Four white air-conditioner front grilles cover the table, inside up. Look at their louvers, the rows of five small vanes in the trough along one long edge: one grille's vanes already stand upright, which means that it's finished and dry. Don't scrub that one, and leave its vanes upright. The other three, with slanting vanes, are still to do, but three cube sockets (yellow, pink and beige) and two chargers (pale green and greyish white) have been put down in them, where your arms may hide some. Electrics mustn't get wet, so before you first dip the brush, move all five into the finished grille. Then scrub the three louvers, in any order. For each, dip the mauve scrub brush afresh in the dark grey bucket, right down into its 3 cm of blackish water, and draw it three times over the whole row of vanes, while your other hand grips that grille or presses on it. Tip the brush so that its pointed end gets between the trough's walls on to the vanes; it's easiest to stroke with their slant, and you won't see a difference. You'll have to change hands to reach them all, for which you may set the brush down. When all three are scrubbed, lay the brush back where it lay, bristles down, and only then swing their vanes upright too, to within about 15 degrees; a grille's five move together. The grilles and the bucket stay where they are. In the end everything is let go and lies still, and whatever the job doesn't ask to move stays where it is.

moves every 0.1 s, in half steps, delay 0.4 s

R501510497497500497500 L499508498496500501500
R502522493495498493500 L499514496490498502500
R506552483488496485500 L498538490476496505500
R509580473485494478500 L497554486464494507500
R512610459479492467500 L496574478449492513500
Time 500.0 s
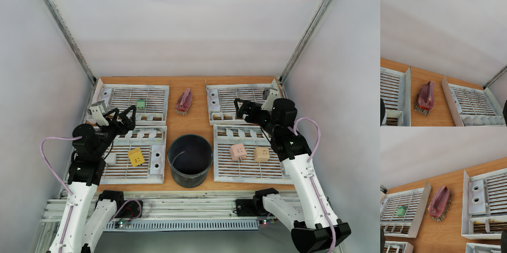C560 R553659371463536585586547518091 L444655359535508594581447474091

R516626451474488461500 L496582472439492515500
R519636448472488455500 L492594469430490518500
R518642446471486451500 L490606463422488521500
R517646444470484449500 L489614459418488521500
R517644444470484449500 L487612456416486521500
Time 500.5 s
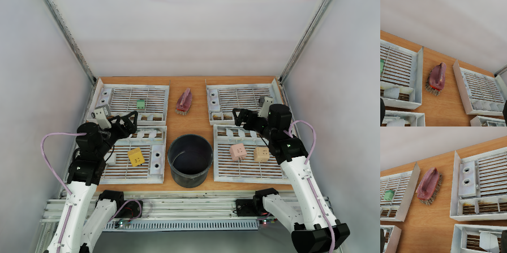C560 R555673367464548580590541515091 L443665357531527591583446487091

R519630450473484452500 L484608453417484519500
R521620454477486455500 L485604450417484519500
R518600463481488462500 L485598448422484519500
R516584470483490468500 L486596447422484519500
R512558481488492475500 L488582451432486517500
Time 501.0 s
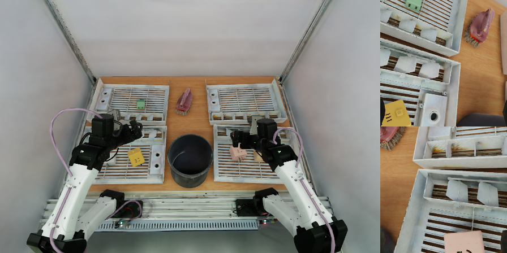C560 R557701356474572564597520516091 L443686353521570568589458516091

R509536490495494481500 L489570455437486515500
R503518497499494487500 L490554463449488513500
R503508501501496491500 L494540468459490509500
R500502504502496495500 L496522478471494507500
R500500504502496495500 L498508484481494505500
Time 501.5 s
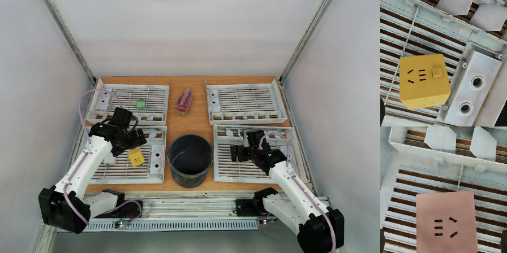C560 R560719349486584552598504520091 L441709346507597524591484539091

R498498505504496494500 L499496487489496504500
R498498505505496496500 L498490490493496503500
R498498505 L499486492
L500486494
L500488494
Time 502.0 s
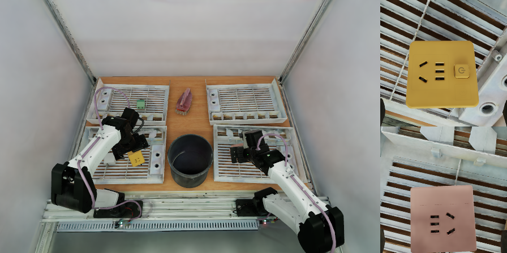C560 R561721348488585551598502521091 L440718342502600502589497545091

L500488494
L500490494
L500494494
L500498494
hold
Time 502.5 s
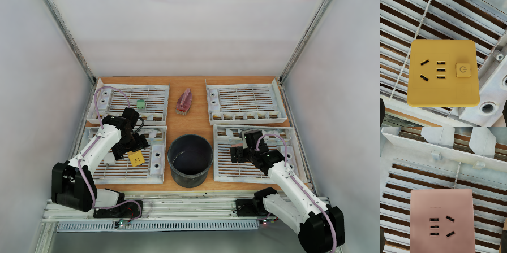C560 R561720349489585552598500522091 L440717342501600501589498546091

hold
hold
hold
hold
R499512503498498501500 L500514504502504499500
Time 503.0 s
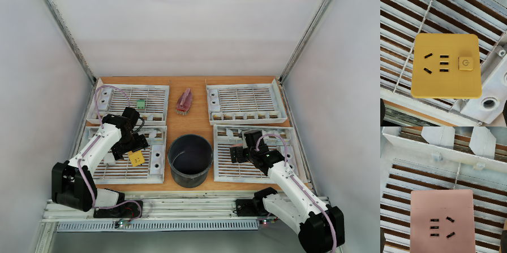C560 R560720349489584552598499522091 L440716341501600499589500546091

R498524505498496501500 L499528509
R496548512498494501500 L500558511502506499500
R494564519500494500500 L499586509500508500500
R493554522 L498584507500508500500
R492534524506498504500 L500564511504506499500
R493506526509498507500 L499536515510506498500
R493494522509500507500 L501520513508504499500
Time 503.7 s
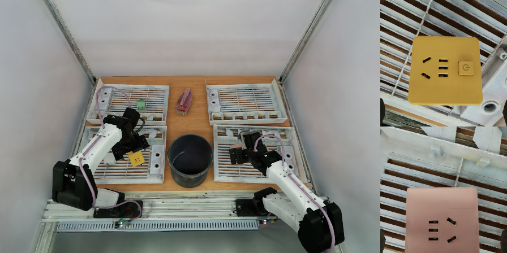C560 R560726349489586550597498524091 L440720341500600498589501546091

R497494514504500505500 L498516505506504498500
R498498507 L497512503
R500500504 L497512499
L497512497
L497510497
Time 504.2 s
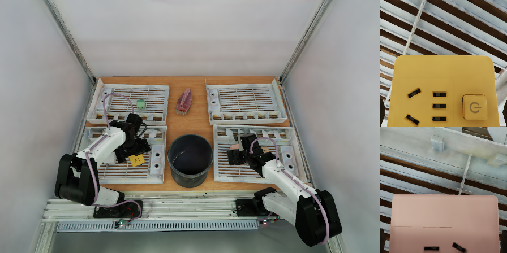C560 R560732351488585551597498526091 L440728342500600498589501545091

L497504499
hold
hold
R499496503
R499496503
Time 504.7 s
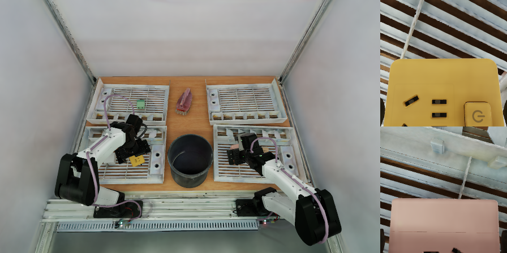C560 R560732352488585551597499526091 L440730342500600499590500543091

R501496502
R501496502
R501496502
R499496503
hold
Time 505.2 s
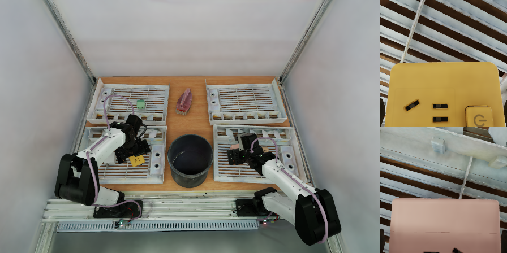C560 R559732351487585551597499526091 L439730342500600500590500543091

hold
R499496503503500501460 L502500499498500501460
R499496503503500501460 L500500500498500501460
R499496503502500499460 L500500500500500500460
R498498501500500500460 L501500502500500500460
R501498502500500500460 L501500502500500500460
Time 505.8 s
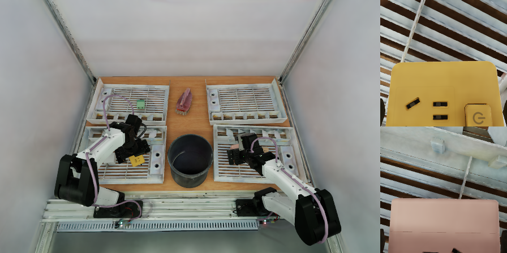C560 R559732351487585551597499526084 L439730342500600500590500543083

R501498502501500502460 L501500502500500500460
R501484502 L501486502
R498472501 L501472502
R499438503 L506436504
R501408504 L510402509
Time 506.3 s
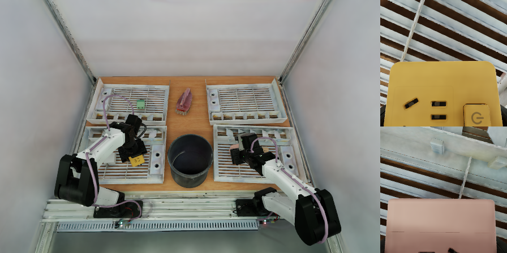C560 R560732352487585551597499526060 L439730342500600500590500543060

R506400517502502499490 L529386525504494499490
R513408527 L544390530504490499490
R521440556494504496490 L575416546499484498490
R527464582494504496490 L597440564495478498490
R531478615497504497490 L615464582494470496490
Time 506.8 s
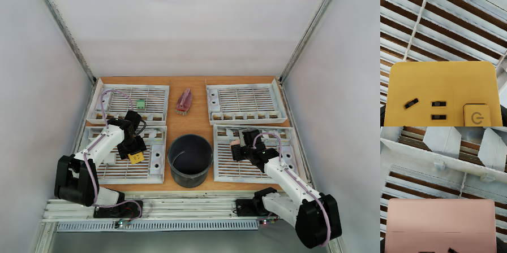C560 R559722354486583554597500526060 L440722344501600501590499543060

R529476637502504499490 L626474593498466494490
R526468659509504501490 L629482596500462494490
R523460673516504502490 L632490599502462493490
R524464675518504502490 L629506596502462493490
R526470674518504502490 L625520592500462494490
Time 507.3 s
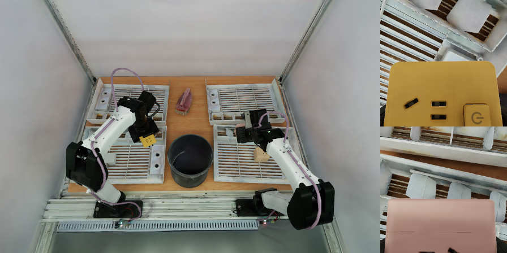C560 R564711370491584553598499520060 L456708359503600505587495549060

R527480672518504502490 L602534572497468497490
R529486671518504502490 L583546556496472500490
R528494669516506502490 L548566525489480506490
R529496671516506502490 L526580505484486508490
R527502661513506501490 L513586495485490510490
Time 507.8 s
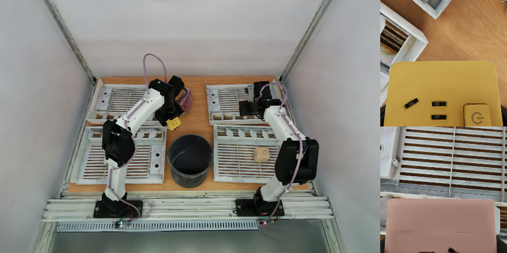C560 R570707399493583556599498515060 L480709379506599509577490562060

R527512644510506503490 L509584495488494507490
R520532604499506503490 L509566496493496505490
R516548571490506502490 L511552496
R508576531477504502490 L513532501
R503594507471502502490 L513522501
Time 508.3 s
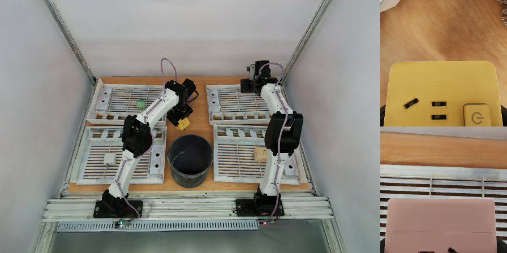C560 R576707434496576564600497509060 L490723387503600504570495571060

R501600491471502502490 L513514499
R501600485473502502490 L509514496
R501574485482502503490 L509514495
R499546492490502502490 L508514493
R500518496 L508514493
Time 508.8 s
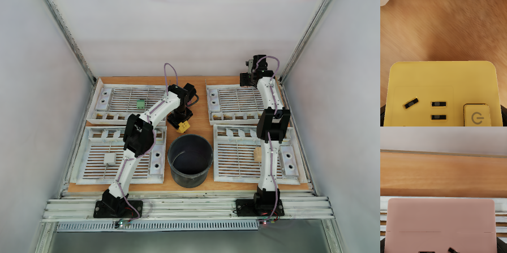C560 R579718452497579562600497507060 L490730387501600501569498572060

R501510497 L506510493
R501508497 L503504497
R499508498
R499508498 L496498501
R499508498 L496498501
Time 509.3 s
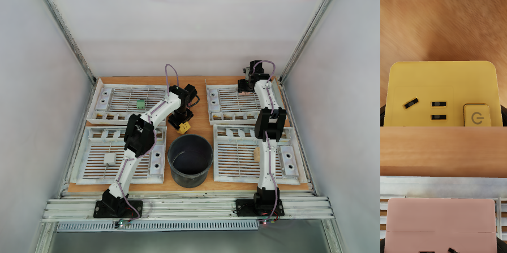C560 R579729450497584554600498508060 L491732386501600500569499572060

R501508497 L496498501
R501508497 L497496503
R499508498 L497496503
R499508498 L497496503
R499508498 L499496503
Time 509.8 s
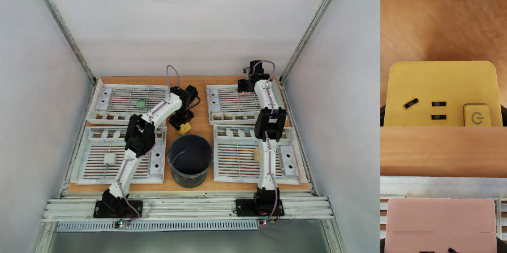C560 R579729450497584554600498508060 L491733386501600500569499572060

R499508498 L499496503
R499508498 L499496503
R499506498500500500528 L498496501500500500519
R500504500500500500528 L498496501500500500519
R500500500502500499527 L498496501502500499518
R501492502
R501494502
R502490499
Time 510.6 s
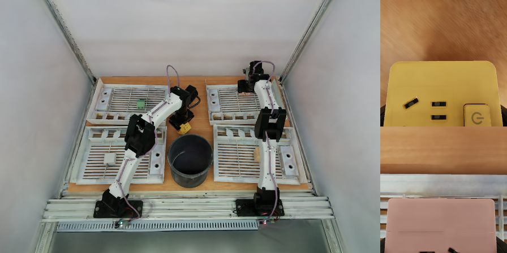C560 R579731450497585553600499507073 L491733386501600500569499572069

R500488500
R500476496 L500482500
R501464491 L501466502
R502438482 L501440502
R503414473 L499414503
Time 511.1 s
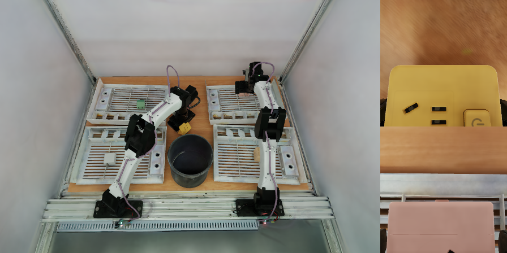C560 R579732450497585553600499507087 L491733386500600500569499572077

R502396467503500501500 L497412499
R502388465506500500500 L491432488498500501500
R495396459506498500500 L485452478498502501500
R487412454504496500500 L482460475498502501500
R458436441503490501500 L467454470504506499500
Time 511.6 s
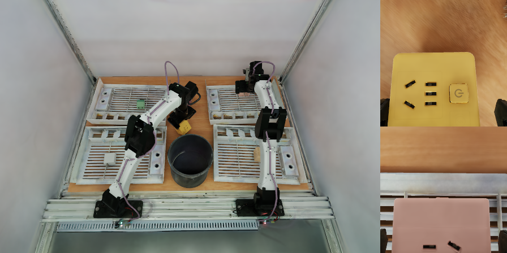C560 R579730449497585553600499507087 L492727387502600503569496572077

R431452430502482499500 L453440471509512495500
R393466417502472499500 L417454457507522497500
R357462417506462500500 L399470459509530495500
R340462418509458501500 L381496451507538497500
R339464416511456500500 L376508449506544498500
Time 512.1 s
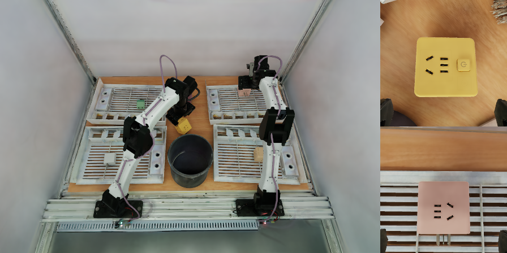C560 R579715441497583555600499507087 L490716385503600504570495572077

R349468414509456501500 L378510448506548498500
R355472412508458499500 L380508449505550496500
R355474412506458500500 L378510448506552498500
R356478407506458500500 L375512443504554499500
R354480404504458500500 L374514439502556499500
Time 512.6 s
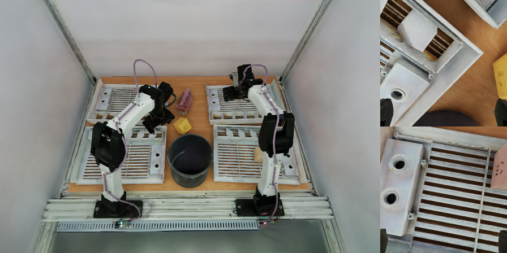C560 R556713424488585551597500524087 L467713372501600502577498563077

R358482402504458500500 L374512439500558500500
R360482403504460499500 L374514439500558500500
R362484401502460499500 L373516437498558501500
R373492409502464499500 L384526442498556501500
R385502418502470499500 L395532448498556501500
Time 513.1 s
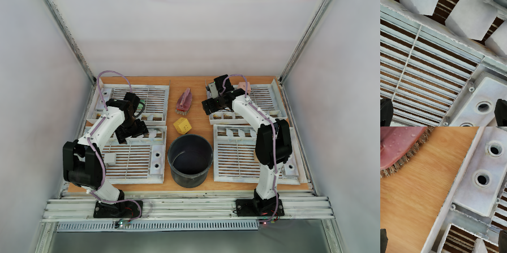C560 R526712404474585546587500550087 L436715357500600501590499543077

R417518444502478499500 L427544466498548501500
R440534467500486500500 L452552482500540500500
R466544489 L478546500502530499500
R481548501 L491540510504522499500
R485544501 L495524515506514498500
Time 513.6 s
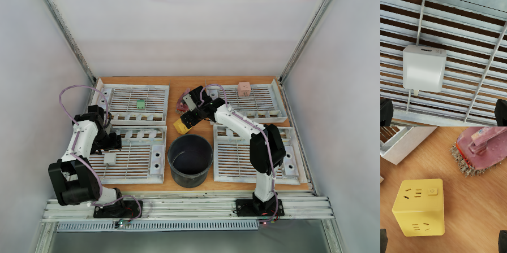C560 R501711388463584539573500569087 L413718344500600499597500524077

R489536498 L499518513504508499500
R490526495 L499512509501506497500
R492522495 L500510506
R493524492 L502510506
R493524492498498494500 L503510503
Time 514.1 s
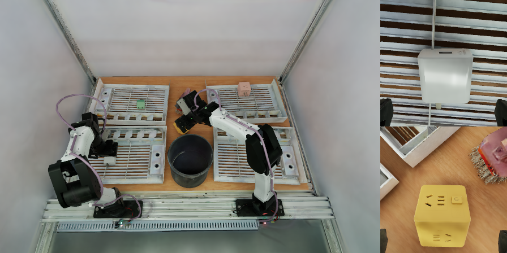C560 R495714385460583538569500572087 L407725341499600499600501509077

R495522491496498495500 L503510503
R495518493 L503508501
R499508498 L503506501
L504502500
R503498501
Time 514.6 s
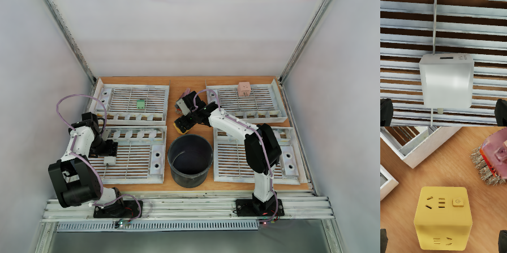C560 R494716385460584538569500573087 L406726342498600500600502507077

R503498501
R503496501
hold
hold
hold
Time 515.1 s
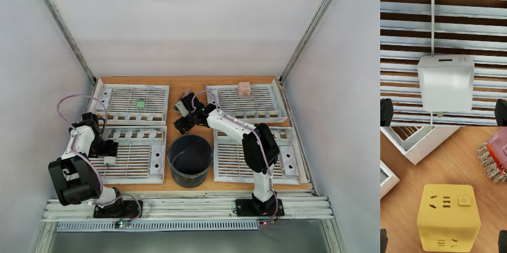C560 R493718384461584537568500573087 L407727342499600499600501506077

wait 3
R500512504 L500508494500496500500
R499528509 L500518489500494500500
R494558517502502499500 L500538489500492500500
R490586523 L500552494504492500500
R490586523 L495546504507492502500
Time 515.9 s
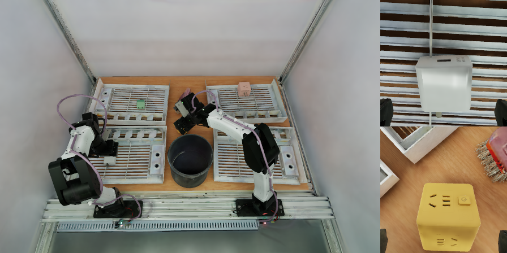C560 R493718384461585536568500573087 L407727342500600499600500506077

R490568519 L494536511507492502500
R492530518506502504500 L490518519508494503500
R492504518507502508500 L491508516507494502500
R494500513507502506500 L494504511505496502500
R497502510504502505500 L496502506
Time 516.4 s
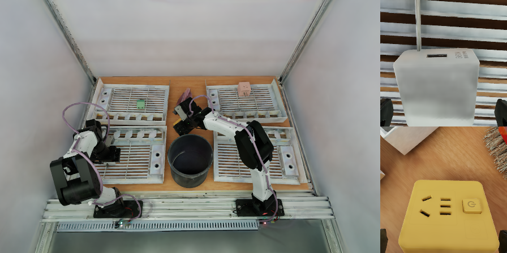C560 R493730385464587535568500573087 L408735338501600496600499508077

R500504506 L497502503
R502506506 L497500503
R502506506 L497500503
R502502506
R500500504
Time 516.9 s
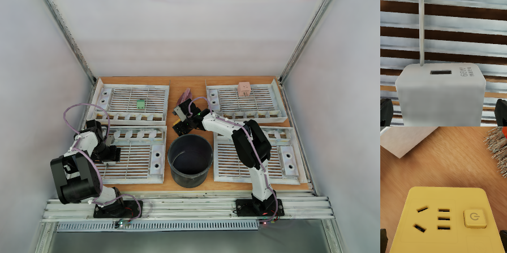C560 R491731387463585536569499573087 L407737340500600499600500508077

hold
hold
hold
hold
R501502497499498498460 L498500501500500500460
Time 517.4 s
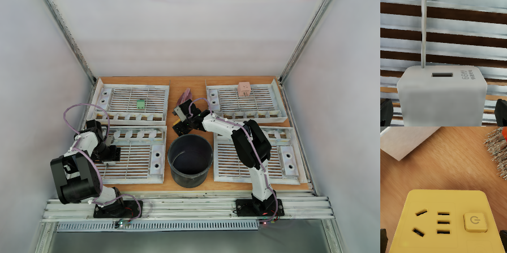C560 R491732387462584538569499572087 L407737340500600500600500510077

R501502497499498498460 L500500500500500500460
R501502497499498498460 L500500500498500501460
R501502497499498498460 L500500500500500500460
R501502497499498498460 L500500500500500500460
R501502497499498498460 L500500500500500500460
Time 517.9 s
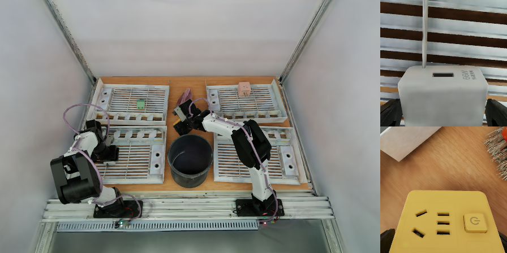C560 R491732387462584538569499572066 L407737340500600500599500510056

R501488497 L500486500
R501474497 L500476500
R504440499 L503442501
R506404500500500500490 L504408505
R519378516501506502490 L523390515
R526356535507510506490 L543390518
R556358562512520508490 L585414521499504498490
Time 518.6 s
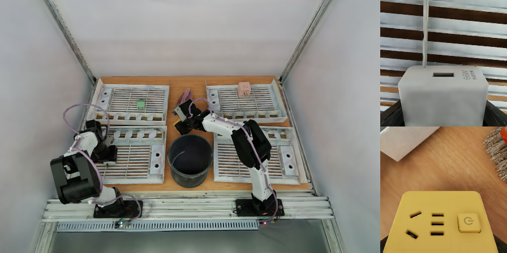C560 R491732387462585538569499572060 L407736340500600499599500510050

R582368580514528510490 L612436526497502497490
R605384595514536510490 L636450538497500497490
R612394603514538510490 L645458550497496497490
R612400609516542509490 L648466557497492497490
R611408612516542509490 L649470561499490496490
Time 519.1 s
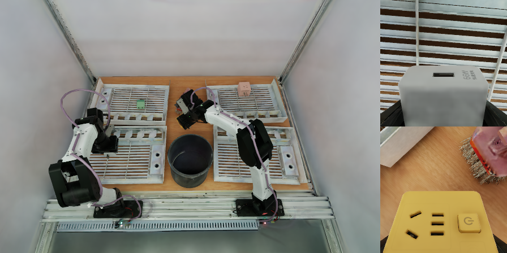C560 R497721392467587537573499568060 L414721346500600503600500508050

R609430612515542507490 L649472561501490497490
R611456612511542506490 L649476561503490497490
R612482609508544505490 L651484560503492497490
R615488610508544503490 L649490561501492497490
R612486609510544505490 L649496561501494497490
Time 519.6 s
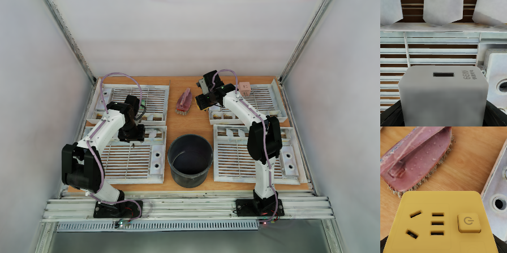C560 R520708413474583549588499548060 L443716358501600502600499502050

R608480609512542504490 L649500559
R587492589510536503490 L640504554502496499490
R569506568505530502490 L634506547500498500490
R540536538497520499490 L603518534
R519554521491512499490 L576530520
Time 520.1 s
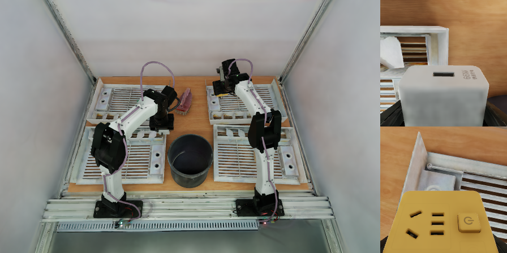C560 R543710434487582556597500523060 L475716372503600504600497502050

R502558512493506498490 L537554501492498507490
R498554511496504500490 L518568495490498508490
R498528511 L509572495494500507490
R499512513507504502490 L509572496
R498498516509504501490 L509558496
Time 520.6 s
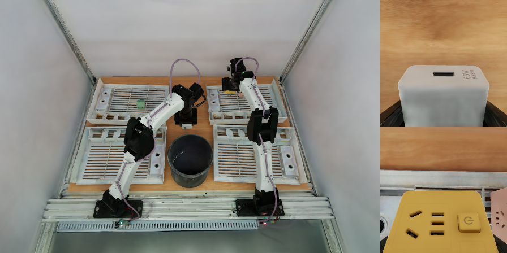C560 R555722444496584554600499508060 L498723383505600505600495502050

R498498511507504502490 L513540501
R500498504 L517518504
R500498504 L515506505
L513500501
L510500498
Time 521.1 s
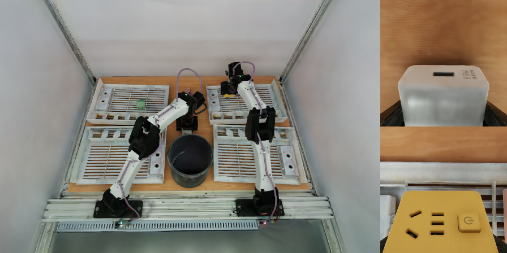C560 R555729445497585552600499508060 L498737381500600498600500503050

L509500495
L509500495
R499498496 L507500495
R499498496 L503500497
R499500496
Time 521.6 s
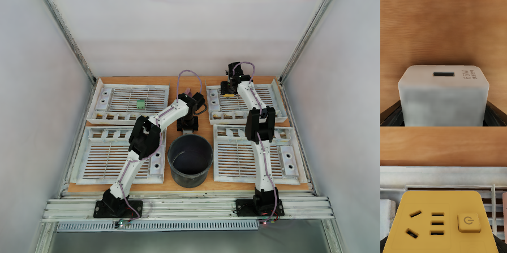C560 R555729445497584553600500507060 L499739382501600500600499503050

R499498496
R499498496 L496498501
R499498496 L499496503
R499500496 L499496503
R499500496 L499496503
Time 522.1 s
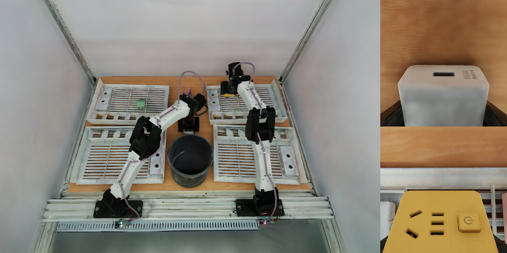C560 R555729446497584554600500506060 L500739381501600500600499502050

R499498496
R499500496
R499500496
R499500496499500498519 L500496500498500501520
R499500496499500498519 L501496502499500498520
R499500496499500498518 L501496504499500498519
R498488505
R496480512507498502500
R496480512507498502500
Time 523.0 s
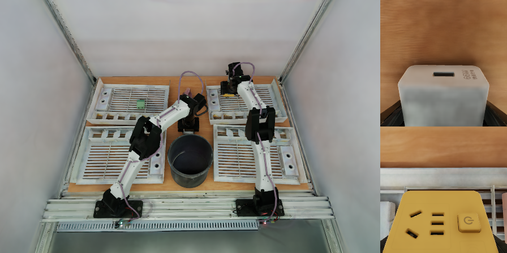C560 R555730445497585553600500506069 L500739382501600501600499502059

R496480512507498502500 L497504497
R497468508507498502500 L498492494
R497456503507498502500 L498480494
R496430495507498502500 L499452496
R498406488507498502500 L497430497
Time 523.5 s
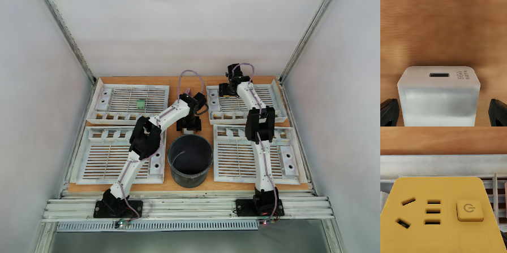C560 R556731443498586550600499506078 L500738382502600502600498502068

R498378479507498502500 L493424494
R500362477509498501500 L491430488499500503500
R490380463504498500500 L482438486499500503500
R481408451498500501500 L476438488501500502500
R454454425489500500500 L450442508504498500500
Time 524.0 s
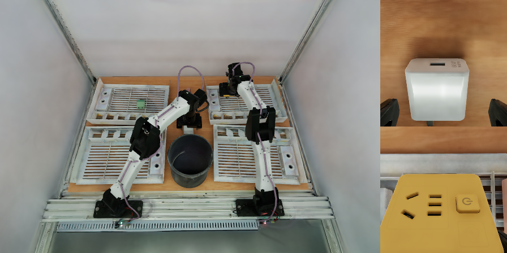C560 R556728442498586550600499506078 L501731383503600503600497502068

R431486409483502500500 L428434530510498498500
R409512385476502498500 L389432557517496500500
R397522375474504499500 L361426572523496500500
R395528371474506499500 L346436580527498503500
R401530369474510499500 L347446588529502504500
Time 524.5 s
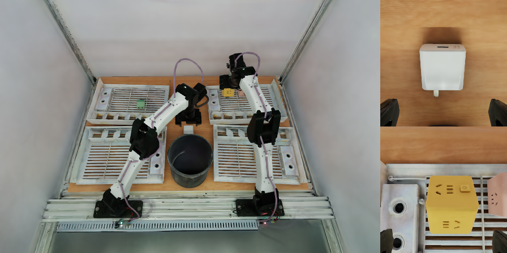C560 R553710438497585553600499507078 L500723382502600502600498502068

R405530369473512497500 L356464593531504503500
R410528370471514498500 L358478595532506505500
R409530368471514498500 L358490593532506505500
R412532364471514496500 L359492597534506504500
R424540375472514494500 L374498595534506504500
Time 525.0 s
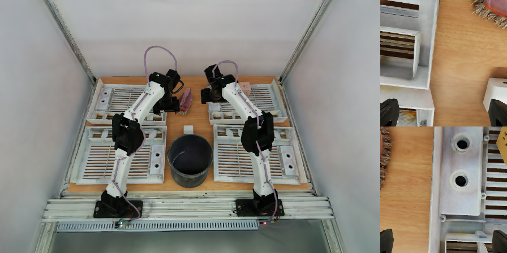C560 R527713413496592539599500510078 L471715396500600509599498511068

R433546386472514494500 L387504592534506506500
R460560419476512494500 L422524575527508505500
R480576448480512493500 L450544560521510505500
R500582472482510492500 L480548544515510505500
R508582486486508492500 L496546534511510502500
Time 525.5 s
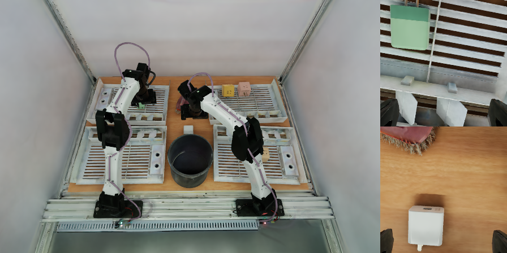C560 R505717389495596527600502509078 L442719411498598520599499515068

R506568493490506495500 L501530525510508503500
R505554496490504497500 L501516519509506501500
R503542497492502497500 L502506516507504502500
R503540497492502497500 L501506513507504502500
R504540494492502495500 L500508511505504502500
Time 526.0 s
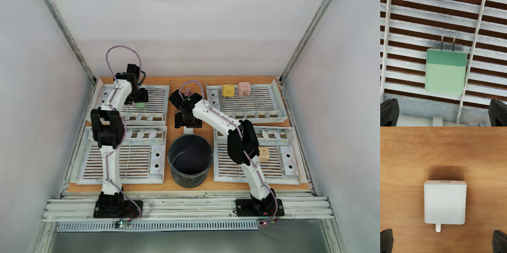C560 R500723381498598521600501505078 L433725418497596527599499513068

R506540493492502495500 L500508511505504502500
R506538493492502495500 L499506509
R507528495492502497500 L500504506
R504512499 L500502504
hold
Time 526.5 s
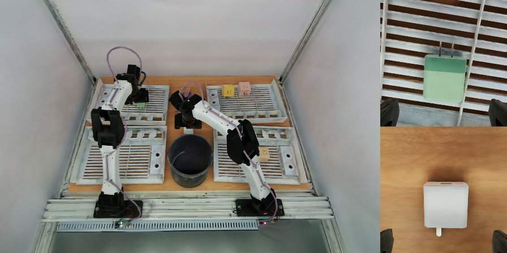C560 R500725381498598521600501504078 L433726420497596529599499512068

R503496501
R503494503
R503494503
R503494503
R503494501
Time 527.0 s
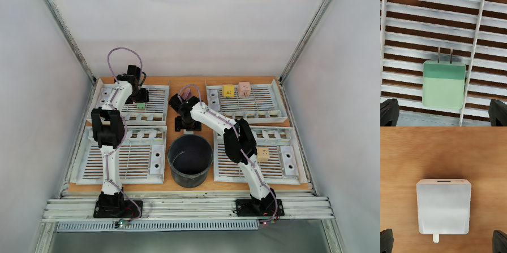C560 R500730380500599517600499503078 L433727421497595531599500511068

R500494500
R500494500
R500496500
R500496500
R500504506 L501510502499502498500
R501514513 L500520506499506498500
R501538519500502500500 L498542511499508498500
R500560522 L498562516499508498500
R497562520 L498560516499506498500
R495556515 L501548515
R494540507 L501522513
R495526504 L500504511506502498500
R497522503 L499498509
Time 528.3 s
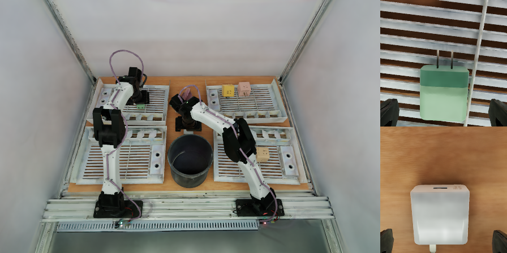C560 R501733382501599516600499502078 L433732422497595530600501508068

R498522501 L500498506
R500522500 L500498504
R500520500 L500496504
R500518500 L499496503
R500514500 L499494503
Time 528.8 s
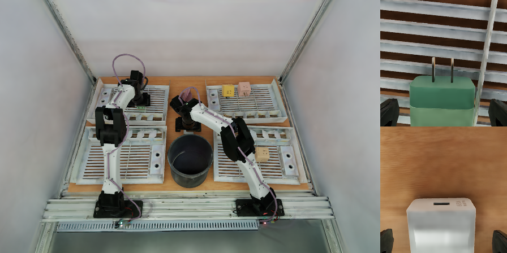C560 R500736383500599517600500501078 L433737423496595529600501507068

R500508500 L499496503
R500502500 L499494503
L500494500
L500496500
L500496500
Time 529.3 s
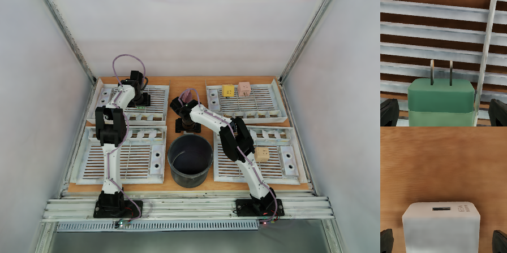C560 R500739383500599517600500501078 L433738423497595530600501507068

L500494500
R500498500502500499460 L500494500500500500460
R500498500500500500460 L500496500500500500460
R500498500500500500460 L500494500500500500460
R503498501500502500460 L500496500500500500461
R500498500500500500460 L500494500500500500461
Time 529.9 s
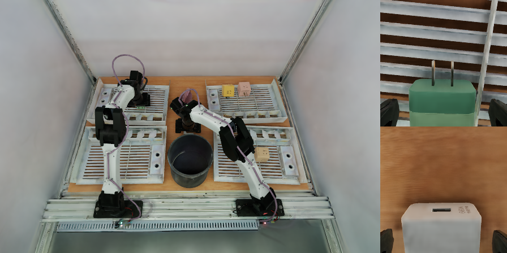C560 R500739383500599517600500502071 L433738423498595530600500507061

R500498500500500500460 L500494500500500500461
R500484500 L500482500
R500470500 L500470500
R504430500 L504434499
R505390502 L507400502
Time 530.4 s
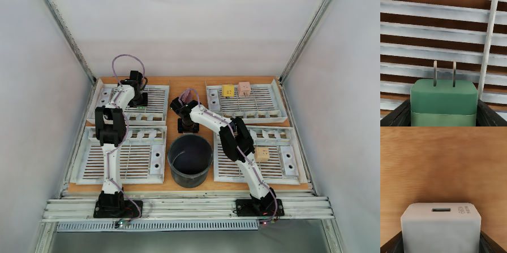C560 R500739383500599517600500502050 L433738423498595530600500507040

R527362515505500502490 L529388491
R551352521 L549394477
R598366533503498497490 L587426452497500499490
R628364550506498498490 L625436440
R648376563511496500490 L659438435501502497490
R657388569513492501490 L669444433
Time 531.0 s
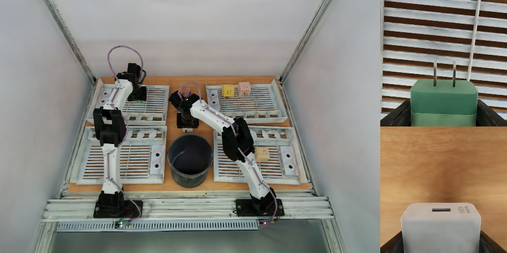C560 R500729385499598518600500502050 L433725425498595533600500507040

R654406572517490504490 L664464431501496497490
R648422574519486504490 L655480430500490500490
R643438578520484503490 L650492434502488499490
R639448584523484504490 L650496439504488500490
R633464591523484504490 L648504446506488500490
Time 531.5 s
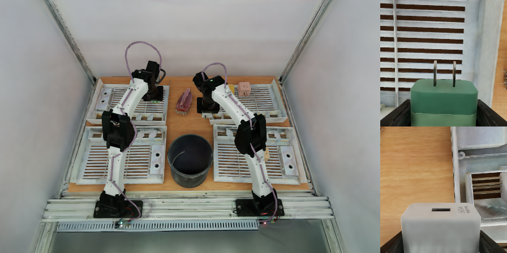C560 R526715399502598519600498499050 L460716416503595532600497499040

R629482596521484505490 L647518453506488500490
R604520589514484503490 L618554461501488504490
R582562576503484501490 L588580467495488508490
R545592549494486500490 L544602481492486512490
R514594536490486502490 L518606495494486511490
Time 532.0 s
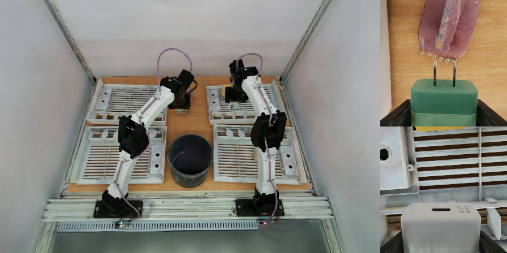C560 R559711413502597523600498500050 L493712403506594534600494497040

R491580523494488502490 L501604504497488510490
R487566522500492504490 L498604507499490509490
R489542521505496502490 L502590510502492506490
R490532519506496504490 L505572513503494503490
R490520514505498502490 L504550511505494502490
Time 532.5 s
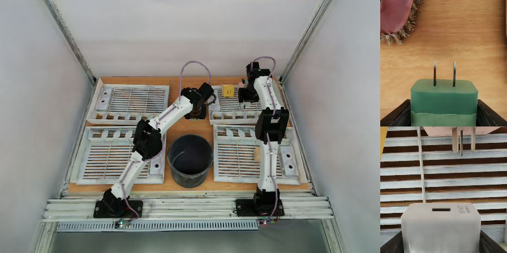C560 R576726422502598518600497503050 L508724397504595530600496498040

R492512512505498502490 L504536509505494502490
R491504510 L500530506504494505490
R490502508 L497528503502494506490
R490500508 L497526503502494506490
R490500508 L497526503502494506490
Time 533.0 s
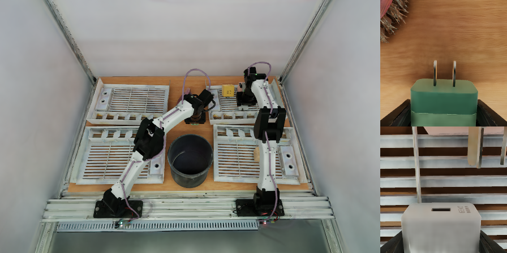C560 R575736423501599516600498506050 L508736397503596529600497500040

R492500507 L498526501502496506490
R492500507 L497524497
R493498505 L500514496
R494498502 L503502497
R494498502 L506496500
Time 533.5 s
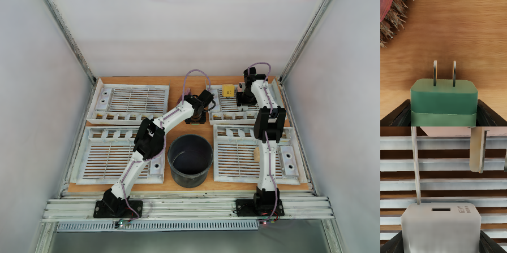C560 R575737423501599517600498506050 L508737398502595531600497501040

R496498500 L506494500
R496498500 L503494501
R496500500 L501494502
R496498500 L501494502
R496498500 L501494502
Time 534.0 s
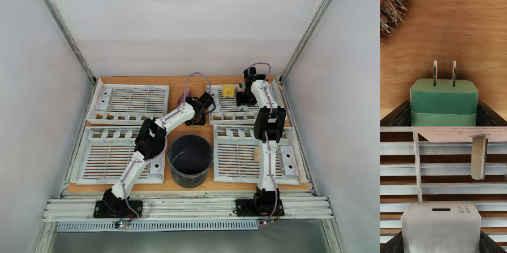C560 R575737424500598518600499506050 L507740398499595531600500502040

L501494502
L500494500
L501494502
L501494502
L501494502
L501494502
L500496500
L500496500
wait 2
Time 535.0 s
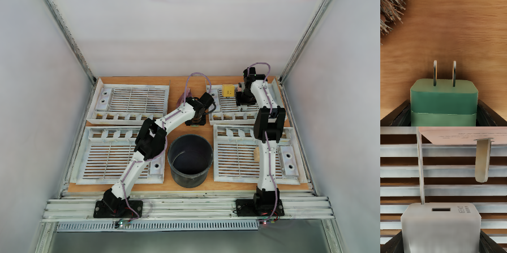C560 R574737425500598518600499506050 L508740398500595531600500502040

R501500497498500501520 L500496500500500500518
R501500497498500501520 L500496500500500500518
R501500497498500501519 L500496500500500500517
R506500498
R510500498
R510500498
R510500498
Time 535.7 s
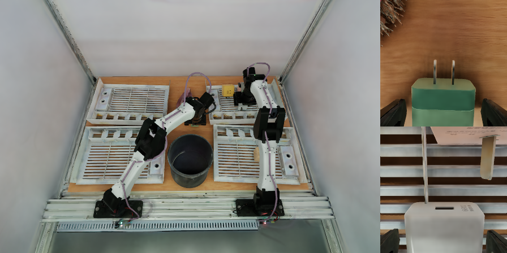C560 R573737425499598518600499507068 L508740398500595531600500502057

R509486496502502499500 L499488496
R509474496 L497476493
R509446495506502500500 L498452490
R510420492511502500500 L499430485
R508390493515500501500 L500416483
R508364493522500500500 L498414479501500497500
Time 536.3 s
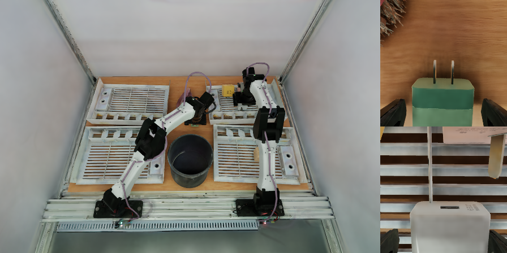C560 R573737424499598518600500507068 L508739398500595531600500502057

R493370488519500499500 L490414474503500497500
R478388483517502500500 L483410472505500496500
R441426469509502501500 L454408479509504495500
R404456455 L425418482509508496500
R361478438498504501500 L381436490508512499500
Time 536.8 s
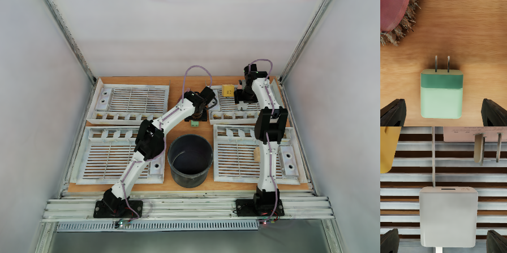C560 R573727423499598521600500507068 L508729397500595531600499502057

R340488435500506500500 L358442509512516498500
R337486442502510499500 L341446520514520497500
R343486442504514500500 L343448519516524498500
R351484446504518500500 L362452514516528498500
R356488442502520499500 L378456510515530499500
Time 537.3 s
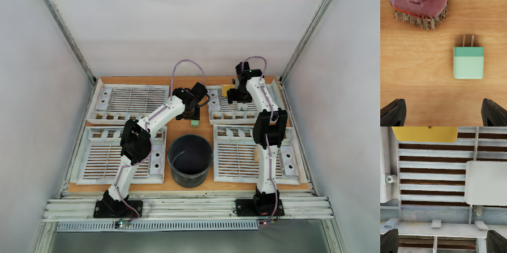C560 R558720414498598520599500510068 L496715391501595533600500499057

R368500445499520498500 L403466509512528498500
R380512454499518498500 L421476507510526498500
R418542469497518497500 L450488504507522497500
R452562480495518493500 L470494501506520498500
R484556498500516494500 L492498501505516496500
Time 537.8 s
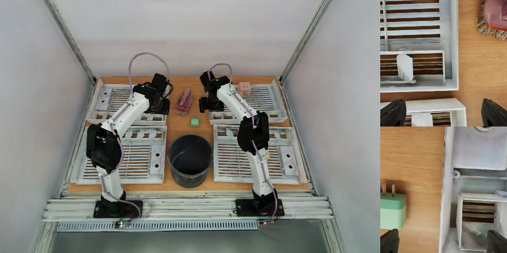C560 R527720402497598518599501511068 L465706393502593538600501494057

R500546511502514495500 L501500502503512497500
R503532514505510496500 L504502500503508497500
R499520515506508498500 L504502500505506496500
R501518513506506498500 L504502500505504496500
R502518510505506496500 L504502500505504496500
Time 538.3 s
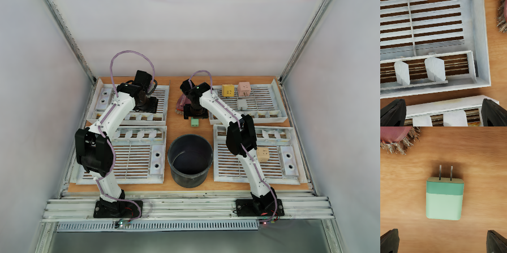C560 R509725394497599515600502507068 L453702394504592540599502485057

R504518509505506496500 L505498502503504497500
R504514509505506496500 L504496505
R503512507503504497500 L501496504
R500508506
R499506503
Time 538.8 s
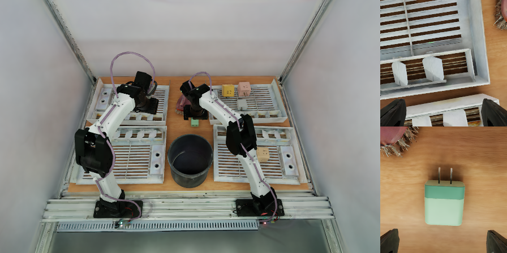C560 R509727395498599516600502505068 L453703393506592540598501482057

hold
hold
R498494501
R498494501
R498494501
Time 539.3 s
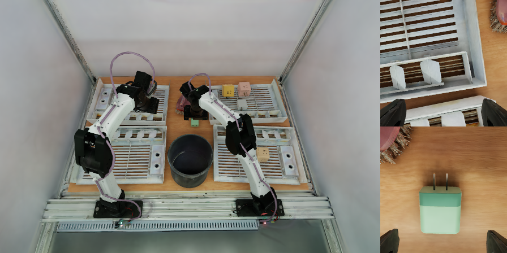C560 R509729396500599517600500503068 L454703394508591541598500481057

R498494501
R498494501
R498494501
R498494501
R495506504
R494516507
R493538509
R494560511
R495564508
R501562502
R502544499
R502528499
R504520499
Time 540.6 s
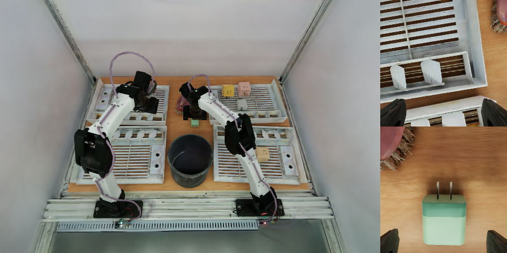C560 R508732397499598519600500503068 L454703394508591541598500481057

R505518496
R506518493
R506520493
R506518493
R505512496
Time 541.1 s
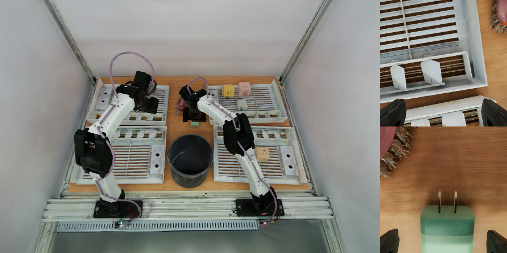C560 R508737398499598519600501503068 L454703394508591541598500481057

R504508499
R502504499
hold
hold
hold
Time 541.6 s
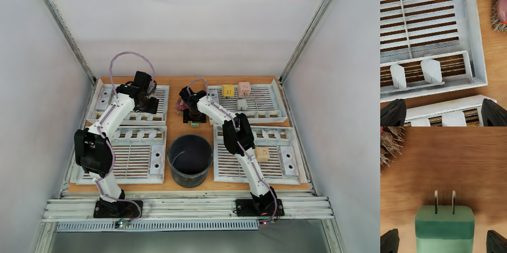C560 R508739397500598518600500503068 L454703394508591540598500481057

R502500499500500500460 L500500500502500499489
R502500499500500500460 L501500502502500499489
R500500500500500500460 L500500500502500499493
R500498500500500500460
R500498500500500500460
R500498500500500500460
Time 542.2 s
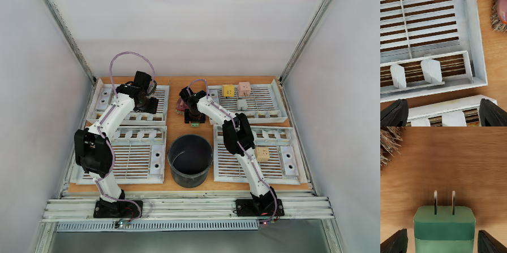C560 R508739397500598518600500503048 L454703394508591540598500481050

R500486500 L501504502
R502474499 L501506502
R504436500 L508508505502500499500
R506400500 L519508510506500498500
R524376508 L543510522516504496500
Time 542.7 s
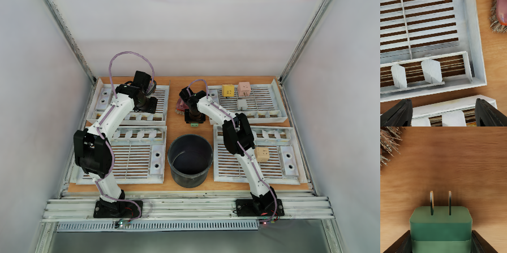C560 R508739397500598518600500503040 L454702394508591541598500481047

R548376507 L565512535525506493500
R593404509499498496490 L601514551538510488500
R632416516498498494490 L626508566548510486500
R658420527503498497490 L635504579556510483500
R669412534509496501490 L637504589559508482500
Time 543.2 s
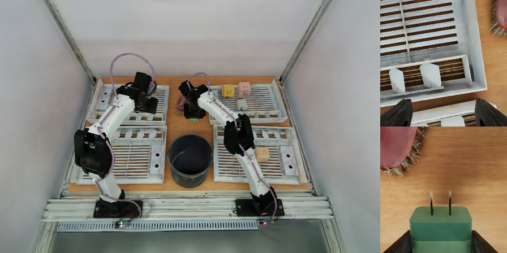C560 R507728399498598520600501503040 L455704395509590544598500480047

R671416540515492499490 L622520590556506483500
R672426548517492500490 L610538586548504486500
R660440550517488500490 L582546576538502488500
R652448551518486502490 L562542568531502490500
R650452550518486502490 L539534552521500492500
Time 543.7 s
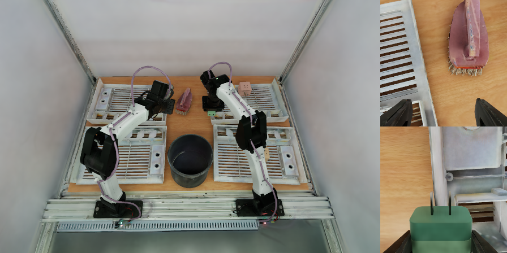C560 R533721404501599516600498501040 L476706404520574564596499471047

R648454553520486501490 L526528539513500495500
R645464556520486501490 L519520523509500496500
R642476564520486501490 L515516516506500500500
R613510555513486501490 L513516512
R585538543504486500490 L512522508
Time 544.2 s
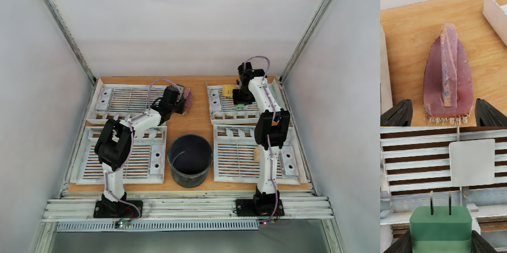C560 R566718412503598518600497500040 L487714414525561575595499469047

R542562527496488501490 L511524506
R510566526495488504490 L511524506
R493564522498490505490 L510522505
R493558522500494504490 L510512503
R493538522505496502490 L509496501
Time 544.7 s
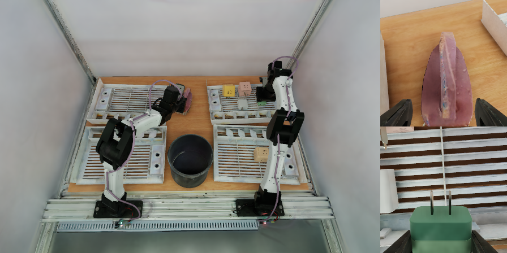C560 R597722420503598521600497502040 L488713416526557578595499469047

R494528517507498502490 L509488501
R494514513505498502490 L505488502
R494504513505498502490 L501490504
R494504511 L500490504
R495504510 L500490504
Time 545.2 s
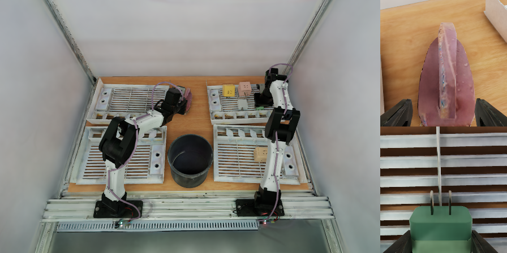C560 R597735421501599515600498505040 L489718416525559577595500469047

R495504508 L501490504
R495504508 L499492503
R495504508 L498496501
R496504506
R495504504
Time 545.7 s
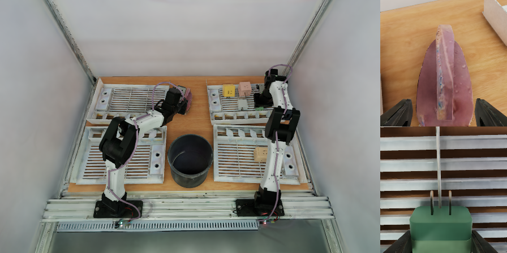C560 R597736422501599516600498506040 L490717417525558577595500469047

R496504501
R496504501
R496504501
R496504501
R496502501
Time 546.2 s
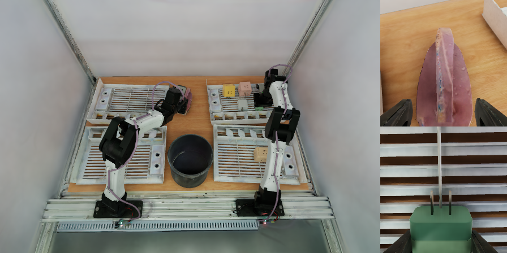C560 R597736423500598518600499506040 L490717417525558578595500469047

R496502501
hold
hold
R496502501
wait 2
R497502499500500500540
R497502499500500500540
R497502499500500500540
R502490495499500498510
R504486494501500497506
R507486495
R509486495
R509486495
R509488495
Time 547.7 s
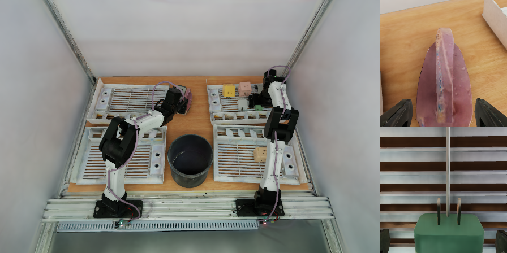C560 R596739423498598517600500507084 L490717417525558578595500469047

R508476493 L503508507
R508464493 L506518517
R506438489 L510538531501500497500
R506412487 L516560541
R506400489504502499500 L514574537
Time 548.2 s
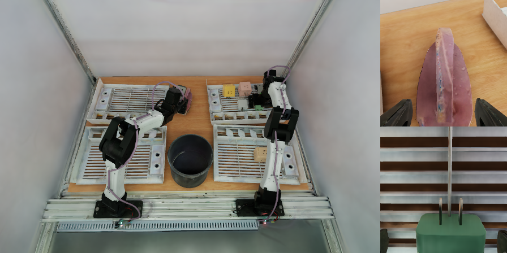C560 R596739423498598518600500507085 L490717417525558578595500469047

R507400495509502496500 L508570531
R506408489512504498500 L506540521
R506400487518504495500 L506512521505500496500
R505400474521514494500 L508500521507500495500
R502408465525524493500 L506504517
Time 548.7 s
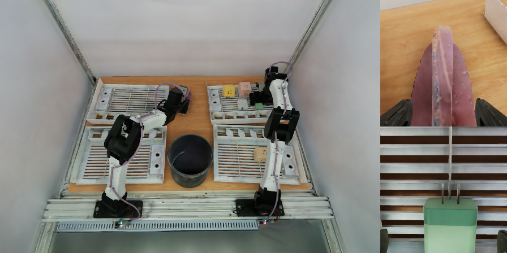C560 R596733422498599517600500508085 L492721420525558578595500469047

R499428451526544490500 L506510515
R494444445528558489500 L505512513
R489458438529572487500 L504514511
R485464437531580486500 L502512506
R488466436530588484500 L501506502
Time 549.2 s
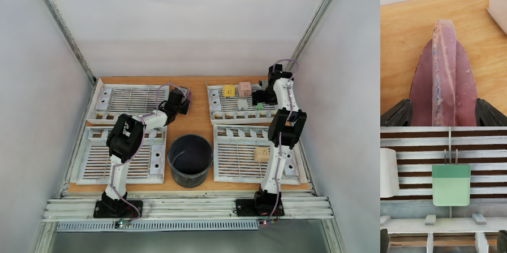C560 R595721414501598520600499503085 L492724422525558578595500469047

R491468433530594484500
R496470429530598484500
R498474422530600484500
R498474415528602485500
R498476411528602483500
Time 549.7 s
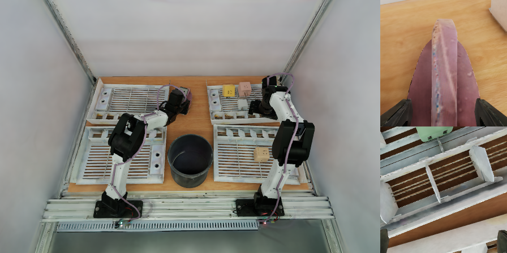C560 R591718395514596522595492471085 L492726423525557578595500469047

R498478400523602483500
R498482389519602482500
R500486382517598483500
R503488379514596482500
R508496386513588482500
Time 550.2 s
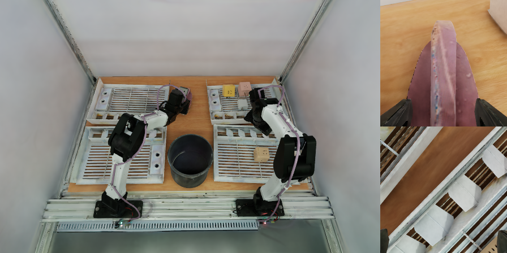C560 R587716378533592520568492427085 L492726423526557578595500469047

R510500396512580481500
R515512422508560482500
R519520443507544485500
R523518470506528487500
R520514486506518489500
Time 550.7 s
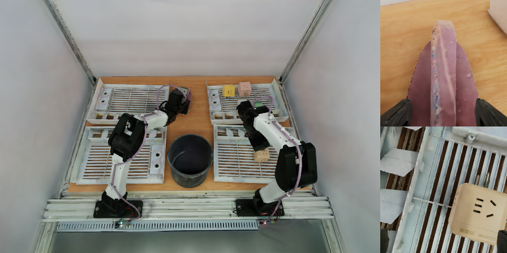C560 R583717357545589505518496402085 L492726423526557578595500469047

R516502502509510490500
R515496507509508490500
R514490508507506491500
R515488505505506490500
R515488505505504490500
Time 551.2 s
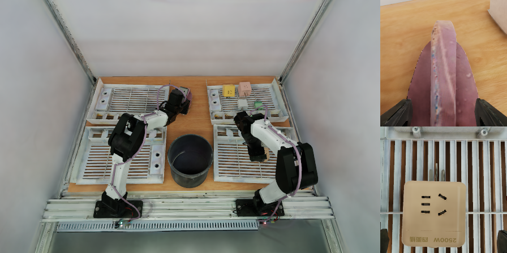C560 R583722347549587495498495400085 L492726423526557578595500469047

R514488503505504490500
R514488503503504490500
R509490501502502493500
R506492500
R502494499
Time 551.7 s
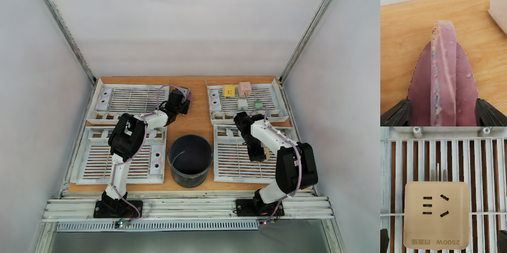C560 R584723347550587496496498400085 L492726423526557578595500469047

R502496499
hold
hold
R497498503
R497498503
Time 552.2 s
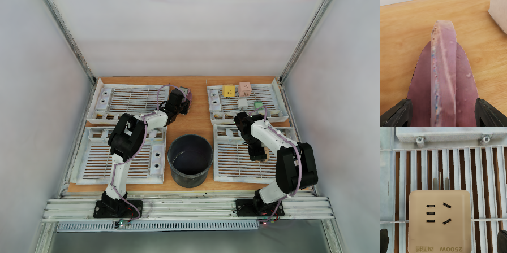C560 R585722348553585497495500400085 L492726423526557578595500469047

hold
hold
hold
hold
L500500500500500500460
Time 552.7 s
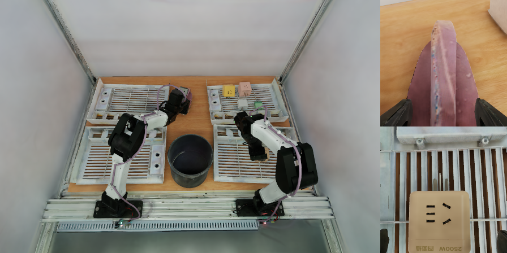C560 R585722348553585497495500400085 L492726423526557578595500469047

L500500500500500500460
L500500500500500500471
L500500500500500500484
L500500500500500500484
L500500500500500500484
R503512501 L500486500
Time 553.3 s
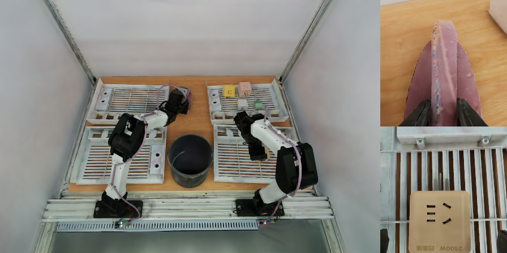C560 R585722348553585497495500400085 L492726423526557578595500469017

R506524504500496500500 L499474498
R512546504500494500500 L500434496
R517570506500492500500 L501396491499500503490
R518570502497494499500 L501360470497504503490
R513560506 L505330451497508503490
R506536511504494500500 L507322418495512504490
R505524507504496500500 L513336388489518506490
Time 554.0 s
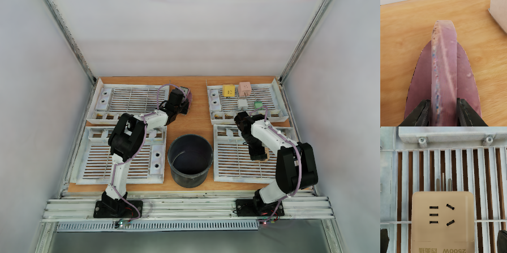C560 R586724348553585498495500400085 L492726423525559577595500469017

R505516502 L519362360482524509490
R504514500 L522386344477528513490
R505512496 L518400339474528516490
R505512496 L511406337474528516490
R505510496 L509410332474526516490
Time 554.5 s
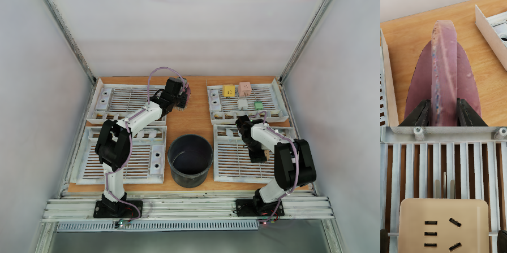C560 R588731349552585498497500400085 L490701412525564572594501466017

R504506499 L505414327476524516490
L500420320477522513490
L497428317477518513490
L492438315479512512490
L492446315481510512490
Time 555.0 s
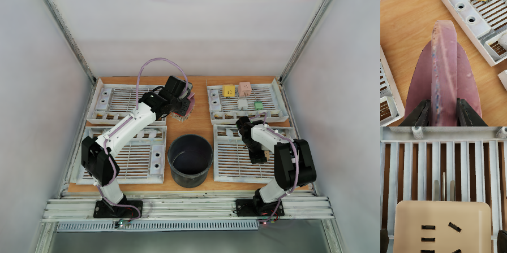C560 R588732348552585498497500400085 L494684388530575559588502453017

L487460325485504510490
L481468338488500509490
L476474370492494507490
L477476395496490506490
L479480433499488503490
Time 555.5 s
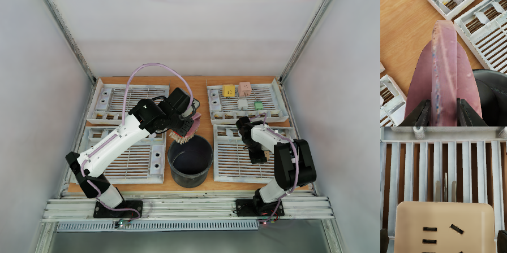C560 R588733349552585499498500400085 L499670351533584542578500438017

L482484458501488502490
L482486481503490501490
L483484496504490500490
L487484501506494498490
L492486501506494498490
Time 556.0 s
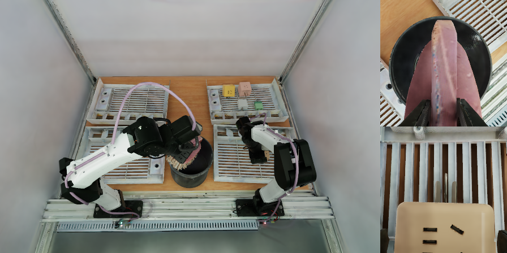C560 R588732349552585499498500400085 L498666326531588535576499435017

L492488501506496498490
L492488501506496498490
L494488500506498498490
L496490500
L498494501
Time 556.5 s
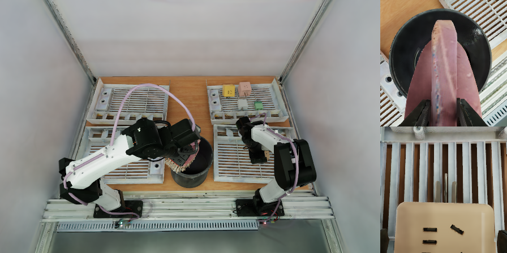C560 R588732349552585499498500400085 L497666325529589535578499437017

hold
hold
hold
hold
R500500500499500498460
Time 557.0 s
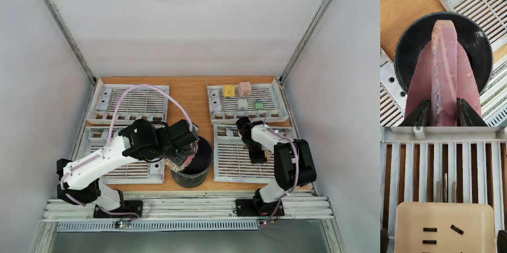C560 R588732349552585499498500400085 L496664325530588537579500438017

R500500500499500498460
R500500500499500498460
R500500500500500500460
R500500500500500500460
R500500500500500500460
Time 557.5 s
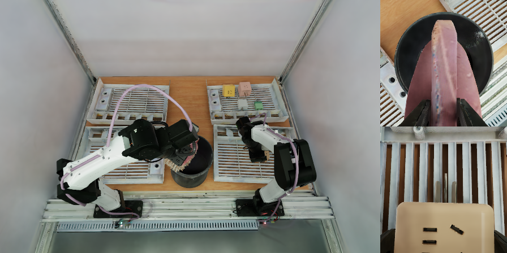C560 R588732348553585499498500400065 L496664325530588538579500438017

R500486500
R500474500
R501440502
R499406509502498499490
R501386532506492500490
R506382543507486502490
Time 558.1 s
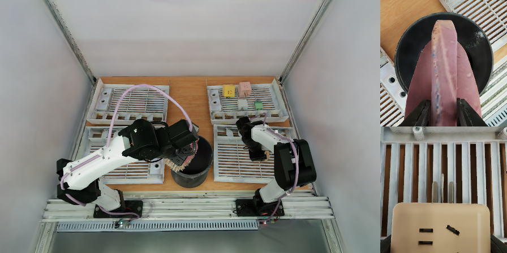C560 R588732348553585498498499400058 L496664325530588538579500438017

R517404566504472499490
R525424589500460496490
R530440617502446493490
R530452641503438492490
R527460661506432493490
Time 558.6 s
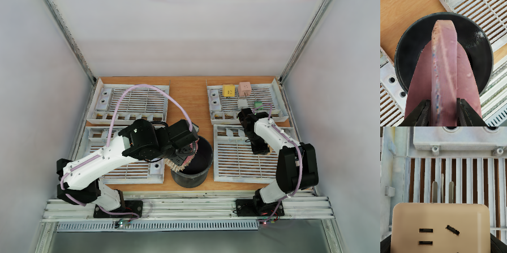C560 R588719352552585501500500400058 L496664325530588538579500438017

R526458674511430494490
R522456682515428494490
R519458685518428495490
R516464687518426497490
R515466691519426499490
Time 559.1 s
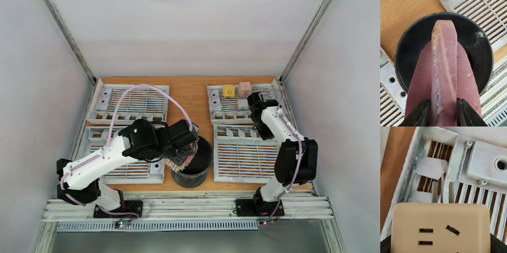C560 R595711370552585511527496404058 L496664325530588538579500438017

R512468694522426500490
R510466695523424500490
R509468693524424502490
R508466694526424501490
R508468690526426501490
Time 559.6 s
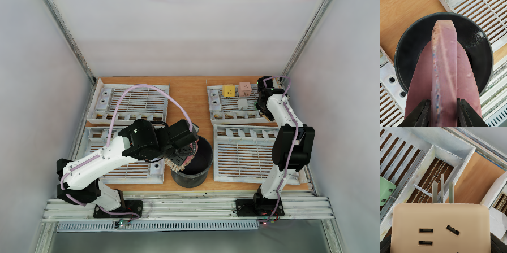C560 R601711394548584527557494418058 L496664325530588538579500438017

R505470682525426499490
R500482652522436500490
R493494622516444502490
R487522578508460505490
R481540552502470506490
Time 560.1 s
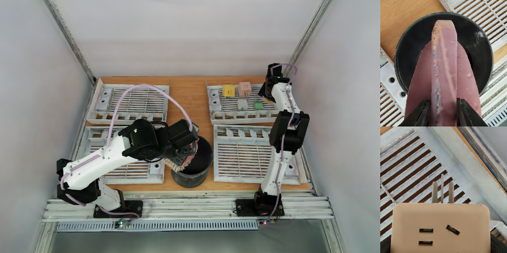C560 R607715426532584543585495447058 L496664325530588538579500438017

R481548533502480506490
R485542534507484506490
R489516538515488505490
R490502540519490506490
R488494541521490505490
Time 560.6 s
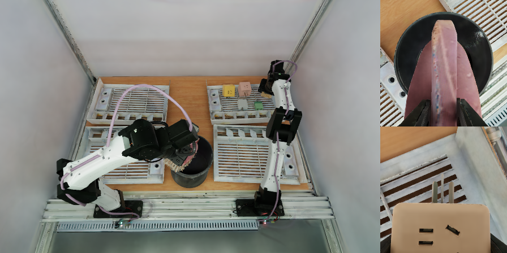C560 R609726440521586546594495467058 L496664325530588537579500438017

R488492537519490506490
R489492532515490505490
R487490527513490506490
R488490526513490506490
R487490527513490506490
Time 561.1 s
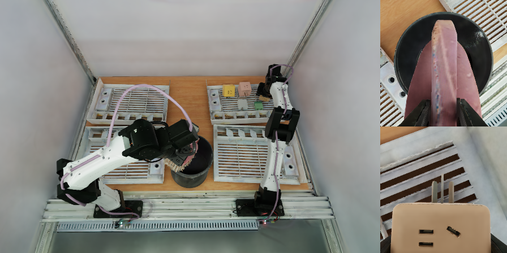C560 R609732441520587545595495469058 L496664325530588537579500438017

R488490524513492506490
R489490521510494505490
R496490517509498501490
R499490513506500500490
R502490510
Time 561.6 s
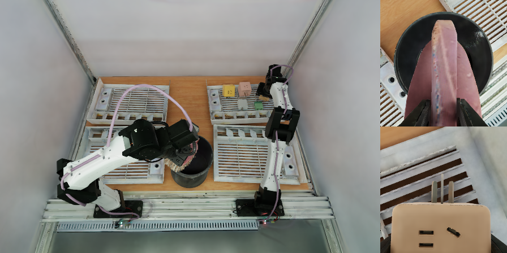C560 R609732442518586547595496470058 L496664325530588537579500438017

R502492506
R501492504
R501492504
R501494502
R501494502
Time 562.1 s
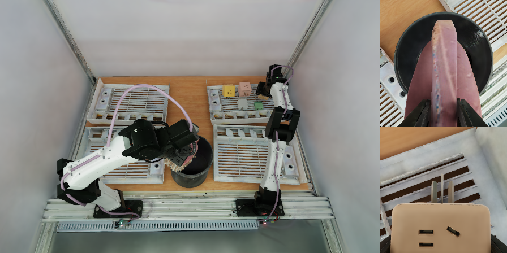C560 R608732444515585550596499472058 L496664325530588537579500438017

R501494502
R501494502
R501494502
R501494502
R501494502
R501494502
R501494502
R500496500
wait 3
R499502498498500501517
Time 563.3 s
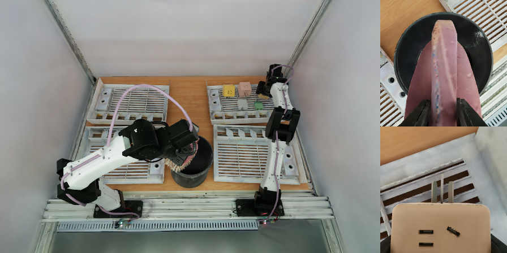C560 R608731445516584551596499472058 L496664325530588537579500438017

R499502498498500501517
R499502498498500501516
R498506494
R497512493
R497512493
R497512493
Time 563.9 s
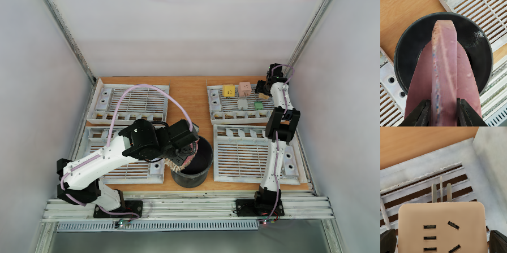C560 R609730446516584552596499472073 L496664325530588537579500438017

R498498490 L503508501497500503490
R496484489 L503516503493500505490
R495458482 L510536509485500512490
R491430478 L512556515477500517490
R490398474 L515574522470500522490
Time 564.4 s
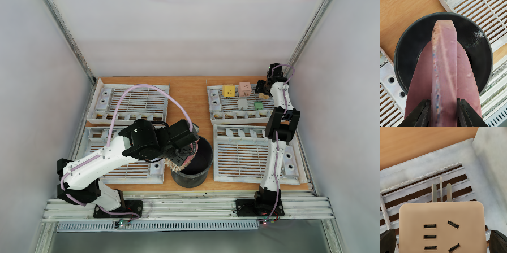C560 R608730445516584552596499472073 L496664325530588537579500438017

R490368474506498500500 L514586520465502526490
R475352467510496498500 L515588518465504526490
R462350461512492498500 L515586516467506525490
R425376437508482499500 L510594509472506521490
R396414418502474499500 L505600507477506517490
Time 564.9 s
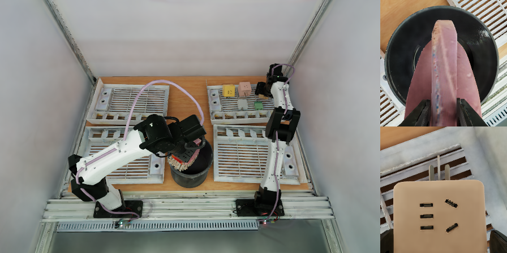C560 R608730441515588546596498472073 L500673329523593529580499440017

R373446403496468500500 L501608502483504511490
R363452411500462500500 L500618500486504509490
R361450416504460500500 L503610501491504505490
R363448415505460502500 L505594502
R367448414507460502500 L504568500
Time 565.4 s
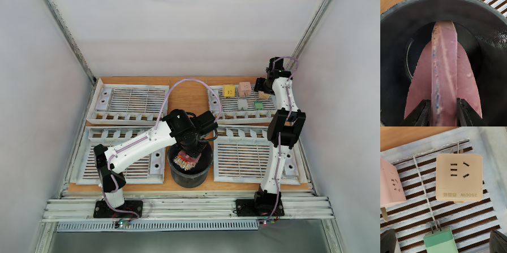C560 R597713431512588546597498478073 L504690334511598514580500440017

R366450412505460502500 L500550500
R373458414503462503500 L495530498
R381462417501466504500 L489522494
R405472425500472504500 L486518490494500507490
R424480429497476503500 L486518490494500507490
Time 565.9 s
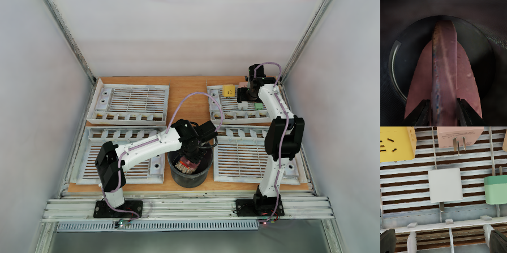C560 R573710414504590542600497498073 L505707335508599511579500439017

R451486444497484503500 L484516491494500507490
R468486455497490503500 L486516490494500507490
R485488467497494503500 L486516490494500507490
R494490474 L486512492495502504490
R498488477 L489508494
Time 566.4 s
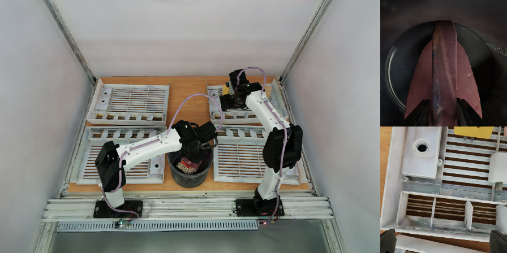C560 R549704401494590543598497520073 L506709336510599512579499439017

R498488479 L492504495
R498488479 L497496497
R497488482 L499494498
R498488484 L499494498
R496490489 L499494498
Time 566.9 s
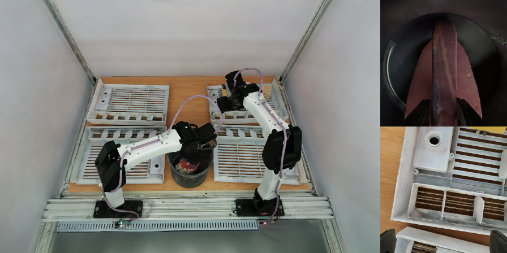C560 R546704398493591541597497523073 L504711335508599509579499439017

R498498494 L499494498
R499506496 L499494498
R499508498 L499494498
R500506500 L500494500
L498494501
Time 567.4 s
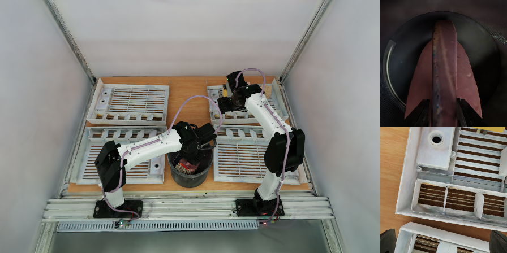C560 R546702396492590542597498523073 L504711335508599509579499438017

L498496501
R489504500498500501460 L499482498
R480506497497500503460 L497470497
R451512489490502508466 L496436495
R426520481485504512490 L496402495
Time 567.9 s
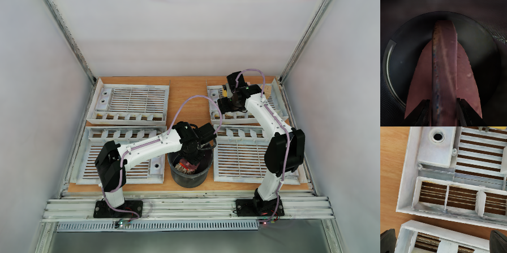C560 R546702396491591541597499524073 L504711335508599509579499438017

R394530474477506517494 L493376492503498497490
R372536472472508521500 L484372485504498499490
R360540470468510523500 L470384471507498497490
R358540464466512524500 L460396462510498498490
R357538462465514526500 L456396452522498490490
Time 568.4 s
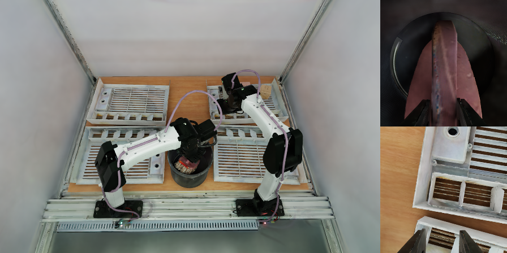C560 R539704392488592538597503524026 L505703335509599510579499438017

R357536462465514526500 L458382456533496479490
R357536462463516527500 L461382470539492472490
R357538462462514525500 L462390485540490470490
R366536463464514524500 L455422511532484477490
R378534465465512522500 L451450527525480482490
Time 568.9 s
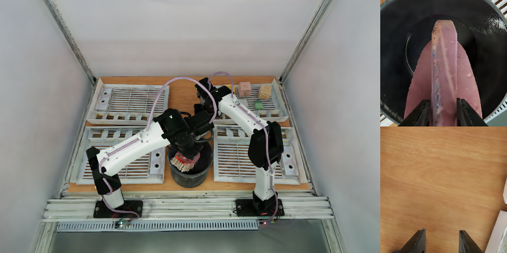C560 R514710386477595523596518521025 L502683331515598514578497437017

R399528472470512518500 L441478542515478488490
R416522481476510516500 L436496550507476491490
R441518486481508512500 L417510564502474495490
R460514490486506508500 L407522565499476496490
R475510497491504505500 L393534567493478498490
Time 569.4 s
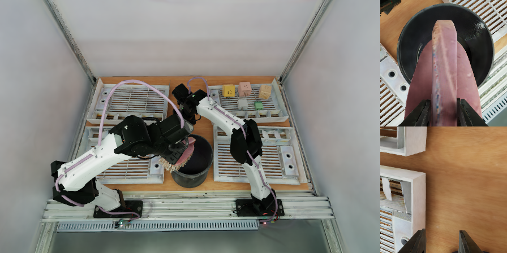C560 R485717377463593505593537510025 L490663324531589533578496437017

R485508501494502502500 L389540568491480499490
R491510504 L389544568489484500490
R491510505 L392550569487488501490
R491512505 L392552569485492501490
R493514505 L390552572486494503490
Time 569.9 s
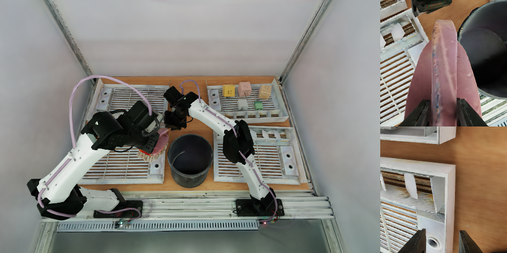C560 R476718374458591499591542503025 L469666334524590537589495455017

R495512504 L389556574486494503490
R500508500 L387564575482494505490
L382566577482492505490
R499496503 L376566579482490505490
R499496503 L372564581485488506490
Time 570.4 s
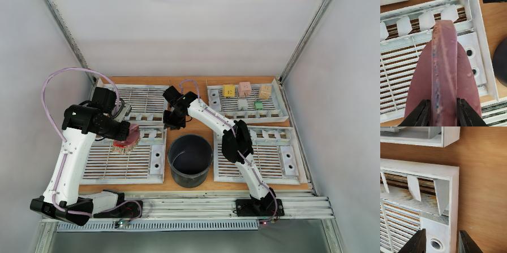C560 R475719375457590498590543502025 L438675345513594530597494478017

L369558582488486507490
L372546581492486507490
L377540575494486511490
L393536562494490511490
L410532551493490509490
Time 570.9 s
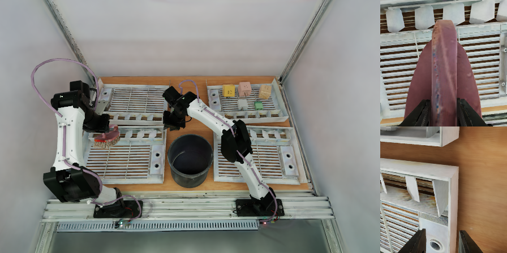C560 R475720375457590497590543502025 L413688355507599515600494493017

L433524538495494508490
L449518530496496506490
L468512518
L480508514
L487508511
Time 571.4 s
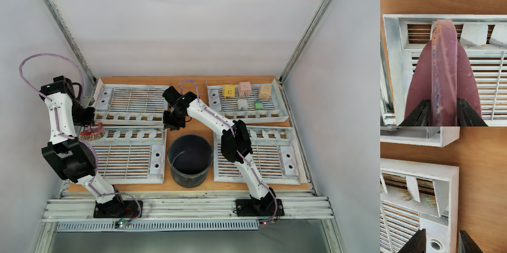C560 R475719375457590497590543502025 L393696365503600509600497503017

L487508511
L487508511
L490508508
L493506503
L496502501
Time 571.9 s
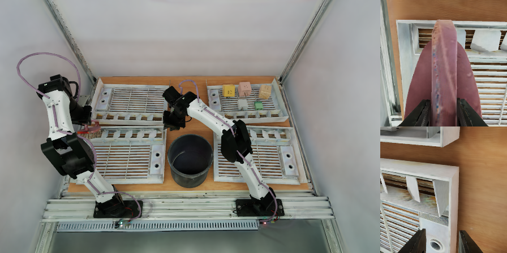C560 R475719375457590497590543502025 L390696367501600509600498504017

hold
hold
hold
hold
R498512501
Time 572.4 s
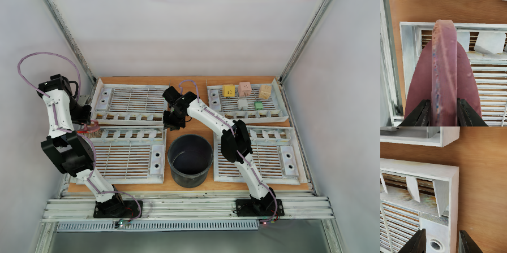C560 R475719375457590497590543502025 L388698368501600507600499504017

R494524502
R487546501
R480566503499500503500
R479566502
R477554502
R478526500
R480508499504500505500
R484502498
R487502494
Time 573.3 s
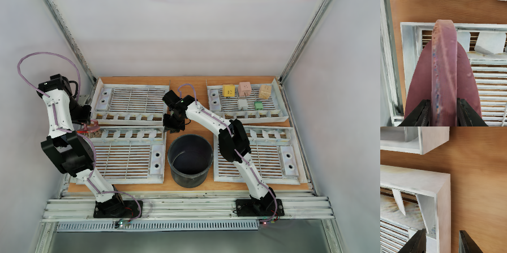C560 R474728375459591496591541501025 L388697368501600507600499504017

R490502495
R490504495
R492504497
R495502498
hold
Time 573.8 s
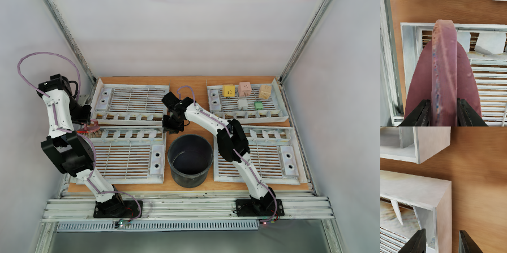C560 R473730376458590497591543501025 L388697368500600508600499504017

hold
hold
hold
R502500499500500500481
R502500499500500500481
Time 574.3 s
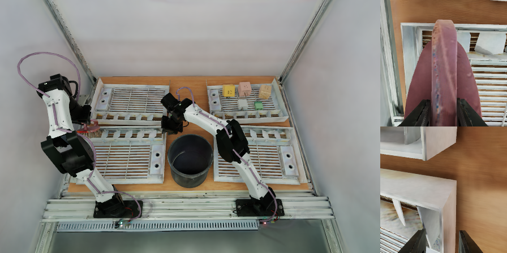C560 R472730375457590497590543501025 L388697368500600508600499504017

R502500499500500500489
hold
hold
hold
R500500500 L500516500502498499490
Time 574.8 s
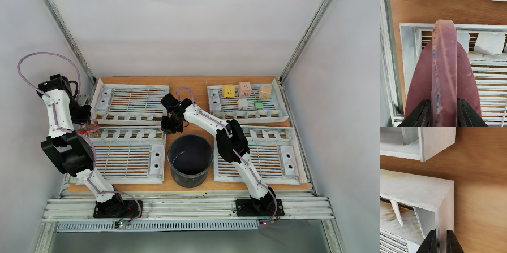C560 R472730375457590497590543501006 L388697368500600508600499504017

R500502500 L500532500
L517544500504498499490
L535548495
L565524497507498495490
L589498503511498496490
L608492508511498494490
L615494505506496489490
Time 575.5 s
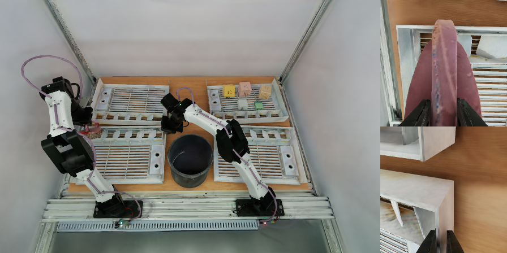C560 R472730375457590497590543501006 L388702369501600507600499504017

L621502499502496484490
L626508493499494481490
L620506489498494484490
L613498489501492485490
L622502488499494481490
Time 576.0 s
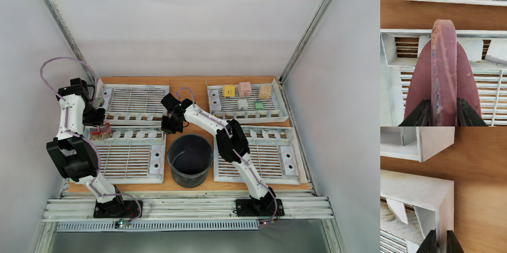C560 R472731375457590497590543501006 L402704370500599511600500502017

L624508487497494482490
L616506486498492484490
L607502489499490487490
L622504490499492481490
L626508488497494480490
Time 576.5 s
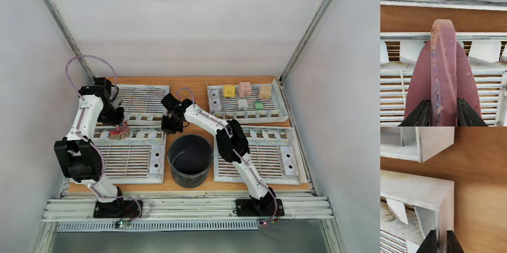C560 R472731375457590498590543501006 L421704371505599511600495501017

L612508490495492482490
L600508494495490487490
L574496497496490489490
L552480502499492492490
L525458503500492494490
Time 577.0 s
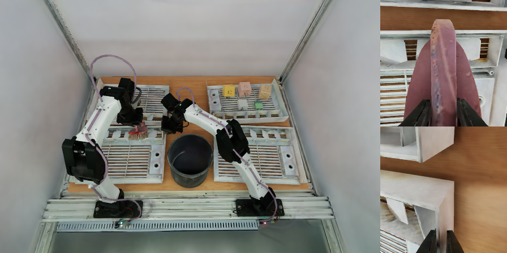C560 R472731375457590498590543501006 L444704371511599512599489500017

L509448496499492496490
L504464488495496498490
L503486480491496499490
L502504476489498500490
L503506480489498500490
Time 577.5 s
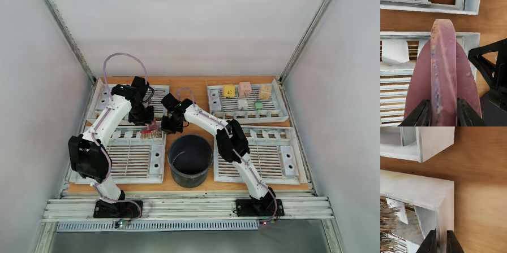C560 R472731375457590497590543501006 L455700372515598514599484503017

L504506483491498499490
L505504485493498498490
L504504488495498498490
L505502492
L504502494
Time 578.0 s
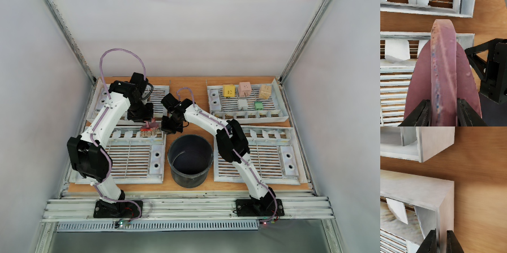C560 R472731375457590497590543501006 L455697372515598514599484504017

L502502495
L500502496
hold
hold
hold
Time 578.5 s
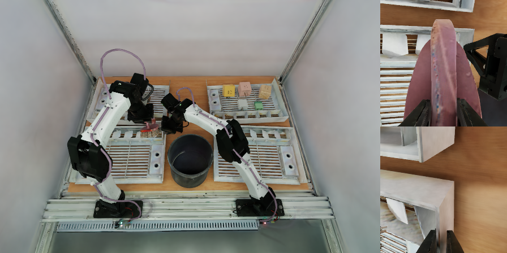C560 R472731375457590497590543501006 L456697371516598511598484506017

hold
hold
hold
hold
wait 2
L481496501501502502490
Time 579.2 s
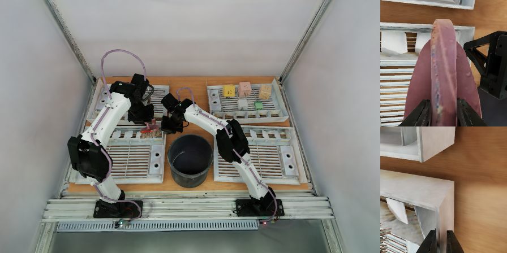C560 R472731375457590497590543501006 L456698370516598510598484506017

L461498500
L409498498500502506490
L366498496502502510490
L333494493502504512490
L322492489503508514490
L324494488502512516490
L325500485500516517490
L325500485498516518490
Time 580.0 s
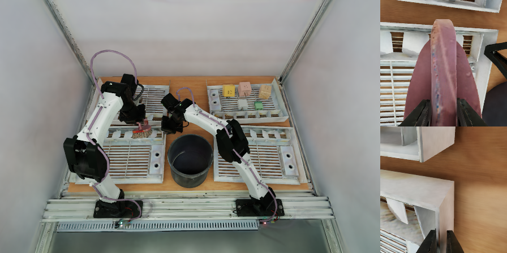C560 R472731375457590497590543501006 L443699370514598510598485509017

L324500488498518518490
L344506495498518516490
L363512499498518516490
L419530501496516512490
L462542506497516510490
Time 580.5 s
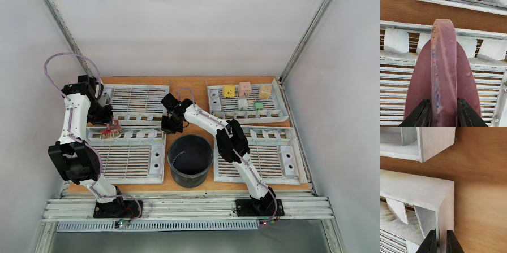C560 R472731375457590497590543501006 L412698369508599513599490511017

L513536512500512504490
L549532511500510500490
L576512514502506499490
L587498514506502500490
L602498510503500492490
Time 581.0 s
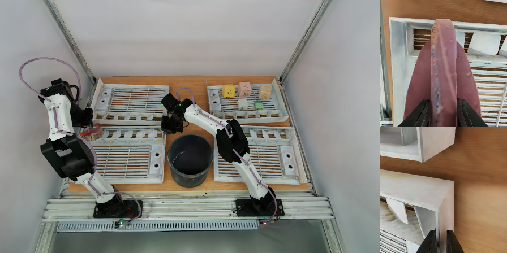C560 R472731375457590497590543501006 L391702366504599510600495508017

L612504507501498487490
L614508506498496484490
L602504504499492487490
L604500503501492487490
L617506503500494483490
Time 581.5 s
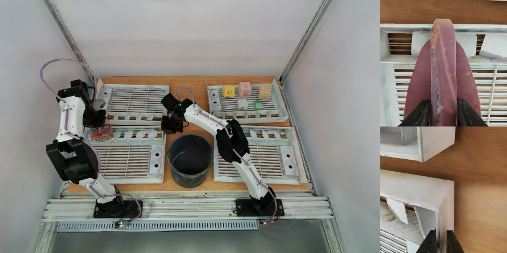C560 R472731375457590497590543501006 L404704368503599510600497502017

L618508502499496481490
L605502507501492485490
L609500510502492482490
L622504511501496480490
L628508511500496477490
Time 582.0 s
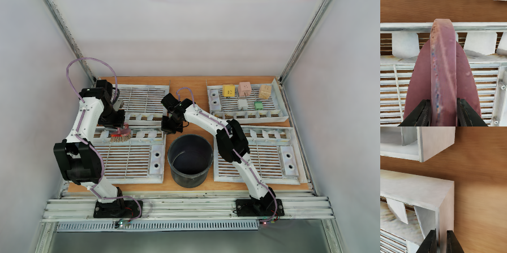C560 R472731375457590497590543501006 L423705368507599509600493501017

L612508513498494484490
L587506516498490490490
L574502519499490492490
L541476523504492494490
L512454521503492497490
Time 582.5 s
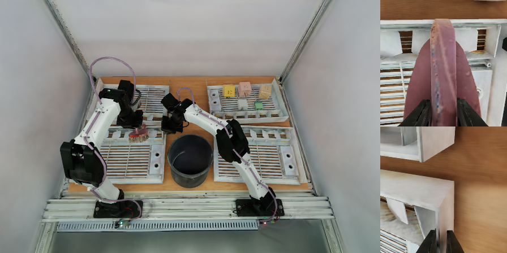C560 R472731375457590497590543501006 L445704367513599510599487500017

L456454519503494501490
L410466511500494504490
L361490500495496510490
L331494496497500514490
L326492492499508515490
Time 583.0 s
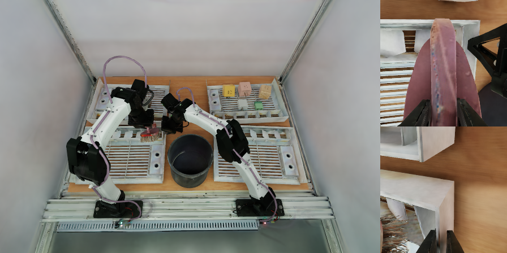C560 R472731375457590497590543501006 L455701368517598511599483502017

L324492488500512517490
L325490485500514517490
L324488488501516519490
L331488494501516519490
L333494499498518518490
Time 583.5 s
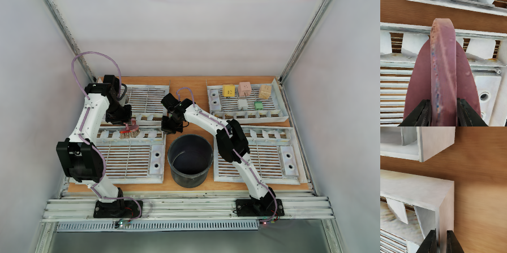C560 R472731375457590497590543501006 L432700370513599511598486510017

L374518501495518515490
L412534499496516512490
L477540500497514508490
L519540506497512503490
L552528508500508500490
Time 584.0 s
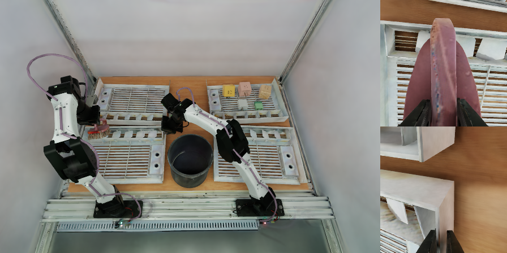C560 R472731375457590497590543501006 L396698368505599513599494511017

L573510513504506500490
L586494512506502500490
L605498511505500492490
L612504509501498487490
L611508505499496485490
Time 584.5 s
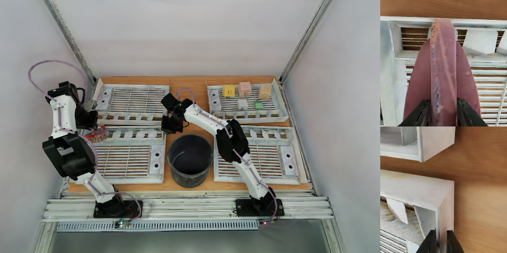C560 R472731375457590497590543501006 L394705367504600508600496505017

L599500507502492489490
L605500507503492486490
L618506506500496483490
L617508505499496481490
L604502508501492487490
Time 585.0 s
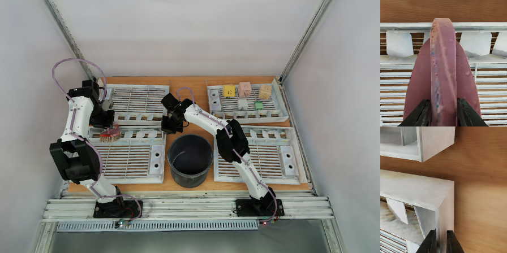C560 R472731375457590497590543501006 L412704368504599509600496501017

L609502510502492482490
L624504511501496480490
L630508510500496477490
L611508511498492484490
L596510517498490488490
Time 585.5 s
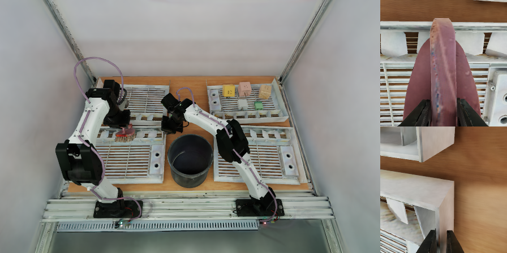C560 R472731375457590497590543501006 L428704368505599510600495502017

L568496521499490492490
L545476523502492495490
L519454521502492495490
L506446515501494497490
L501462508
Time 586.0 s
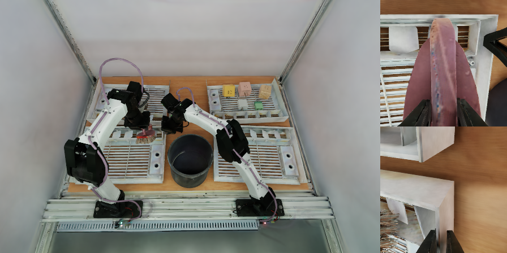C560 R472731375457590497590543501006 L452705367515598509599485501017

L497484503
L498500501494498500490
L497504503
L498502507
L499502509
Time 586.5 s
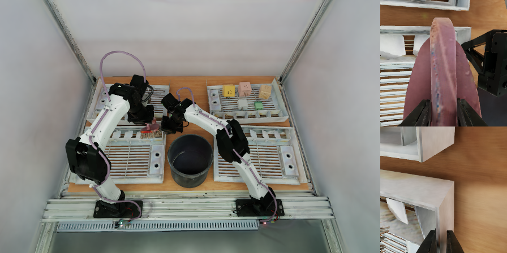C560 R472731375457590497590543501006 L456697370517598513598482503017

L499500509
L501498508
L500496504
L499496503
hold
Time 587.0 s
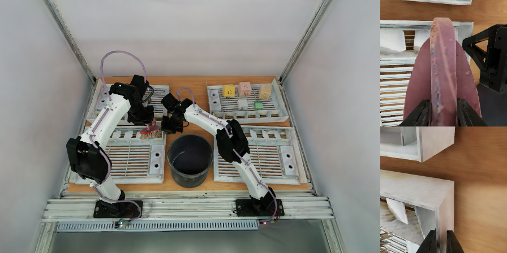C560 R472731375457590497590543501006 L456698369517598510598483503017

hold
hold
hold
R500500500500500500519
R501500502500500500519
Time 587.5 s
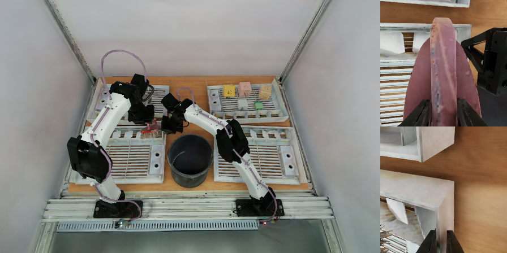C560 R472731375457590497590543501006 L456697370517598511598482503017

R501500502500500500514
R501498504
R502496506
R502496506
R506484504
R510472503
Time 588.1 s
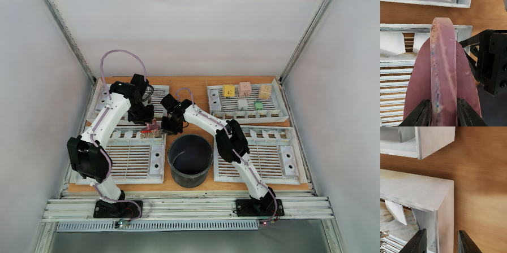C560 R472731374457590497590543501024 L456697370517598511598482503017

R516452502
R523432504
R523416504 L500488500
R524404506 L500476500
R525396503 L508450488504504500490
R529390502 L517430477508508499490
R551396510509500496500 L535410450516516498490
R574410515512498493500 L552396429524524495490
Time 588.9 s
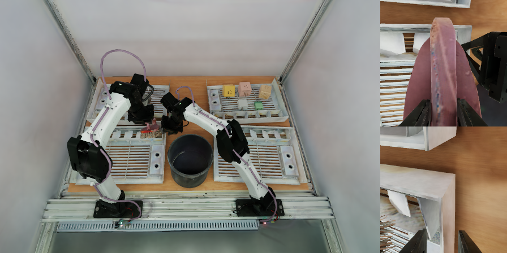C560 R472728374458591496591542501024 L456697370517598511598482503017

R617432522520496484500 L566386409532532494490
R648436535528496479500 L567376402540534493490
R673442543537494473500 L565386402543534494490
R676442551541494474500 L568402403542534497490
R674450553545490472500 L572426402537536501490
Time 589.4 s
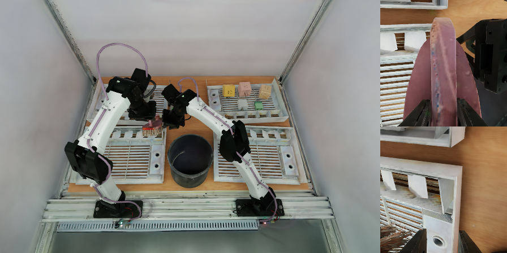C560 R474717375457590497590543503024 L461687368520597515598481497017

R670454557547490471500 L577442404534536504490
R667456561547488471500 L577464404531534509490
R665456561549488471500 L574478408530532512490
R655456559547488471500 L560492426526526512490
R647456553545488472500 L548498445521520511490
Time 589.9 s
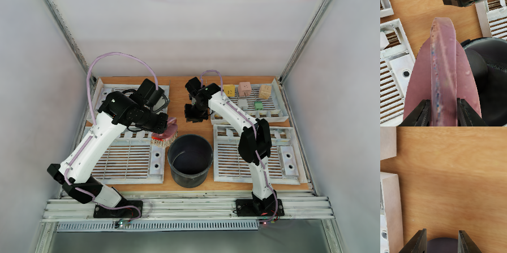C560 R505711382471595510595528510024 L479666345532590529591480463017

R621456548540488476500 L535518478511510513490
R604460542535490478500 L531536497501506519490
R574464532528492483500 L527558515490502523490
R555470522523494487500 L524572523482500526490
R537472512518496491500 L522580530477502524490
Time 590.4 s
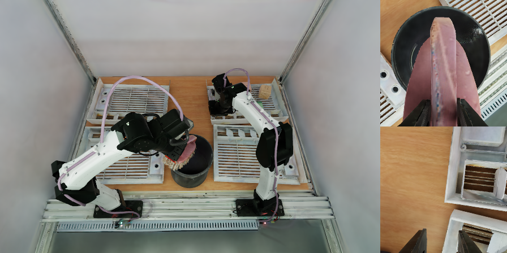C560 R533708391483595528598511519024 L494665326534590529579490439017

R526472507516500492500 L522584535474502523490
R522470507513502495500 L523588532479506519490
R521470505513502495500 L525596527482508515490
R523470504511504496500 L522604517488510509490
R520472503511504496500 L519616516491508505490
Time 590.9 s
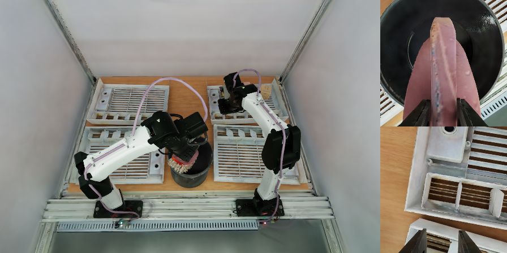C560 R543706395488593535597503525024 L499678328518597518580496441017

R516474502509502496500 L516610515494508502490
R514482503507502497500 L521598516500506500490
R508496503 L520572514503506497490
R505506502 L518554513505506496490
R500508500 L512532510505506496490
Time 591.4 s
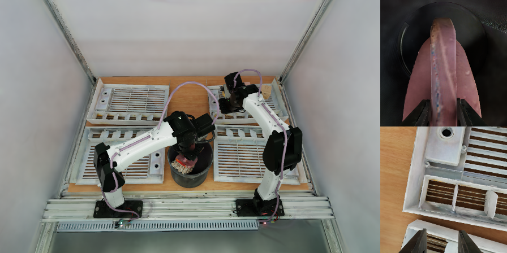C560 R544704395489591539597501525024 L501697332507600505581497441017

R498506501 L507520506503506497490
R498504501 L501516504502506499490
R498504501 L498516501501506502490
R498504501 L496516500501506504490
R498504501 L496516500501506504490
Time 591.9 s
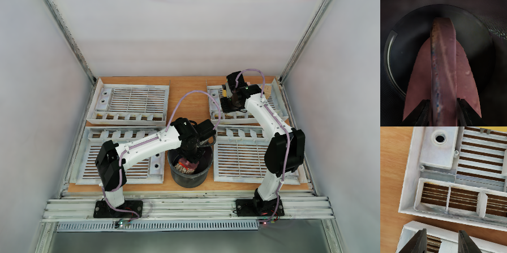C560 R546702396490590542597499524024 L504708334508600505581496441017

R498504501 L496514500501506504490
R498504501 L498508501
R498504501 L499504503
R498504501
R498504501
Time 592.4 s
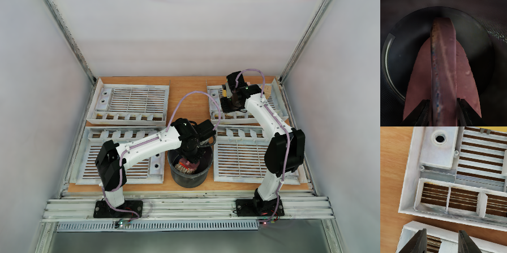C560 R546702396490590542597499524024 L504709334509600504580496440017

hold
hold
hold
R488506502497502503500 L498486501
R478508504496502506500 L497474499
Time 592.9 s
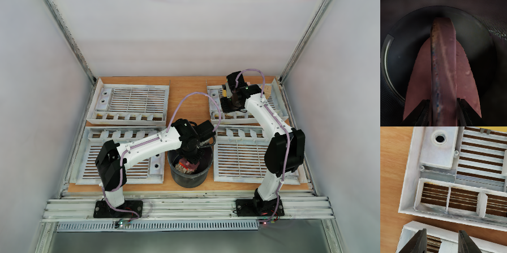C560 R546702396490590542597499524024 L504710334509600504579496439017

R449514511494504513500 L494438496504498499490
R421512517493506522500 L493402494505498496490
R379510525493510533500 L489372487508498493490
R349508530492510541500 L480360480510498492490
R336510530492514546500 L467364463514498491490
R332512532489516549500 L455366451518498487490
R334512531487518550500 L449360445528498479490
R332508532488518552500 L448350447539496468490
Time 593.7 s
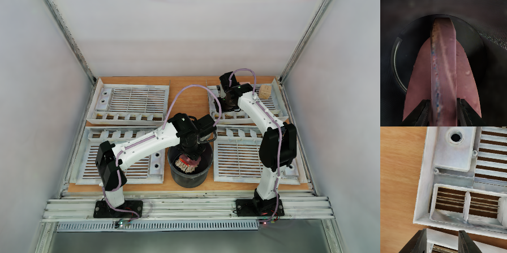C560 R536708398486592537597506522024 L505698335511599507579496439017

R332506530488518552500 L450360465540492464490
R331506528488516552500 L453378484538490466490
R341500526486516548500 L444420511527484475490
R350498523487514545500 L439454532518482485490
R376494517490512540500 L414480554508478493490
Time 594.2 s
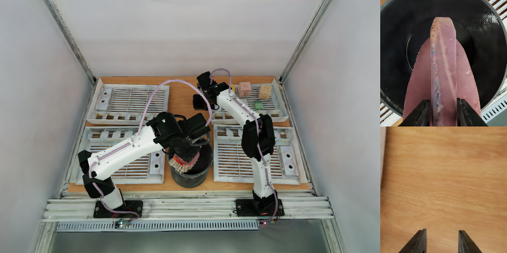C560 R508715405466589532594531514024 L500677327521596520576497436017

R395490512490510536500 L392490575504474494490
R421484507492508529500 L374496584502476495490
R438478505496506523500 L368500580500482496490
R457476499498502516500 L374504578499488496490
R466474496498500511500 L380510578497490499490
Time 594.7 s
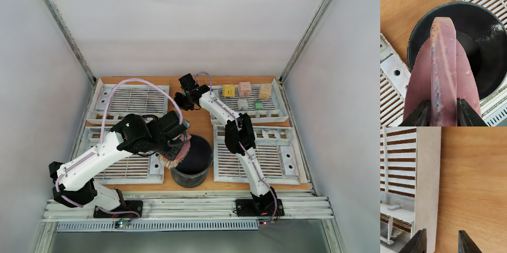C560 R483721410450581530586552504024 L487667330527590534582497443017

R472474494500500511500 L385518576496494500490
R477480490498500507500 L388524577494494500490
R480486486498498505500 L388532583492494501490
R480486486498498505500 L388536588491494504490
R482486487498498505500 L389536591493494503490
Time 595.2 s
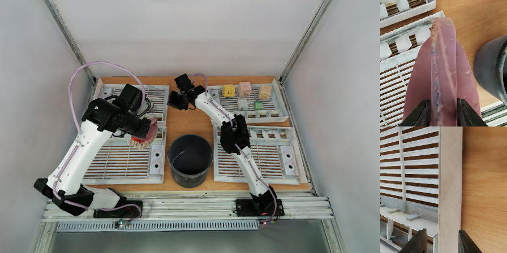C560 R476721413444577530581559500024 L456671348515593535594499465017

R486488492 L388526594497492503490
R495490498 L385520597503492503490
R501494502 L381518599504488505490
R505500502 L381524597504488505490
R504504500 L379528598503486507490
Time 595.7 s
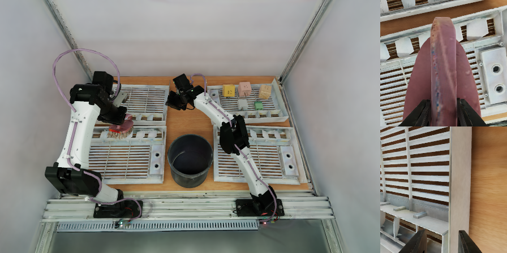C560 R474720411443576529580560500024 L429681363505597523598500479017

R504502500 L383530592501486508490
R504502500 L388528583502484510490
R504502500 L406520568504486509490
R504502500 L423514551503488507490
R503502501 L448500533502492506490
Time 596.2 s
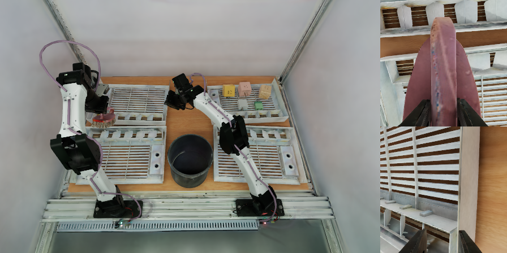C560 R473719411441576529579561500024 L407690378501599517599501490017

R503502501 L465492522504496505490
R503502503 L485486506
L495484498
L497480497
L497480499
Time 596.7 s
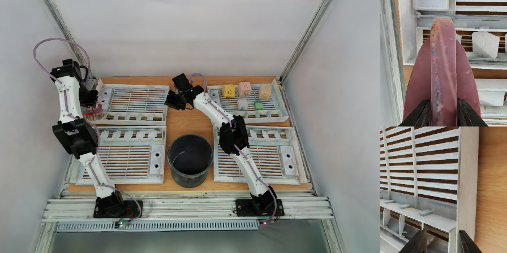C560 R473719411442576529579561500024 L387700393494599515600506500017

L497480499
L497480499
L499484498
L499492496
L501498497
hold
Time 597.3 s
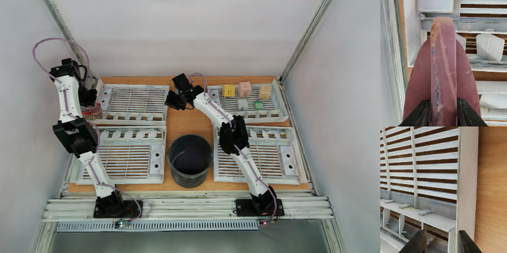C560 R473719411442576529579561500024 L386699393494599516600507500017

hold
hold
hold
hold
hold
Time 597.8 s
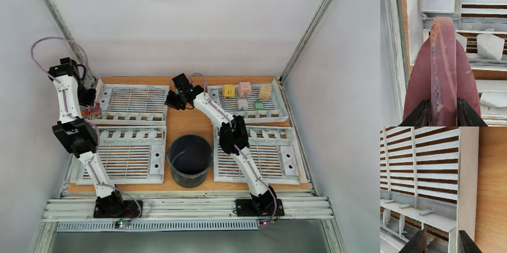C560 R473719411442576529579561500024 L386698393493599516600507500017

R497512499
R494522500
R487546501
R482570503
R481576501
R480568499
R484540498
R484516498
R485504495
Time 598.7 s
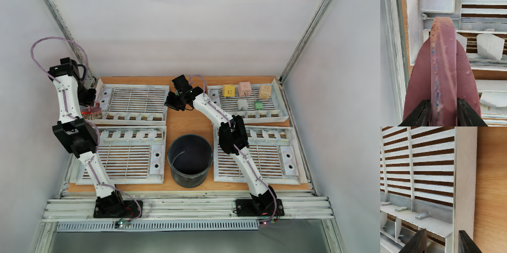C560 R472722411441576529579561500024 L386698393493599516600507500017

R486506492
R488508492
R488508490
R490506491
R490496495
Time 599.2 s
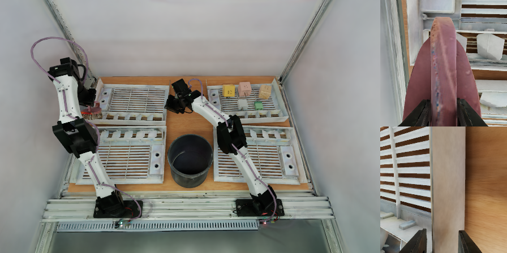C560 R471729412442576529579561498024 L386698393493599516600507500017

R496492500
R500490504
R503492503
R503492503
R503492501
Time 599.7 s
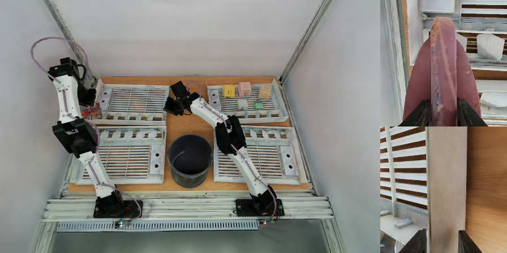C560 R470732411442576528580561499024 L386698393493599516600507500017

R503490501
R503492501
R503492501
R503492501
R503492501
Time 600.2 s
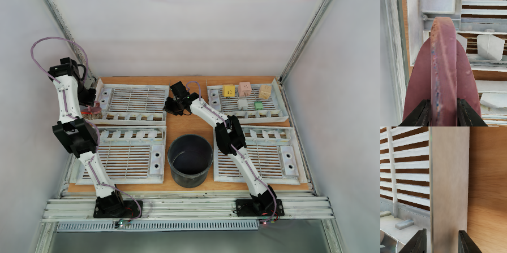C560 R470732411442576528579561499024 L386698393493598516600507500017

R503492501500500500484
R503492501500500500484
R503492501500500500489
R501492502500500500493
R501492502500500500493
R501492502500500500493
R501494502 L501512502496498500490
R499498503 L500526506491498499490
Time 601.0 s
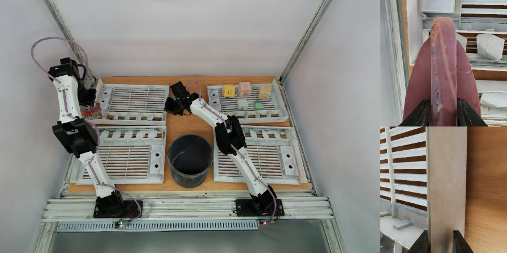C560 R470732411443577529580560500016 L386698393493599516600507500017

L512540508489498498490
R497498503 L521552511484496498490
R497498503 L554552512485496495490
R497498503 L581550510485496493490
R497498503 L600542505486498492490
R497498503 L604526503491496493490
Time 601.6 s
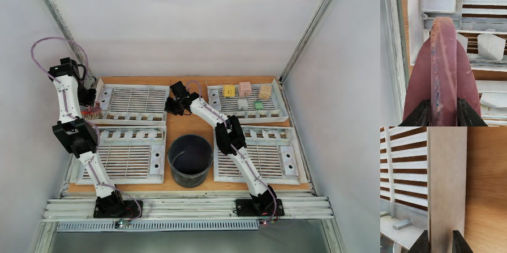C560 R470732411443577528580559499016 L386698393493599516600507500017

R495498504 L611514498496496489490
R495498504 L632516499495498481490
R495498504 L634516498492498479490
R494498502 L616506501496494484490
R494498502 L623508496495496481490
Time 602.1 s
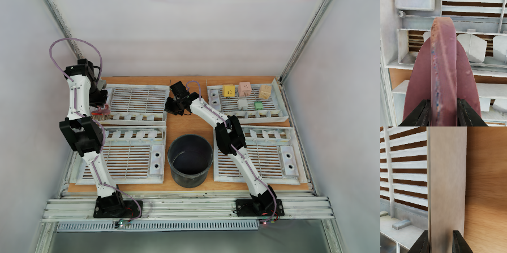C560 R471732411444578529581559500015 L397703395492599511600508501017

R494498502 L642514495493500477490
R495498504 L641514493492500479490
R495498504 L619510493494494483490
R494498502 L628512492491494478490
R494498502 L640514492491498476490
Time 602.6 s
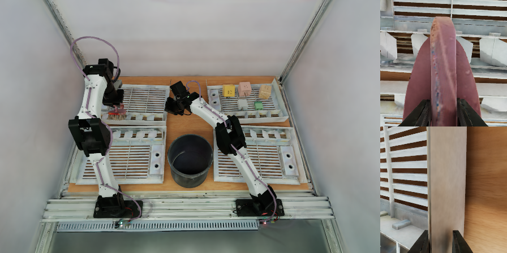C560 R471732411444578528581559499015 L418703395498599511600502500017

R494498502 L630514493491498482490
R494498502 L610514497491494486490
R494498502 L578506496492492490490
R494498502 L551498493493492494490
R495498504 L523486487495492498490
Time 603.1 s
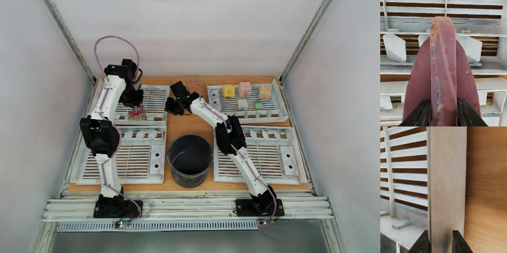C560 R471732411444578528581559499015 L441702395506599511600495498017

R494498502 L506474487497494499490
R496498501 L505480490
R496498501 L503484490
R496498501 L503492492
R496498501 L503494492
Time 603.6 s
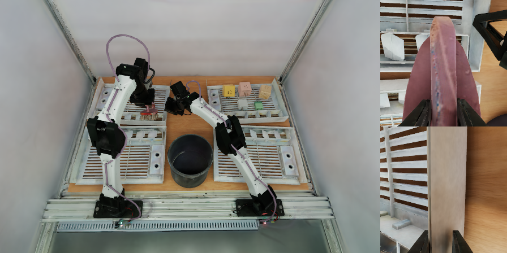C560 R471732411444578529581559499015 L453700394511599513599489500017

R496498501 L504494494
R496498501 L504494494
R496498501 L505496496
R496498501 L505500496
R496498501 L504504499
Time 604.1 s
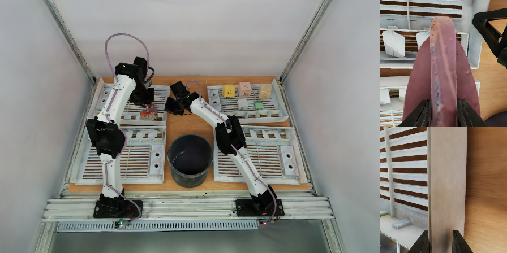C560 R471732411444578529581559499015 L452698393511599513599489500017

R496498501 L504506499
R497498503 L501508502
R496498501 L501508502
L501508502
L501508502
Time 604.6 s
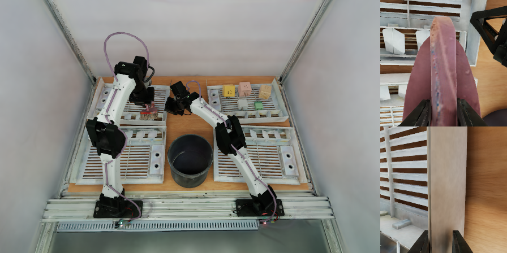C560 R471732411444578529581559499015 L453696393511599513599489501017

L501508502
L501506502
L501506502
L501506502
R498498501501500502505 L480506503501500502490
L460506502
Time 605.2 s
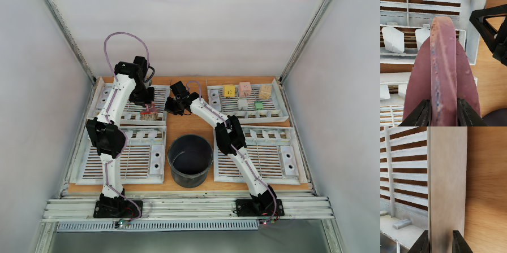C560 R470732411444577529581559499015 L453696393511599513599489501017

L407506503503500507490
L360504504504500511490
L320492506508502514490
L305478506513506517490
R503500497 L308470502516510520490
R505500496 L302478498514510525490
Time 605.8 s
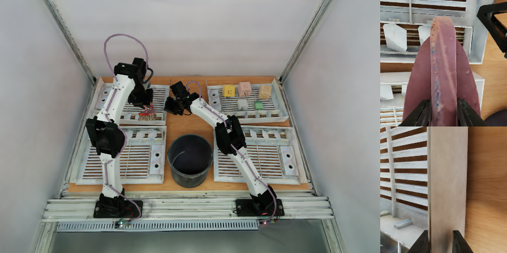C560 R470732411442576529580560499016 L448700392509599509600490502017

R505500496 L308482496511512524490
R505500496 L315484498509514522490
R505500496 L343490504506516521490
R505500496 L368504508503514518490
R505500496 L432528502492514512490
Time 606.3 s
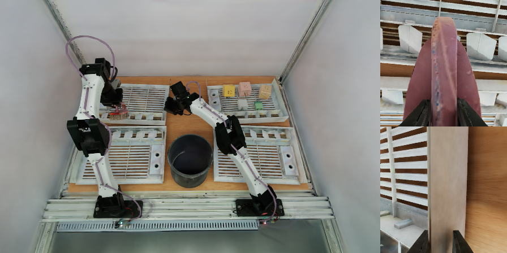C560 R470732411442576529579561499016 L413701394503599511600496507017

R505500496 L485538499489512506490
R505500496 L538524498490510502490
R505500496 L571510496493508498490
R505500496 L593500497497506497490
R503500497 L612498496498502490490
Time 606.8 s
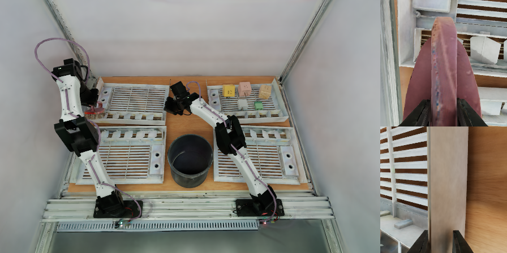C560 R470732411442576529579561499016 L387702395496599514600503504017

R503502497 L635498494497502482490
R504500499 L654498495496504474490
R503500497 L665504490494506468490
R503500497 L671510484493506464490
R503500497 L634500481493500477490
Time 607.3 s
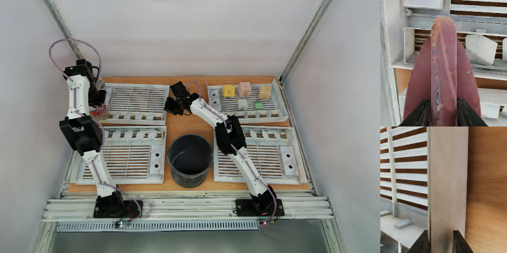C560 R470732411442576530579561499016 L393704396488599511599512503017

L642504478492500469490
L663506479491504465490
L684508477489506459490
L662504475488504468490
R499500496 L643504477487498466490
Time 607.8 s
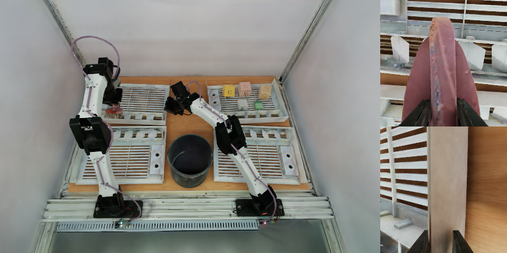C560 R470732412442576530579561499016 L412703398489599513599511503017

R499500496 L643504477487500471490
R499500496 L616500486491496482490
R497500497 L604500480491498478490
L571490479494498485490
L504472483502494493490
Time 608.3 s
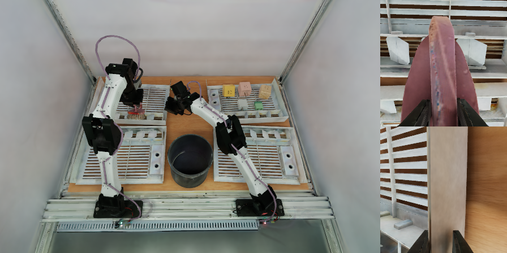C560 R471732412442576530580561499016 L437704397502599511600498498018

L478462481505496492490
L425464482507498497490
L373466482507500502490
L327468491509500507490
L308472501513502512490
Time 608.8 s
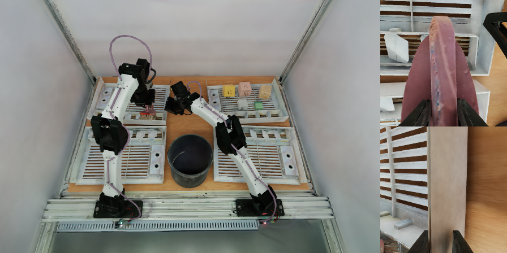C560 R471732412442576529580560499016 L451704396507599509600493500018

L307478499512506519490
R501500504 L306484497511510524490
R501500504 L312480497510512522490
R501502504 L316480500510514522490
L339486506508514521490
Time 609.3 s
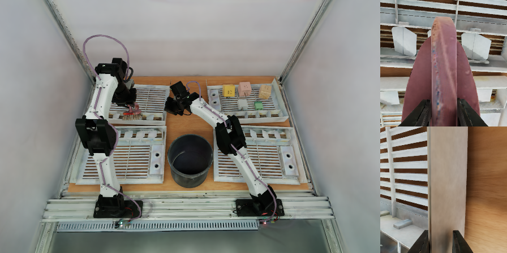C560 R470732411443577529580560498016 L432702394509599509599490504017

L364504503503514518490
L429528499492512512490
L482538498488512507490
L537524501491510504490
L570508499496508500490
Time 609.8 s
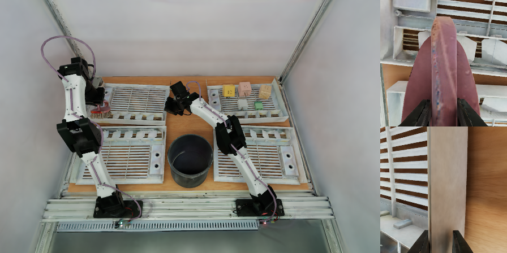C560 R470732411443577529580560498015 L393699395498599516600501506017

L592502495497506497490
L607496494499502492490
L630496493500502483490
L649498492498504477490
L663502489497506469490
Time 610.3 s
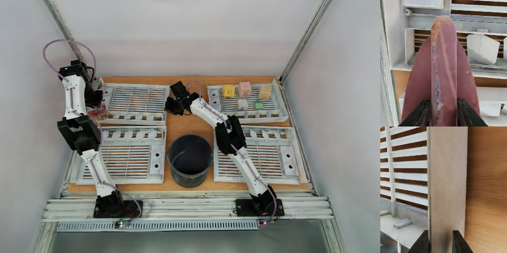C560 R470732411443577529580560499015 L390705396495599511600505501017

L672510486493506464490
L649504482494502472490
L640500479492498469490
L658504476491502465490
L677506475489506461490
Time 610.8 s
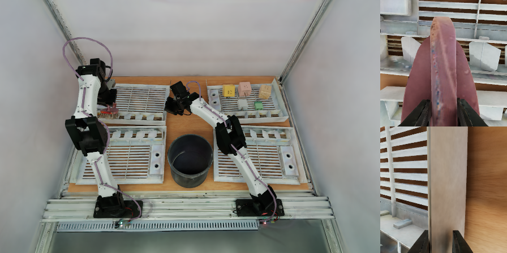C560 R470732411443577529580560499015 L407704398491599513600509500017

L660506475490504469490
L639504477490498469490
L661504479490504463490
L686506478488508457490
L644498479490506469490
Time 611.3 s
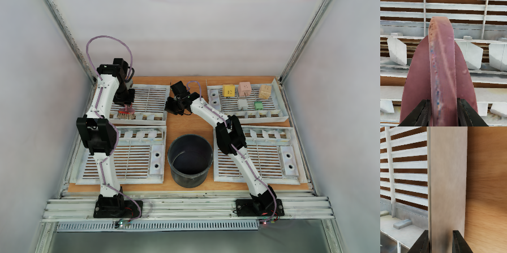C560 R471732411443577529580560499015 L426703397494599513600506501018

L599492479491500471490
L543478479494496483490
L509458484500494489490
L501466487502496493490
L496476489
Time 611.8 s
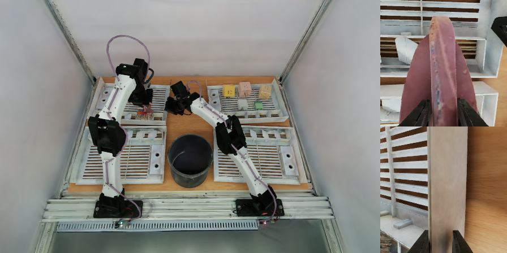C560 R471732411443577529580560499015 L450703396506599512600495498018

L495484491
L495484491
L495482491
L495484491
L495484491
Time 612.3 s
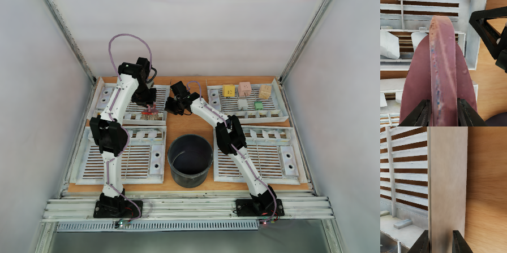C560 R471732411443577529580560499015 L454700395511599511599489499018

L495484493
L495484493
L496486495
L497492497
hold
L500508500
L500508500
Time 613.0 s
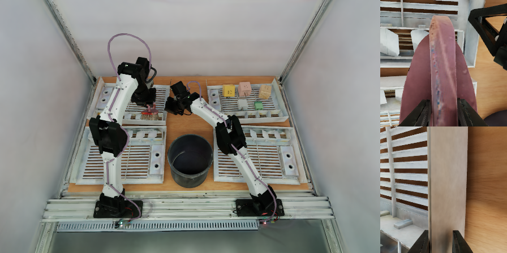C560 R470732411443576529580560499015 L454699394511599511599489500018

L500508500
L501506502
L501506502
L499504503
L499504503
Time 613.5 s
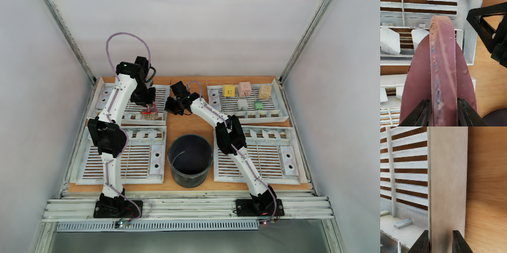C560 R470732411443576529580560499015 L454697393511599512599489500018

L499504503
L501504502
R500500500500500500514 L501504502
R500500500500500500510 L499504503
R502500499499498498507 L501504502
R509508496497500493500 L501504502
R511510496497500493500 L501504502
R511510496497500493500 L501504502
R509508496497500493500 L501504502
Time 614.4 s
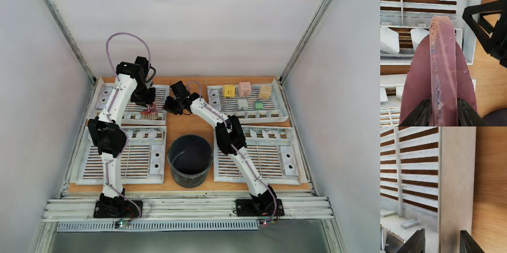C560 R469730412440574530578563500026 L454698393511599512599489500018

R513496495497500493500 L501504502
R518486495498500494500 L501504502
R525470497498500494500
R529452498
R530436499
R529422504504500499500
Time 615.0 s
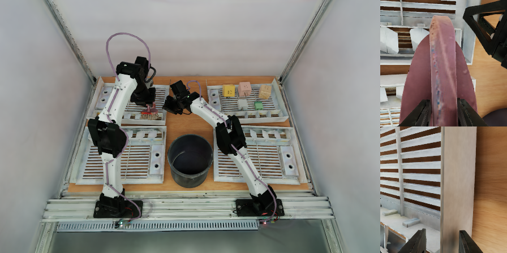C560 R469729412441575530578562499025 L454698393511599512599489500018

R531414503506500500500
R535412502507500502500
R558418499509500495500 L500488500504500499490
R578424498511498489500 L500476500507500497490
R620444489512496476500 L509464507518502495490
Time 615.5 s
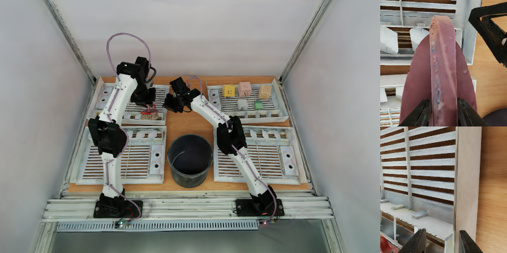C560 R470724411441576528579562499025 L454698393511599511599489500018

R654470482512494463500 L518450514528504494490
R681492480512494453500 L548452535546508491490
R689500479512494446500 L573452551561512487490
R691506474513492444500 L604460570574518487490
R692508470512490442500 L622464590584520485490
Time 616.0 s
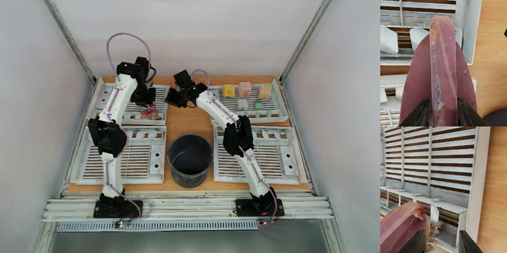C560 R477709407441575531580560506025 L454698394511599512599489500017

R692508465511490440500 L624472607591520485490
R692506465511488440500 L621476615592516484490
R500500500500500500500 L500500500500500500490
R500500500500500500500 L500500500500500500490
R476510505 L482480481488498502490
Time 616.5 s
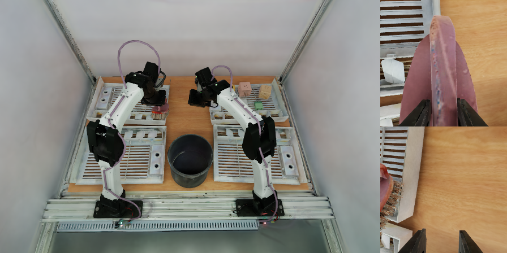C560 R503705403457583535590541513025 L466700397518594530598485488017

R504528494492500497500 L486484492
R520530501492504495500 L494494496
R522530500492506495500 L498494501
R522530500492506495500 L498492501
R522530500492506495500 L496492501
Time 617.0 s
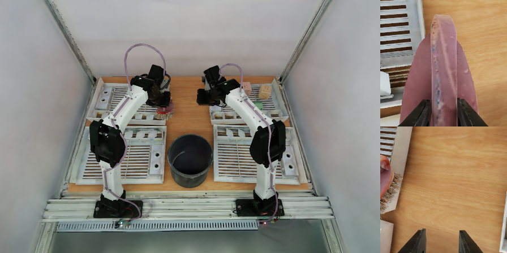C560 R514699402464584540593531519025 L471702399520592534598485484017

R520530501493504494500 L497492503
R516530498493504494500 L498480501
R515526499494504496500 L497466503
R508518499 L504452511508500499490
R504510500 L513448517513502499490
R500506500 L529472532523504498490
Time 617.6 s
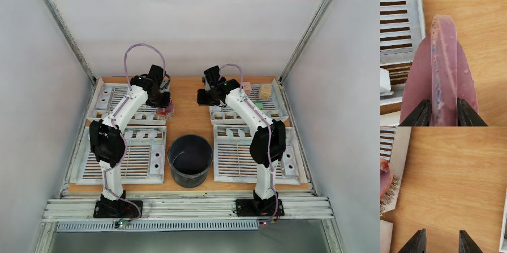C560 R514700402464585539593531519025 L471702398520592532598484484017

R500504500 L545496545533506498490
L565522565549508494490
L584530579564510493490
L592516591577512488490
L594486607588512484490
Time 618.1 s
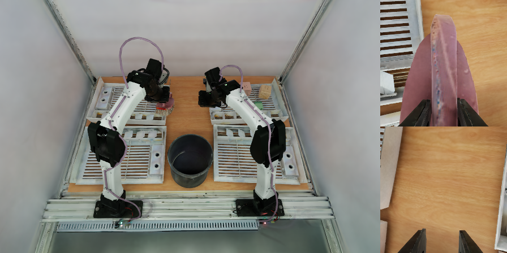C560 R516702401465586538594530517025 L472694400522590537597484483017

L583476610587510482490
L570484604579508483490
L550516586560504488490
L535554568542502493490
L526564546528502496490
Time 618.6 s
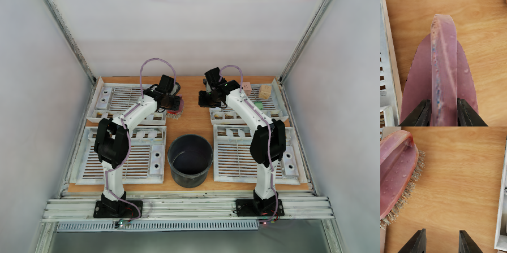C560 R516702401466586538594530517025 L484711408526581553596487474017

L520554531525502497490
L517524523525502497490
L514506520524502495490
L512502515518502497490
L511498511516502498490
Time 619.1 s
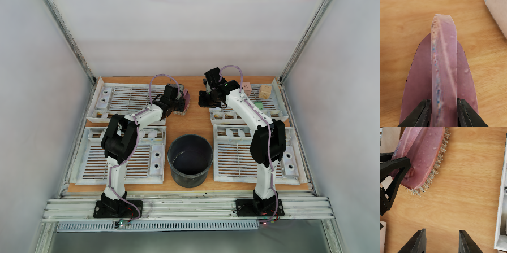C560 R516703401466586538594530517025 L489723419530567568595488470017

L509498507513502499490
L508496505513502499490
L508496505513502499490
L508496505513502499490
L508496505511500500490
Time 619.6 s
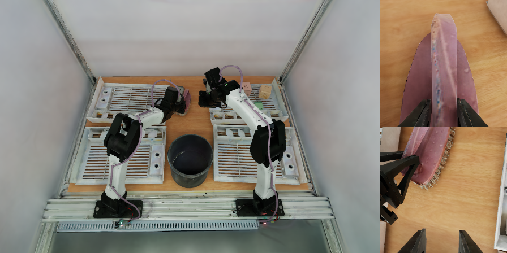C560 R516703401466586538594530517025 L490726421532563571594488469017

L508494505509500501490
L508492505508500499490
L508492503
L503492503
L501492504
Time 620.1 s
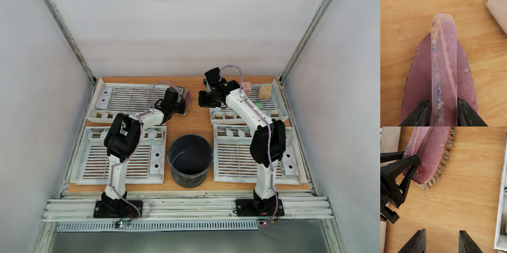C560 R516703401466586538594530517025 L490726421532561573594489468017

L501496502
hold
hold
hold
L500498500498500501528
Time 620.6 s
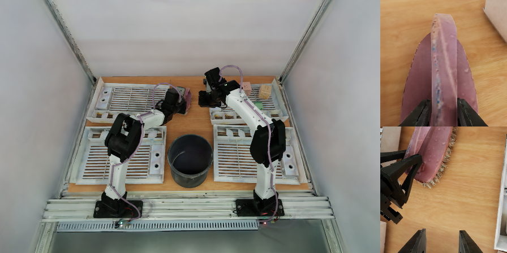C560 R516702401466586538594530517025 L491726421532559574594490468017

L500498500498500501528
L500498500498500501524
hold
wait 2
L499488496
L498476494
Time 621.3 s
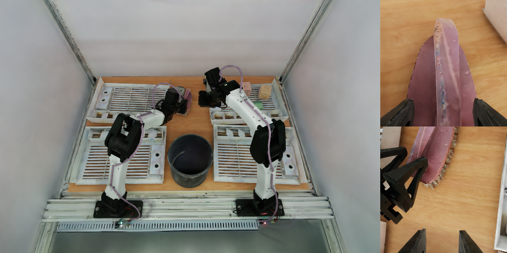C560 R516702401466586538594530517025 L491725422532558575594490468043

L497452486
L495426481
L491400476
L488378475
L473384468498498501500
L456408457489496504500
L421444440473494513500
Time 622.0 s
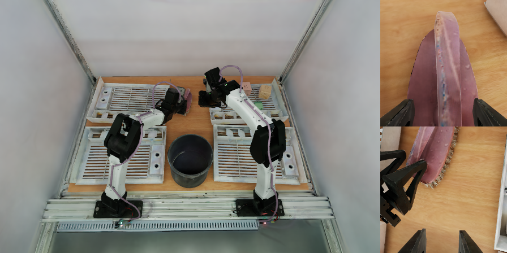C560 R516702401466586538594530517025 L490724420531561573594490468043

L393468427460490519500
L370480417453488522500
L359482410449488524500
L368486407449490524500
L385488405450492521500
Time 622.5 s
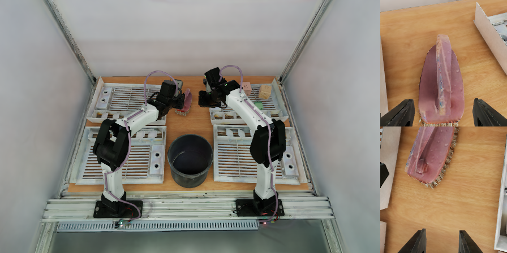C560 R516702401466586538594530517025 L486707414529564571595491469043

L407494413455496517500
L422496418460496513500
L441496435468498510500
L456492446477500507500
L474486459486500503500
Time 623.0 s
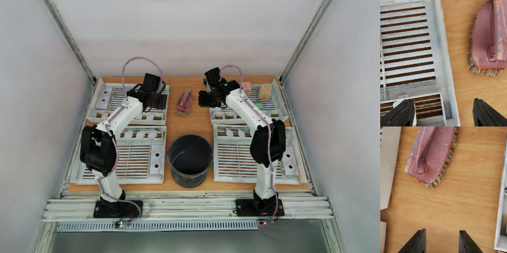C560 R516702401466586538594530517025 L463703404513582555598498480043

L482488468489500500500
L486486475493500498500
L488484481
L489484483
L490482485
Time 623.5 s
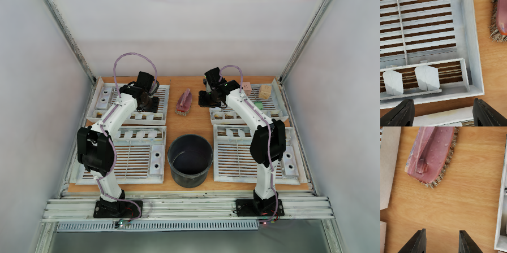C560 R516702401466586538594530517025 L455704396507590543598501481043

L491484486
L495486491
L500494494
hold
L502506499
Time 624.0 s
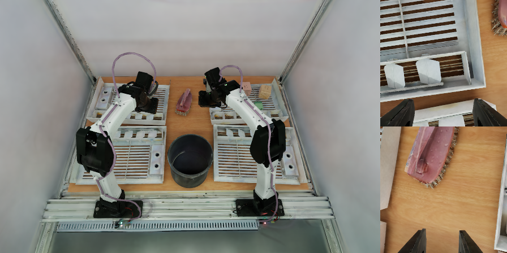C560 R516702401466586538594530517025 L454704395507591540598501481043

L500506500
L501506502
L501506502
L501506502
L501504502
L501506502
L501506502
L501504502
R495502504503502497521 L490506502
R489504506507506495521 L481506501500496500500
R474512516515518490514 L451506500500490500500
R460518524522526485500 L426508498500484500500
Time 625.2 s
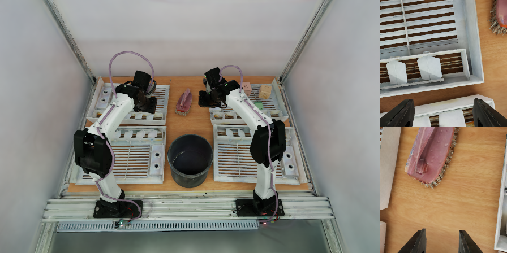C560 R516702401466586538594530517025 L454702394508591541598500482043

R437524531534538476500 L404508496500482500500
R425530539542548471500 L396500497503480501500
R429530550550556468500 L411496497504484500500
R435520561556562468500 L426496498504486500500
R447502569558560473500 L452498497504492499500
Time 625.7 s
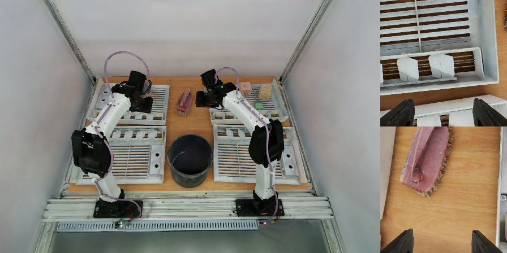C560 R513704403473585545596524512045 L446703394505592539599500487043

R460492569558558478500 L470500499
R479492557547546484500 L486498497
R492498546536536486500 L495498498
R505498530524524491500
R507492523518516495500
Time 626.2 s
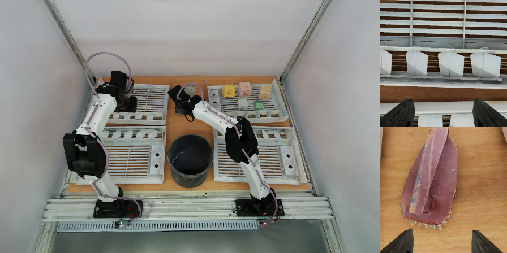C560 R497717409504575566600503491045 L430703394500592540600501499043

R506484511513510495500
R501476508512508498500
R500478506510508498500
R500480506508506499500
R500480504508506499500
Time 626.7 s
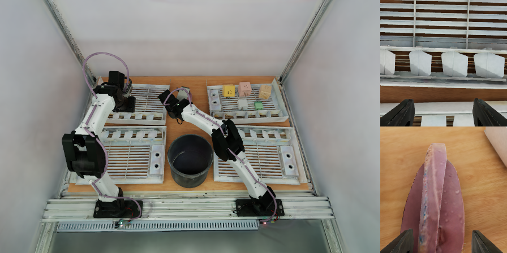C560 R494722416520564575597498476045 L429704394500592540600500498043

R501482502508504499500
R501484502506504498500
R500490500
R497492499
R498498494
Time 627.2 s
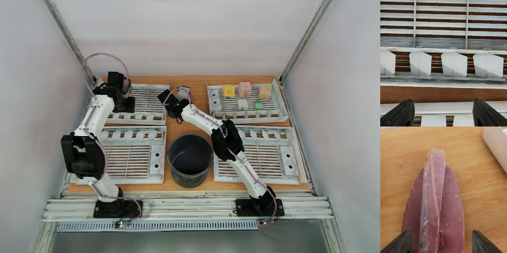C560 R495721417521562576597499474045 L429703393501591541600500498043

R499506492
R500506494
R500506496
R501504497
hold
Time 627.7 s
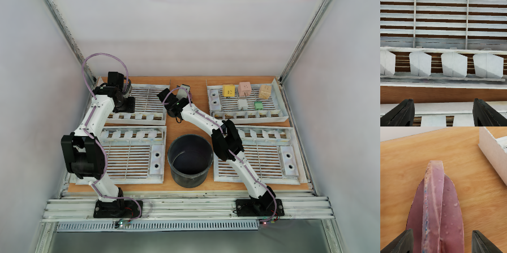C560 R495718418522559577596500472045 L429703393501591541600500498043

hold
R493508505501496502500
R487514511501494502500
R486534520501494502500
R485552529501494502500
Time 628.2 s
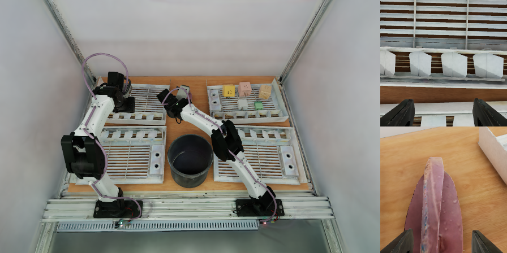C560 R495719417523560577596499473045 L429703393501591541600500498043

R489552532503494501500
R492536531503494503500
R495508527505494507500
R496492523505496509500
R498494518503496507500
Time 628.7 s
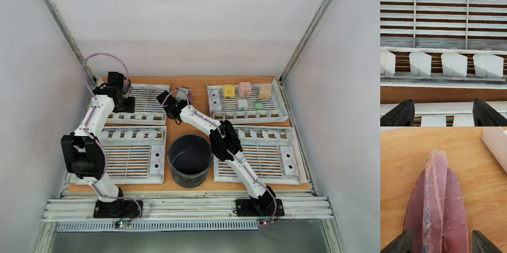C560 R494724418523560577596497473045 L429703393501591541600500498043

R501496515501496504500
R503498514
R503498514
R502498512
R503500507
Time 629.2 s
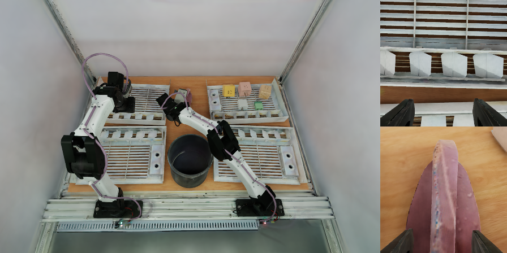C560 R492728420522559578597498474045 L429703393501591541600500498043

hold
hold
R499496498
R499494498
R499494498
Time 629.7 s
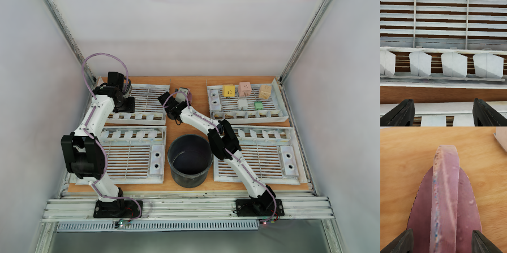C560 R493728422520559578597499475045 L429703393501591541600500498043

R499494498
R497490499
R497490499
R497492499
R498486501
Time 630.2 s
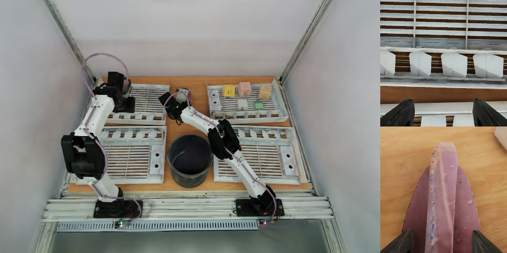C560 R493729422520559578597499476045 L429703393501591541600500498043

R496478501503498501500
R496478501
R496480501
R496480501
R496480501
R496480501
R496480501
R496480501
R496480501
R496482501
R496486501
R496492501
hold
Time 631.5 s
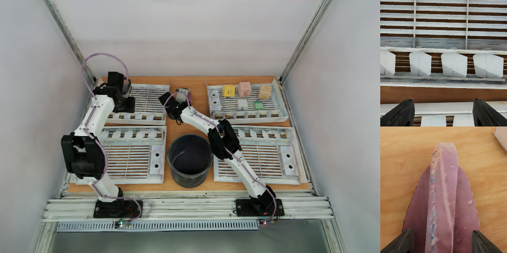C560 R493728422520559578597498476045 L429703393501591541600500498043

hold
hold
R498500501501500502460
R497502499500500500460
R499504498500500500470
R499504498500500500482
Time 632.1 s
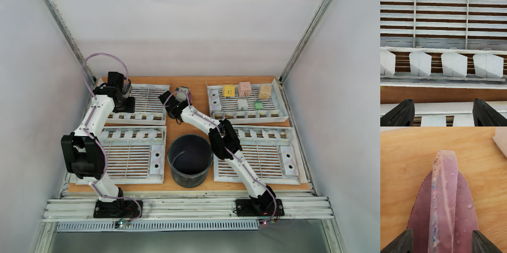C560 R493726422520559579597499476045 L429703393501591541600500498043

R500504500500500500482
R499504498500500500482
R499490498
R500478500
R501442497503500503490
R502406495506500504490
R506374476503496503490
R508346460503490503490
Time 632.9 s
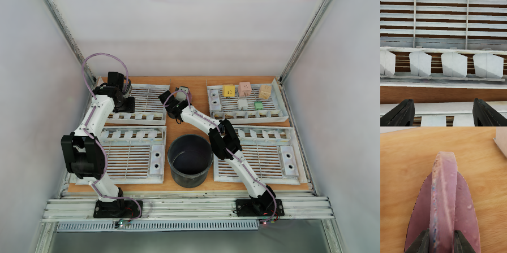C560 R493726422519559579597500476018 L429703393501591541600500498043

R513342427498480501490
R517356399493472498490
R524394373485466493490
R525426364479462489490
R525454362475458484490
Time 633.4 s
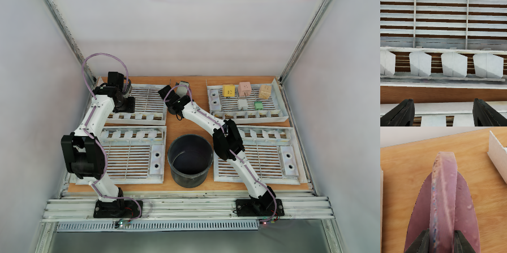C560 R493711420516559579598502479018 L429703393501591541600500498043

R524466360472456483490
R525470358471456481490
R526468355472456483490
R527470353471454481490
R530476349471454481490
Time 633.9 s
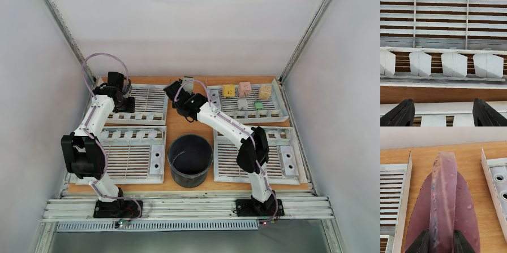C560 R497685397499563578600502500018 L429703393501591541600500498043

R532484349471454479490
R533492346470454477490
R535496345467454476490
R535498345467454476490
R535498356470458477490
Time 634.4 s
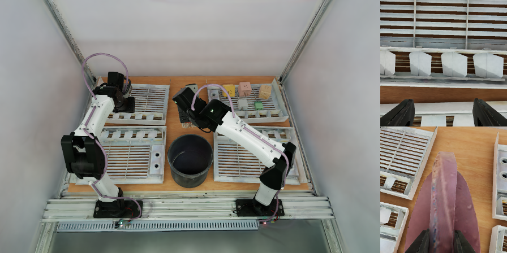C560 R501671370481571568596500527018 L429703393501591541600500498043

R532492366474460482490
R530494388477468485490
R526500406482472486490
R518506435484482487490
R513510455489486487490
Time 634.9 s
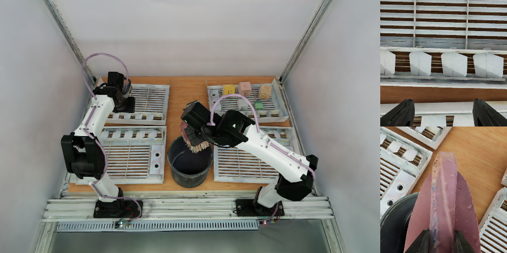C560 R505666344471581551586499551018 L429703393501591541600500498043

R506512476491494488490
R504512488495496491490
R500510494495498493490
R499510496496498495490
R497510497496498495490
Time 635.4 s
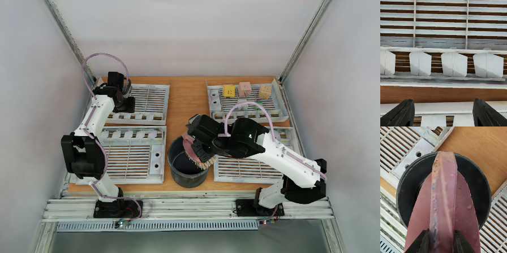C560 R509663327467586538576501565018 L429703393501591541600500498043

R497510497496500495490
R497510499496500495490
R496508500
R494508500
R494508502
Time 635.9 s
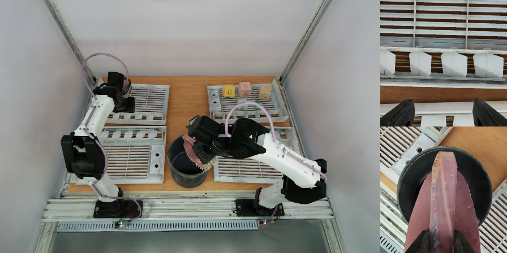C560 R510663326467587536575501566018 L429703393501591541600500498043

R496508501
R498504501
hold
hold
R499508503497500497490
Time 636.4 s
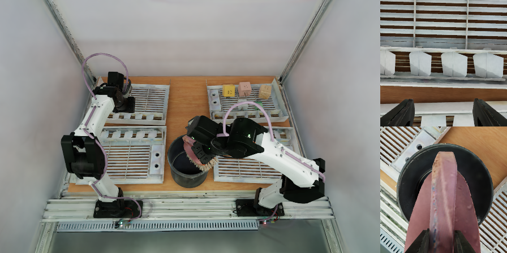C560 R510663326468588535575501566018 L429703393501591541600500498043

R498516505494498496490
R492538514485498489490
R489558521477496483490
R485578527470494477490
R483588528467492474490
R481590522467490474490
R481590522467492476490
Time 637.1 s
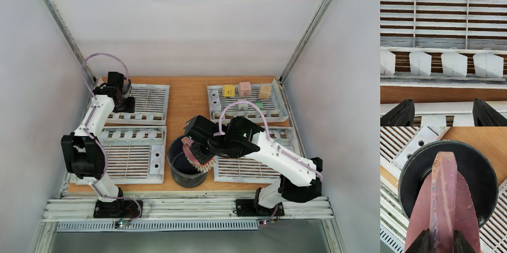C560 R508666326470590531574501567018 L429703393501591541600500498043

R484596519474492482490
R486600518481494488490
R490608512489496494490
R487616511494496500490
R485608512
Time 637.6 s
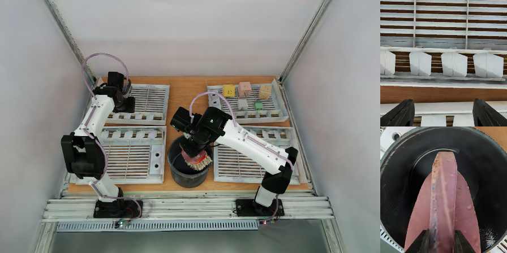C560 R504681332484598515574502567018 L429703393501591541600500498043

R484590515503498507490
R483556517505500513490
R487536516507500512490
R494516513504500509490
R499504509503500507490
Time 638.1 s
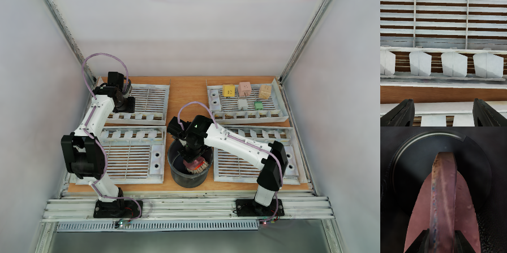C560 R503705333494600505573501568018 L429703393501591541600500498043

R503498507
R508498503
R510498503
R511500502
R511498500
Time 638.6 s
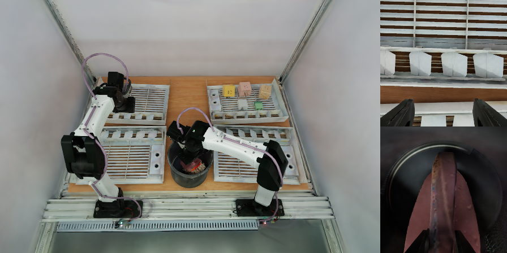C560 R501711335490599507573503568018 L429703393501591541600500498043

R506496500
R501492497
R499494498
hold
hold
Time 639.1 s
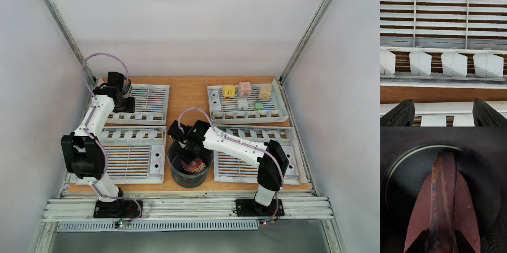C560 R501712336490599507573503568018 L429703393501591541600500498043

hold
hold
R502490499 L515502499499500498482
R502478499 L526504496497500497482
R505442496499500498490 L565512490493502492488
R506408493497500497490 L599518484487502488500
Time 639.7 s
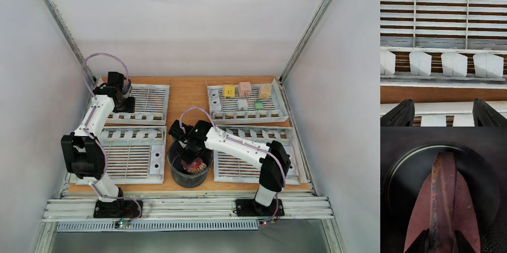C560 R501711335488599507573504568018 L429703393501591541600500498043

R509376490 L642526478480504482500
R520374484499500496490 L664528476477504479500
R537394469500500496490 L673524477477500474500
R547412461504500494490 L677518475479498472500
R551408455515502505490 L676516474476498471500
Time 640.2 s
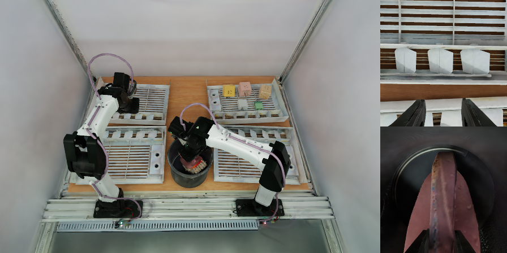C560 R500702336486599509573505568018 L437705392504592538600497496026

R548384452528502517490 L676516474476498471500
R546378463536506527490 L678518473473498469500
R543384479537508529490 L678518468472498470500
R552418506529514521490 L680516466472498470500
R557448525520520514490 L681516463472500470500
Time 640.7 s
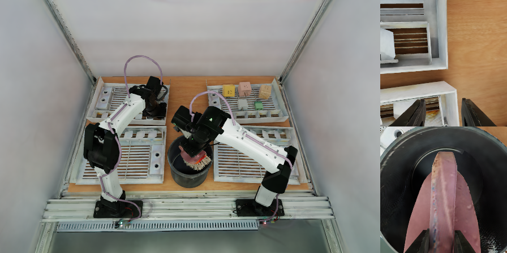C560 R504682332481597512571505570018 L469712387517596524598485491026

R564476538511522506490 L670514463472500472500
R574496547505524502490 L662512464471500475500
R596516555500528496490 L635508468474498478500
R609530557495526493490 L612504468476498481500
R621540559490524491490 L576500469480498486500
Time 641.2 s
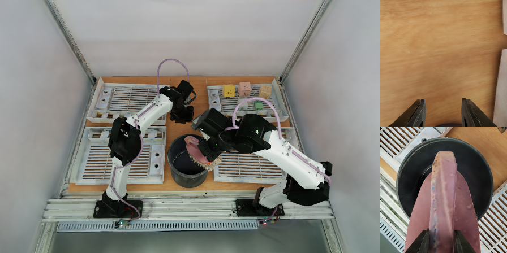C560 R514663327464589529571506570018 L503718383532594510595469492026

R625546559488522490490 L557494474486500490500
R623552558483518489490 L535492478489500494500
R619556555481514488490 L523492481492500495500
R619560553479512489490 L514494482492500497500
R618560551479510489490 L513494484494500496500
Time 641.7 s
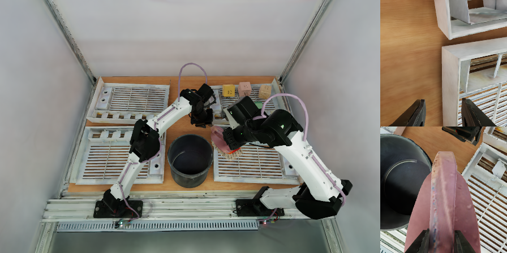C560 R535666337472589535585506553018 L524721381541591500591459494026

R618564556476510488490 L513494484494500496500
R619568560474510488490 L514494486494502496500
R620568563474512488490 L514494486
R624568566477514490490 L511494489
R627564569479516489490 L507498495
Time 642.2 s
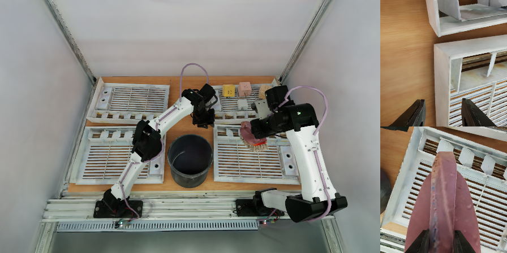C560 R563674349486593533595504531018 L527721380543590498590457496026

R633560573482518487490
R630548572486518486490
R625540570490516485490
R606532558491514486490
R589528549491512486490
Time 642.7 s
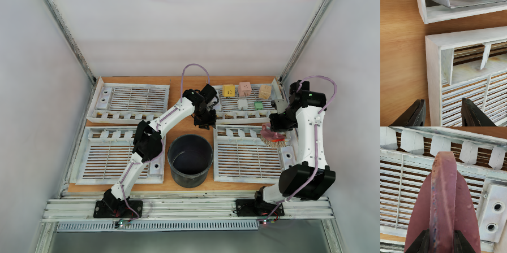C560 R588687358495598517599502516018 L528720378544590495590456497026

R565520535492508490490
R546514525495506491490
R529508515495502493490
R519504510496502495490
R514504510
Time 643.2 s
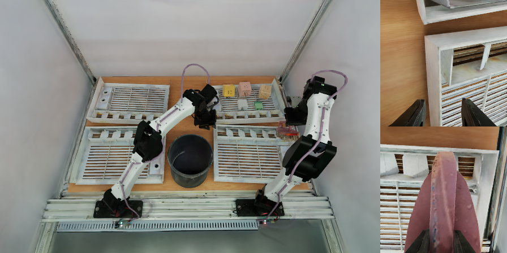C560 R610696369502600509600498503018 L529720378544589495589455497026

R512504510
R512506508
R512506508
R510506505
R506504500
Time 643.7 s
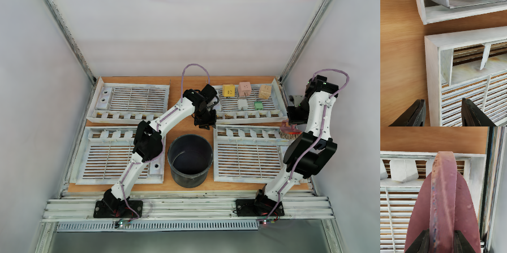C560 R614697371504600508600495501018 L529720378544589495589455497026

hold
R500498496
R498500494
R496500495
R497500497
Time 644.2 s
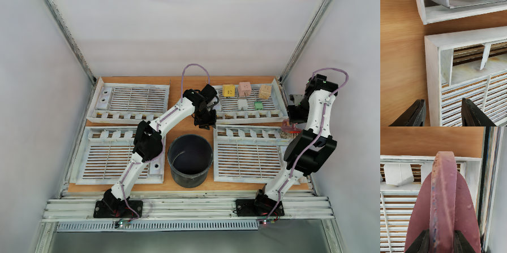C560 R616698373506600507600494501018 L529720378544589495589455497026

hold
hold
hold
hold
hold
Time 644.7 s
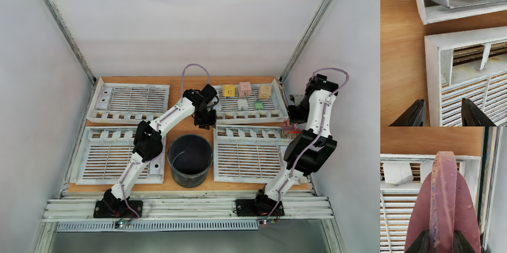C560 R616698372506600506600494501018 L529720378544589495589455497026

L504510500
L509522501503498501500
L516544502
L520566503
L522566500
L521558498
L518536497
L514520497
L511512496
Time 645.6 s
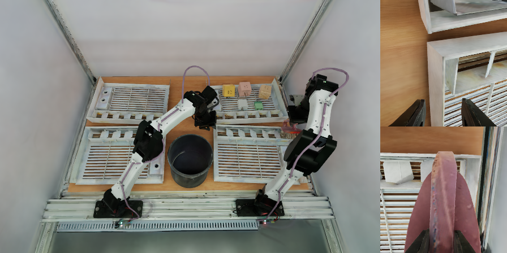C560 R616698372506600506600494501018 L529725379544590496590456497026

L509512495
L508514493
L506514493
L505512492
L504508494
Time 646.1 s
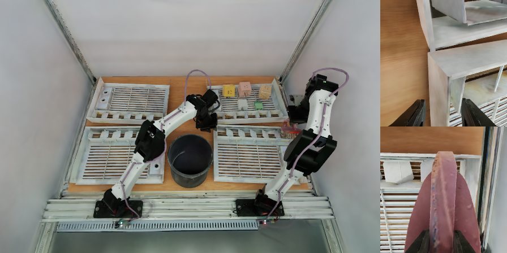C560 R616698372506600506600494501018 L531729379544590496589455497026

L502504499
hold
hold
hold
hold
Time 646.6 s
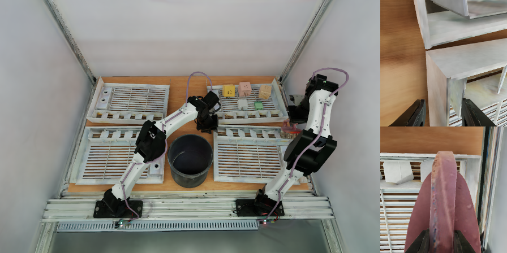C560 R616698372506600506600494501018 L532731378544590496590456497026

L498500501500500500481
L498500501500500500481
L498500501500500500490
hold
hold
hold
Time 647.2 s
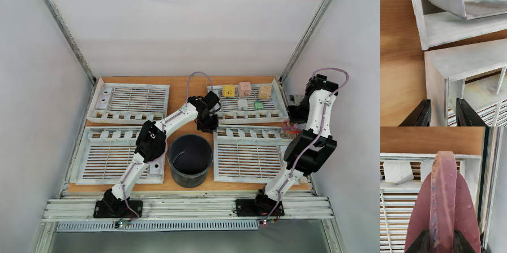C560 R616698372506600506600494501018 L532731378544590497590456497013

R499516498 L500502500
R499532498502500499490 L500506500
R480540499 L500506500
R461540498 L499506498
R436516501507500502490 L500504500
R413496507511500502490 L500506500
R397488505510500505490 L500504500
R386496503508502510490 L500504500
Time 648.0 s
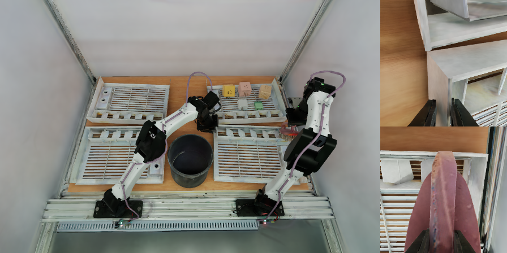C560 R616703371505600503600495500018 L532731378544590497590456497009

R380504499504502516490 L500504500
R373512497501502519490 L499504498
R385506497501506515490 L500504500
R393500494502508512490 L500504500
R375506492501504519490 L500504500
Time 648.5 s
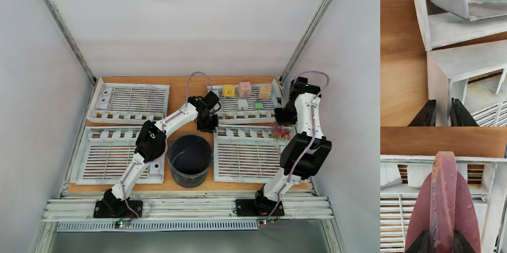C560 R602703373507600507600493502018 L532731378544590497590456497009

R362512491501502525490 L500504500
R374510490499504520490 L500504500
R392506492499506515490 L499504498
R376508494500504522490 L500504500
R354508494500500528490 L500504500
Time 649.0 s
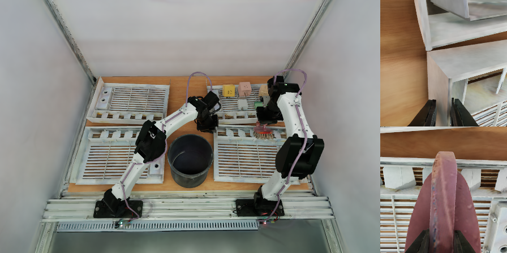C560 R585703374504600508600496501018 L532731378544590497590456498009

R336508496499496537490 L500504500
R347508498498498533490 L500504500
R397498505498506524490 L500504500
R417492506497504520490 L500504500
R457472506501506513490 L500504500
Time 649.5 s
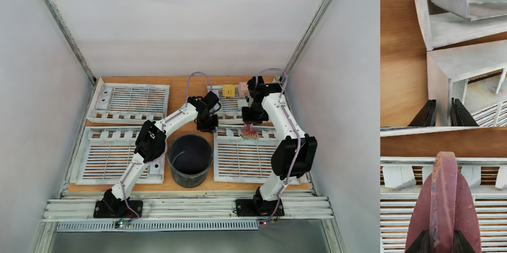C560 R566703373503600509600497501018 L532731378544590497590456498009

R480456503501504508490 L500504500
R491468493 L500504500
R492486486494500502490 L500504500
R494506483492500501490 L500504500
R494510485492500501490 L500504500
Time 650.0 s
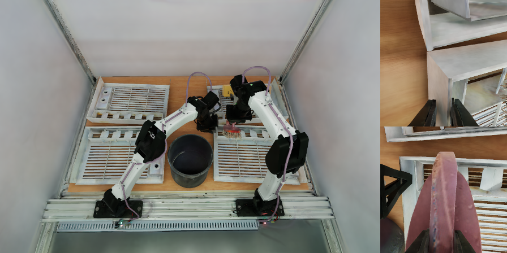C560 R550700375491599510600508501018 L532731378544590497590456498009

R494508489494500500490 L500504500
R494508489494500500490 L500504500
R493508492 L500504500
R493506494 L500504500
R494504496 L500504500
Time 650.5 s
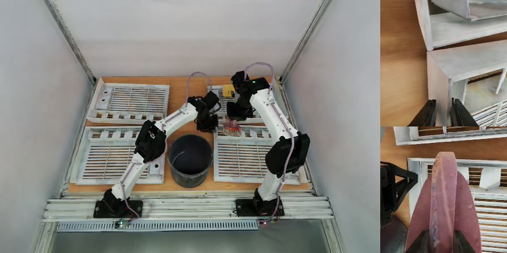C560 R550697375491599510600509500018 L532731378544590497590456498009

R497502497 L500504500
L500504500
L500504500
L500504500
R521502498 L500504500
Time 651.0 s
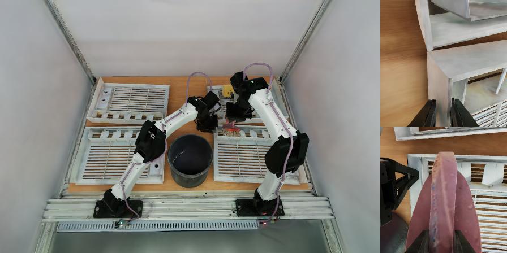C560 R549697374491599508600509500018 L532731378544590497590456498009

R540502500499500498490 L500504500
R593504497500500494490 L500504500
R640504496501500491490 L500504500
R678500494501498487490 L500504500
R687488491508494486490 L500504500
R682482488509488484490 L500504500
R680486485506484483490 L500504500
R681488487504482481490 L500504500
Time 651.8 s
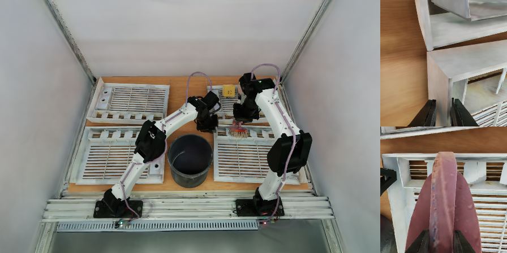C560 R561701374492600505600508496018 L532731378544590497590456498009

R682488488504482481490 L500504500
R659494495502482482490 L500504500
R635504500502484484490 L500504500
R571520501499484487490 L500504500
R522528507503484490490 L500504500
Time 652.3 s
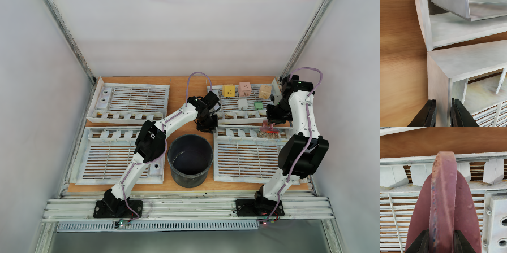C560 R596700373497600507600503492018 L532731378544590497590456498009

R470520511504488494490 L500504500
R437514509506490498490 L500504500
R416496511508494499490 L500504500
R397492509509498507490 L500504500
R379494508508498516490 L500504500
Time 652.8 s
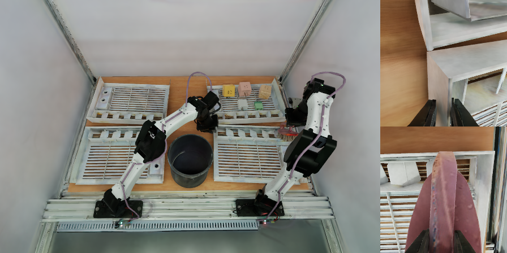C560 R613704371501600505600499495018 L532731378544590497590456498009

R365502504507500523490 L500504500
R353508501503500531490 L500504500
R354508498501500532490 L500504500
R379496497504506522490 L502504499
R362500497503504531490 L502504499
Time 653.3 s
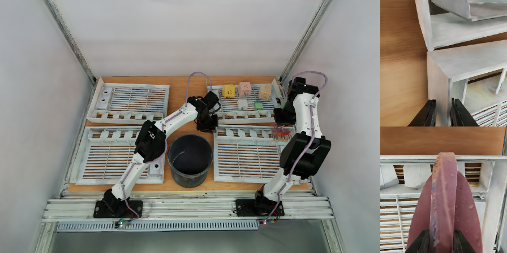C560 R603703373510599506599490499018 L532731378544590497590456498009

R344504495501500536490 L501504497
R331510496499498543490
R366504497500502528490 L502504499
R358504498500504534490 L502504499
R335504501500498540490 L502504499
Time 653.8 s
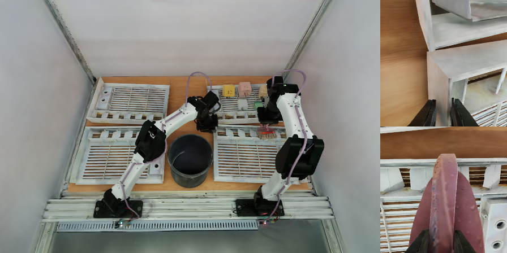C560 R583703374507599508600493499018 L532731378544590497590456498009

R316504501499496548490 L502504499
R327496502497494553490 L502504499
R395478510500502534490 L502504499
R435472510499502537490 L502504499
R464468507499498532490 L502504499
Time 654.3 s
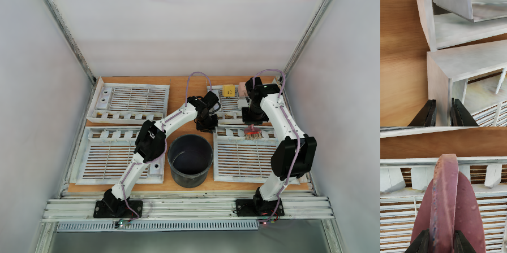C560 R567704373508599509600492498019 L532731378544590497590456498009

R552470506502498512490 L504504499
R622476505504500499490 L502504499
R670482502503498490490 L502504499
R687482495503494486490 L502504499
R683482486504488483490 L502504499
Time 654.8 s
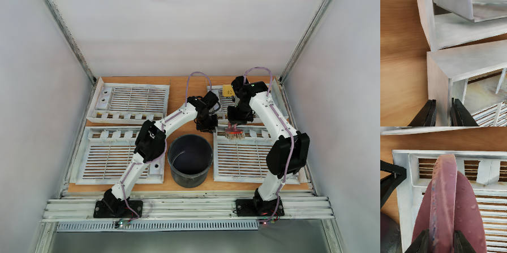C560 R552702373491599506600509500018 L531731378544590497590456498009

R682482482506484481490 L502504499
R680480485506482481490 L502504499
R681480487505482479490 L502504499
R660486493506484481490 L502504499
R634500498502484482490 L502504499
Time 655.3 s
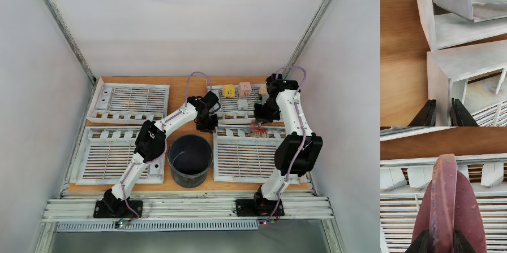C560 R583702374494600505599507492018 L531731378544590497590456498009

R572520498499484487490 L502504499
R524528508501484491490 L502504499
R472520511504486494490 L502504499
R439514508506490498490 L502504499
R414500509506492500490 L502504499
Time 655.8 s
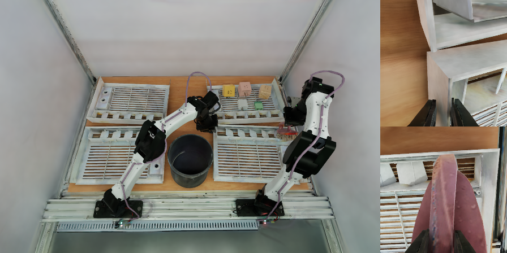C560 R613701371501600506600499493018 L531731378544590497590456498009

R401492504506498504490 L501504497
R387492502507500512490 L502504499
R374500501505502519490 L502504499
R360504498504500526490 L502504499
R345510499502500533490 L502504499
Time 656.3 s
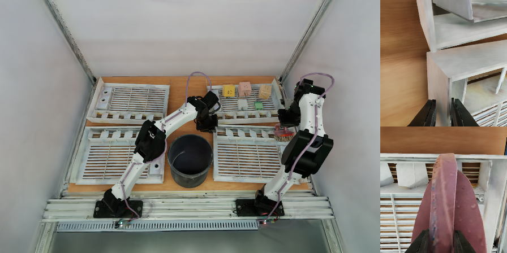C560 R608705372506600505600494500018 L531731378544590497590456498009

R370500496500504523490 L502504499
R369500494502506529490 L502504499
R352504494500502534490 L502502499
R335506494499498541490 L504502499
R346504495498500535490 L504502499
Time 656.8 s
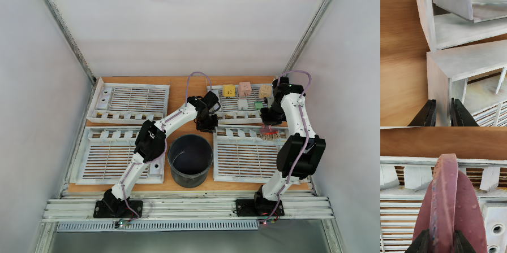C560 R591704374507600507600493502018 L531731378544590497590456498009

R366502497499506530490 L502502499
R344502500499502537490 L504502499
R325502500497496544490 L502502499
R340498501496496546490 L504502499
R401482510501504532490 L502502499
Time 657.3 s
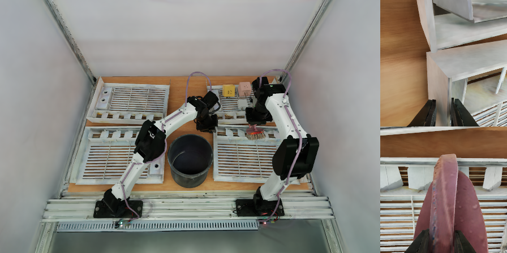C560 R574704374508599509600492499019 L531731379544590497590456498009

R418470510499502537490 L502502499
R437456509501498530490
R474458510502502516490
R497470503502502506490
R504486499
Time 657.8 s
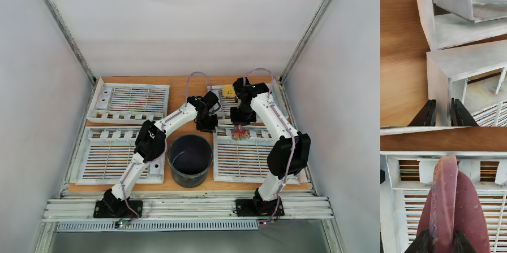C560 R554703372498600507600502499019 L531731379544590497590456498009

R504492500
R504492505
R504492505
R503492507
R502494506
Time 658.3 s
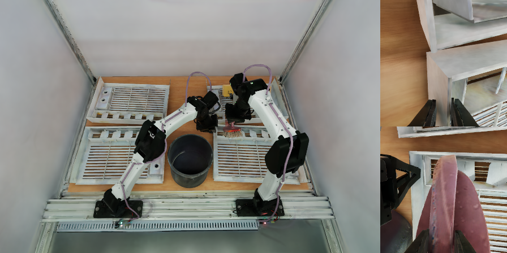C560 R548699373488599507599512500019 L531731379544590497590456498009

R502494506
R503498503
hold
hold
hold
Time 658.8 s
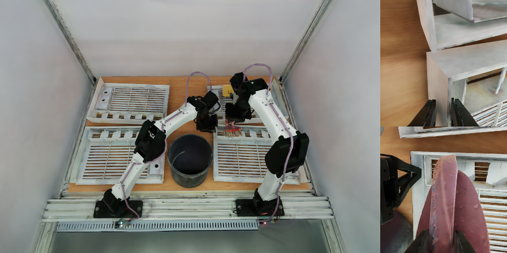C560 R548698373488599508599512500019 L531731379544590497590456498009

L502502499500500500517
L502502499500500500517
L501502497500500500513
L499488496
L500476500
L499474503
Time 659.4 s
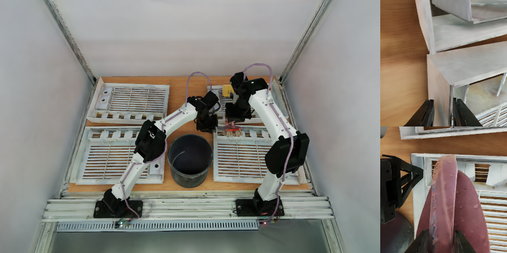C560 R548698374488599508599512500019 L532732379544590497590456497018

L494460502
L490450502
L484428502
L477408502
L478392504505498496500
L481384505506498493500
L478382504508498493500
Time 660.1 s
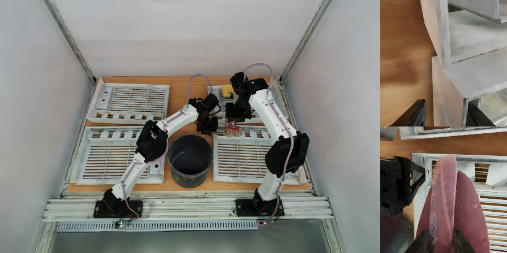C560 R548698374488599508599512500019 L532735378543590495590457497025

L474388506508498493500
L447406512507496497500
L425422522510496503500
R500488500503500501490 L381446535509496512500
R500476500503502503490 L347472543509494522500
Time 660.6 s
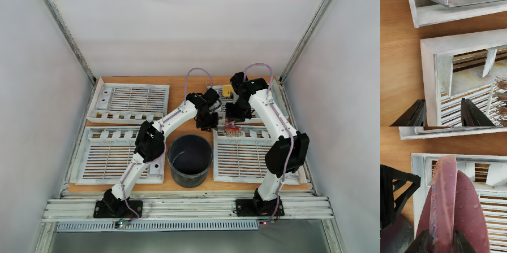C560 R548698374488599508599512500019 L531724377544590496590456496025

R498444501510502505490 L323494546508494531500
R494414502517502506490 L313504548509496535500
R481410512522502507490 L312504546511498534500
R470420516524504506490 L313500543511500534500
R443456530527510503490 L315496543511500534500
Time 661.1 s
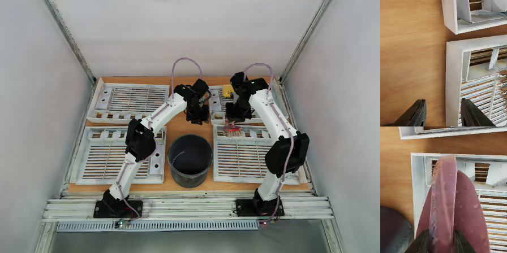C560 R548697374488599508599512500019 L516715383540591501591460496025

R417486547530514499490 L315494543512502536500
R388510572538518498490 L324496537509502535500
R373520600547524499490 L330498533509502535500
R371524618553530499490 L357494524507502529500
R372522626558534499490 L379490518506502526500
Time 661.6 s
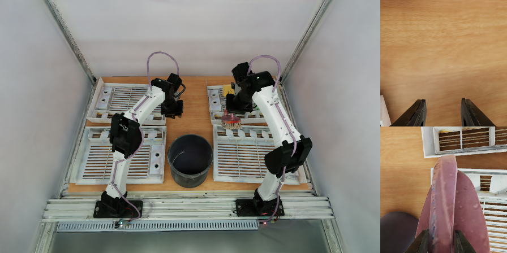C560 R544685377484597520599516500019 L483720393522597507598478499025

R378516630565536501490 L413484514505502519500
R380502635572536505490 L435482510506502515500
R391494636579538506490 L460482502504502509500
R398486637582540507490 L474482499503502507500
R409486633584540507490 L481482496
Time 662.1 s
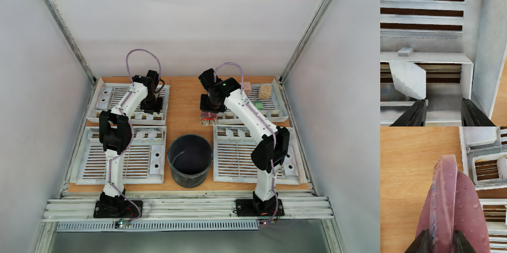C560 R520695389491593537599511495019 L456723400506599510600494499025

R418486628582540507490 L481482496
R437496610574534508490 L483482496
R449502596566530509490 L483482496
R466514575553524510490 L486482497
R478526560542518510490 L488484496
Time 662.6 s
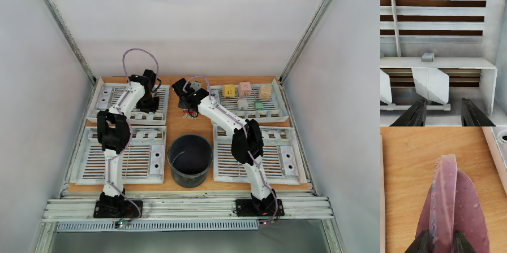C560 R501708407502577564598511483019 L452723401502599511600498496025

R484522542534514511490 L490490495
R491522527527510509490 L494496496
R494512519522510507490 L499502496
R496508517519508506490 L501502497
R498504511517508504490
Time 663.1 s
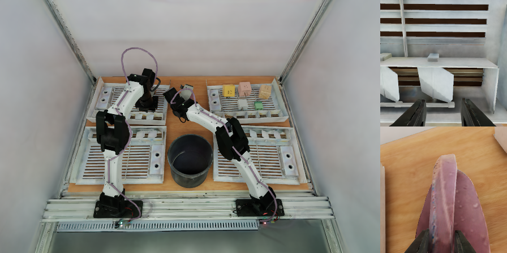C560 R494721420509561578596515477019 L451721401501599513600499497025

R499502509514508503490
R502500506511506500490
R501500504509506501490
R501500504509506501490
R501500504509506501490
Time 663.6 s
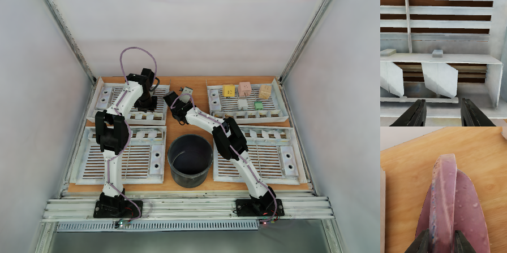C560 R493725423509556582595520476019 L450720401500599512600500497025

R501500502508506499490
R503498501506504500490
hold
R499496498
R497494497
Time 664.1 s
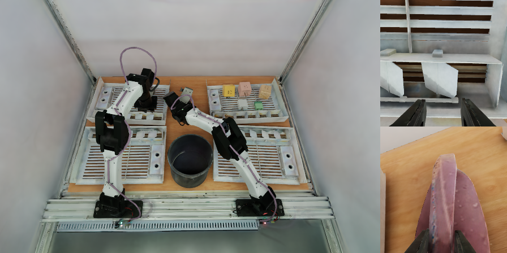C560 R493725423509555583595521476019 L450720401500599512600500497025

R497494497
R497494497
R497494497500500500526 L501502502500500500521
R497494499500500500526 L500502500500500500521
R499494498500500500524 L500502500500500500513
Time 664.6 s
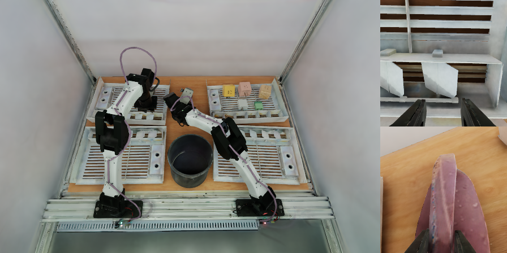C560 R494726424511553584594521474018 L450720401500599512600500497025

R500496500
R500496500
hold
hold
R499484496
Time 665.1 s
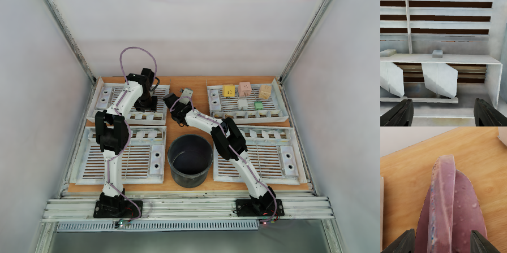C560 R493726423512552584594521474043 L450720401501599512600500497045

R497474493
R494448485
R491422478
R492396473 L500514500
R494370474504498505500 L500524500
R511374472500498506500 L501552502
R530394467491498505500 L501574502
R561438453475492501500 L502580506
R584476440460488500500 L504576509
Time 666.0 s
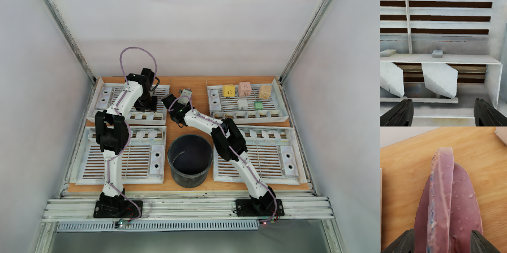C560 R493723420512555582595517475043 L450720401501599512600500497045

R609510426445482497500 L504558516506498498500
R622526426438482496500 L503548514
R624530421435478497500 L502534512
R617532413433474498500 L502530506
R613534403431470499500 L500528500
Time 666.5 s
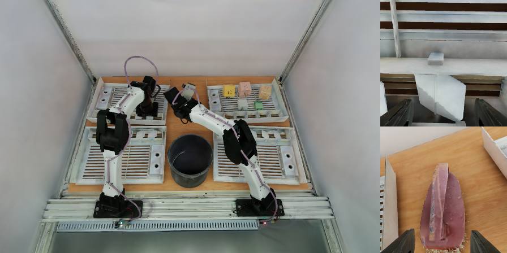C560 R498709412508562578596517477043 L449732399500600510600500497045

R610532400431470499500 L499528498
R610532396431470499500 L499528496
R609530394429468499500 L499528496
R603530394431470499500 L498524494
R594524398436470501500 L499516496
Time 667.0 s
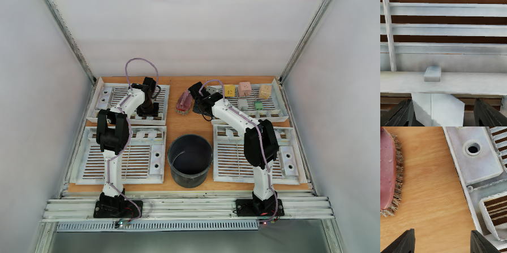C560 R522713400505585552597507479043 L450733401501599514600499497045

R578520406445472502500 L499504498
R564514416452476503500
R545504432464480505500
R528500444472484504500
R515498456479488506500
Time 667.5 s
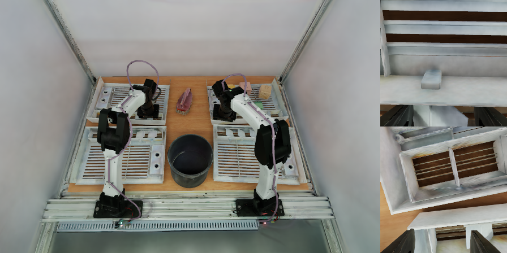C560 R544718388504598519599499487043 L450737401500599512600500497045

R508496465485490506500
R506496470488494507500
R503496475489494506500
R503496475489496506500
R503496475491496505500
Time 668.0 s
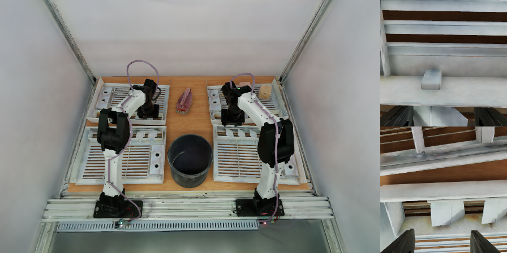C560 R551720381504600504600497495043 L450737401500599512600500497045

R503496480491496505500
R505494485494498502500
R502494495
hold
hold
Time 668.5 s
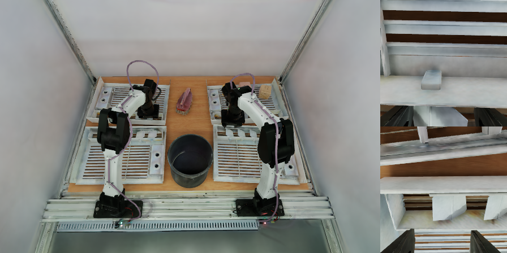C560 R551720379502600501600498497043 L450737401500599512600500498045

R498498505
R498498505
R498498505
R500498504
R500498506
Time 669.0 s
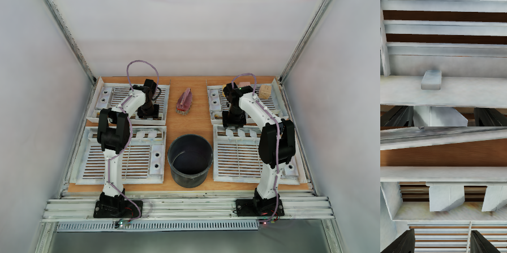C560 R551720377501600499600499498043 L450737401500599512600500498045

R500498504
R500498504
hold
R499508503 L494500500500500500461
R499518503 L485500499500500500461
R497548503 L491500499499502498476
R495576504
R496592501 L498496501
R496592506 L496496501
R495578510 L496496501
R495570510 L496496501
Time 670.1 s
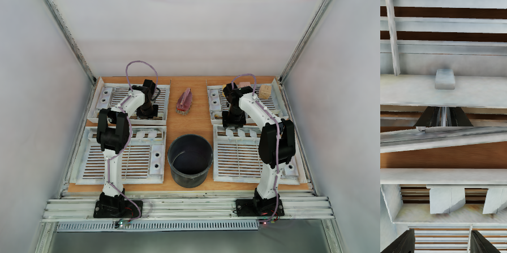C560 R551721377501600499600499498043 L449737400500599511600500499003

R496556506 L496496501
R498546501 L496496501
R499540496 L496496501
R500538494 L498496501
R501538491493502498500 L498496501
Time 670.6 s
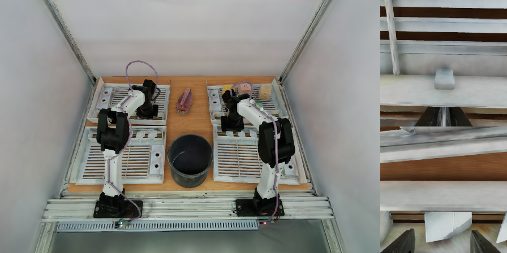C560 R551731378500600501600500498043 L449737400500599511600500498003

R503540490493502498500 L498496501
R501534491493502498500 L498496501
R500522496 L498496501
R498506501 L498496501
L498496501
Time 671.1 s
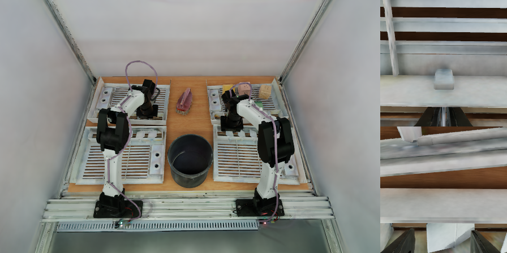C560 R551732379500600502600500498043 L449737400501599511600499498003

L498496501
L498496501
L498496501
R500498500502498499462 L498496501501500502540
R500498500502498499462 L498496501501500502540
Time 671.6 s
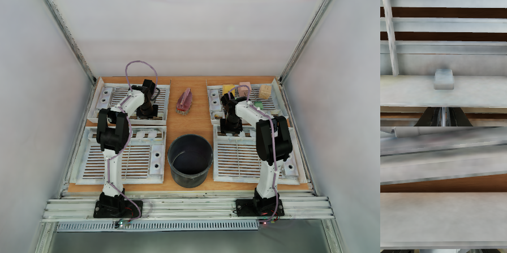C560 R551736378501600499600499497043 L449737400501599511600499498003

R496498501501498502477 L500496500500500500529
R494498500 L506496500502500499505
R496498500 L509496501
R496498500 L509496501
R496498500 L507496502
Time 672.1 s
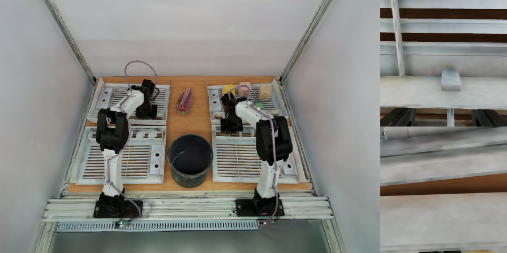C560 R552736378502600499600498497003 L447737401500599511600500498042

R496498500 L505496502
R504498499 L505482502
R513498499 L504470500
R513498499 L504446500
R511496500 L505422502
R510496498 L506402504
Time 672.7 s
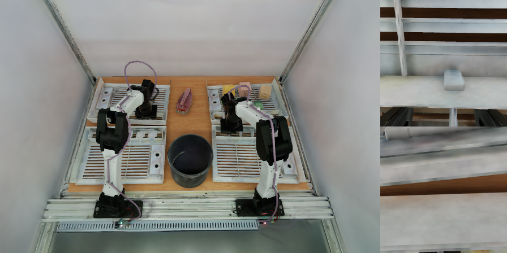C560 R552736378502600499600498497003 L447737401500599511600500498046

R511496500 L505390502
R511494500 L495404491
R511494500 L487420482496500500500
R511494500 L453454460489498500500
R509494501 L425474449487498501500
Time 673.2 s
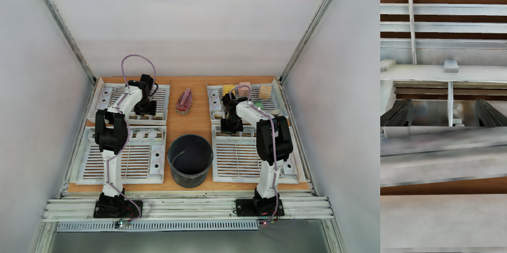C560 R552737378500600499600500498003 L447727402500599513600500498046

R506494500 L382496432487496501500
R507494502 L355510418485498501500
R506494500 L348520417487500499500
R506496500 L353522428490502497500
R506498500 L365524438494506496500
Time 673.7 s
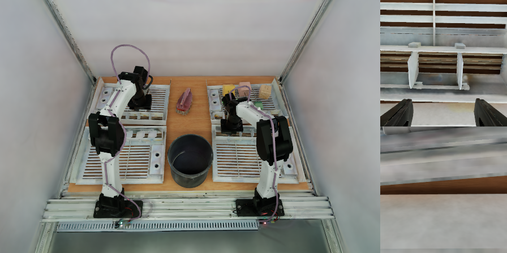C560 R552737377500600499600500498003 L441715398500599512600501499046

R506500500 L375524443494508496500
R504500499 L399520455497510497500
R504500500 L418518465499510496500
R504500500 L447514479499510496500
R504500499 L466512489499510496500
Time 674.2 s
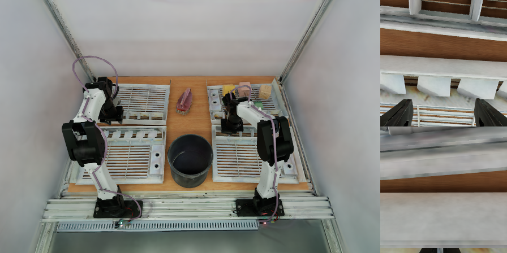C560 R552736378499600499600500499003 L410717379498600501600502507046

R504500499 L485510499501508497500
R504500500 L496510501500506496500
R504500500 L500510504
L500508504
L500508504
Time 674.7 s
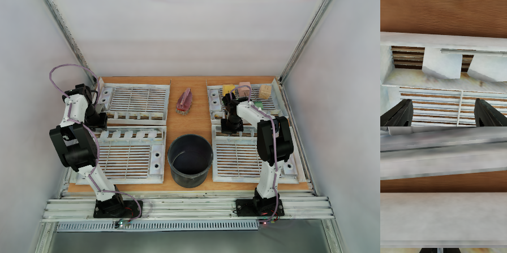C560 R552736378499600499600500499003 L395719372498600499600502505046

L500508504
L500508504
L501508504
L501508504
L501506502
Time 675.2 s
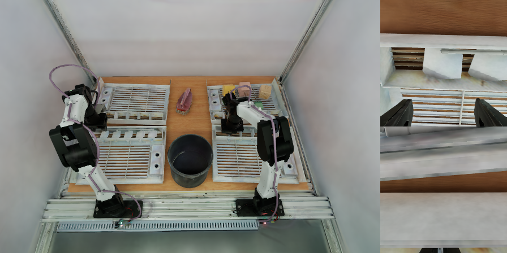C560 R552736378500600500600500498003 L395719372499600499600501503046

L501506502
L500506500
L500506500
L500506500
L500506500
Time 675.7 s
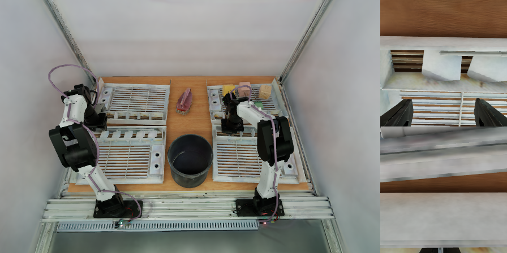C560 R552736378500600500600500498003 L395719372500600500600500503046

hold
hold
hold
hold
R498500501500500500540
R498500501500500500540
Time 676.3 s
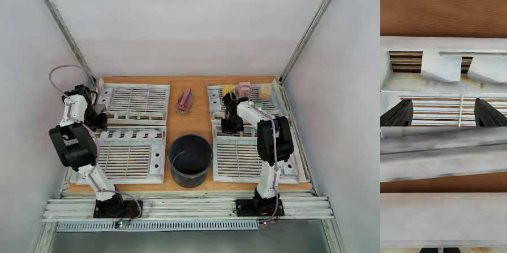C560 R552736378500600500600500498003 L395720372501600499600499503046

R496500500501500502540
R493500498499500503524
R493500498500500504518
R493500498499500503506
R493500498
R493500498
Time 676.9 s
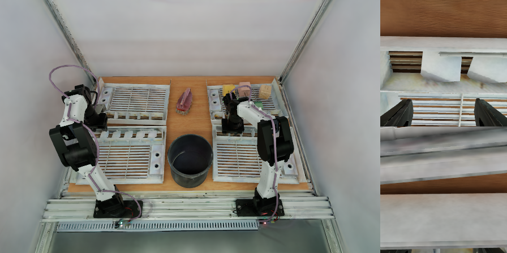C560 R553736378502600500600498498053 L395720372501600499600499503046

R496500500
R497486499 L500510500
R497474499 L501520502
R498448501 L501548502
R497424503 L502576499
R499404503 L502588499
R499394498 L499584503
R512398498504500500500 L497560508
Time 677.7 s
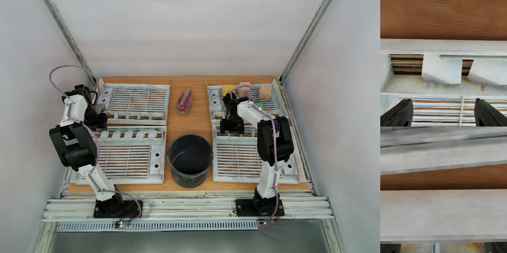C560 R553735377502600499600498498065 L395721373500600500600500503046

R525406497504500500500 L497542508
R559414510515498499500 L498524507
R588416529525494499500 L499516503
R604418544533492498500 L501512497
R605420552539488496500 L502510495
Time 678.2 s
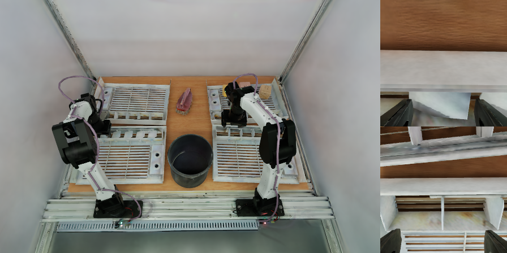C560 R553719380500600503600500498065 L395734372501600498600499503046

R585432553539484496500 L503510492
R570442555536484495500 L503510492
R545456549531484497500 L503510492
R528464545525486497500 L502508495
R512472536521488498500 L500504496
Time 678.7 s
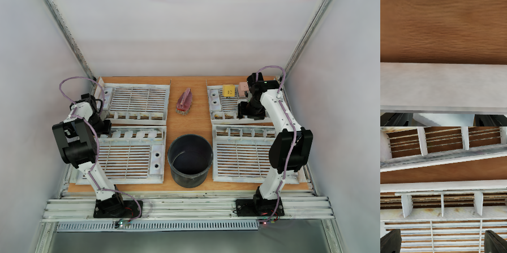C560 R570705383500599515600501495065 L394735373500600501600500503046

R501476532517490500500 L500502496
R498480529515492501500
R497480527515494499500
R497480527515496499500
R497480527515496499500
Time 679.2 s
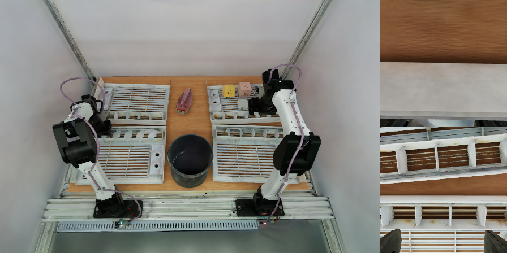C560 R579700387501597524600499499065 L394736373500600500600500503046

R498482524513498499500
R499488515509498501500
R499494509
hold
hold
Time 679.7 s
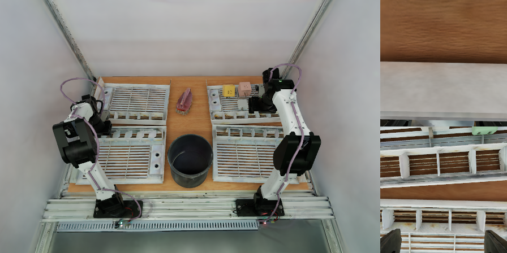C560 R579699389500596527600499501065 L395736373500600500600500503046

hold
hold
hold
hold
hold
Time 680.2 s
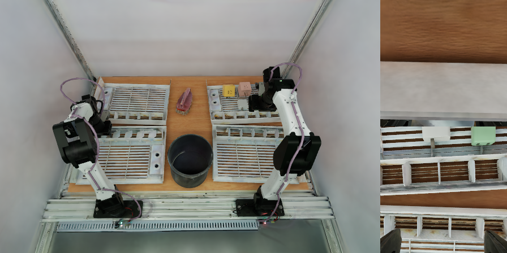C560 R579697391500595531600499502065 L395736372500600500600500503046

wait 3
L492500501501500502460
L483500500501500502460
L485500501500502500475
L494496500
L494494500
L494494500
L494494500
L494494500
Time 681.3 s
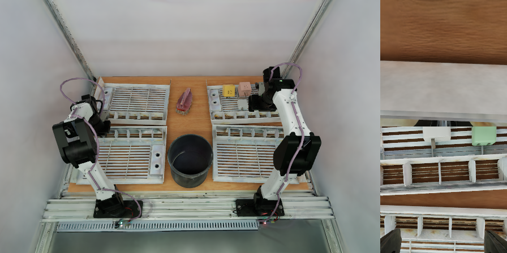C560 R579697391500595531600500502065 L394736373499600500600501504003

L494494500
L494494502
L494494502
L494494502
L497494503
L497494503
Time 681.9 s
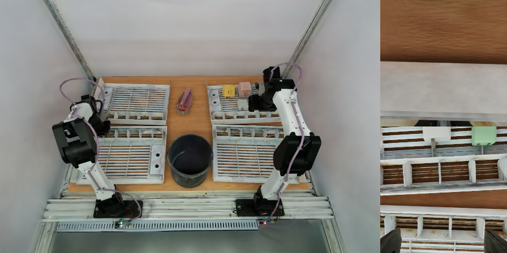C560 R579697391500595531600500502065 L394736373500600500600500503002

L497496503
L498496505
L498496505
L498496505
L498498505
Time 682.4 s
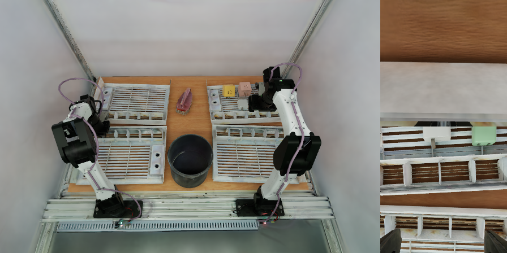C560 R579697391500595531600500502065 L393736372501600499600499503002

L500498504
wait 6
L499500503503500501540
L498500501503498501540
L502500499502498499540
L506500500501498497525
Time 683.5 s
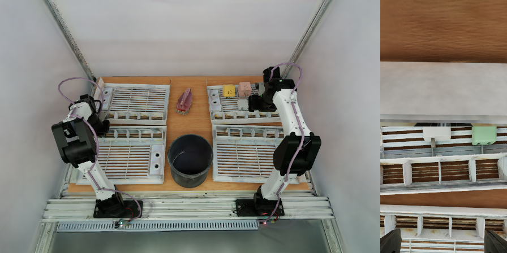C560 R579697391500595530600500502065 L393736372501600499600499503002

L506500500500498496519
L506500498500498496506
L506500498
L506500500
L506500500
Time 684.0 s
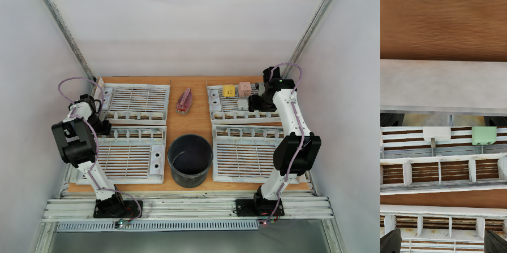C560 R579697391500595530600500502065 L392736372499600499600501502062

L506486498
L503474497
L502448499
L500422500
L501400497
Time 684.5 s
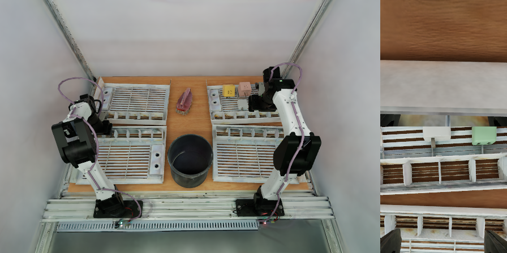C560 R579697391500595530600500502065 L393736373500600499600500502066

L503390490
L519392488502500499500
L533400492504500499500
L573410506512500498500
L604412527523500498500
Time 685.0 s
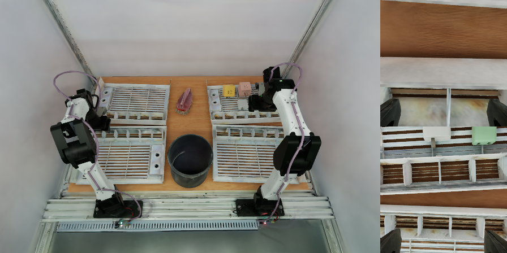C560 R579697391500595530600500502065 L392729375500600501600500502066

L627418541532500499500
L625418548535498497500
L600432543533494498500
L577444545532492499500
L550458541525492499500
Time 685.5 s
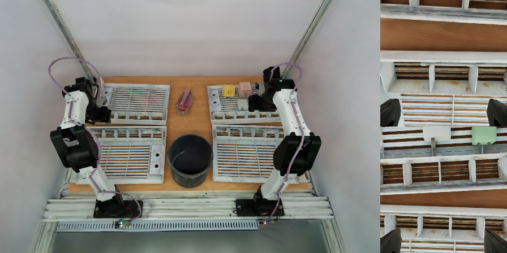C560 R579697391500595530600500502065 L401710378499600510600501501066

L534464534522492500500
L516470526518492502500
L506474521514494503500
L500474517512496504500
L499476515512496504500
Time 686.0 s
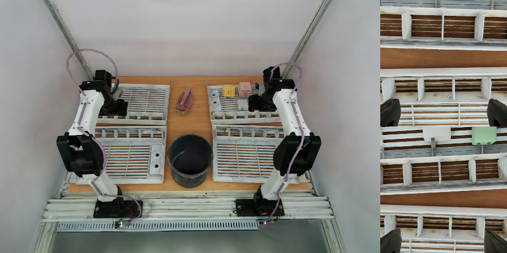C560 R579697391500595530600500502065 L420701384501597524600499499066

L499476515512498504500
L499478513510498505500
L498480511510498503500
L499484509507500502500
L500492504
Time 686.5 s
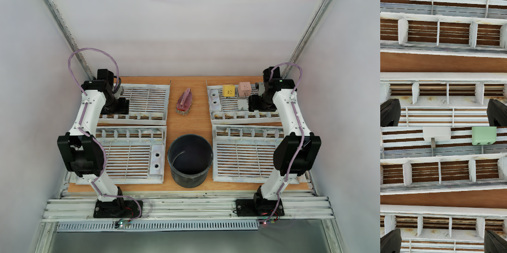C560 R579697391500595530600500502065 L421700385501597526600498501066

hold
hold
hold
hold
hold
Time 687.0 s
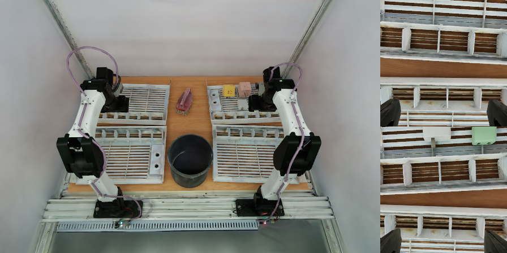C560 R579697391500595530600500502065 L421697387500595531600499502066

hold
hold
hold
hold
hold
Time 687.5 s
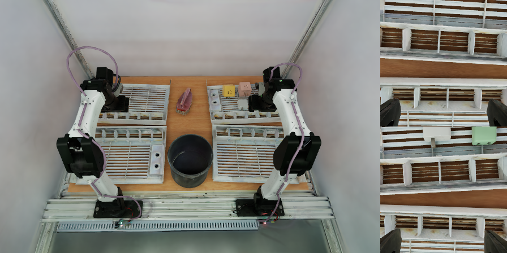C560 R579697391500595530600500502065 L421697387500595531600499502066

hold
hold
hold
hold
hold
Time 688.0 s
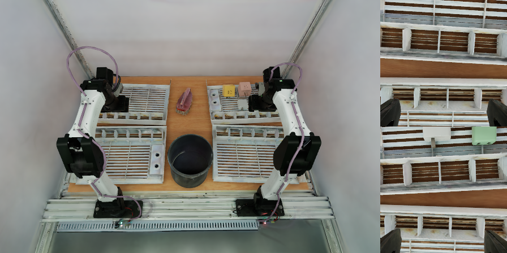C560 R579697391500595530600500502065 L421697387500595531600499502066

done
